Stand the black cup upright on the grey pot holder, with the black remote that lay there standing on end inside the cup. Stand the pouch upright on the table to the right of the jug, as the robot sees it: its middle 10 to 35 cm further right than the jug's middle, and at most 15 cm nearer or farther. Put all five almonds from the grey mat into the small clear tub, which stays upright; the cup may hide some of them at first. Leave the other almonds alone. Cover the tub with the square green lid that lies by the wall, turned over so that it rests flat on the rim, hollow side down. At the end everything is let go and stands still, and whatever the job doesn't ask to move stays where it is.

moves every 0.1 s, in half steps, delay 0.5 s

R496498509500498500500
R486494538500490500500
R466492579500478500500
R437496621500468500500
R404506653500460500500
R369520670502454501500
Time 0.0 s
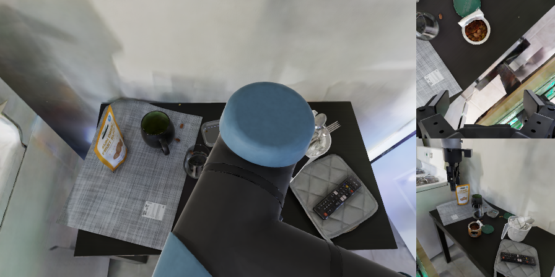C563 R511623279500600498573498432085

R330540673502450501500
R296562663502450501500
R273580640499452502500
R268590610499456502500
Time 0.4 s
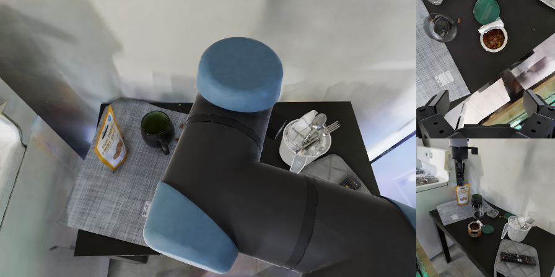C563 R504622294501600498582499443085

R287590577500462500500
R324580545500470500500
R387556521498482499500
R449528507498492499500
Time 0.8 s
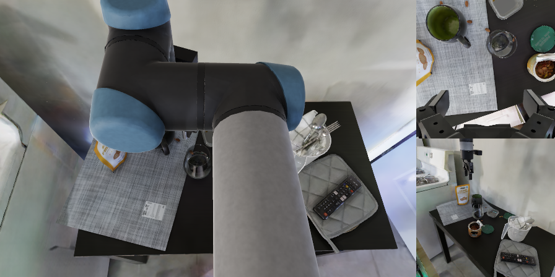C563 R473629325500600500595500470085

R487510501
R499504497
R499504497
R501504498
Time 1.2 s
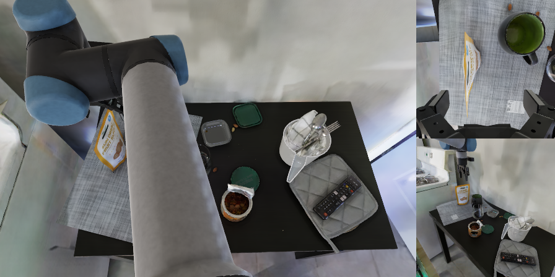C563 R437643338500600500600500492085

R501504498
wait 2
R497514501500500500460
R497526503500502500460
R496534505500504500461
R496534505500504500477
R495532507500504500492
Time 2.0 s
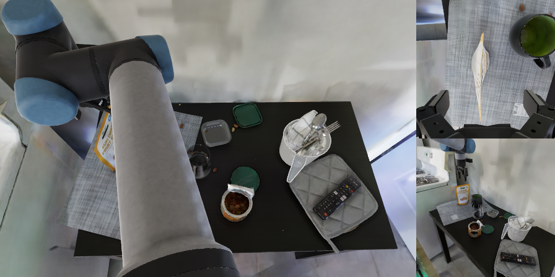C563 R433645339500600500600500494085

R493530506
R496522505
R497522501500502500485
R500522500500502500485
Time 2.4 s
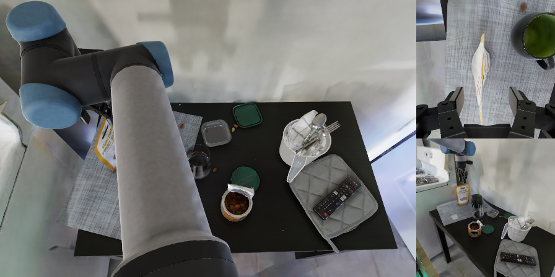C563 R432650340500600500600500493048

R500524500500500500486
R499520502
R499518502
R500516500
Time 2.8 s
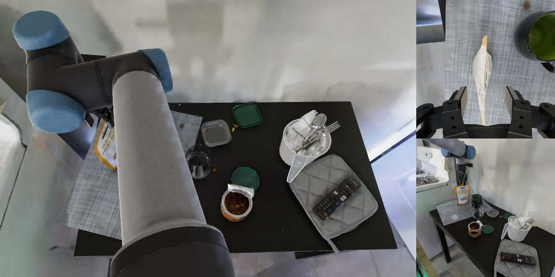C563 R431654340500600500600500492044

R500512500
R500512500
R500512500
R500508500
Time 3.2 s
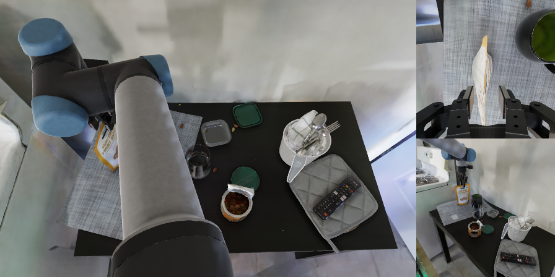C563 R431658341500600500600500491030

hold
R499500502500500500470
R499500502500500500470
R499500502500500500472
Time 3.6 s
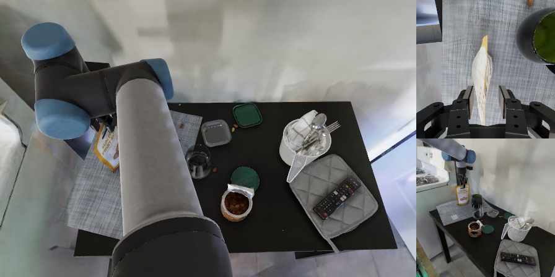C563 R431660340500600500600500491030

R500500500500500500487
R500500500500500500493
R500500500500500500494
R500500500500500500494
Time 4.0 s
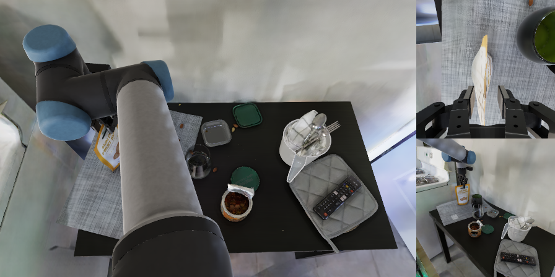C563 R431661340500600500600500491013

hold
hold
hold
hold
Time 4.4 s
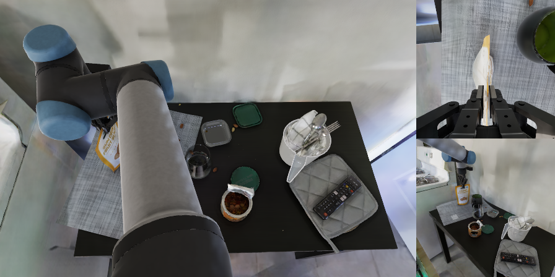C563 R431661340500600500600500491006

R500488500
R500476500
R500464500
R500474500
R499484502
R499494502
R500494500
R500496500
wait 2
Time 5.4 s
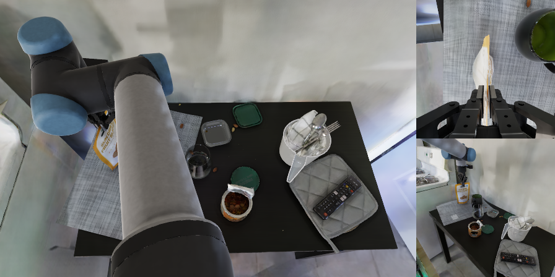C563 R431657340501600499600499491006

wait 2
R525460482
R575382436
R618318387
R610336386
R561412434
R519478482
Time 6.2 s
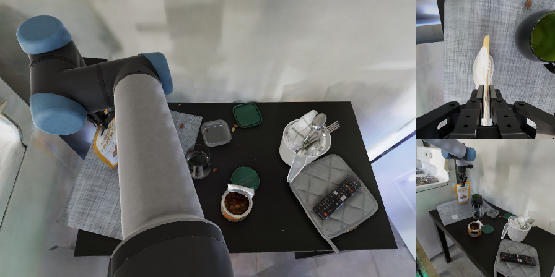C563 R432656340500600499600499492006

hold
hold
hold
hold
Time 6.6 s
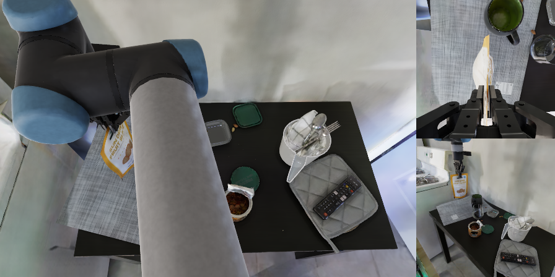C563 R448630324500600500600500492005

R512500507
R544494530
R592486559
R646478586500504500494
R698472597
R743466597500506500494
R781464585
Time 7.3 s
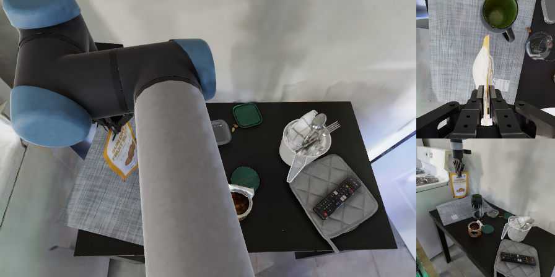C563 R451629324500600500600500492005

R810462563500506500494
R704476531
R713474510
R737472490499504502494
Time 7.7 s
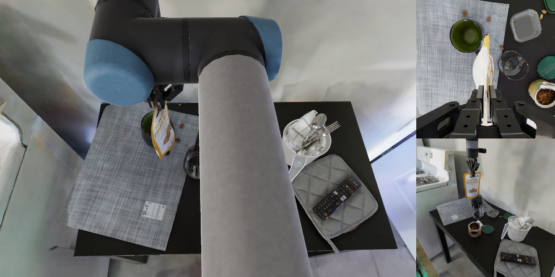C563 R484624340500600500599500490005

R713474489
R701478468
R704478450500502500494
R762472425
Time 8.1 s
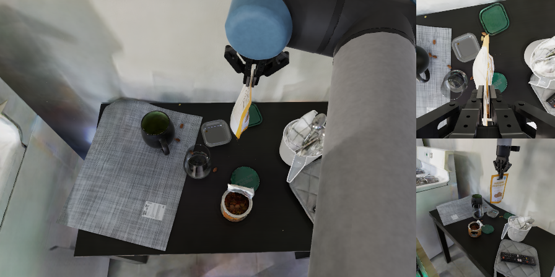C563 R524619348500600500599500487005

R716478420500504500494
R662482430
R599488451
R544494478
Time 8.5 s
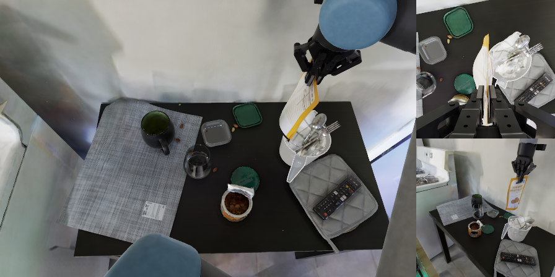C563 R562615345500600499599500485005

R510500496
hold
hold
hold
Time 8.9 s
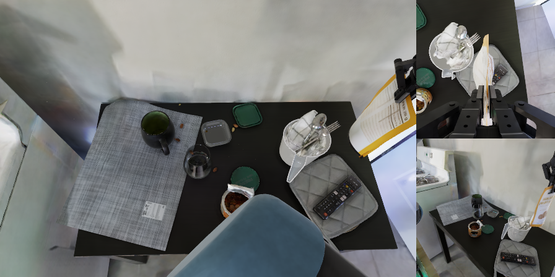C563 R599611332500600500599500483005

R510522524
R528586577500502500494
R546668641
R546732678
R524662621
R510650600500502500494
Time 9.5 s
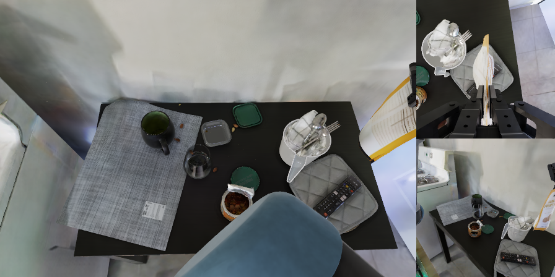C563 R603611330500600500599500483005

R502604566
R502590557
R497522516
R498498504
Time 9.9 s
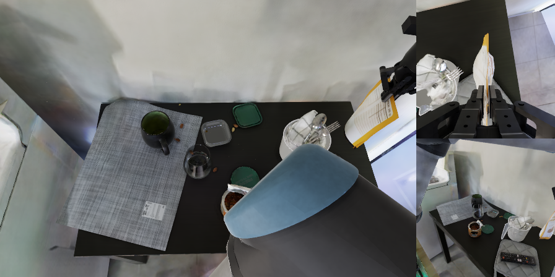C563 R610640353500600499598500482005

R498498504
hold
hold
hold
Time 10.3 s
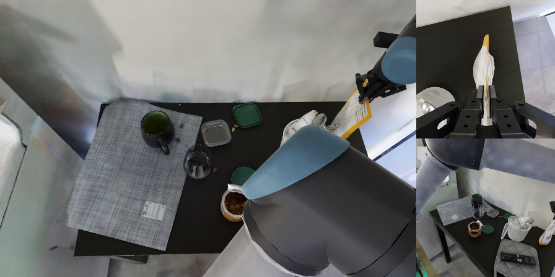C563 R611658364500600499598500481005

hold
R500510500
R500518500
R498520499
R498516499
R498514499
R501512498
R499510497
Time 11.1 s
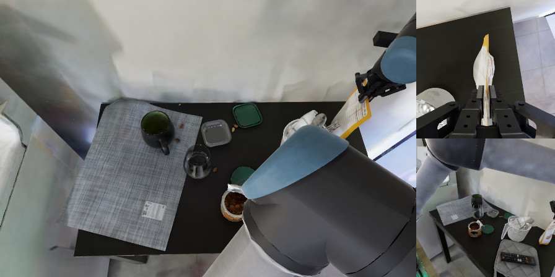C563 R611658365500600500598500481005

R499506497
R499504497500500500540
R500502500500500500540
R500502500500500500540
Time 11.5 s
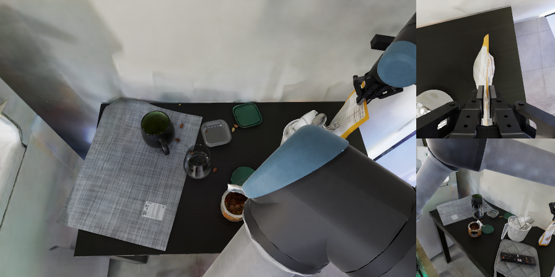C563 R611660365500600500598500481005

R500500500500500500540
R501500498500500500535
R500500500500500500523
R500500500500500500511
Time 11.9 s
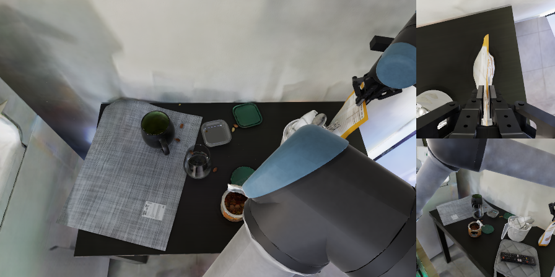C563 R611661365500600500598500481012

hold
hold
hold
hold
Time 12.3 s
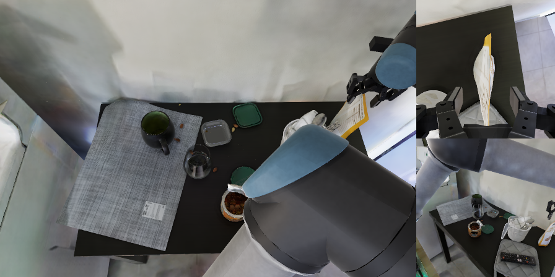C563 R611662365500600500598500481060

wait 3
R500486500
R500474500
R500464500
R500464500
R500462500
R502462501
R502472501
R500484500
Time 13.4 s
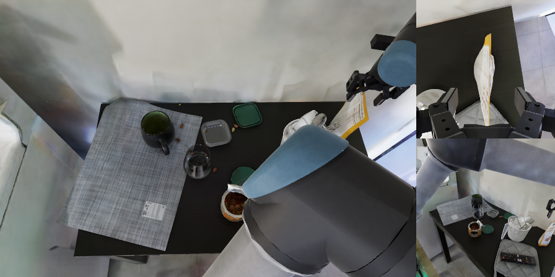C563 R611659364500600499598500481066

R500494500
R500494500
R500494500
R500496500
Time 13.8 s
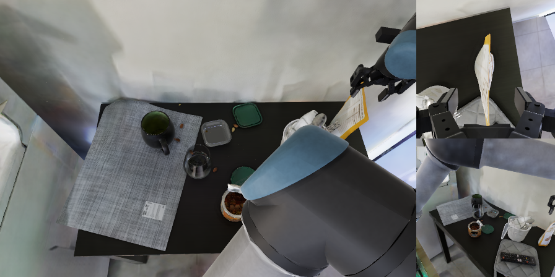C563 R611653365500600499598500481066

hold
hold
hold
R493512465493512506500
R475540385475536518500
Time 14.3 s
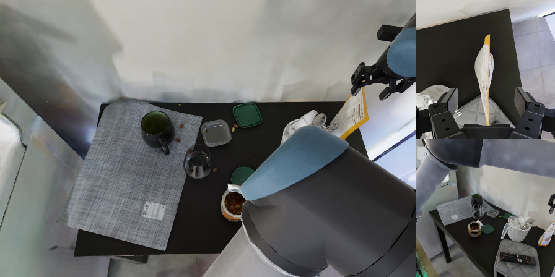C563 R611653365500600500598500481066

R453562315456556527500
R451554325457552525500
R472526403475528513500
R493506471494510504500
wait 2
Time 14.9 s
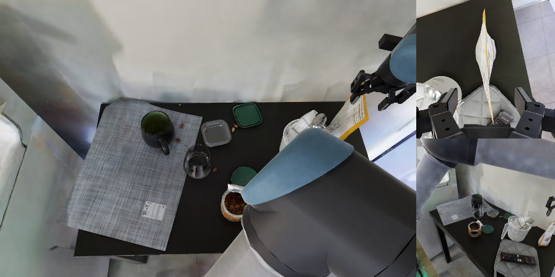C563 R608657353493599491595504469066

hold
hold
R508538471489514506500
R522610407465546522500
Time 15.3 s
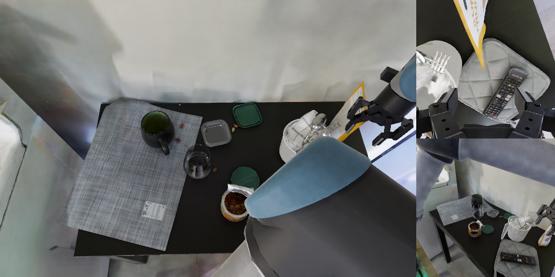C563 R603661336482596479587506452066

R526668348443574537500
R519652354444570535500
R504582419468538519500
R499526476491510505500
R498506499
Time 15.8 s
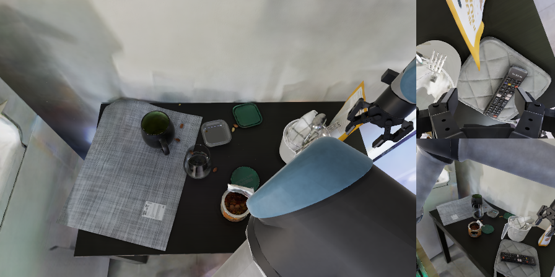C563 R604665333479595476585506447066

R498504499
hold
hold
R493512497499502502500
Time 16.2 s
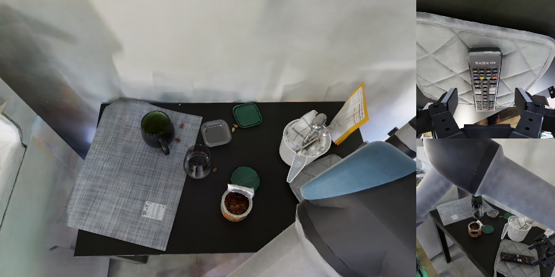C563 R607686313454581464561500421066

R486520492
R481528488500504500500
R483526488
R485524489
R490514493500502500500
R495514496
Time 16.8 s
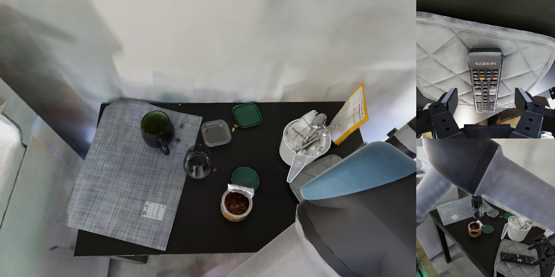C563 R606688312453581464560500420066

R500516500
R500520500
R500516500
R500512500
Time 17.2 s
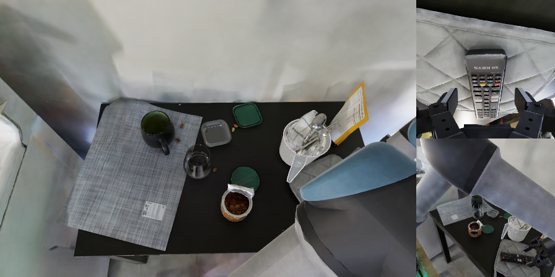C563 R603692310453581465560500420066

R498508499
R498506499
R498504499500500500460
R500504500500500500460
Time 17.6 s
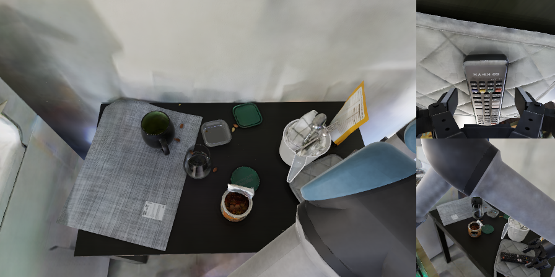C563 R603694310453581465559500419066

R500504500500500500460
R500502500500500500460
R500502500500500500460
R500502500500500500460
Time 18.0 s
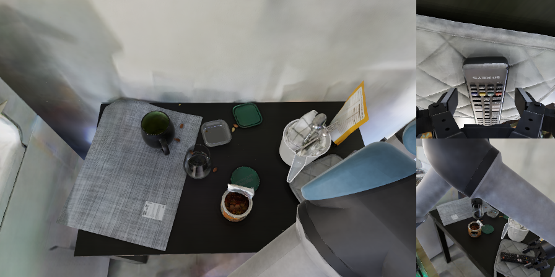C563 R603695310453581465559500419065

R500502500500500500460
hold
hold
hold
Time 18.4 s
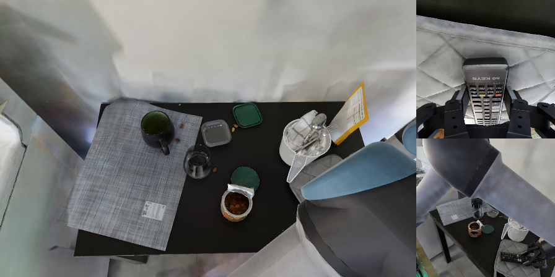C563 R603696310453581465559500419041

hold
R500488500
R500476500
R500466500
R502462501
R502458501
R504468502
R504480502
R504490502
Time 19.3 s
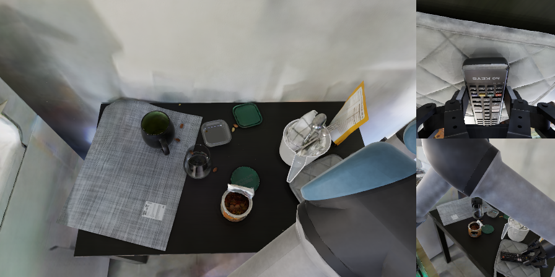C563 R603694310452581465559500419041

R502490501
R502490501
R502492501
R502496501
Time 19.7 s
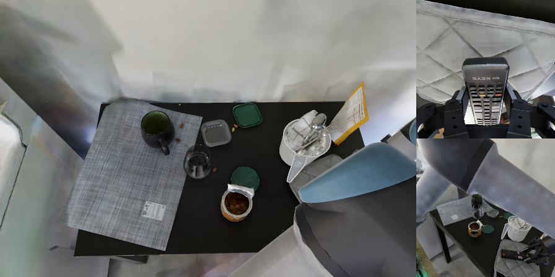C563 R602690310452581465559500419041

hold
hold
hold
R496484509503498497490
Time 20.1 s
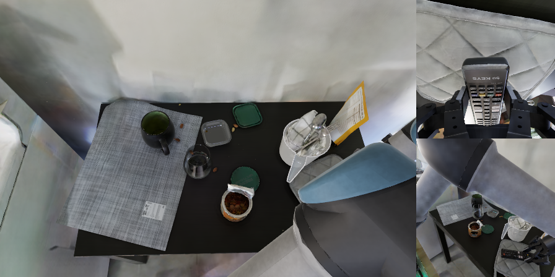C563 R603689310452581465559500419041

R483446534515494485490
R460392568532486470490
R431338595548478458490
R403298604560472452490
R380278597565470449490
R364274579567468450490
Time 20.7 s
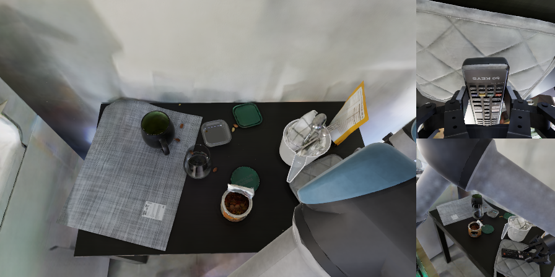C563 R602687311454582466559500420041

R362294554562470457490
R378334531549474467490
R418394515533484479490
R461454505515492491490
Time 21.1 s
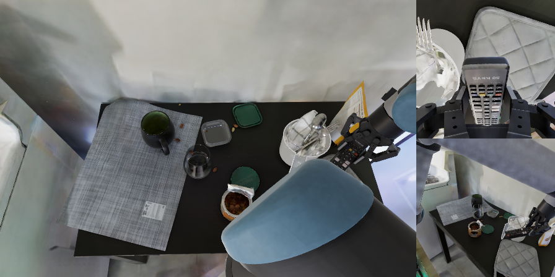C563 R588652329485599494572507431041

R488494502
R496506500
R497506501
R497506501
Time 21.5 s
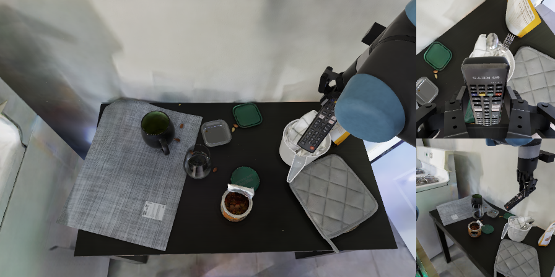C563 R568622336505597524583509445041

R499504502
hold
hold
hold
hold
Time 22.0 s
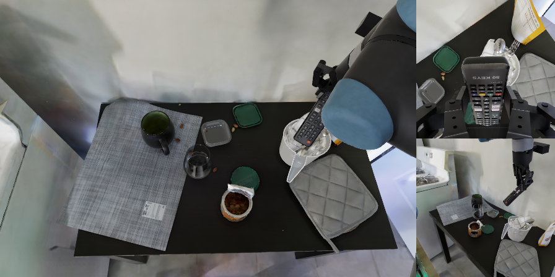C563 R565618336507596528585509448041

R490506509499498497490
R461516531501496494490
R418532561502492486490
R370548586506490481490
R326558598510488476490
R287560596517488475490
R253558584524488475490
R235554561528488479490
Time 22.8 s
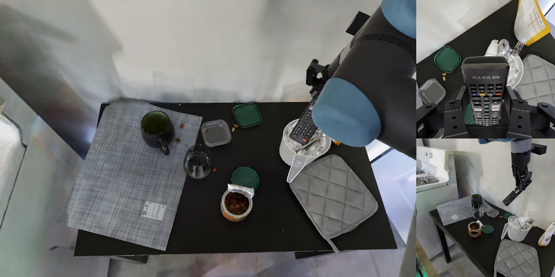C563 R561620340508596528586507449041

R231550533530488485490
R250540504531490489490
R280532485529492493490
R330522475523494497490
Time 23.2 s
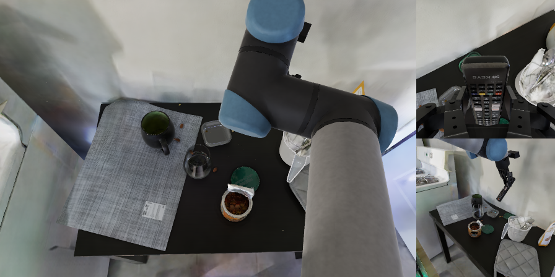C563 R523631358521590539590497457041

R394514479515496500490
R455506489506498501490
R491502496
hold
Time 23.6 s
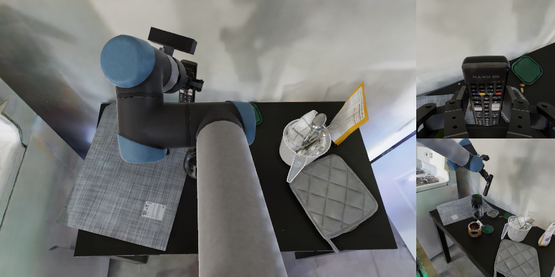C563 R482638362525580555593497462041

hold
hold
hold
R502512501
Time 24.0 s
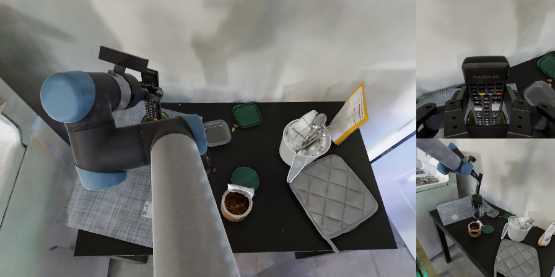C563 R463641359523575562594500465041

R502524501
R502534501
R502534501
R502534501
R502534501
R500534500
R500534500
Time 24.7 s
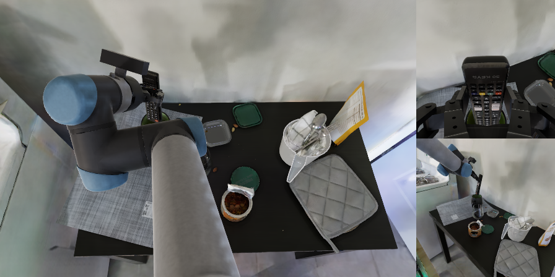C563 R463643359523575562594500465041

R503534499
R503536499
R501536498
R500536500
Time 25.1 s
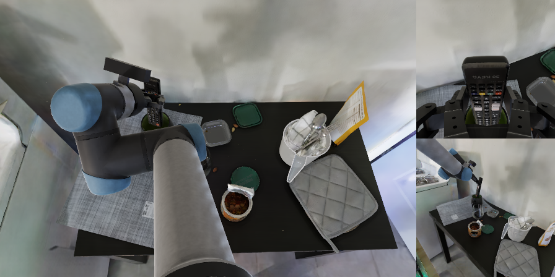C563 R463650359523575562594500465041

R500534500
R500536500
R500536500
R500536500
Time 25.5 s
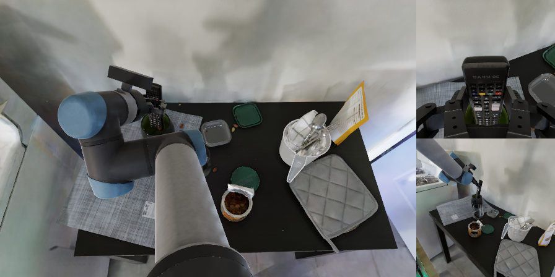C563 R464655359524575562594500465041

R500534500
R500534500
R500528500
R501522498
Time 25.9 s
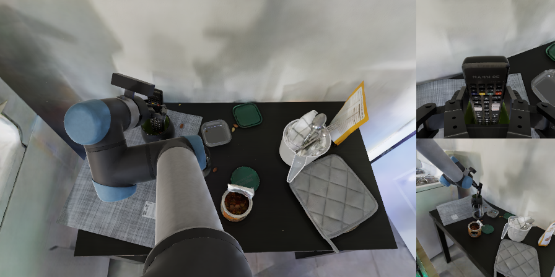C563 R463661359524575562594500465041

R501514498
R501512498
R500508500
R500504500
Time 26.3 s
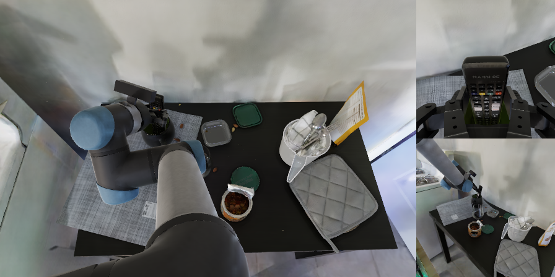C563 R463666359524575562594500465041

R500502500500500500521
R500502500500500500521
R500502500500500500521
R500500500500500500515
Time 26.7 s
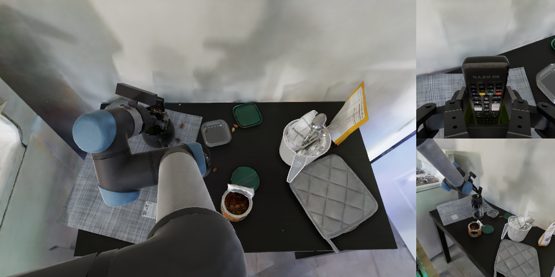C563 R464669359524575562594500465041

hold
hold
hold
hold
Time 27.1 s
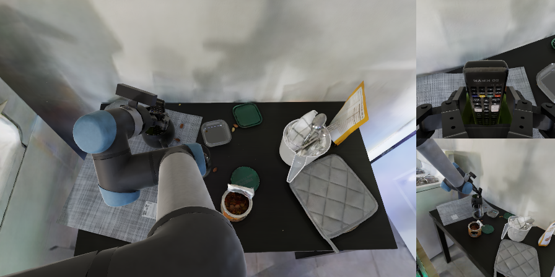C563 R463669359524575562594500465060

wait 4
R498490495
R495480487
R493472482
R493470482
R493470482
R493470482
R486472481500500500465
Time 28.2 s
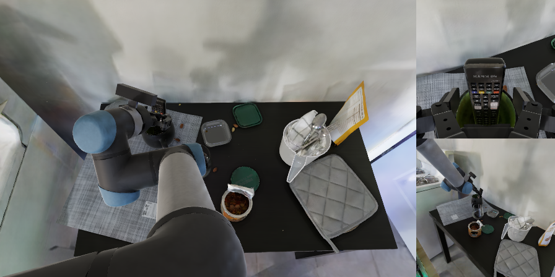C563 R463668358524575562594500465062

R481474483500500500465
R480478485500500500467
R488484493502500501482
R494490498
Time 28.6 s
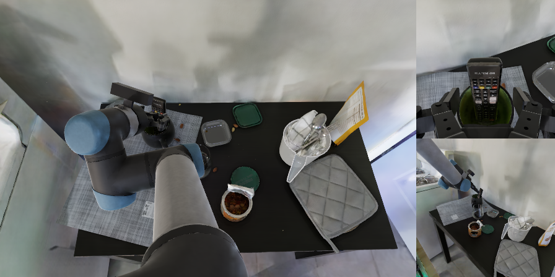C563 R462664355524575562594500465062

R498494499
hold
hold
hold
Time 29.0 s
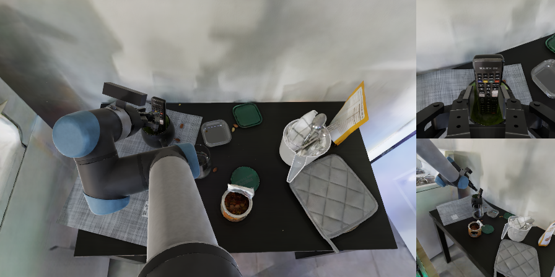C563 R460660352524575562594500465028

hold
hold
hold
R499506502496496500500
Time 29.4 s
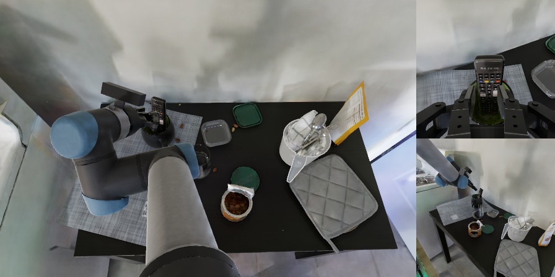C563 R459659352523574563594500465027

R497520507482486501500
R493538512468472504500
R487548514455460509500
R485548509450452516500
R484540502449448524500
R485526494454450531500
R486510492464456533500
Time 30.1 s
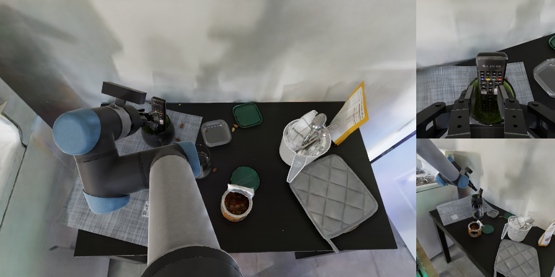C563 R458663353518580557596498472027

R488498493474468530500
R493496495485480520500
R498498499492492509500
hold
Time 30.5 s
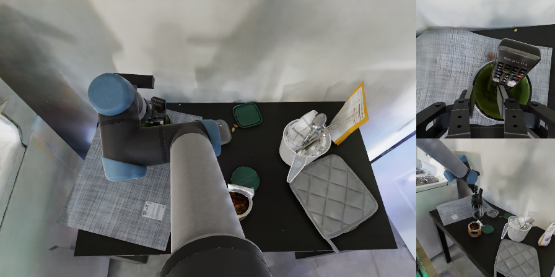C563 R455670353493595531600507502027

R502502505
R503502503
R503502503
hold
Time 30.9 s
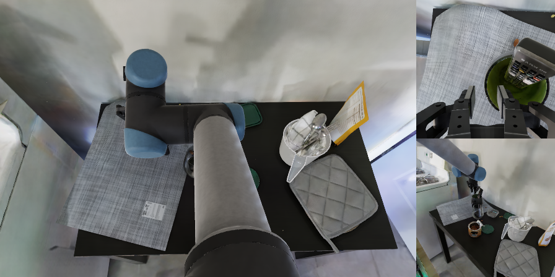C563 R453669351476595518597521515027

hold
hold
hold
R497512501
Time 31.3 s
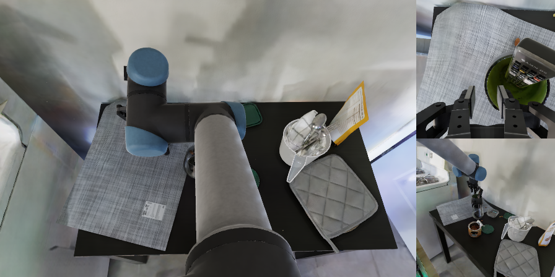C563 R454669352476596517596522515027

R492524503
R490532502
R490532502
R493528501
R494520499
R494518499
R494518499
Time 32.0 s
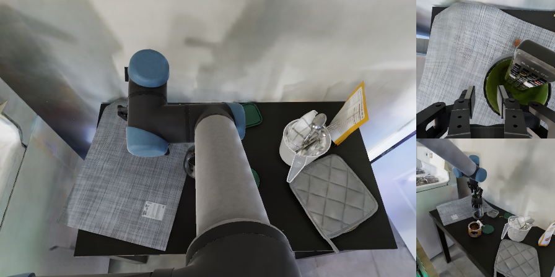C563 R453671352475595517596522515027

R494522499
R494520499
R494518499
R494514498
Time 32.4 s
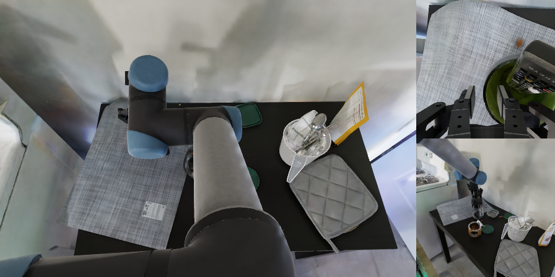C563 R452676353475595517596522515027

R496510498
R496510498
R496508498
R496504498
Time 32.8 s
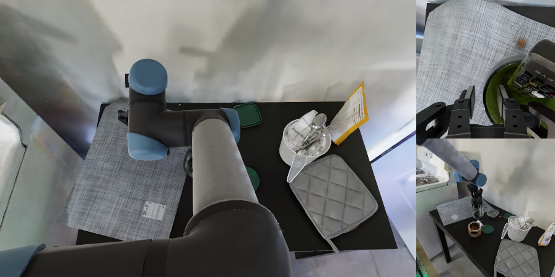C563 R451679353475595517596522515027

R498502499500500500473
R498502499500500500473
R499502497500500500474
R499500497500500500490
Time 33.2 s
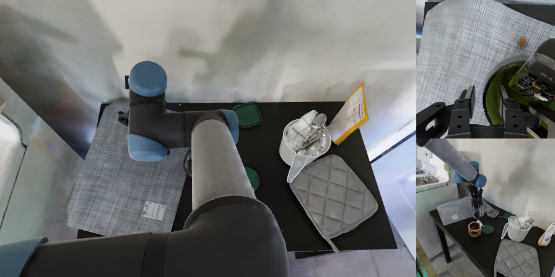C563 R451680354475595517596522515027

R501500498500500500491
R500500500500500500491
R500500500500500500491
hold
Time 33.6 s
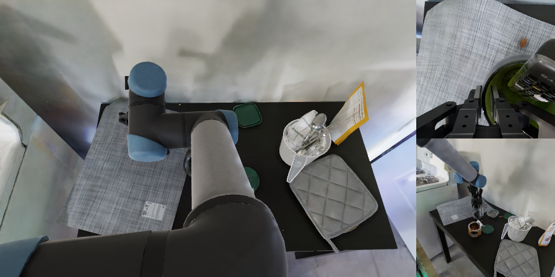C563 R451681354475595517596522515010

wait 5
R500488500
R500476500
R500466500
R499468502
R501478503
R500488504502500501493
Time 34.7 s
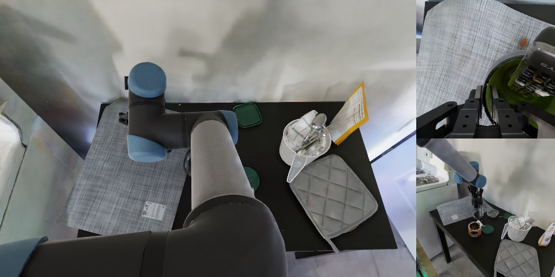C563 R451681353475595517596522515009

R500492504502500501494
R498494504502500501494
R500494504
R500494504
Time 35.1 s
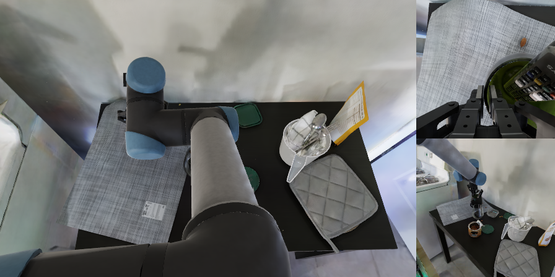C563 R451677353475596516596522515006

R501494503
R499496502
R499496502
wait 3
R539454510500514500494
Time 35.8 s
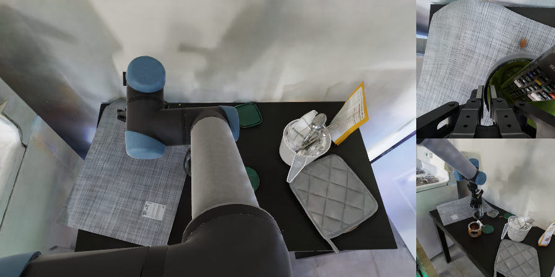C563 R451676353475595517596522515006

R622358519500548500494
R699272513500580500494
R651328503501562498494
R602384489500542500494
R538460492500516500494
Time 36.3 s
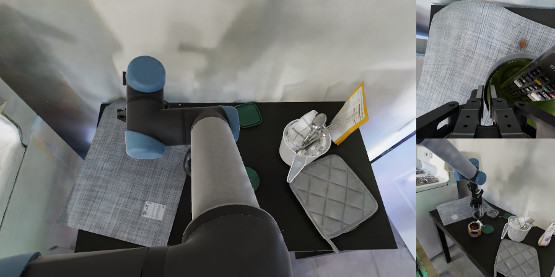C563 R451675353475595517596522515006

R531466494500512500494
hold
hold
hold
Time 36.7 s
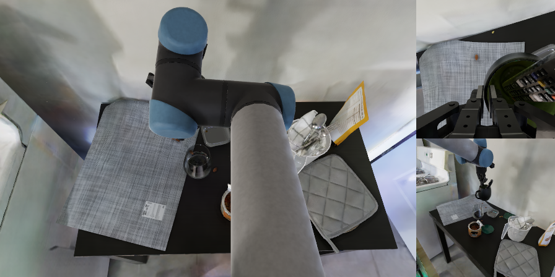C563 R477646355483595525595522480006

hold
R523504497498504499494
R585504490500514500494
R669504472500530500494
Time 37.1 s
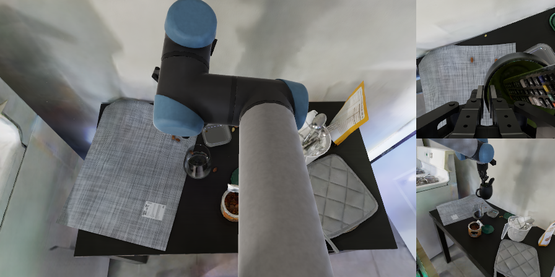C563 R481641354484595526594522474006

R739504445500544500494
R774508412500554500494
R780512384500556500494
R758514364500556500494
R716514361500550500494
R661514377500542500494
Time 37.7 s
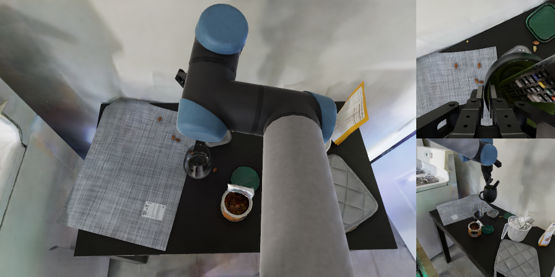C563 R500641351488595527590522464006

R599510416500526500494
R541504461500512500494
R509502489
hold
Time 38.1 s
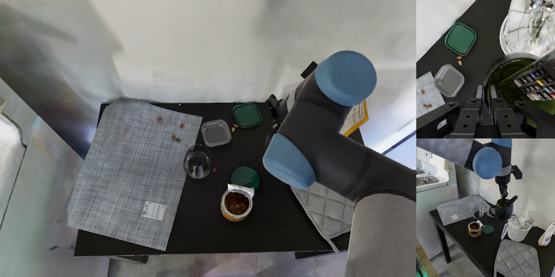C563 R548643331498596529573522435006

hold
hold
hold
R533534505
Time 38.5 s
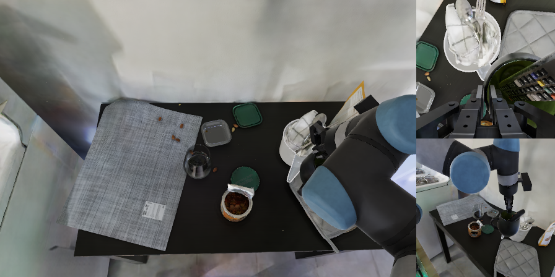C563 R565645317502596529562522424006

R602608506
R659680498
R645676486
R575600486
R520530493
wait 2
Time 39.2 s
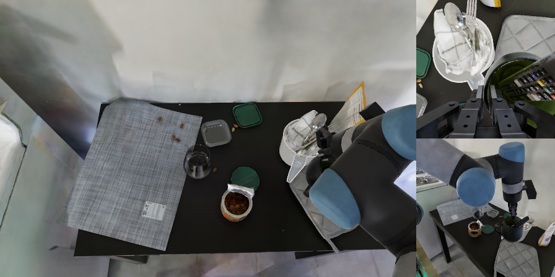C563 R575655318503595530562522424006

hold
hold
hold
R498514499
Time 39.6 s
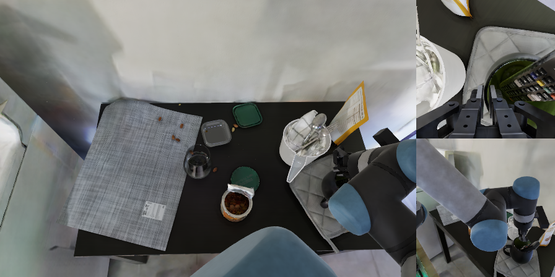C563 R589672316503595530562522424006

R498524499
R498526499
R497524497
R497528497
R500500500500500500494
R500500500
R498484499
R499492497
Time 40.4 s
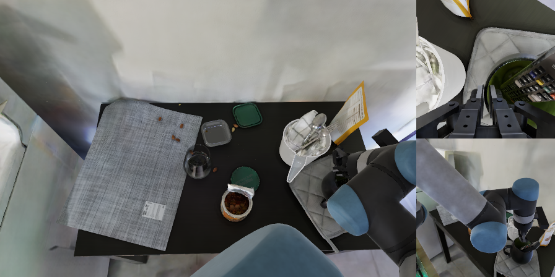C563 R589673317503595531562522425006

hold
hold
hold
hold
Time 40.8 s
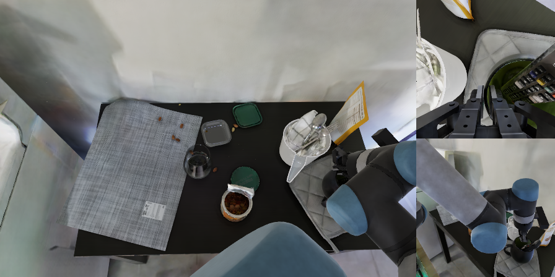C563 R589673318503595531562523425006

R502502501
R502506501
R502506501
R500506500
R500506500
R500506500
R500506500
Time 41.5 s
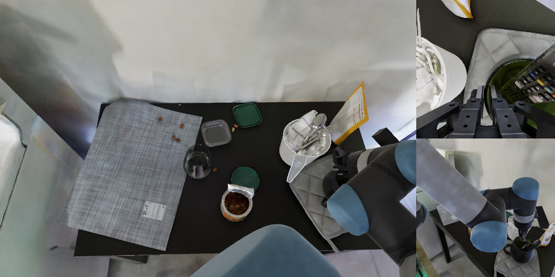C563 R589673317503595531562522425006

R498504499
R498504499500500500517
R500502500500500500517
R500502500500500500517
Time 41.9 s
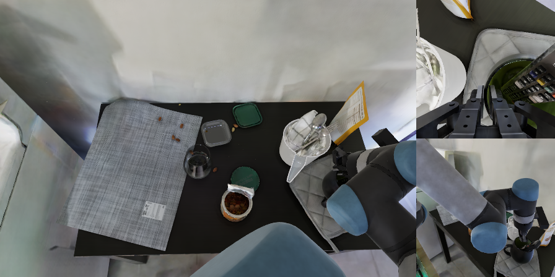C563 R589673317503595531562522425006

R500502500500500500506
hold
hold
hold
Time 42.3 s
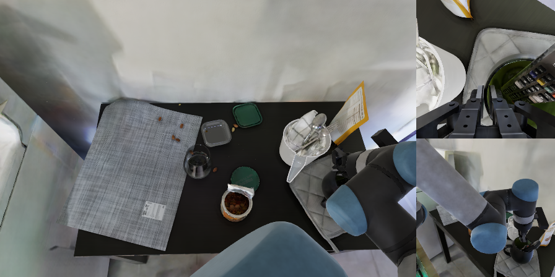C563 R589674317503595531562522425012

hold
hold
hold
hold
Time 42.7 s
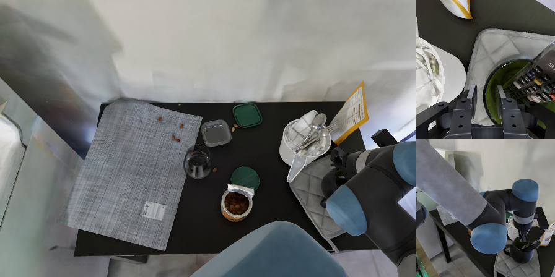C563 R589674317504595531562522425023

R500490496
R499478491
R498468488
R498464488
R499464491
R501462492
R501462492
R503468493
R503480497
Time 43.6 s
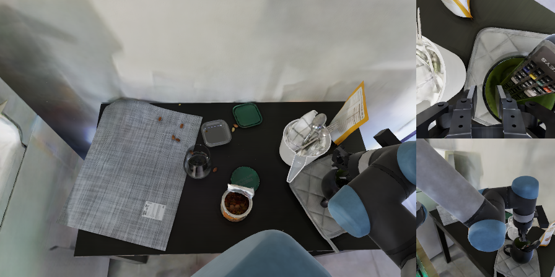C563 R589671316503595531562522425023

R504490500
R502492501
R502492501
R502494501
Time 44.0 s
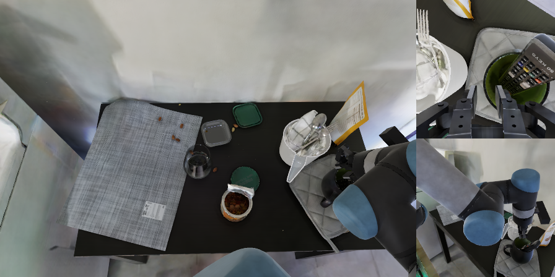C563 R588665314503595531562522425023

R502494501
R502496501
hold
hold
hold
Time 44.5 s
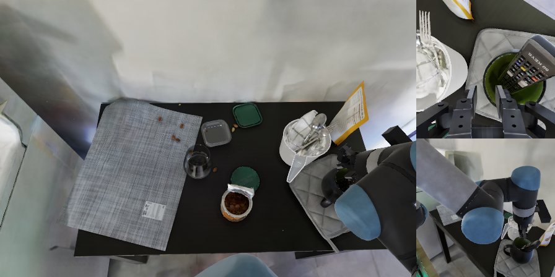C563 R589664314503595531562522425023

R479496513499490497500
R420488544494460493500
R342476576488424488500
R277466590485396485500
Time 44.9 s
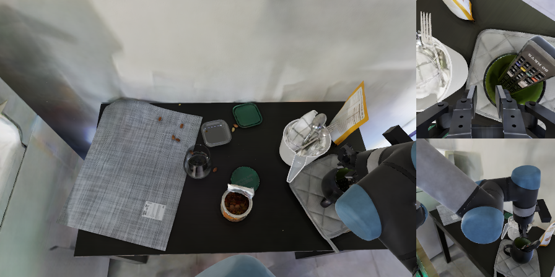C563 R589664314503595531562522425023

R256462577485388485500
R276464552488398486500
R345474527491430490500
R424488509496466494500
R482498501499492497500
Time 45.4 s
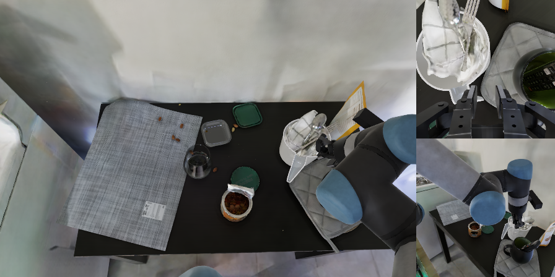C563 R571661322499596527582516446023

hold
hold
hold
hold
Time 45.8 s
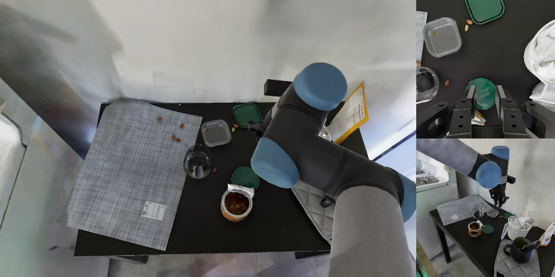C563 R536655331494598518600507497023

R487510510498492499500
R453532534495472496500
R401564569491442492500
R348598592488418488500
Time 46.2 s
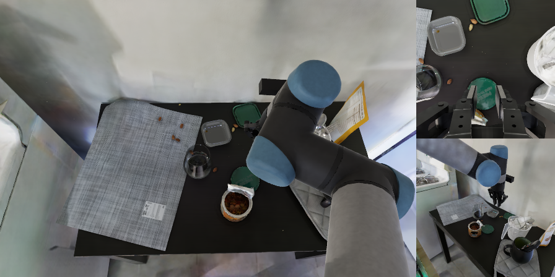C563 R535655331494598518600506499023

R309622597487402486500
R286638583487398486500
R287638561487402486500
R315622536489420489500
R374584516492448492500
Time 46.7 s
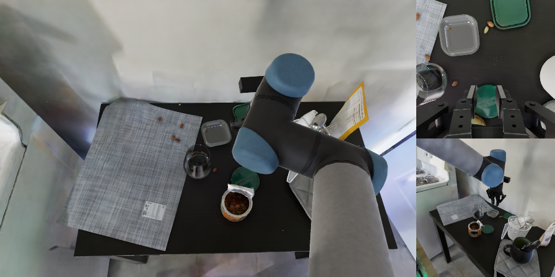C563 R524662339494599513598504520023

R441542505497476497500
R486512503498494499500
R499504502
R500504500
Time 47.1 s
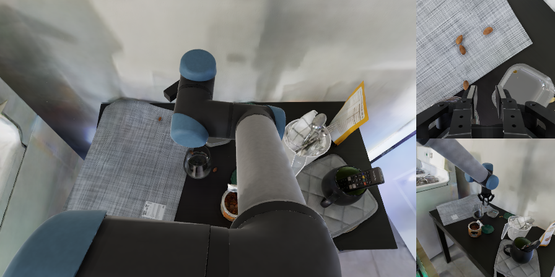C563 R488685352498600502569500573023

R500506500
R500506500
hold
hold
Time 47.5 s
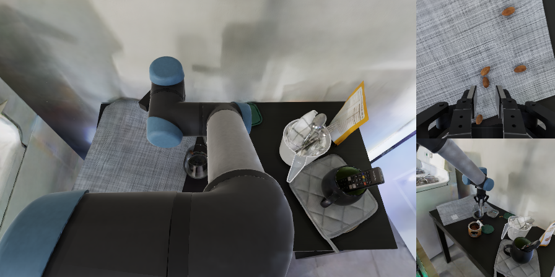C563 R476692354500600500556500583023

hold
hold
R501512498500500500494
R503522497500500500494
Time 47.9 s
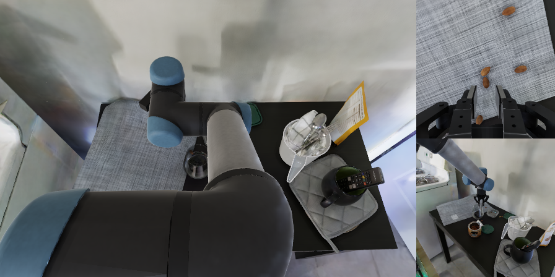C563 R476693354500600499556501583023

R507532494500500500495
R507528494
R504524495
R501522498
R501518498
R502514496
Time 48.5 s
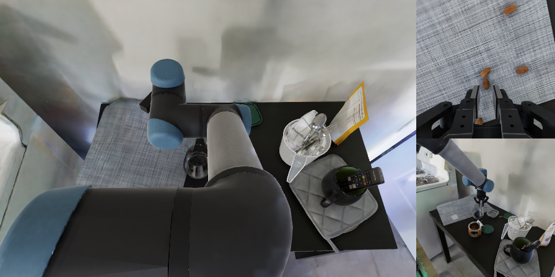C563 R477696354500600500556500583017

R502508496
R502508496
R502506496
R501506498
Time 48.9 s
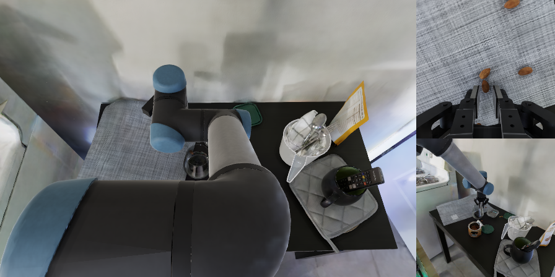C563 R477699354500600500556500583017

R501504498
R501504498
hold
hold
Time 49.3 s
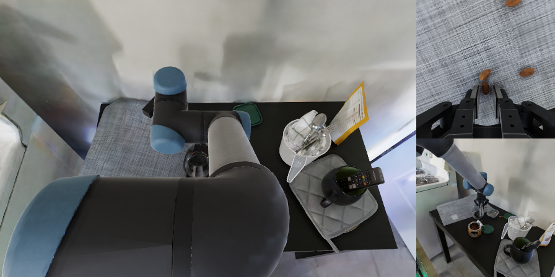C563 R477701353500600500556500583017

R499500497500500500483
R499500497500500500483
R501500498500500500484
R501502498500500500492
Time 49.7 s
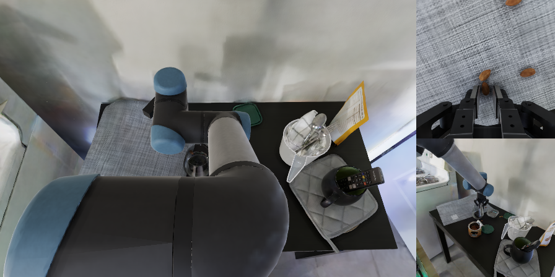C563 R477701353500600500556500583017

R499500497500500500492
R499500497500500500492
hold
hold
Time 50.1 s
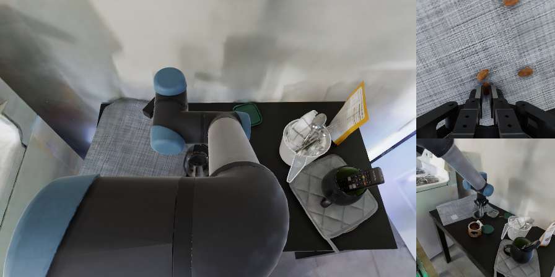C563 R477701353500600500556500583008

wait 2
R499488497
R499476497
R501466498
R499464502
R500460504
R498458504
R498466504
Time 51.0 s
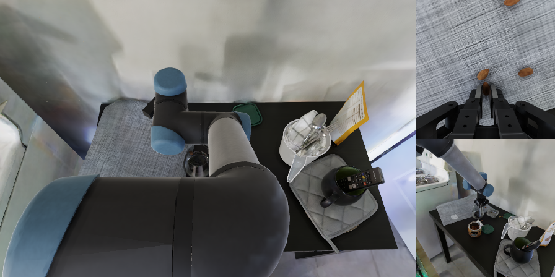C563 R477700353500600500556500583008

R498478504
R499488506
R499490506
R499490506
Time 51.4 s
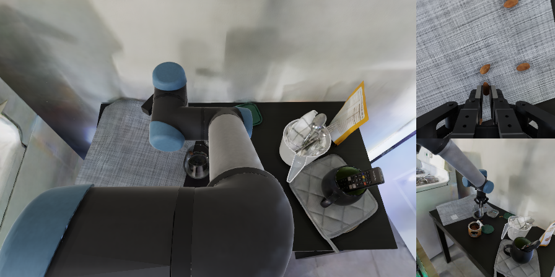C563 R478695352500600499556501583008

R498490504
R498492504
R498494504
R499496502
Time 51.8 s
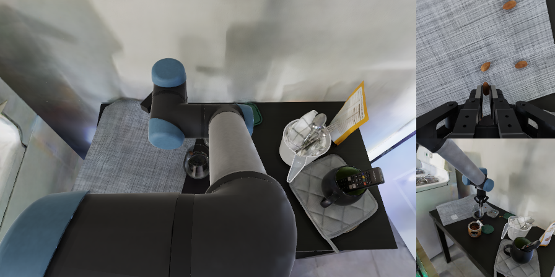C563 R478693352500600499556501583008

hold
hold
hold
hold
R563498516500510500492
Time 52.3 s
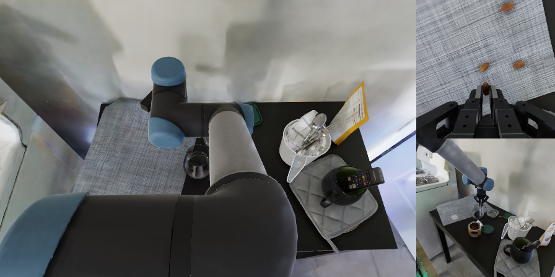C563 R478692353500600500556500583008

R682490538500530500492
R735486541500538500492
R658492522500526500492
R550500504500508500492
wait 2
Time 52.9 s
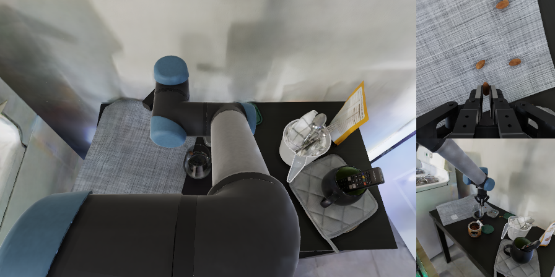C563 R488691356500600500561500579008

hold
hold
R501514498
R501526498
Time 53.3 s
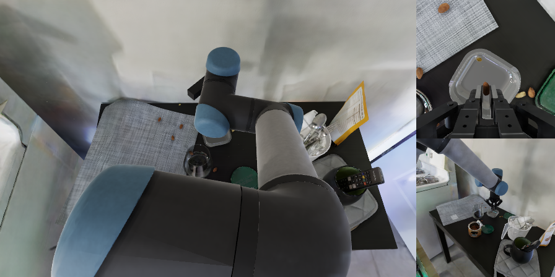C563 R508690359500600500569500572008

R501534498
R501534498
R500532496
R500530496
R500522496
R499514497
R499506497
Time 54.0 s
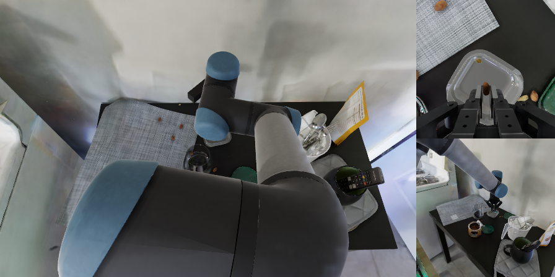C563 R508693359500600500569500572008

R499504497498500499514
R499504497498500499509
R499502497498500499509
hold
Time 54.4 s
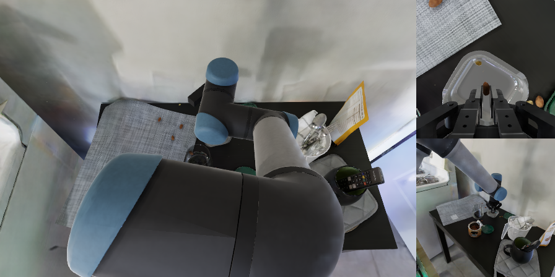C563 R508697358500600500569500572008

hold
hold
hold
hold
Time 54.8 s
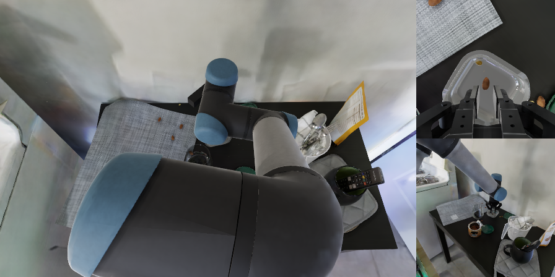C563 R508698358500600500569500572017

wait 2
R502488501
R502476501
R501466503
R501464503
R501462503
R502460501
R502472501
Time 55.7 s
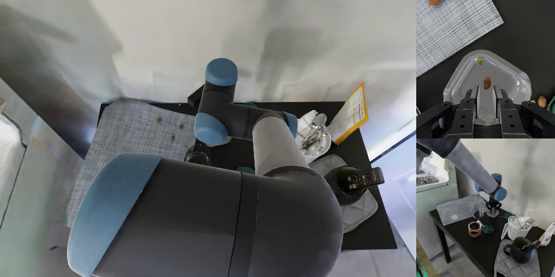C563 R508697358500600499569500572017

R501484503
R501494503
R501496503
hold
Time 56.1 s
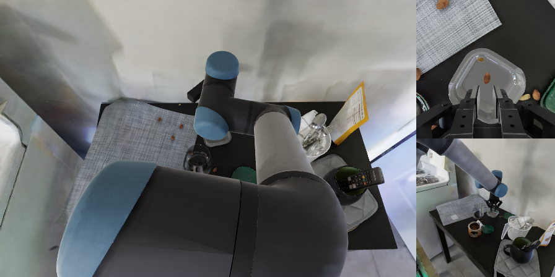C563 R508692358500600499569501572017

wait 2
R466502483500506500500
R406510449500514500500
R381514432500518500500
R422510454500512500500
R474502485
hold
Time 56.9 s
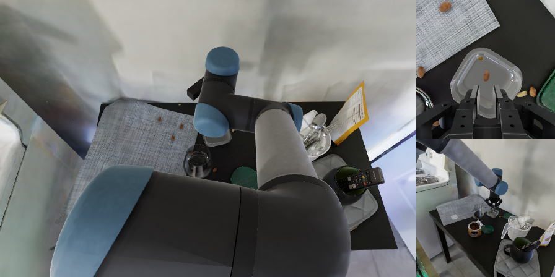C563 R507689358500600499570500572017

hold
hold
R495502496500504500500
R486506492500516500500
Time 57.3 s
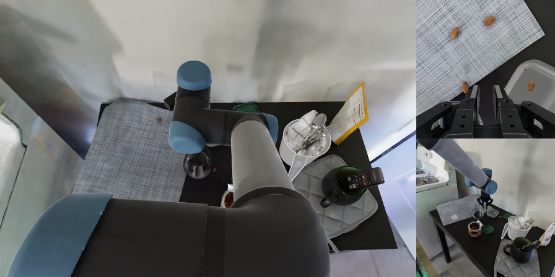C563 R492691349500600499575500566017

R476508485500532500500
R468510482502540501500
R469508480502540501500
R476506485502528501500
R488502493500514500500
R494502498
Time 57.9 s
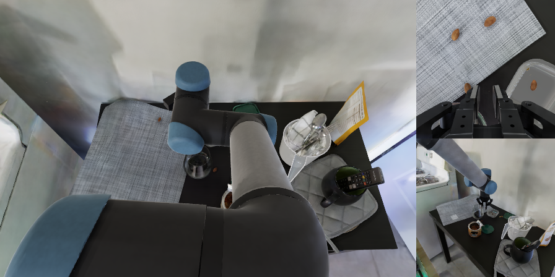C563 R490692348500600499581500559017

hold
hold
hold
hold
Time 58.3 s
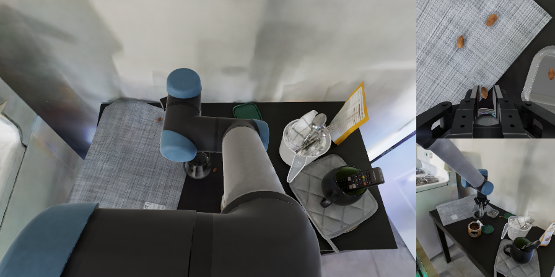C563 R486693346500600500590500543017

R502512496500496500500
R503524493500490500500
R505532489500486500500
R505530489500488500500
R504526491498494499500
R505524493
R505520493
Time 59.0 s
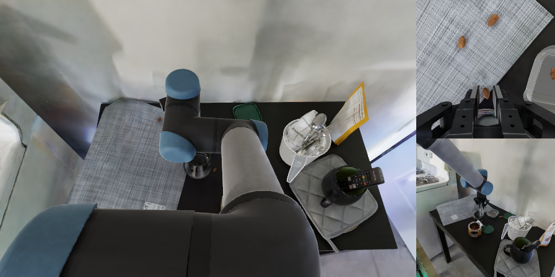C563 R486694345500600500590500544017

R504516495
R503512497
R503510499
R503508499
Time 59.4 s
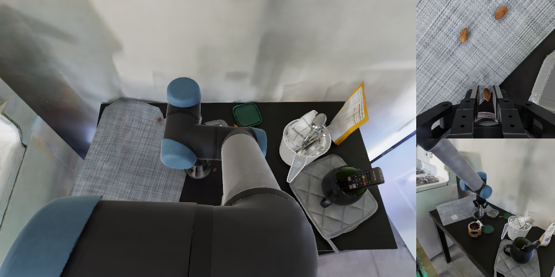C563 R486698344500600500587500549017

R503506499
R503506497
R503504499
hold
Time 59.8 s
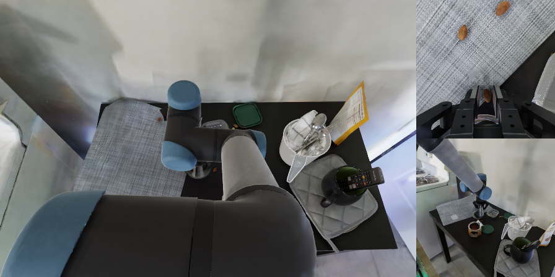C563 R487700343500600500587500549017

hold
R500500500500500500483
R500500500500500500483
R500500500500500500484
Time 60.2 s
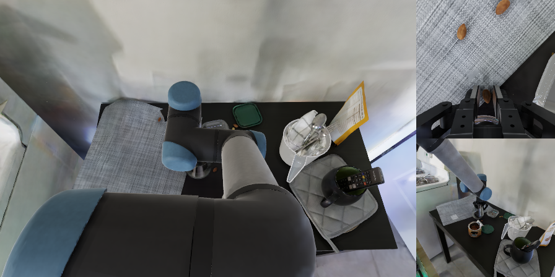C563 R487701343500600500587500549017

R500500500500500500491
R500500500500500500491
R500500500500500500491
hold
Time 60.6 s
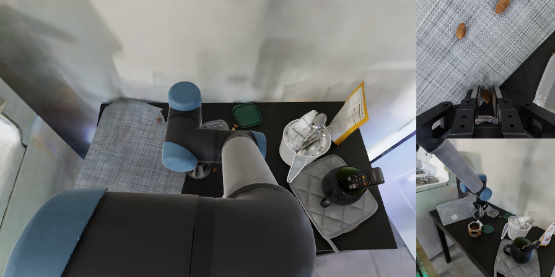C563 R487701343500600499587500549013

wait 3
R498488504
R498476506
R496466509
R494464508
R493462510
R493462510
R493466510
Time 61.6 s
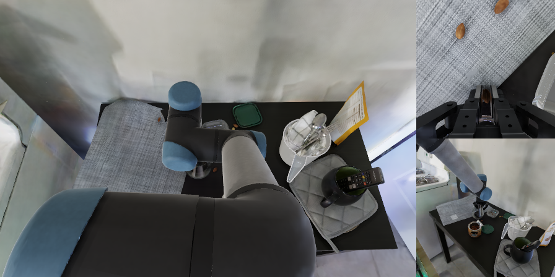C563 R487700343500600499587500549009

R495478507
R497488503
R499492502
R499492502
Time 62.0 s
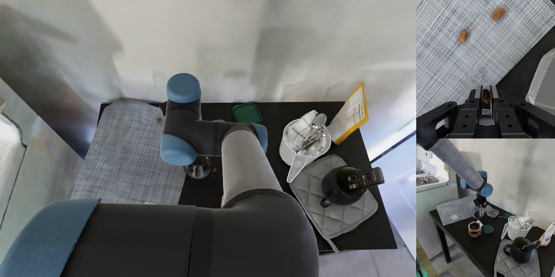C563 R486694345500600499587500549009

R497492501
R497494501
R499496502
hold
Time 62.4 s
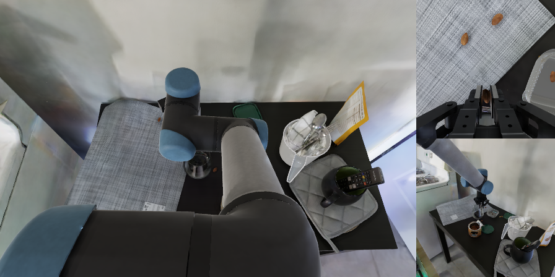C563 R486692345500600499587500549009

hold
hold
hold
R540496534502510501491
R624488592502528501491
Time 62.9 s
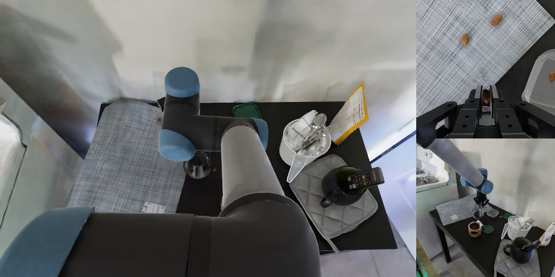C563 R486692345500600499587500549009

R661486612500534500491
R613494572497524501491
R535504519497508501491
R501506498
R501506498
R501506498
R501506498
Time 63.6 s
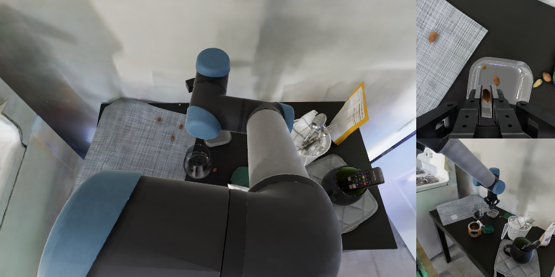C563 R507689361500600500594500535009

R500504500
hold
hold
hold
hold
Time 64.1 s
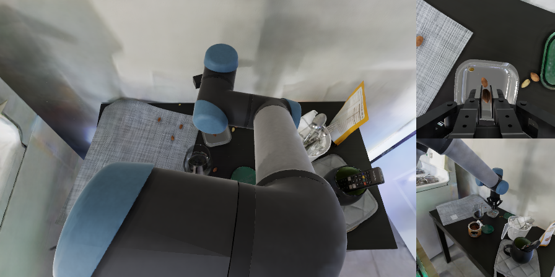C563 R507689361500600500594500534009

R500514500
R500526500
R500534500
R501530498
R501528498
R501526498
R500520500
R500510500
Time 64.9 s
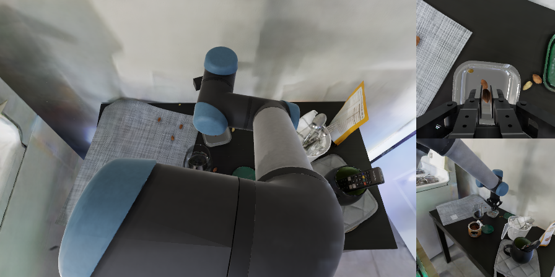C563 R507692361500600499594500534009

hold
R500502500500500500514
R500502500500500500508
R500502500500500500508
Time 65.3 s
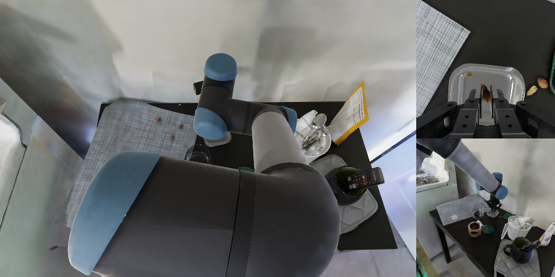C563 R507697360500600499594500534009

hold
hold
hold
hold
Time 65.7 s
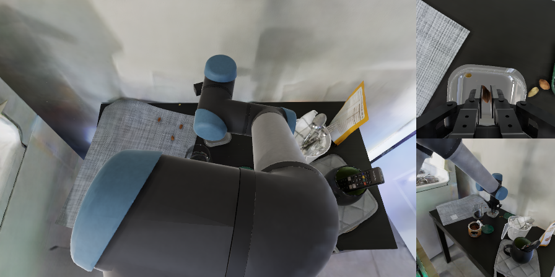C563 R507698360500600499594500534013

hold
hold
hold
hold
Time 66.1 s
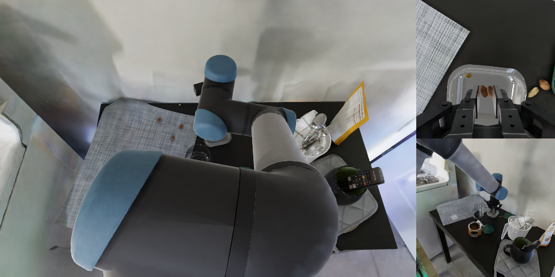C563 R507698361500600499594500534017

R498488499
R500476500
R500464500
R499460502
R499458502
R498458504
R500470504
R500482504
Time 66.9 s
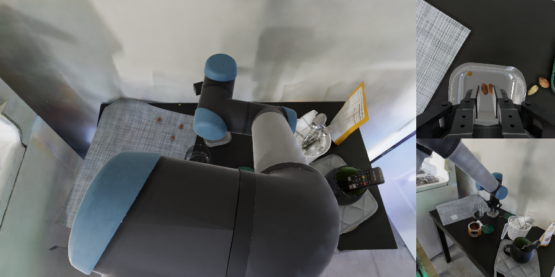C563 R507696360500600499594501534017

R498490504
R498490504
R498490504
R499494502
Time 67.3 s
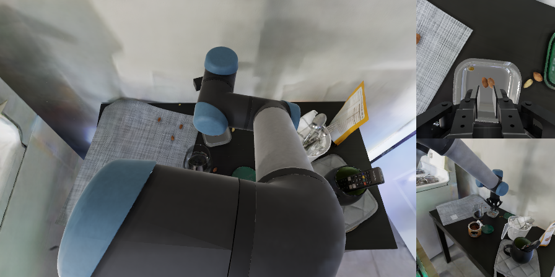C563 R507691360500600499594501534017

R499496502
hold
hold
hold
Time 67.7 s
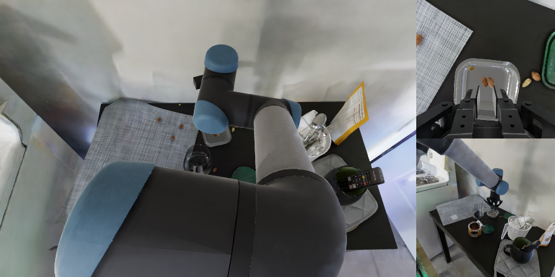C563 R507690360500600499594501534017

hold
R478502500500502500500
R426508495500508500500
R364516488500518500500
R323522477500524500500
R328526470500524500500
R375522473500516500500
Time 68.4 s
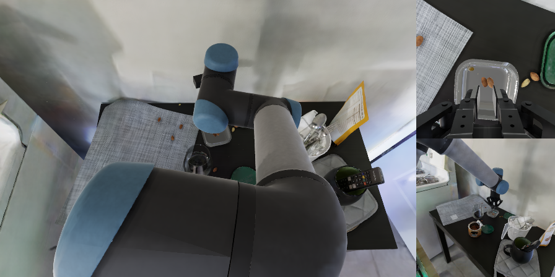C563 R507689360500600499594500534017

R442516484500508500500
R485510494
R502508496
R501508498
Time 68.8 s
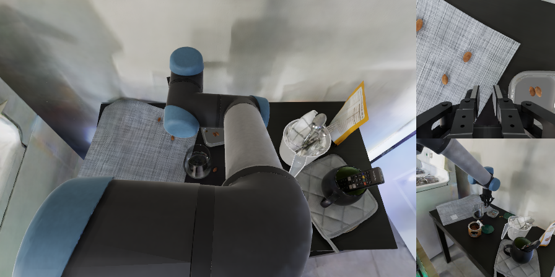C563 R479691358500600500598500522017

R501508498
R501508498
R501504498
hold
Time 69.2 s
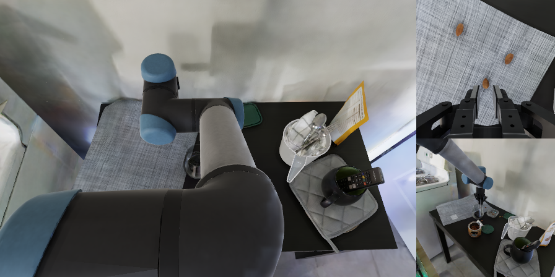C563 R472692356500600501598500519017

hold
hold
R501514498
R501526498
R501534498
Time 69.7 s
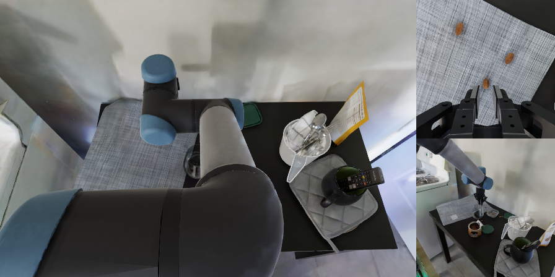C563 R472693356500600500598500519017

R500532500
R500528500
R500520500
R500514500
R500508500
R500506500
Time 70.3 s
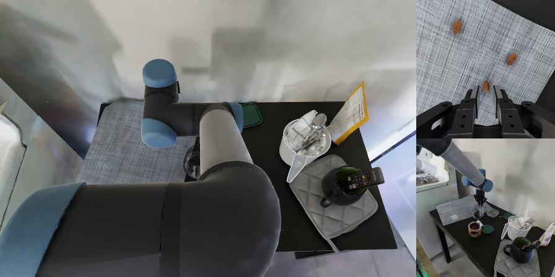C563 R472697355500600500598500519017

R501504498
hold
hold
hold
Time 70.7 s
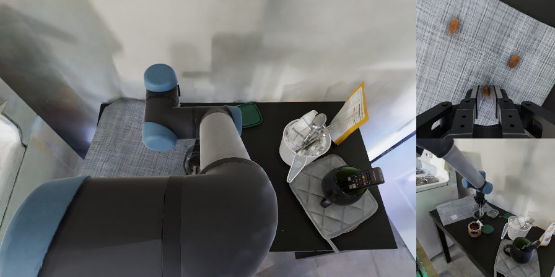C563 R472700356500600500598500519017

hold
hold
R500500500500500500483
R500500500500500500483
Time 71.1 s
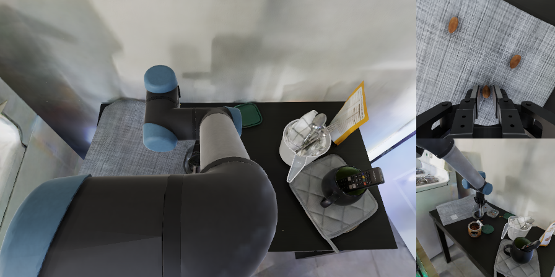C563 R472701355500600500598500519017

R500500500500500500484
R500500500500500500491
R500500500500500500491
R500500500500500500491
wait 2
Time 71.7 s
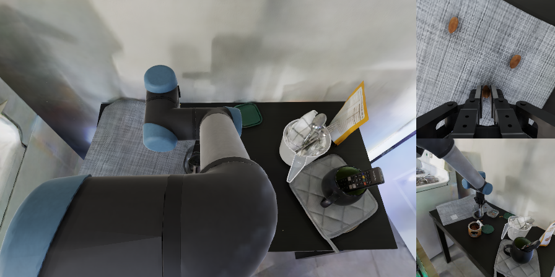C563 R472701355500600500598500519009

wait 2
R500488500
R500476500
R500466500
R499462502
R500460504
R500458504
R500466504
R498476504
R498488504
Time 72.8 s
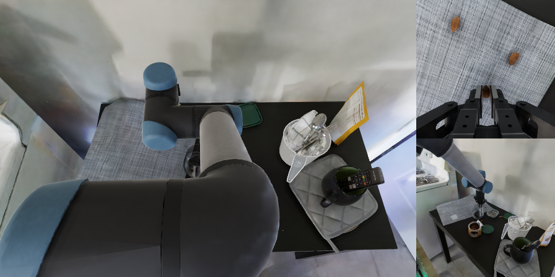C563 R472698355500600500598500519009

R498490504
R498490504
R498490504
R498490504
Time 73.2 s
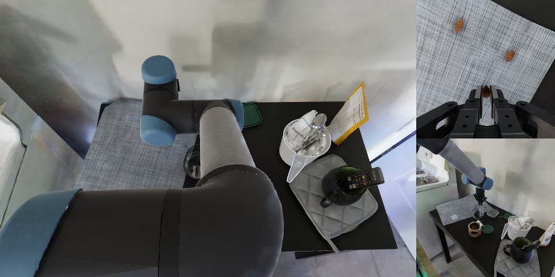C563 R472693355500600499598500519009

R499494502
hold
hold
hold
hold
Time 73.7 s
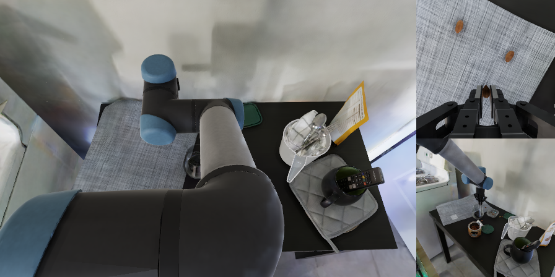C563 R472692355500600500598500519009

R545496506500510500491
R644492509500534500491
R733488504500558500491
R720490494498556499491
R623496492500532500491
R535500495500508500491
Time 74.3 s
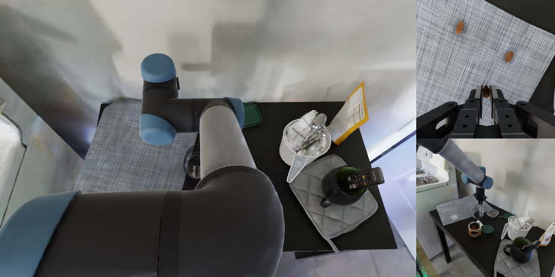C563 R472692355500600500598500518009

R503502497
hold
hold
R501514498
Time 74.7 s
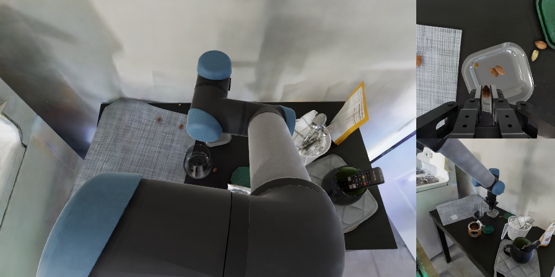C563 R505690356500600500599500490008

R501526498
R500534500
R501536498
R501534498
R501534498
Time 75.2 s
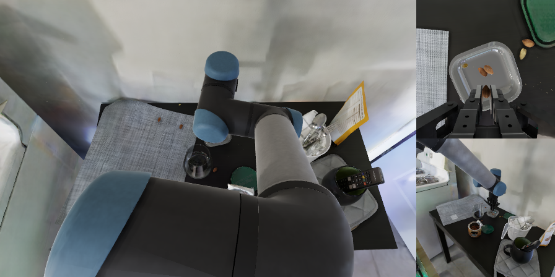C563 R507690356500600500599500488008

R501526498
R499518497
R500510496
R500508496497500501514
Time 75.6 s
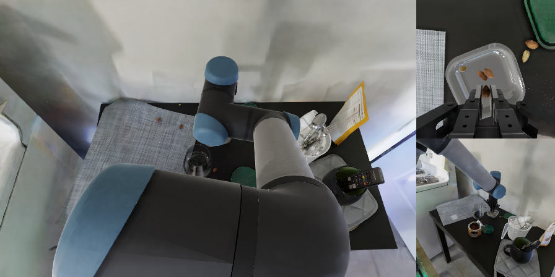C563 R508694356500600501599500488008

R502508496497500501508
R501508498498500499508
R500504500
hold
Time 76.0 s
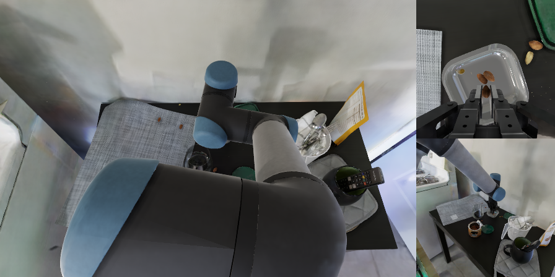C563 R508697356500600501599500488008

hold
hold
hold
hold
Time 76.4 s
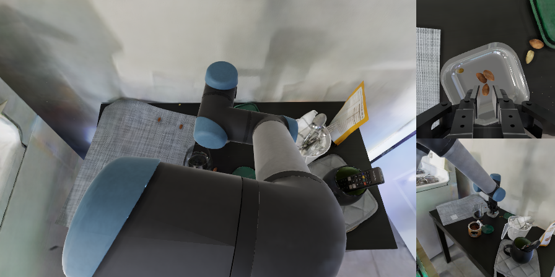C563 R508698356500600500599500488016

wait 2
R500488500
R500476500
R500466500
R501464503
R501462503
R501460503
R502470501
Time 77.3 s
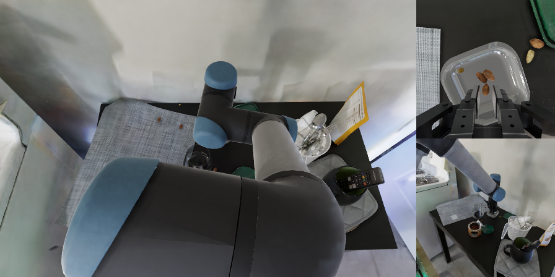C563 R508697355500600499599500488016

R501482503
R501492503
R501494503
R502494501
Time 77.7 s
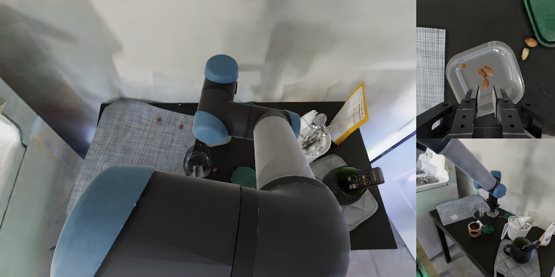C563 R508691355500600499599500488016

R500494500
R500496500
hold
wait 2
R492500503500502500500
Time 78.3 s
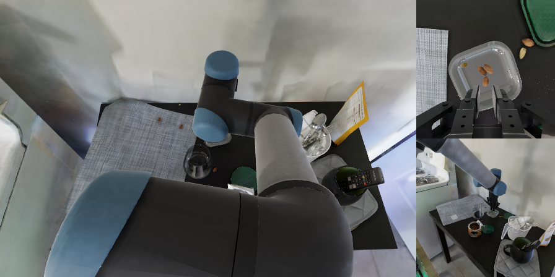C563 R508689356500600499599500488016

R473504512502510501500
R443508526503518499500
R418512535503526499500
R398514539503530499500
R393518537504532500500
R395518531504530500500
R412518523503524499500
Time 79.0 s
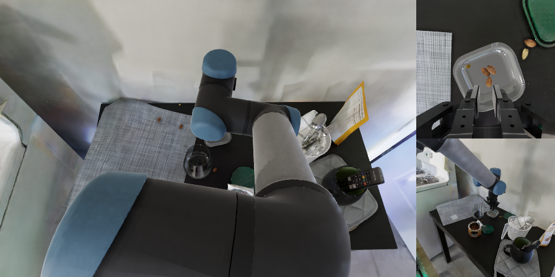C563 R505689357500600500599500485016

R442512514502516501500
R473510506500508500500
R493506501
R497506501
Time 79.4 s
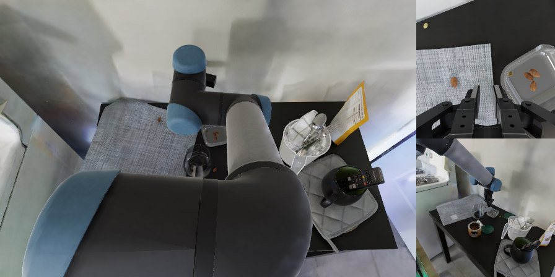C563 R488691363501600503594500467016

R497506501
R498506499
R498504499
hold
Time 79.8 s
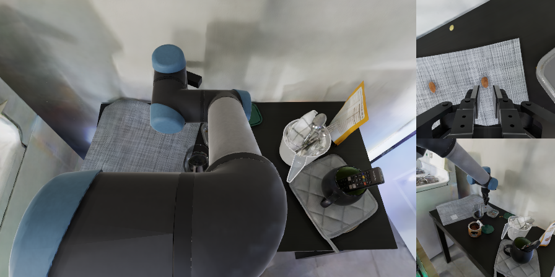C563 R478692366502600504591500458016

hold
hold
hold
R498512499
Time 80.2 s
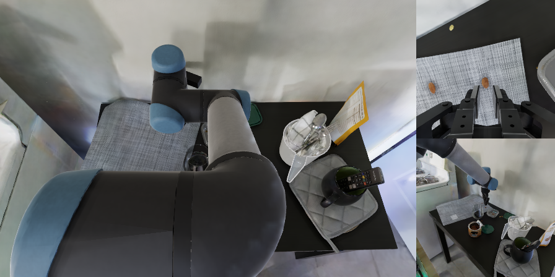C563 R478693366502600504591500458016

R498524499500498500500
R498534499
R498532499
R499530497
R501522498
R501516498
R500508500
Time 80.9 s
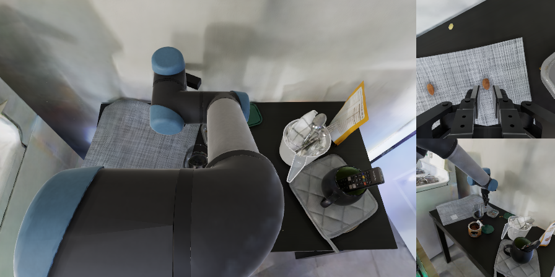C563 R478695366502600504591500458016

R501506498
R501504498
hold
hold
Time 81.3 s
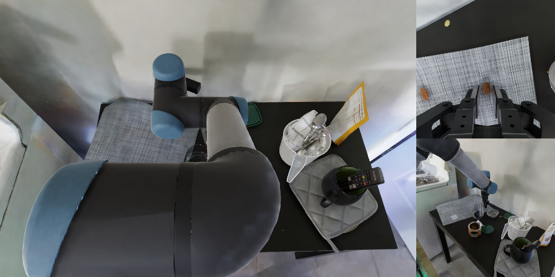C563 R478700366502600504591500459016

hold
hold
hold
R500502500500498500483
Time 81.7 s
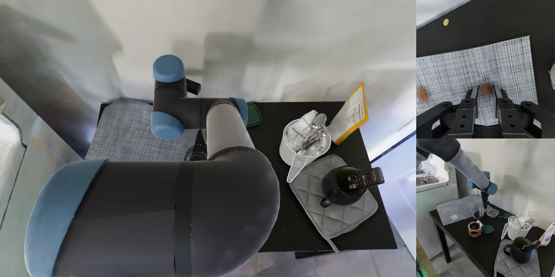C563 R478701366502600504591500459016

R500502500500498500483
R500502500500498500484
R500500500500500500491
R500500500500500500491
R500500500500500500491
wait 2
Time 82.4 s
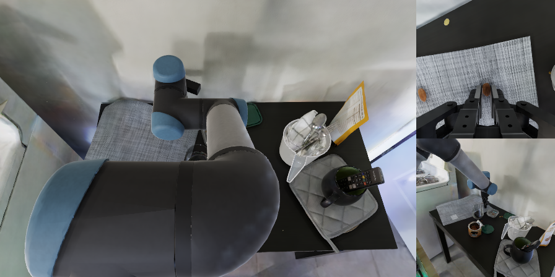C563 R478701366502600504591500459009

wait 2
R500488500
R500476500
R500466500
R501462503
R501458503
R500456504
R500464504
R499476506
R500486504
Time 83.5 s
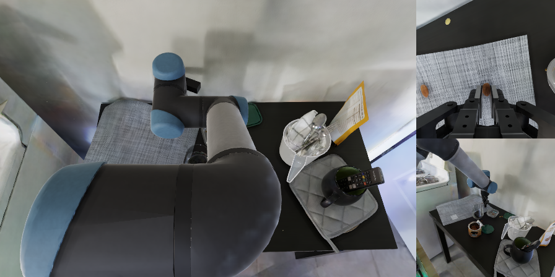C563 R478698365502600503591500459009

R500488504
R500488504
R500488504
R501492503
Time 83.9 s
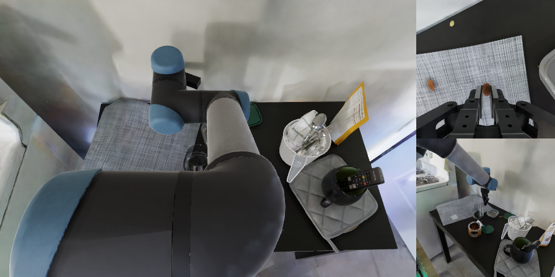C563 R478693365502600503591500459009

R501496503
hold
hold
hold
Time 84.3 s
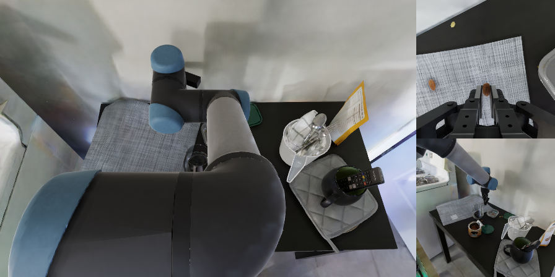C563 R478692365502600503591500459009

hold
R510500498500506500491
R533498494499522502491
R566496489498546504491
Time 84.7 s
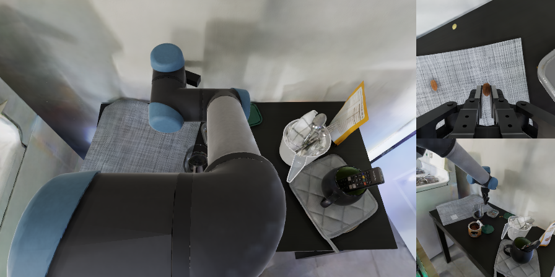C563 R478692366502600504591500459009

R594494484497566503491
R610494477497578503491
R611494473497580503491
R604496470497576503491
R583496473497562503491
R554498480497542501491
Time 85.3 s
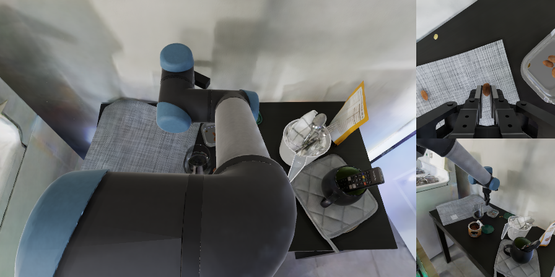C563 R485691365501600503583501444009

R524500490499518502491
R506502496
hold
hold
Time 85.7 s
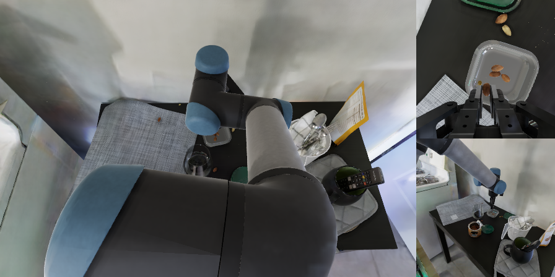C563 R504690360500600501548501412009

hold
hold
hold
hold
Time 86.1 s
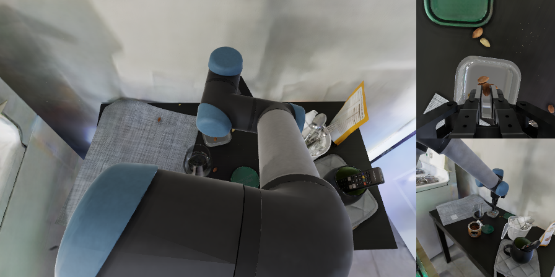C563 R509690359499600500536500407009

hold
R500512500
R500524500
R500534500
R498534499
R498534499
R499532497
R499526497
R499516497
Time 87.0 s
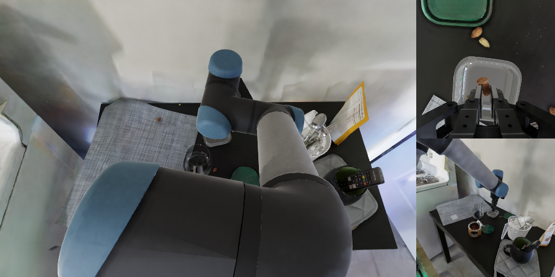C563 R509692359499600501536501407009

R498508499
R498506499498500499514
R498506499498500499508
R500504500498500499508
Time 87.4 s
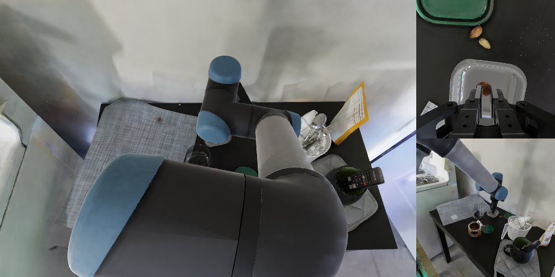C563 R509697359499600501536501407009

hold
hold
hold
hold
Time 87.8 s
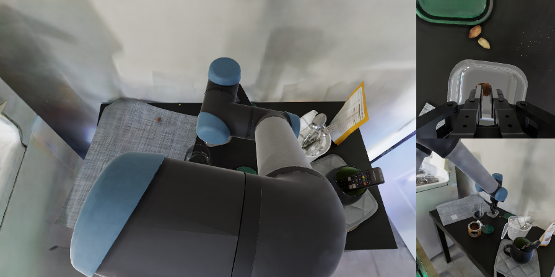C563 R509698359500600500536500407013

hold
hold
hold
R500488500
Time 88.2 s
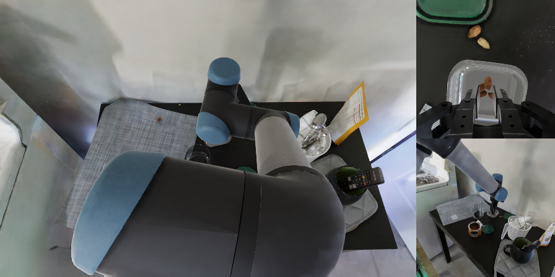C563 R509698359500600500536500407017

R500476500
R500466500
R500464500
R499462502
R499460502
R501470503
R502484501
R501492503
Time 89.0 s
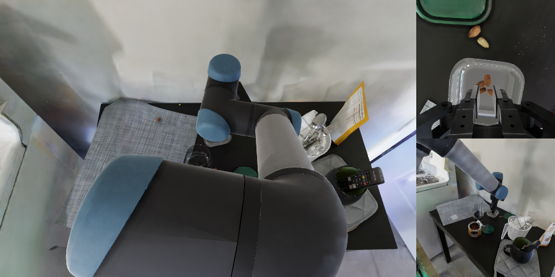C563 R509694358500600499536499407017

R501494503
R501494503
R500494500
R500496500
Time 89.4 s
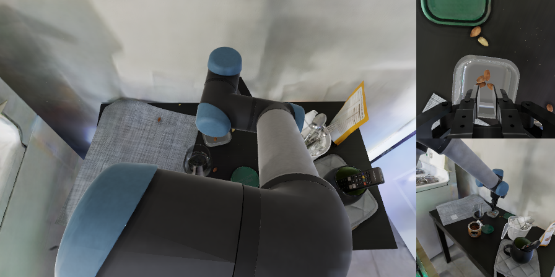C563 R509690358500600499536499407017

hold
hold
hold
R497500503500502500500
R486500507500508500500
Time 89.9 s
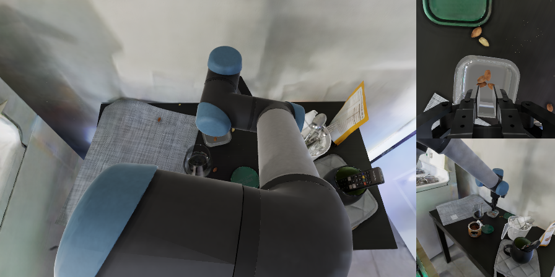C563 R509689359500600499536500407017

R467502516500516500500
R449506524500526500500
R433508530500532500500
R421510532500538500500
R410510533500542500500
R402512532497546501500
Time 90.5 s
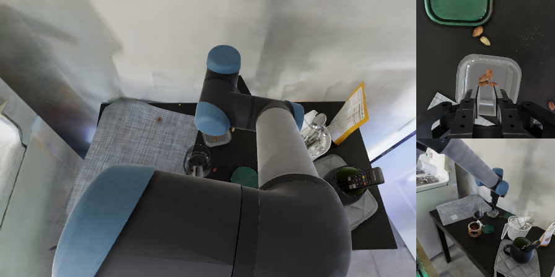C563 R508689359500600500533500406017

R396514530497546501500
R395516527497546501500
R395516523500544500500
R401514519500540500500
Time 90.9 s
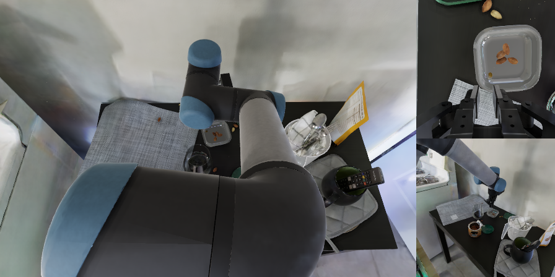C563 R496689365500600501513501401017

R409514514498536499500
R424512509498530499500
R443512506498524499500
R464510502500514500500
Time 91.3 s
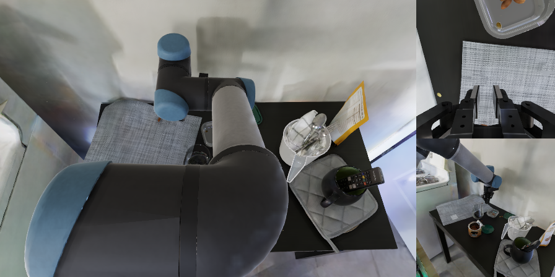C563 R478691370500600500485500401017

R483508499497506501500
R494506498
R499506497
R498508499
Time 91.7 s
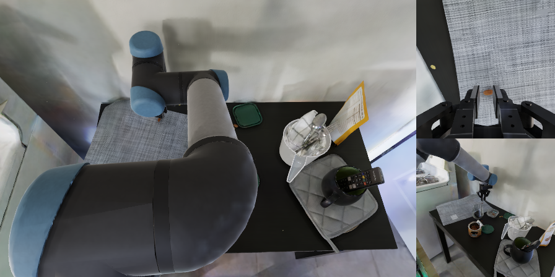C563 R461692373500600501462501408017

R498508499
R500508500
R501504498
hold
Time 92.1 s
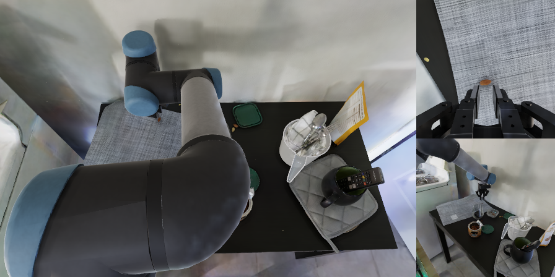C563 R459692373500600500459500409017

hold
hold
hold
R502512501500500500509
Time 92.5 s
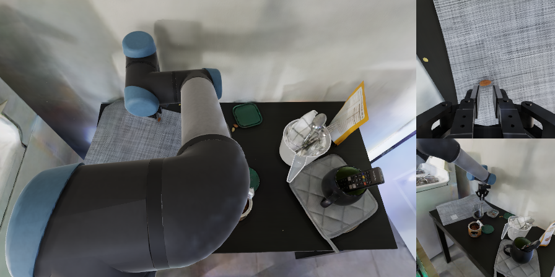C563 R459693373500600500459500409017

R504524502500498500509
R506534501500498500508
R504528500
R503524499
R502522501
R503518499
R501514498
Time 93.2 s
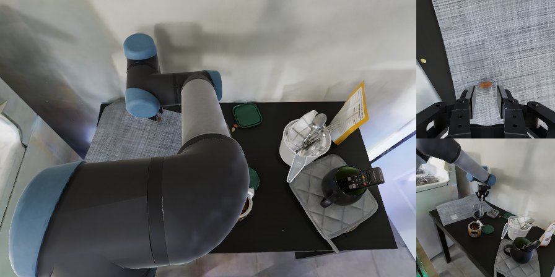C563 R459696373500600500460500408026

R501508498
R500508500
R500506500
R500506500
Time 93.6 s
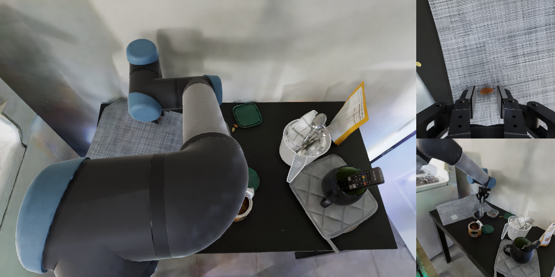C563 R460699373500600500460500408025

hold
hold
hold
hold
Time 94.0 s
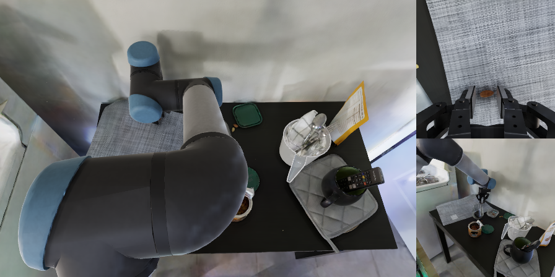C563 R460701373500600499460499408025

R500500500500500500474
R500500500500500500474
R500500500500500500476
R501498498500500500484
R500496500500500500484
R501496498500500500484
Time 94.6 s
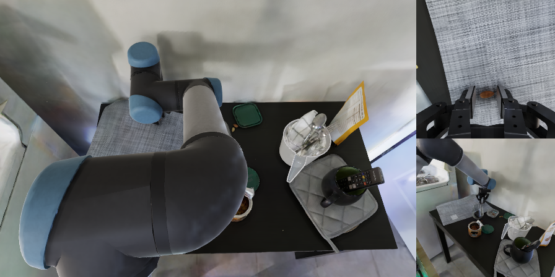C563 R460701373500600500460500408025

hold
hold
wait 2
R500486500
R500474500
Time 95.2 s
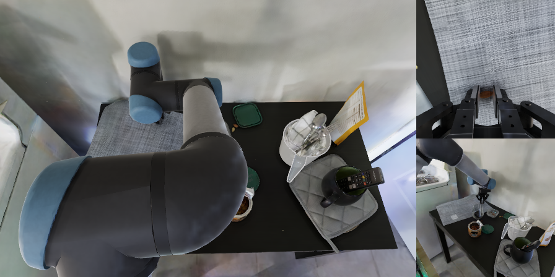C563 R460701373500600500460500408016

R499464502
R499460502
R500460504
R501460503
R500468504
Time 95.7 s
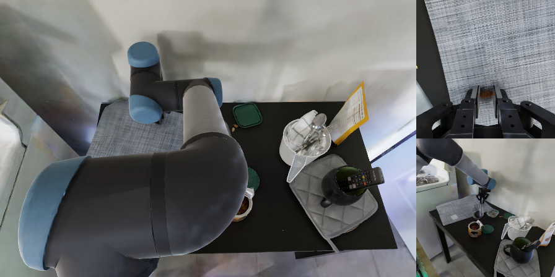C563 R460700373500600499460499408016

R499480502
R498488504
R498492504
R498492504
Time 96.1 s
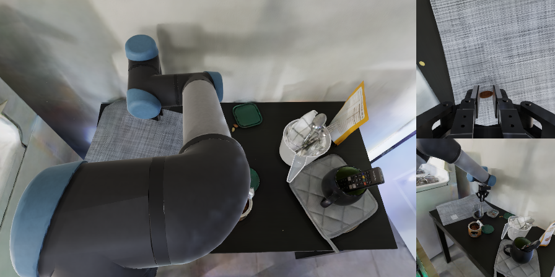C563 R460694373500600499460499408016

R498494504
R499494502
R499496502
hold
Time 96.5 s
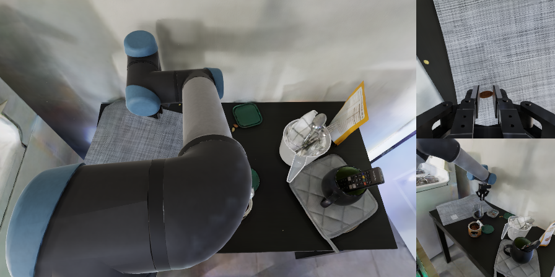C563 R460692373500600499460499408016

hold
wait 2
R564496493500514500490
R700492459500548500490
R811490413500580500490
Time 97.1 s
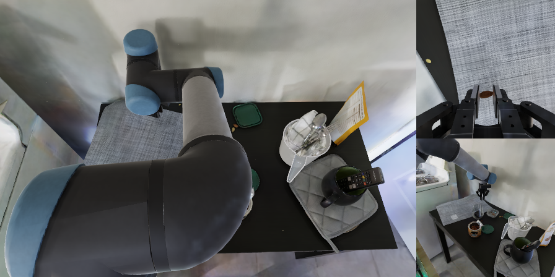C563 R460691373500600500460500408016

R729494426500562500490
R650494438500542500490
R553498477500516500490
R544500479500512500490
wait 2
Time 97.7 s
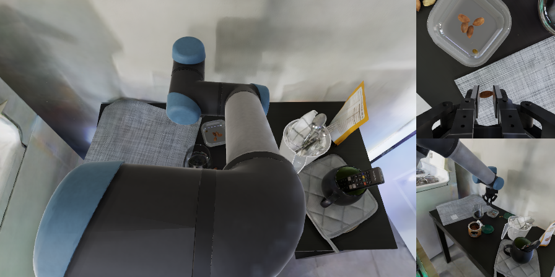C563 R494690364500600500435499424016

hold
hold
hold
hold
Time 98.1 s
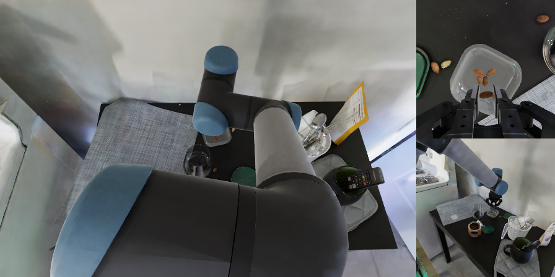C563 R507689359500600500426500433016

R501514498
R501526498
R501536498
R501534498
R501532498
R501528498
R500522500
R501514498
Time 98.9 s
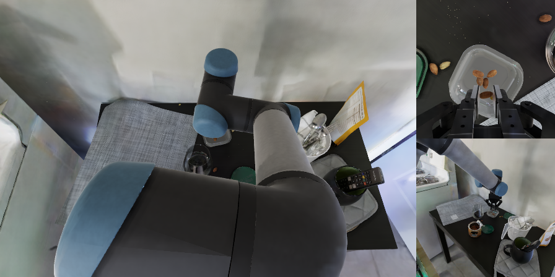C563 R507693359500600500426500433016

R501508498
R501504498500500500514
hold
hold
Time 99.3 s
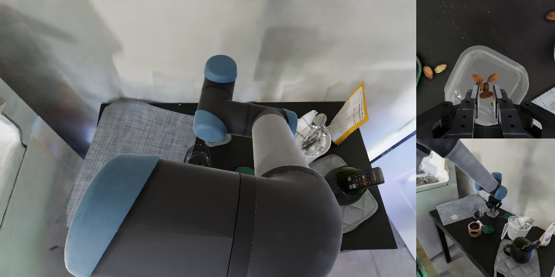C563 R507697359500600500426500433016

R500502500500500500493
R500502500500500500487
R500502500500500500488
hold
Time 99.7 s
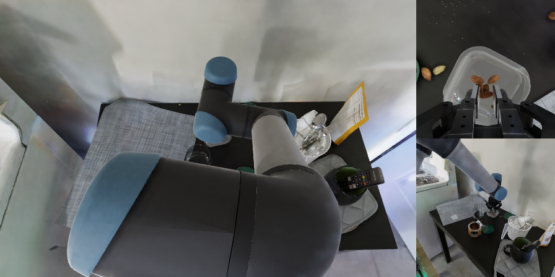C563 R507698359500600500426500433019

hold
hold
hold
hold
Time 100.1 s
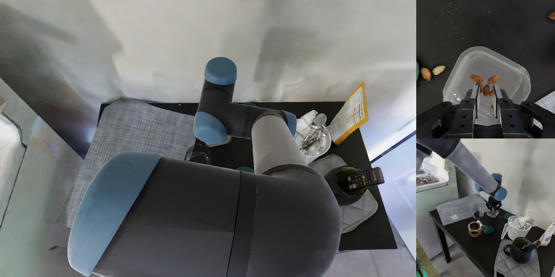C563 R507698359500600500426500433016

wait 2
R500488500500500500507
R500476500500500500507
R500464500500500500507
R499460502
R501458503
R500458504
R500470504
R500482504
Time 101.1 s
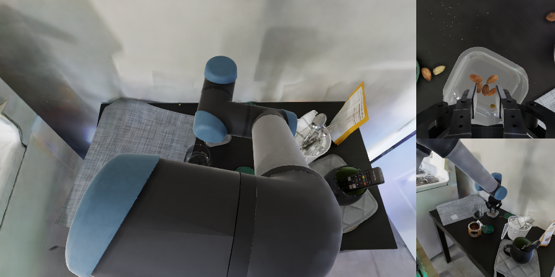C563 R507696359500600500426500433023

R498490504
R498490504
R499494502
hold
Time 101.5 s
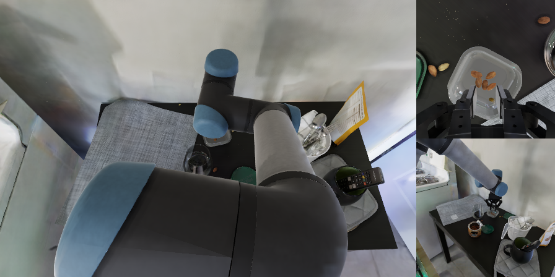C563 R507690359500600499426499433024

hold
hold
R502498501
R507500503500494500500
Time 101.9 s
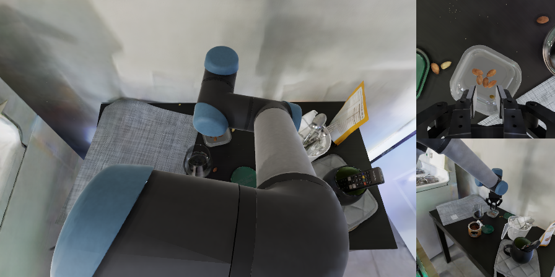C563 R507689359500600500426500433024

R512500507500486500500
R521502511500476500500
R527506514500470500500
R535510515498464499500
R539510516498460499500
R545512517498456499500
R549512519500454500500
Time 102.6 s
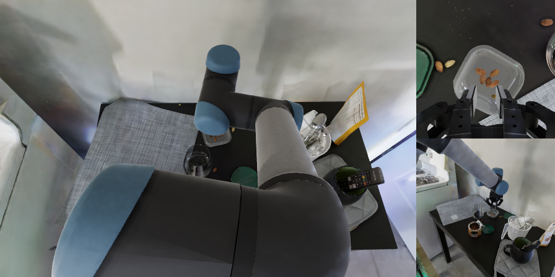C563 R509689360500600501431500428024

R551514517500452500500
R553514518497450501500
R553514518497448501500
R553514518497448501500
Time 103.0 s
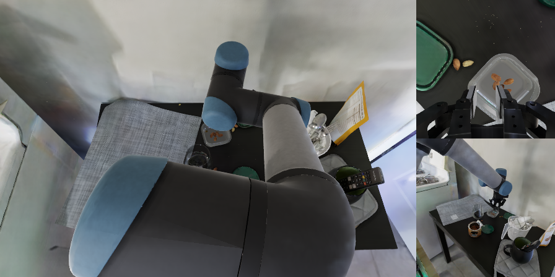C563 R514689363500600500447500415024

R550514515500450500500
R548514514500454500500
R545514511500458500500
R543512512498462499500
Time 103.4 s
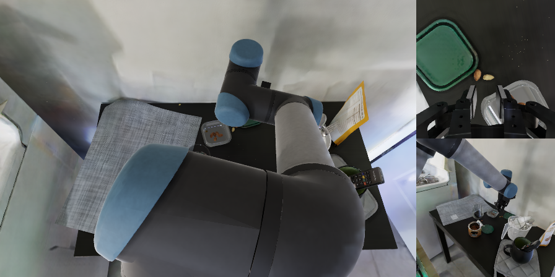C563 R523690366500600500475500403024

R536512507497466501500
R530512506497472501500
R523512503499480502500
R516510503500488500500
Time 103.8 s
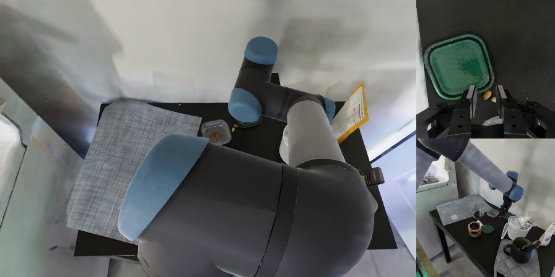C563 R532691369500600501506501400024

R509508499
R504508500
R501508498
R501508498
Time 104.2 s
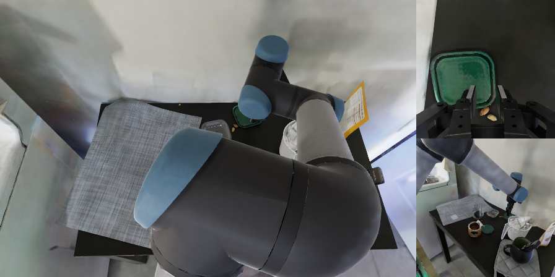C563 R538692371500600500527500404024

R501508498
R503508499
R500506500
R500504500
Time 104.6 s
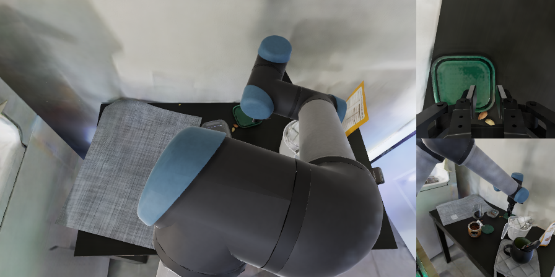C563 R539692371500600500530500404024

hold
hold
R498512495
R495522491
R494530489
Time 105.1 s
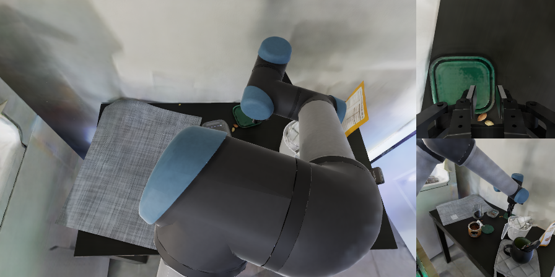C563 R539693371500600500530500404024

R494528489
R495526491
R495524496
R496518498
R496514498
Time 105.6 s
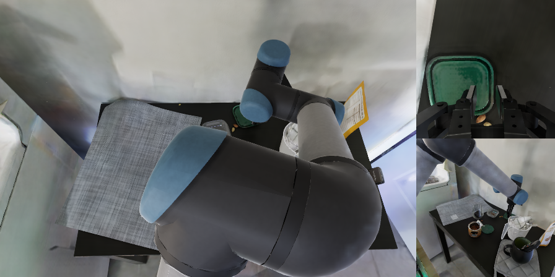C563 R539696370500600500530500404024

R497508497
R499508497
R497506497
R498506499
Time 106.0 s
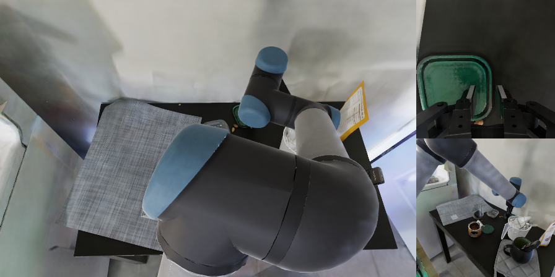C563 R539699370500600500530500404024

R498504499
hold
hold
hold
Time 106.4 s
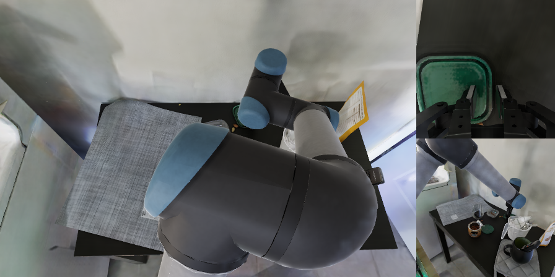C563 R538701369500600500530500404024

R499500497500498500476
R499500497500498500476
R499500497500500500477
R498502499498500499488
R498502499498500499488
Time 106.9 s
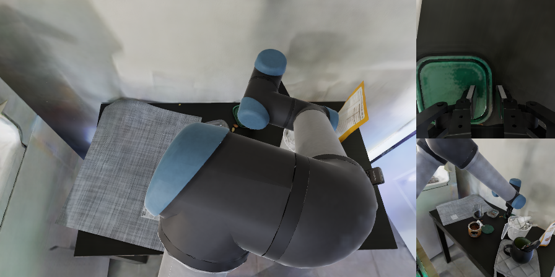C563 R538701369500600500530500404024

R498502499499500502488
hold
hold
hold
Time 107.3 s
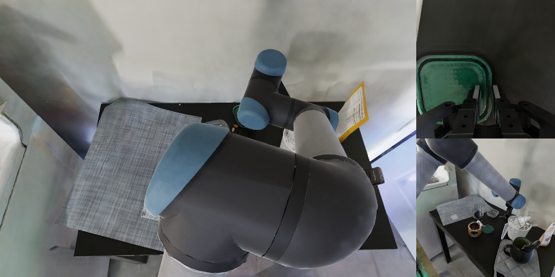C563 R538701369500600500530500405012

hold
R500490496
R500478496
R500466496
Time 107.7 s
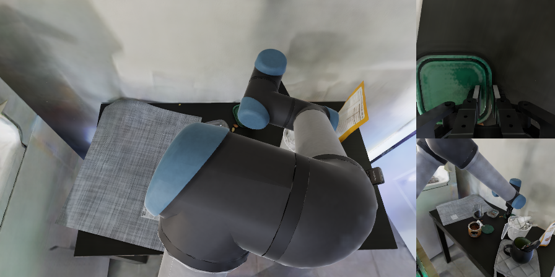C563 R538701370500600500530500405012

R501462498
R502458501
R503458503
R503456503
R503458503
R503470503
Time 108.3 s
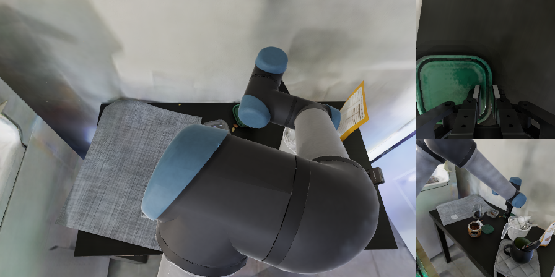C563 R538698368499600499530500405012

R504480506
R504488506
R504488506
R505490504
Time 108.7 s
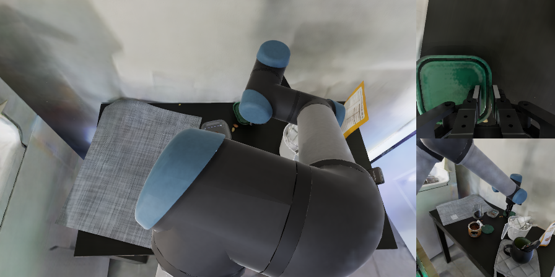C563 R538693368499600499530499405012

R505490504
R503492503
R501494503
R501496503
hold
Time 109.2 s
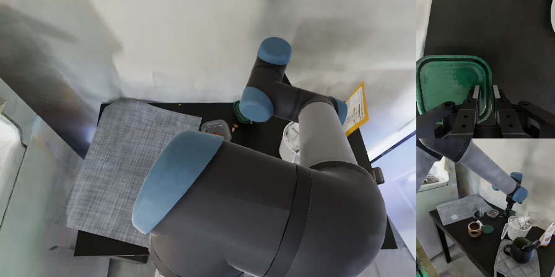C563 R538691368499600499530500405012

hold
hold
hold
R498500499
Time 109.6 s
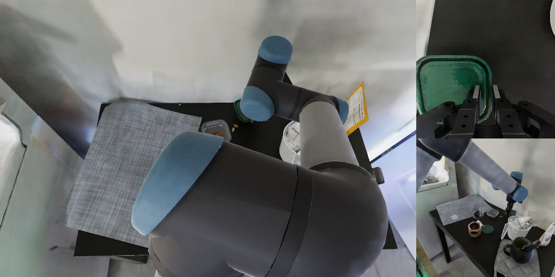C563 R538690368499600500530500405012

R494500498500504500490
R488500497500512500490
R480500496498520499490
R472500495498526499490
R466502494500530500490
R462502492500534500490
R457502493500540500490
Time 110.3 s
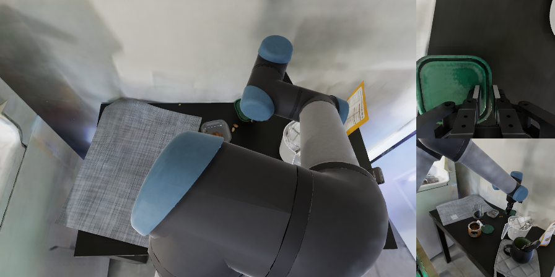C563 R538690368499600500528500404012

R453500489498544499490
R449500487500548500490
R447502486500548500490
R445502485500552500490
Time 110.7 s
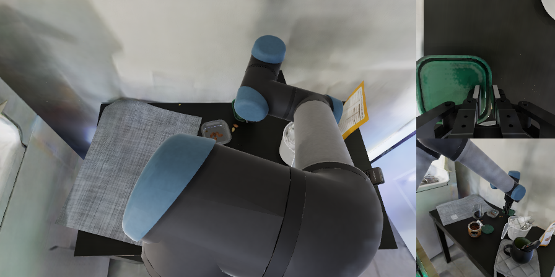C563 R534689368499600500512500401012

R444502485498554499490
R444502483500554500490
R445502481500554500490
R446502479500554500490
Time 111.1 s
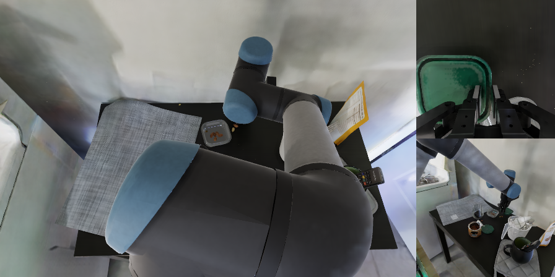C563 R526689366499600500485500401012

R445500481498556499490
R446502479498554499490
R448502480500552500490
R453504478500548500490
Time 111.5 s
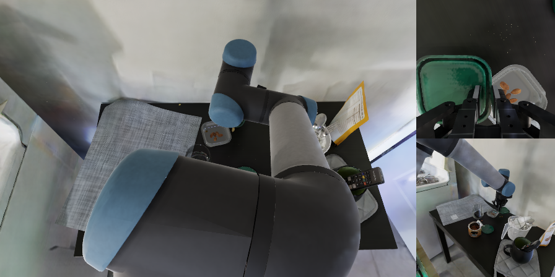C563 R516689364499600500453500412012

R456502481500546500490
R458502480498542499490
R462502482500540500490
R466502483500534500490
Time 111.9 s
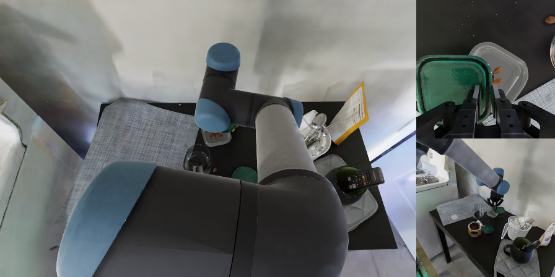C563 R507689361500600500426500433012

R471502486500530500490
R475502487498524499490
R481504488498518499490
R489504491500510500490
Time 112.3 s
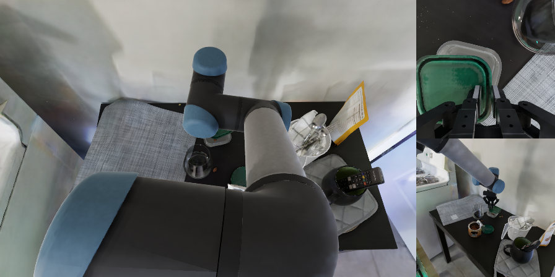C563 R499689357500600500409500459012

R493502495
R497502497
R497502497
R499502497
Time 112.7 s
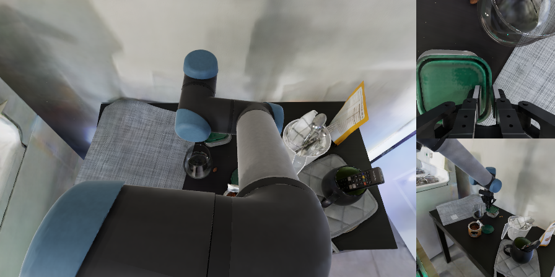C563 R494689355500600500403500475012

hold
hold
R499506497
R498510499
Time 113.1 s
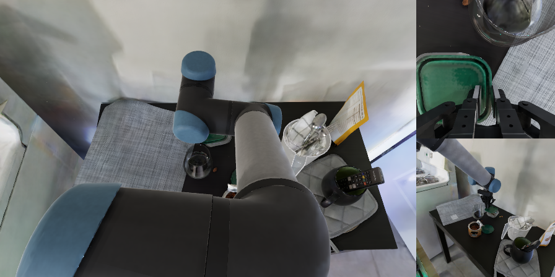C563 R494689355499600500403500476012

R498512499
R500512500
R501512498
R501512498
R501514498
R500512500
R501512498
R501512498
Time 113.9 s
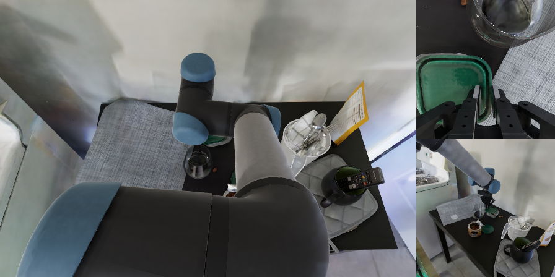C563 R494690355499600501403500476012

R501510498
R500508500
R501506498
R501506498498500499516
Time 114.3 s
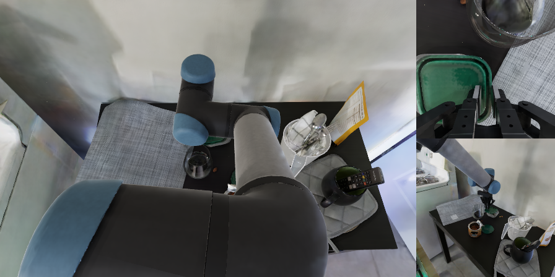C563 R494691355499600501403500476012

R501504498498500499516
R500502500498500499516
R500502500500500500507
hold
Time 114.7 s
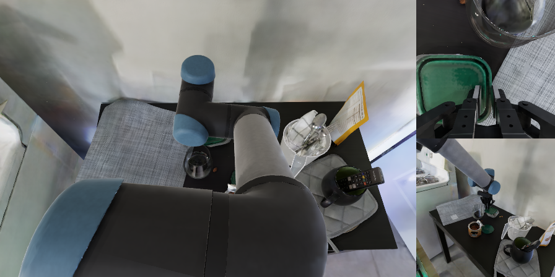C563 R494692355499600501403500476012

hold
hold
hold
hold
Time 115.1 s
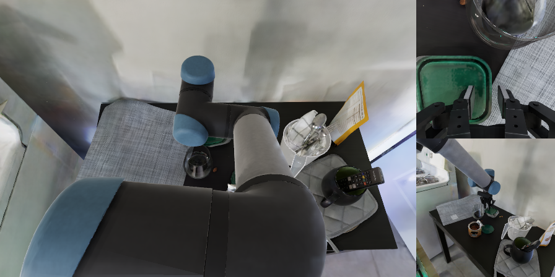C563 R494693355500600500403500476028

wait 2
R496494500504500484500
R494486499507500468500
R494488499507500473500
R498492499503500488500
hold
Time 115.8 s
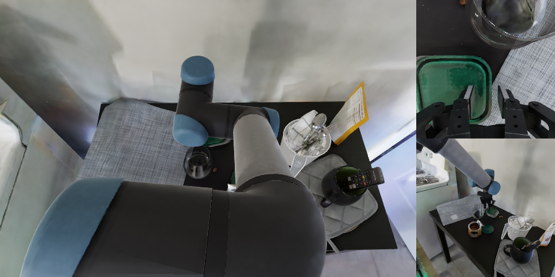C563 R494693355500600500403500476028

R500496500
R500496500
R500496500
hold
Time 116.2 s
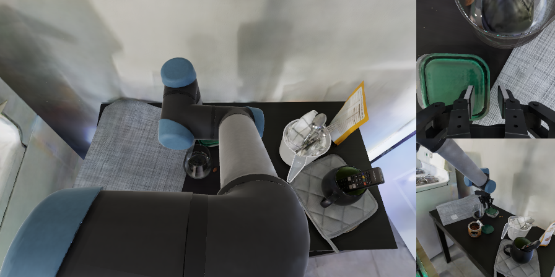C563 R493692355513599503404514477028

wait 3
R500500500504500484500
R498502499509500469500
R496504498510500456500
R496508498510500456500
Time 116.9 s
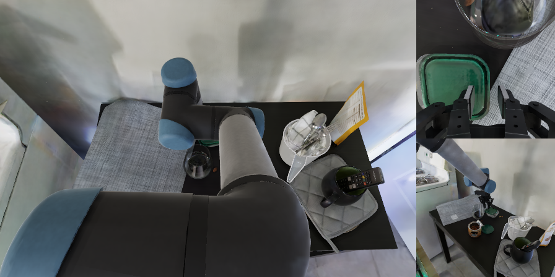C563 R493691354513599503404514477028

R496510498510500456500
R498512499510500456500
R499512497509500458500
R499514497509500458500
R498512499508500462500
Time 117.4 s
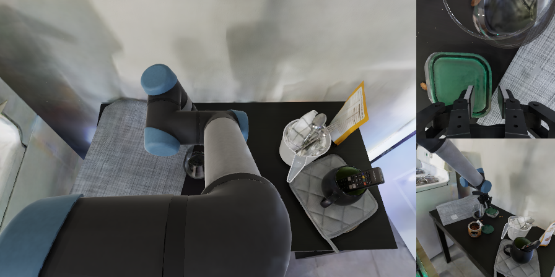C563 R493691355531595508408532478028

R498512499507500464500
R500510500507500468500
R500510500507500468500
R504510502507500468500
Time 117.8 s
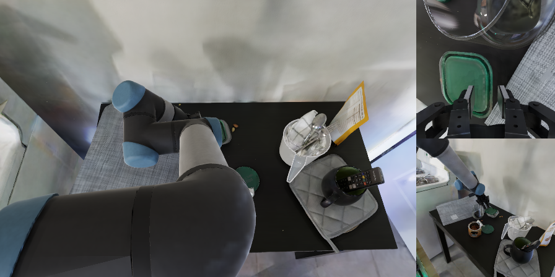C563 R493692354558580515422560482028

R506508502508500466500
R508508501508500466500
R507508503507500468500
R504506502504500480494
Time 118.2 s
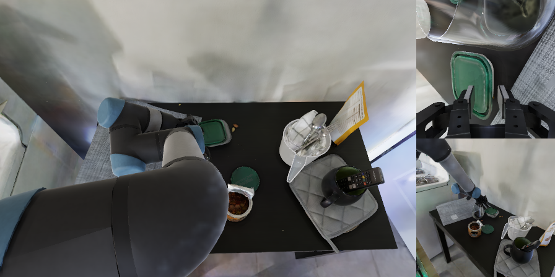C563 R493693354572567518435574485028

R502502501501500492494
R498490499501500494488
R497480501501500487494
R499472502503500484488
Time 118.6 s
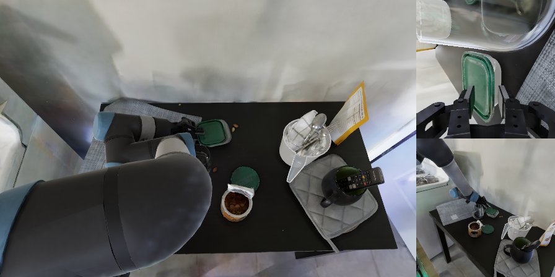C563 R495693355586547521454588489028

R502472501503500484494
R502484501502500490485
R500492500500500496490
R499500502500500500491
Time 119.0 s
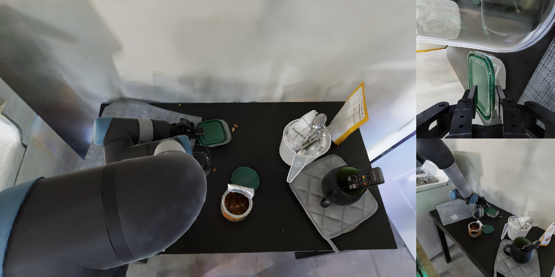C563 R495692355588542521459591491019

R497502501500500500495
R499502502500500500495
R499502502500500500495
hold
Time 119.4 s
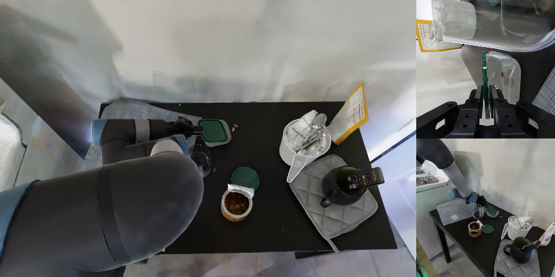C563 R495688355591534522467594492005

hold
hold
hold
R500490500
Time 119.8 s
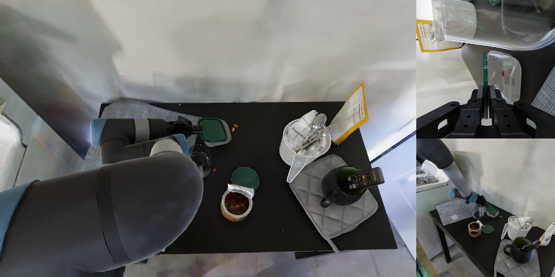C563 R495688355591534522467594492005

R500476500
R500466500
R501464498
R501464498
R501462498
R501462498
R501462498
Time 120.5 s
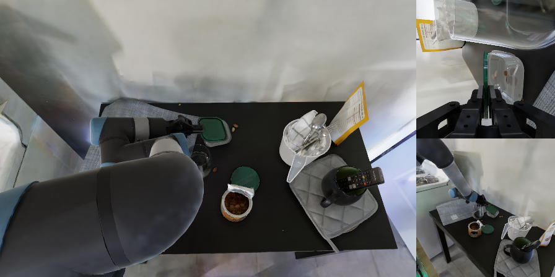C563 R495686355591534522467594492005

R501474498
R501486498
R501494498
R501496498
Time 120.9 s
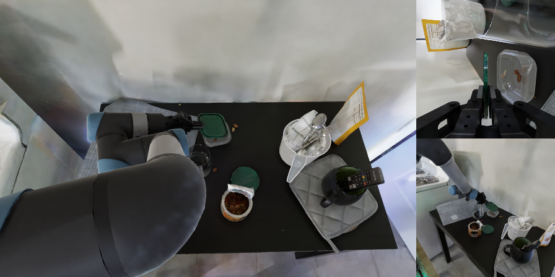C563 R495680355591534522467594492005

R500496500
hold
hold
hold
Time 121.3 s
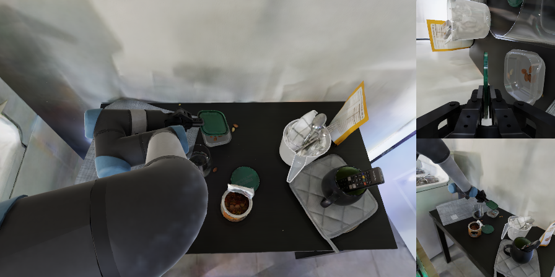C563 R495676355591534522467594492005

hold
R500500500458484491495
R500500500417468480495
R500500500385456473495
R500500500385458473495
R500502500385458473495
R500502500385458473495
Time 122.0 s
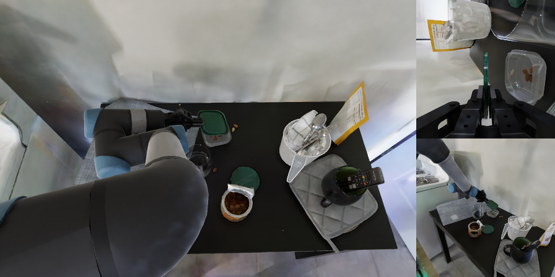C563 R495676355591534522467594490005

R500500500387456474495
R500502500387458474495
R500502500387458474495
R500502500385458473495
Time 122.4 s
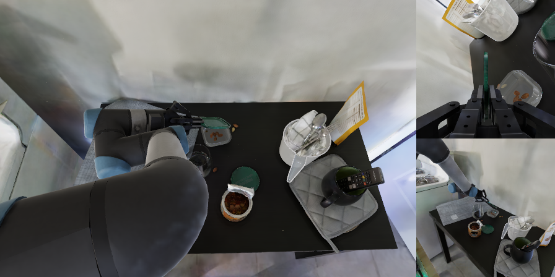C563 R495676355591534522491570429005

R500502500385456473495
R500502500385458473495
R500502500387458474495
R500502500385458473495
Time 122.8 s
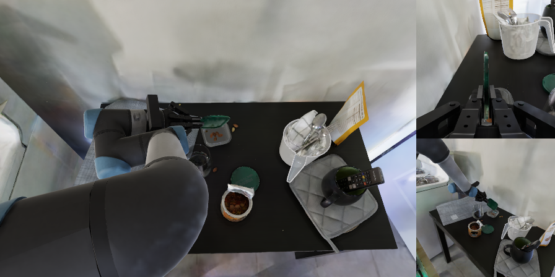C563 R495676355591534522522505402005

R500502500387456474495
R500502500385456473495
R506512502427472482495
R509522504468488493495
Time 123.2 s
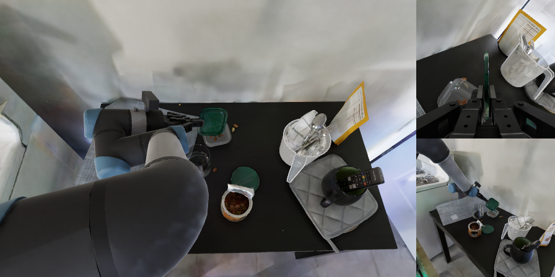C563 R495676355591534522540437433005

R514532504
R516534503
R516538503
R516538503
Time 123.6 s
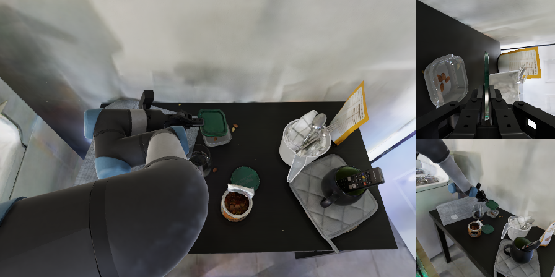C563 R495676355591534522533406508005

R516538503
R514530502
R509526499
R501524498
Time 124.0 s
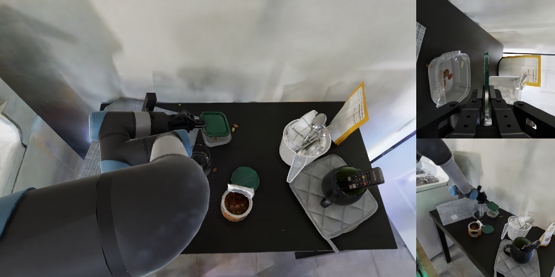C563 R497680356591535522534406507005

R499522497
R496518498
R498512499
R498510499
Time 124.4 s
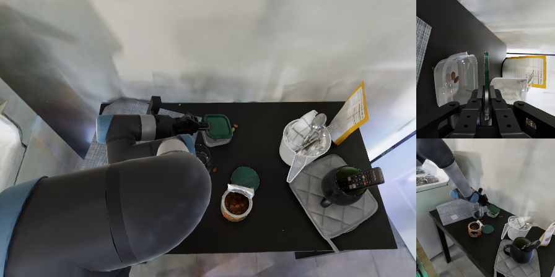C563 R500684356591535522534406507005

R500508500
R500506500
R500506500498500499514
R500504500498500499509
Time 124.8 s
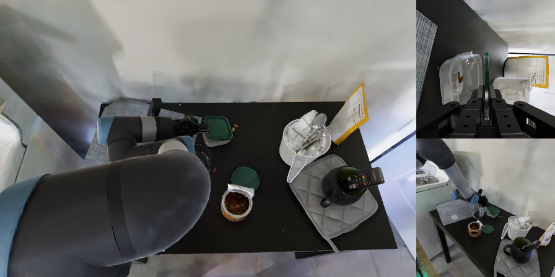C563 R499687356591535522534406508005

R500504500500500500509
hold
hold
hold
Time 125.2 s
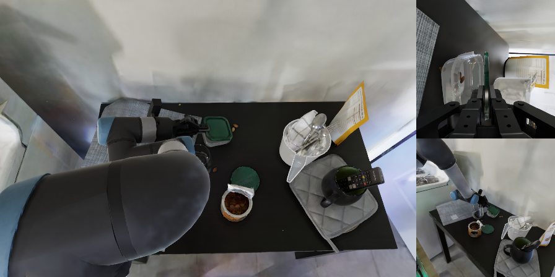C563 R499687356591535522534406508005

hold
hold
hold
hold
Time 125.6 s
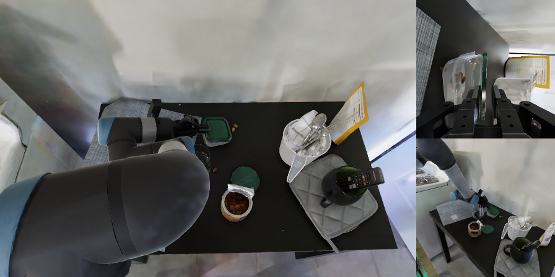C563 R499688356591535522534406508014

hold
R494500498498500504500
R491502496497500507500
R488502497498500506500
R490502498
R488500497
R488500497
R486498498
R483496499
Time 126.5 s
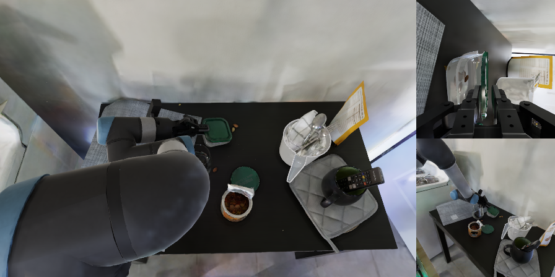C563 R498689356590538521536407510014

R486490498499500513500
R487486499497500523500
R491480501496500531500
R491480501494500530500
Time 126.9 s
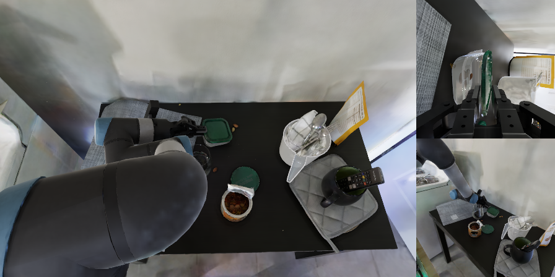C563 R497689355590537521536407510014

R496476500493500532500
R500472500492500534500
R504470502493500536500
R506470502493500536500
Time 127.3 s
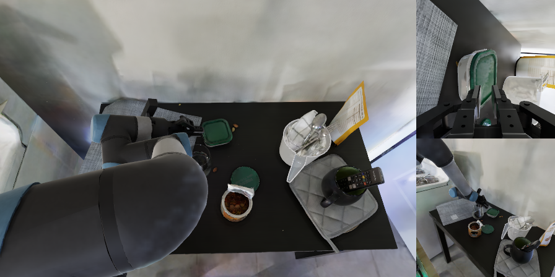C563 R494688355586547520546412512014

R506472502493500536500
R504472500491500535500
R504470500491500537500
R504470500491500537500
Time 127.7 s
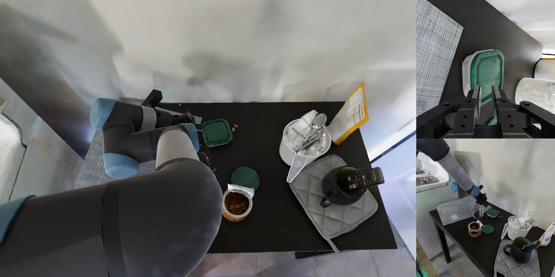C563 R493686355576563518561422515014

R504476502496502524500
R504486502499502508500
R501492503
R501492503
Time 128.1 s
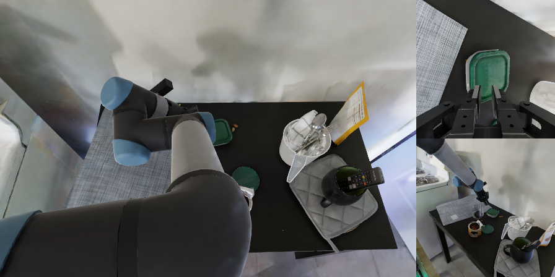C563 R494682355559579514577439519014

R499494502
R501494503
R499496502
R499496502
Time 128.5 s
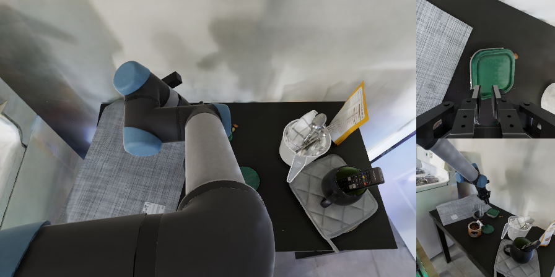C563 R494679354549587511584450521014

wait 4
R508490501498500510540
R514480504497500518540
R518474503495500526540
R514478504496500520540
R516478504496500520540
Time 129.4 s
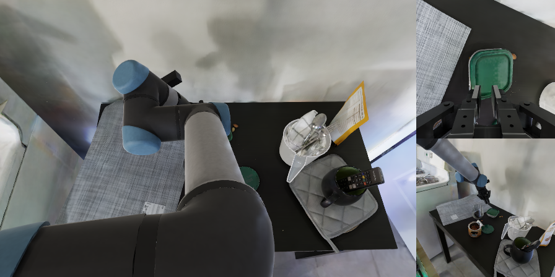C563 R494678355549586511584450520014

R516476504495500522532
R520474504493500525520
R516478504495500522507
R509488504497498512500
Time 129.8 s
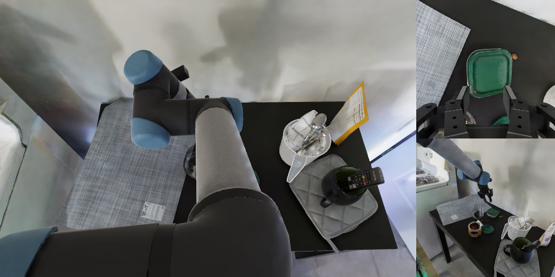C563 R496675355539591509589459521046

R504496502
hold
hold
hold
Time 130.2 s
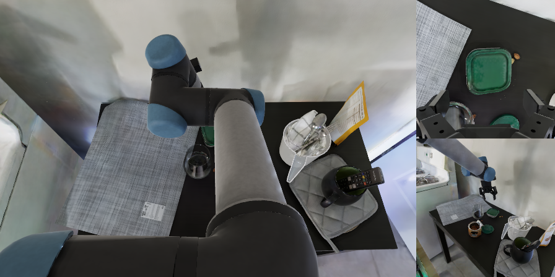C563 R499671356527596506594473522084

hold
hold
hold
hold
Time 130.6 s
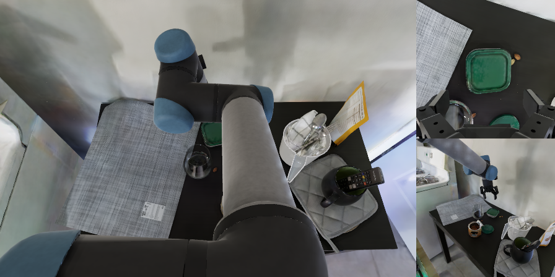C563 R500670356523597506594476523084

hold
hold
hold
hold
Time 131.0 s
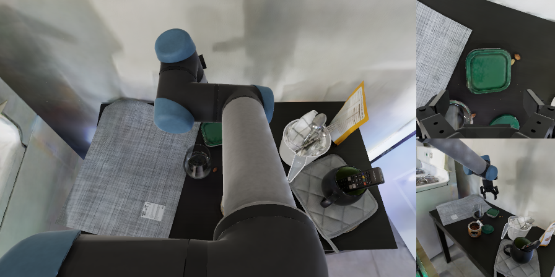C563 R500670356523597506594476523084

hold
hold
hold
hold
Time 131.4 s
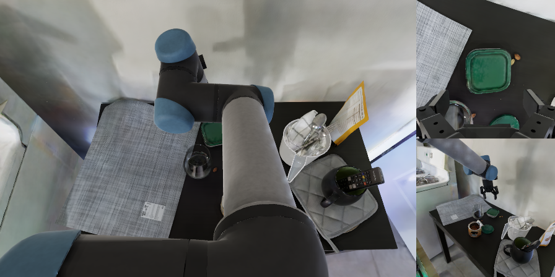C563 R500670356523597506594476523084

done
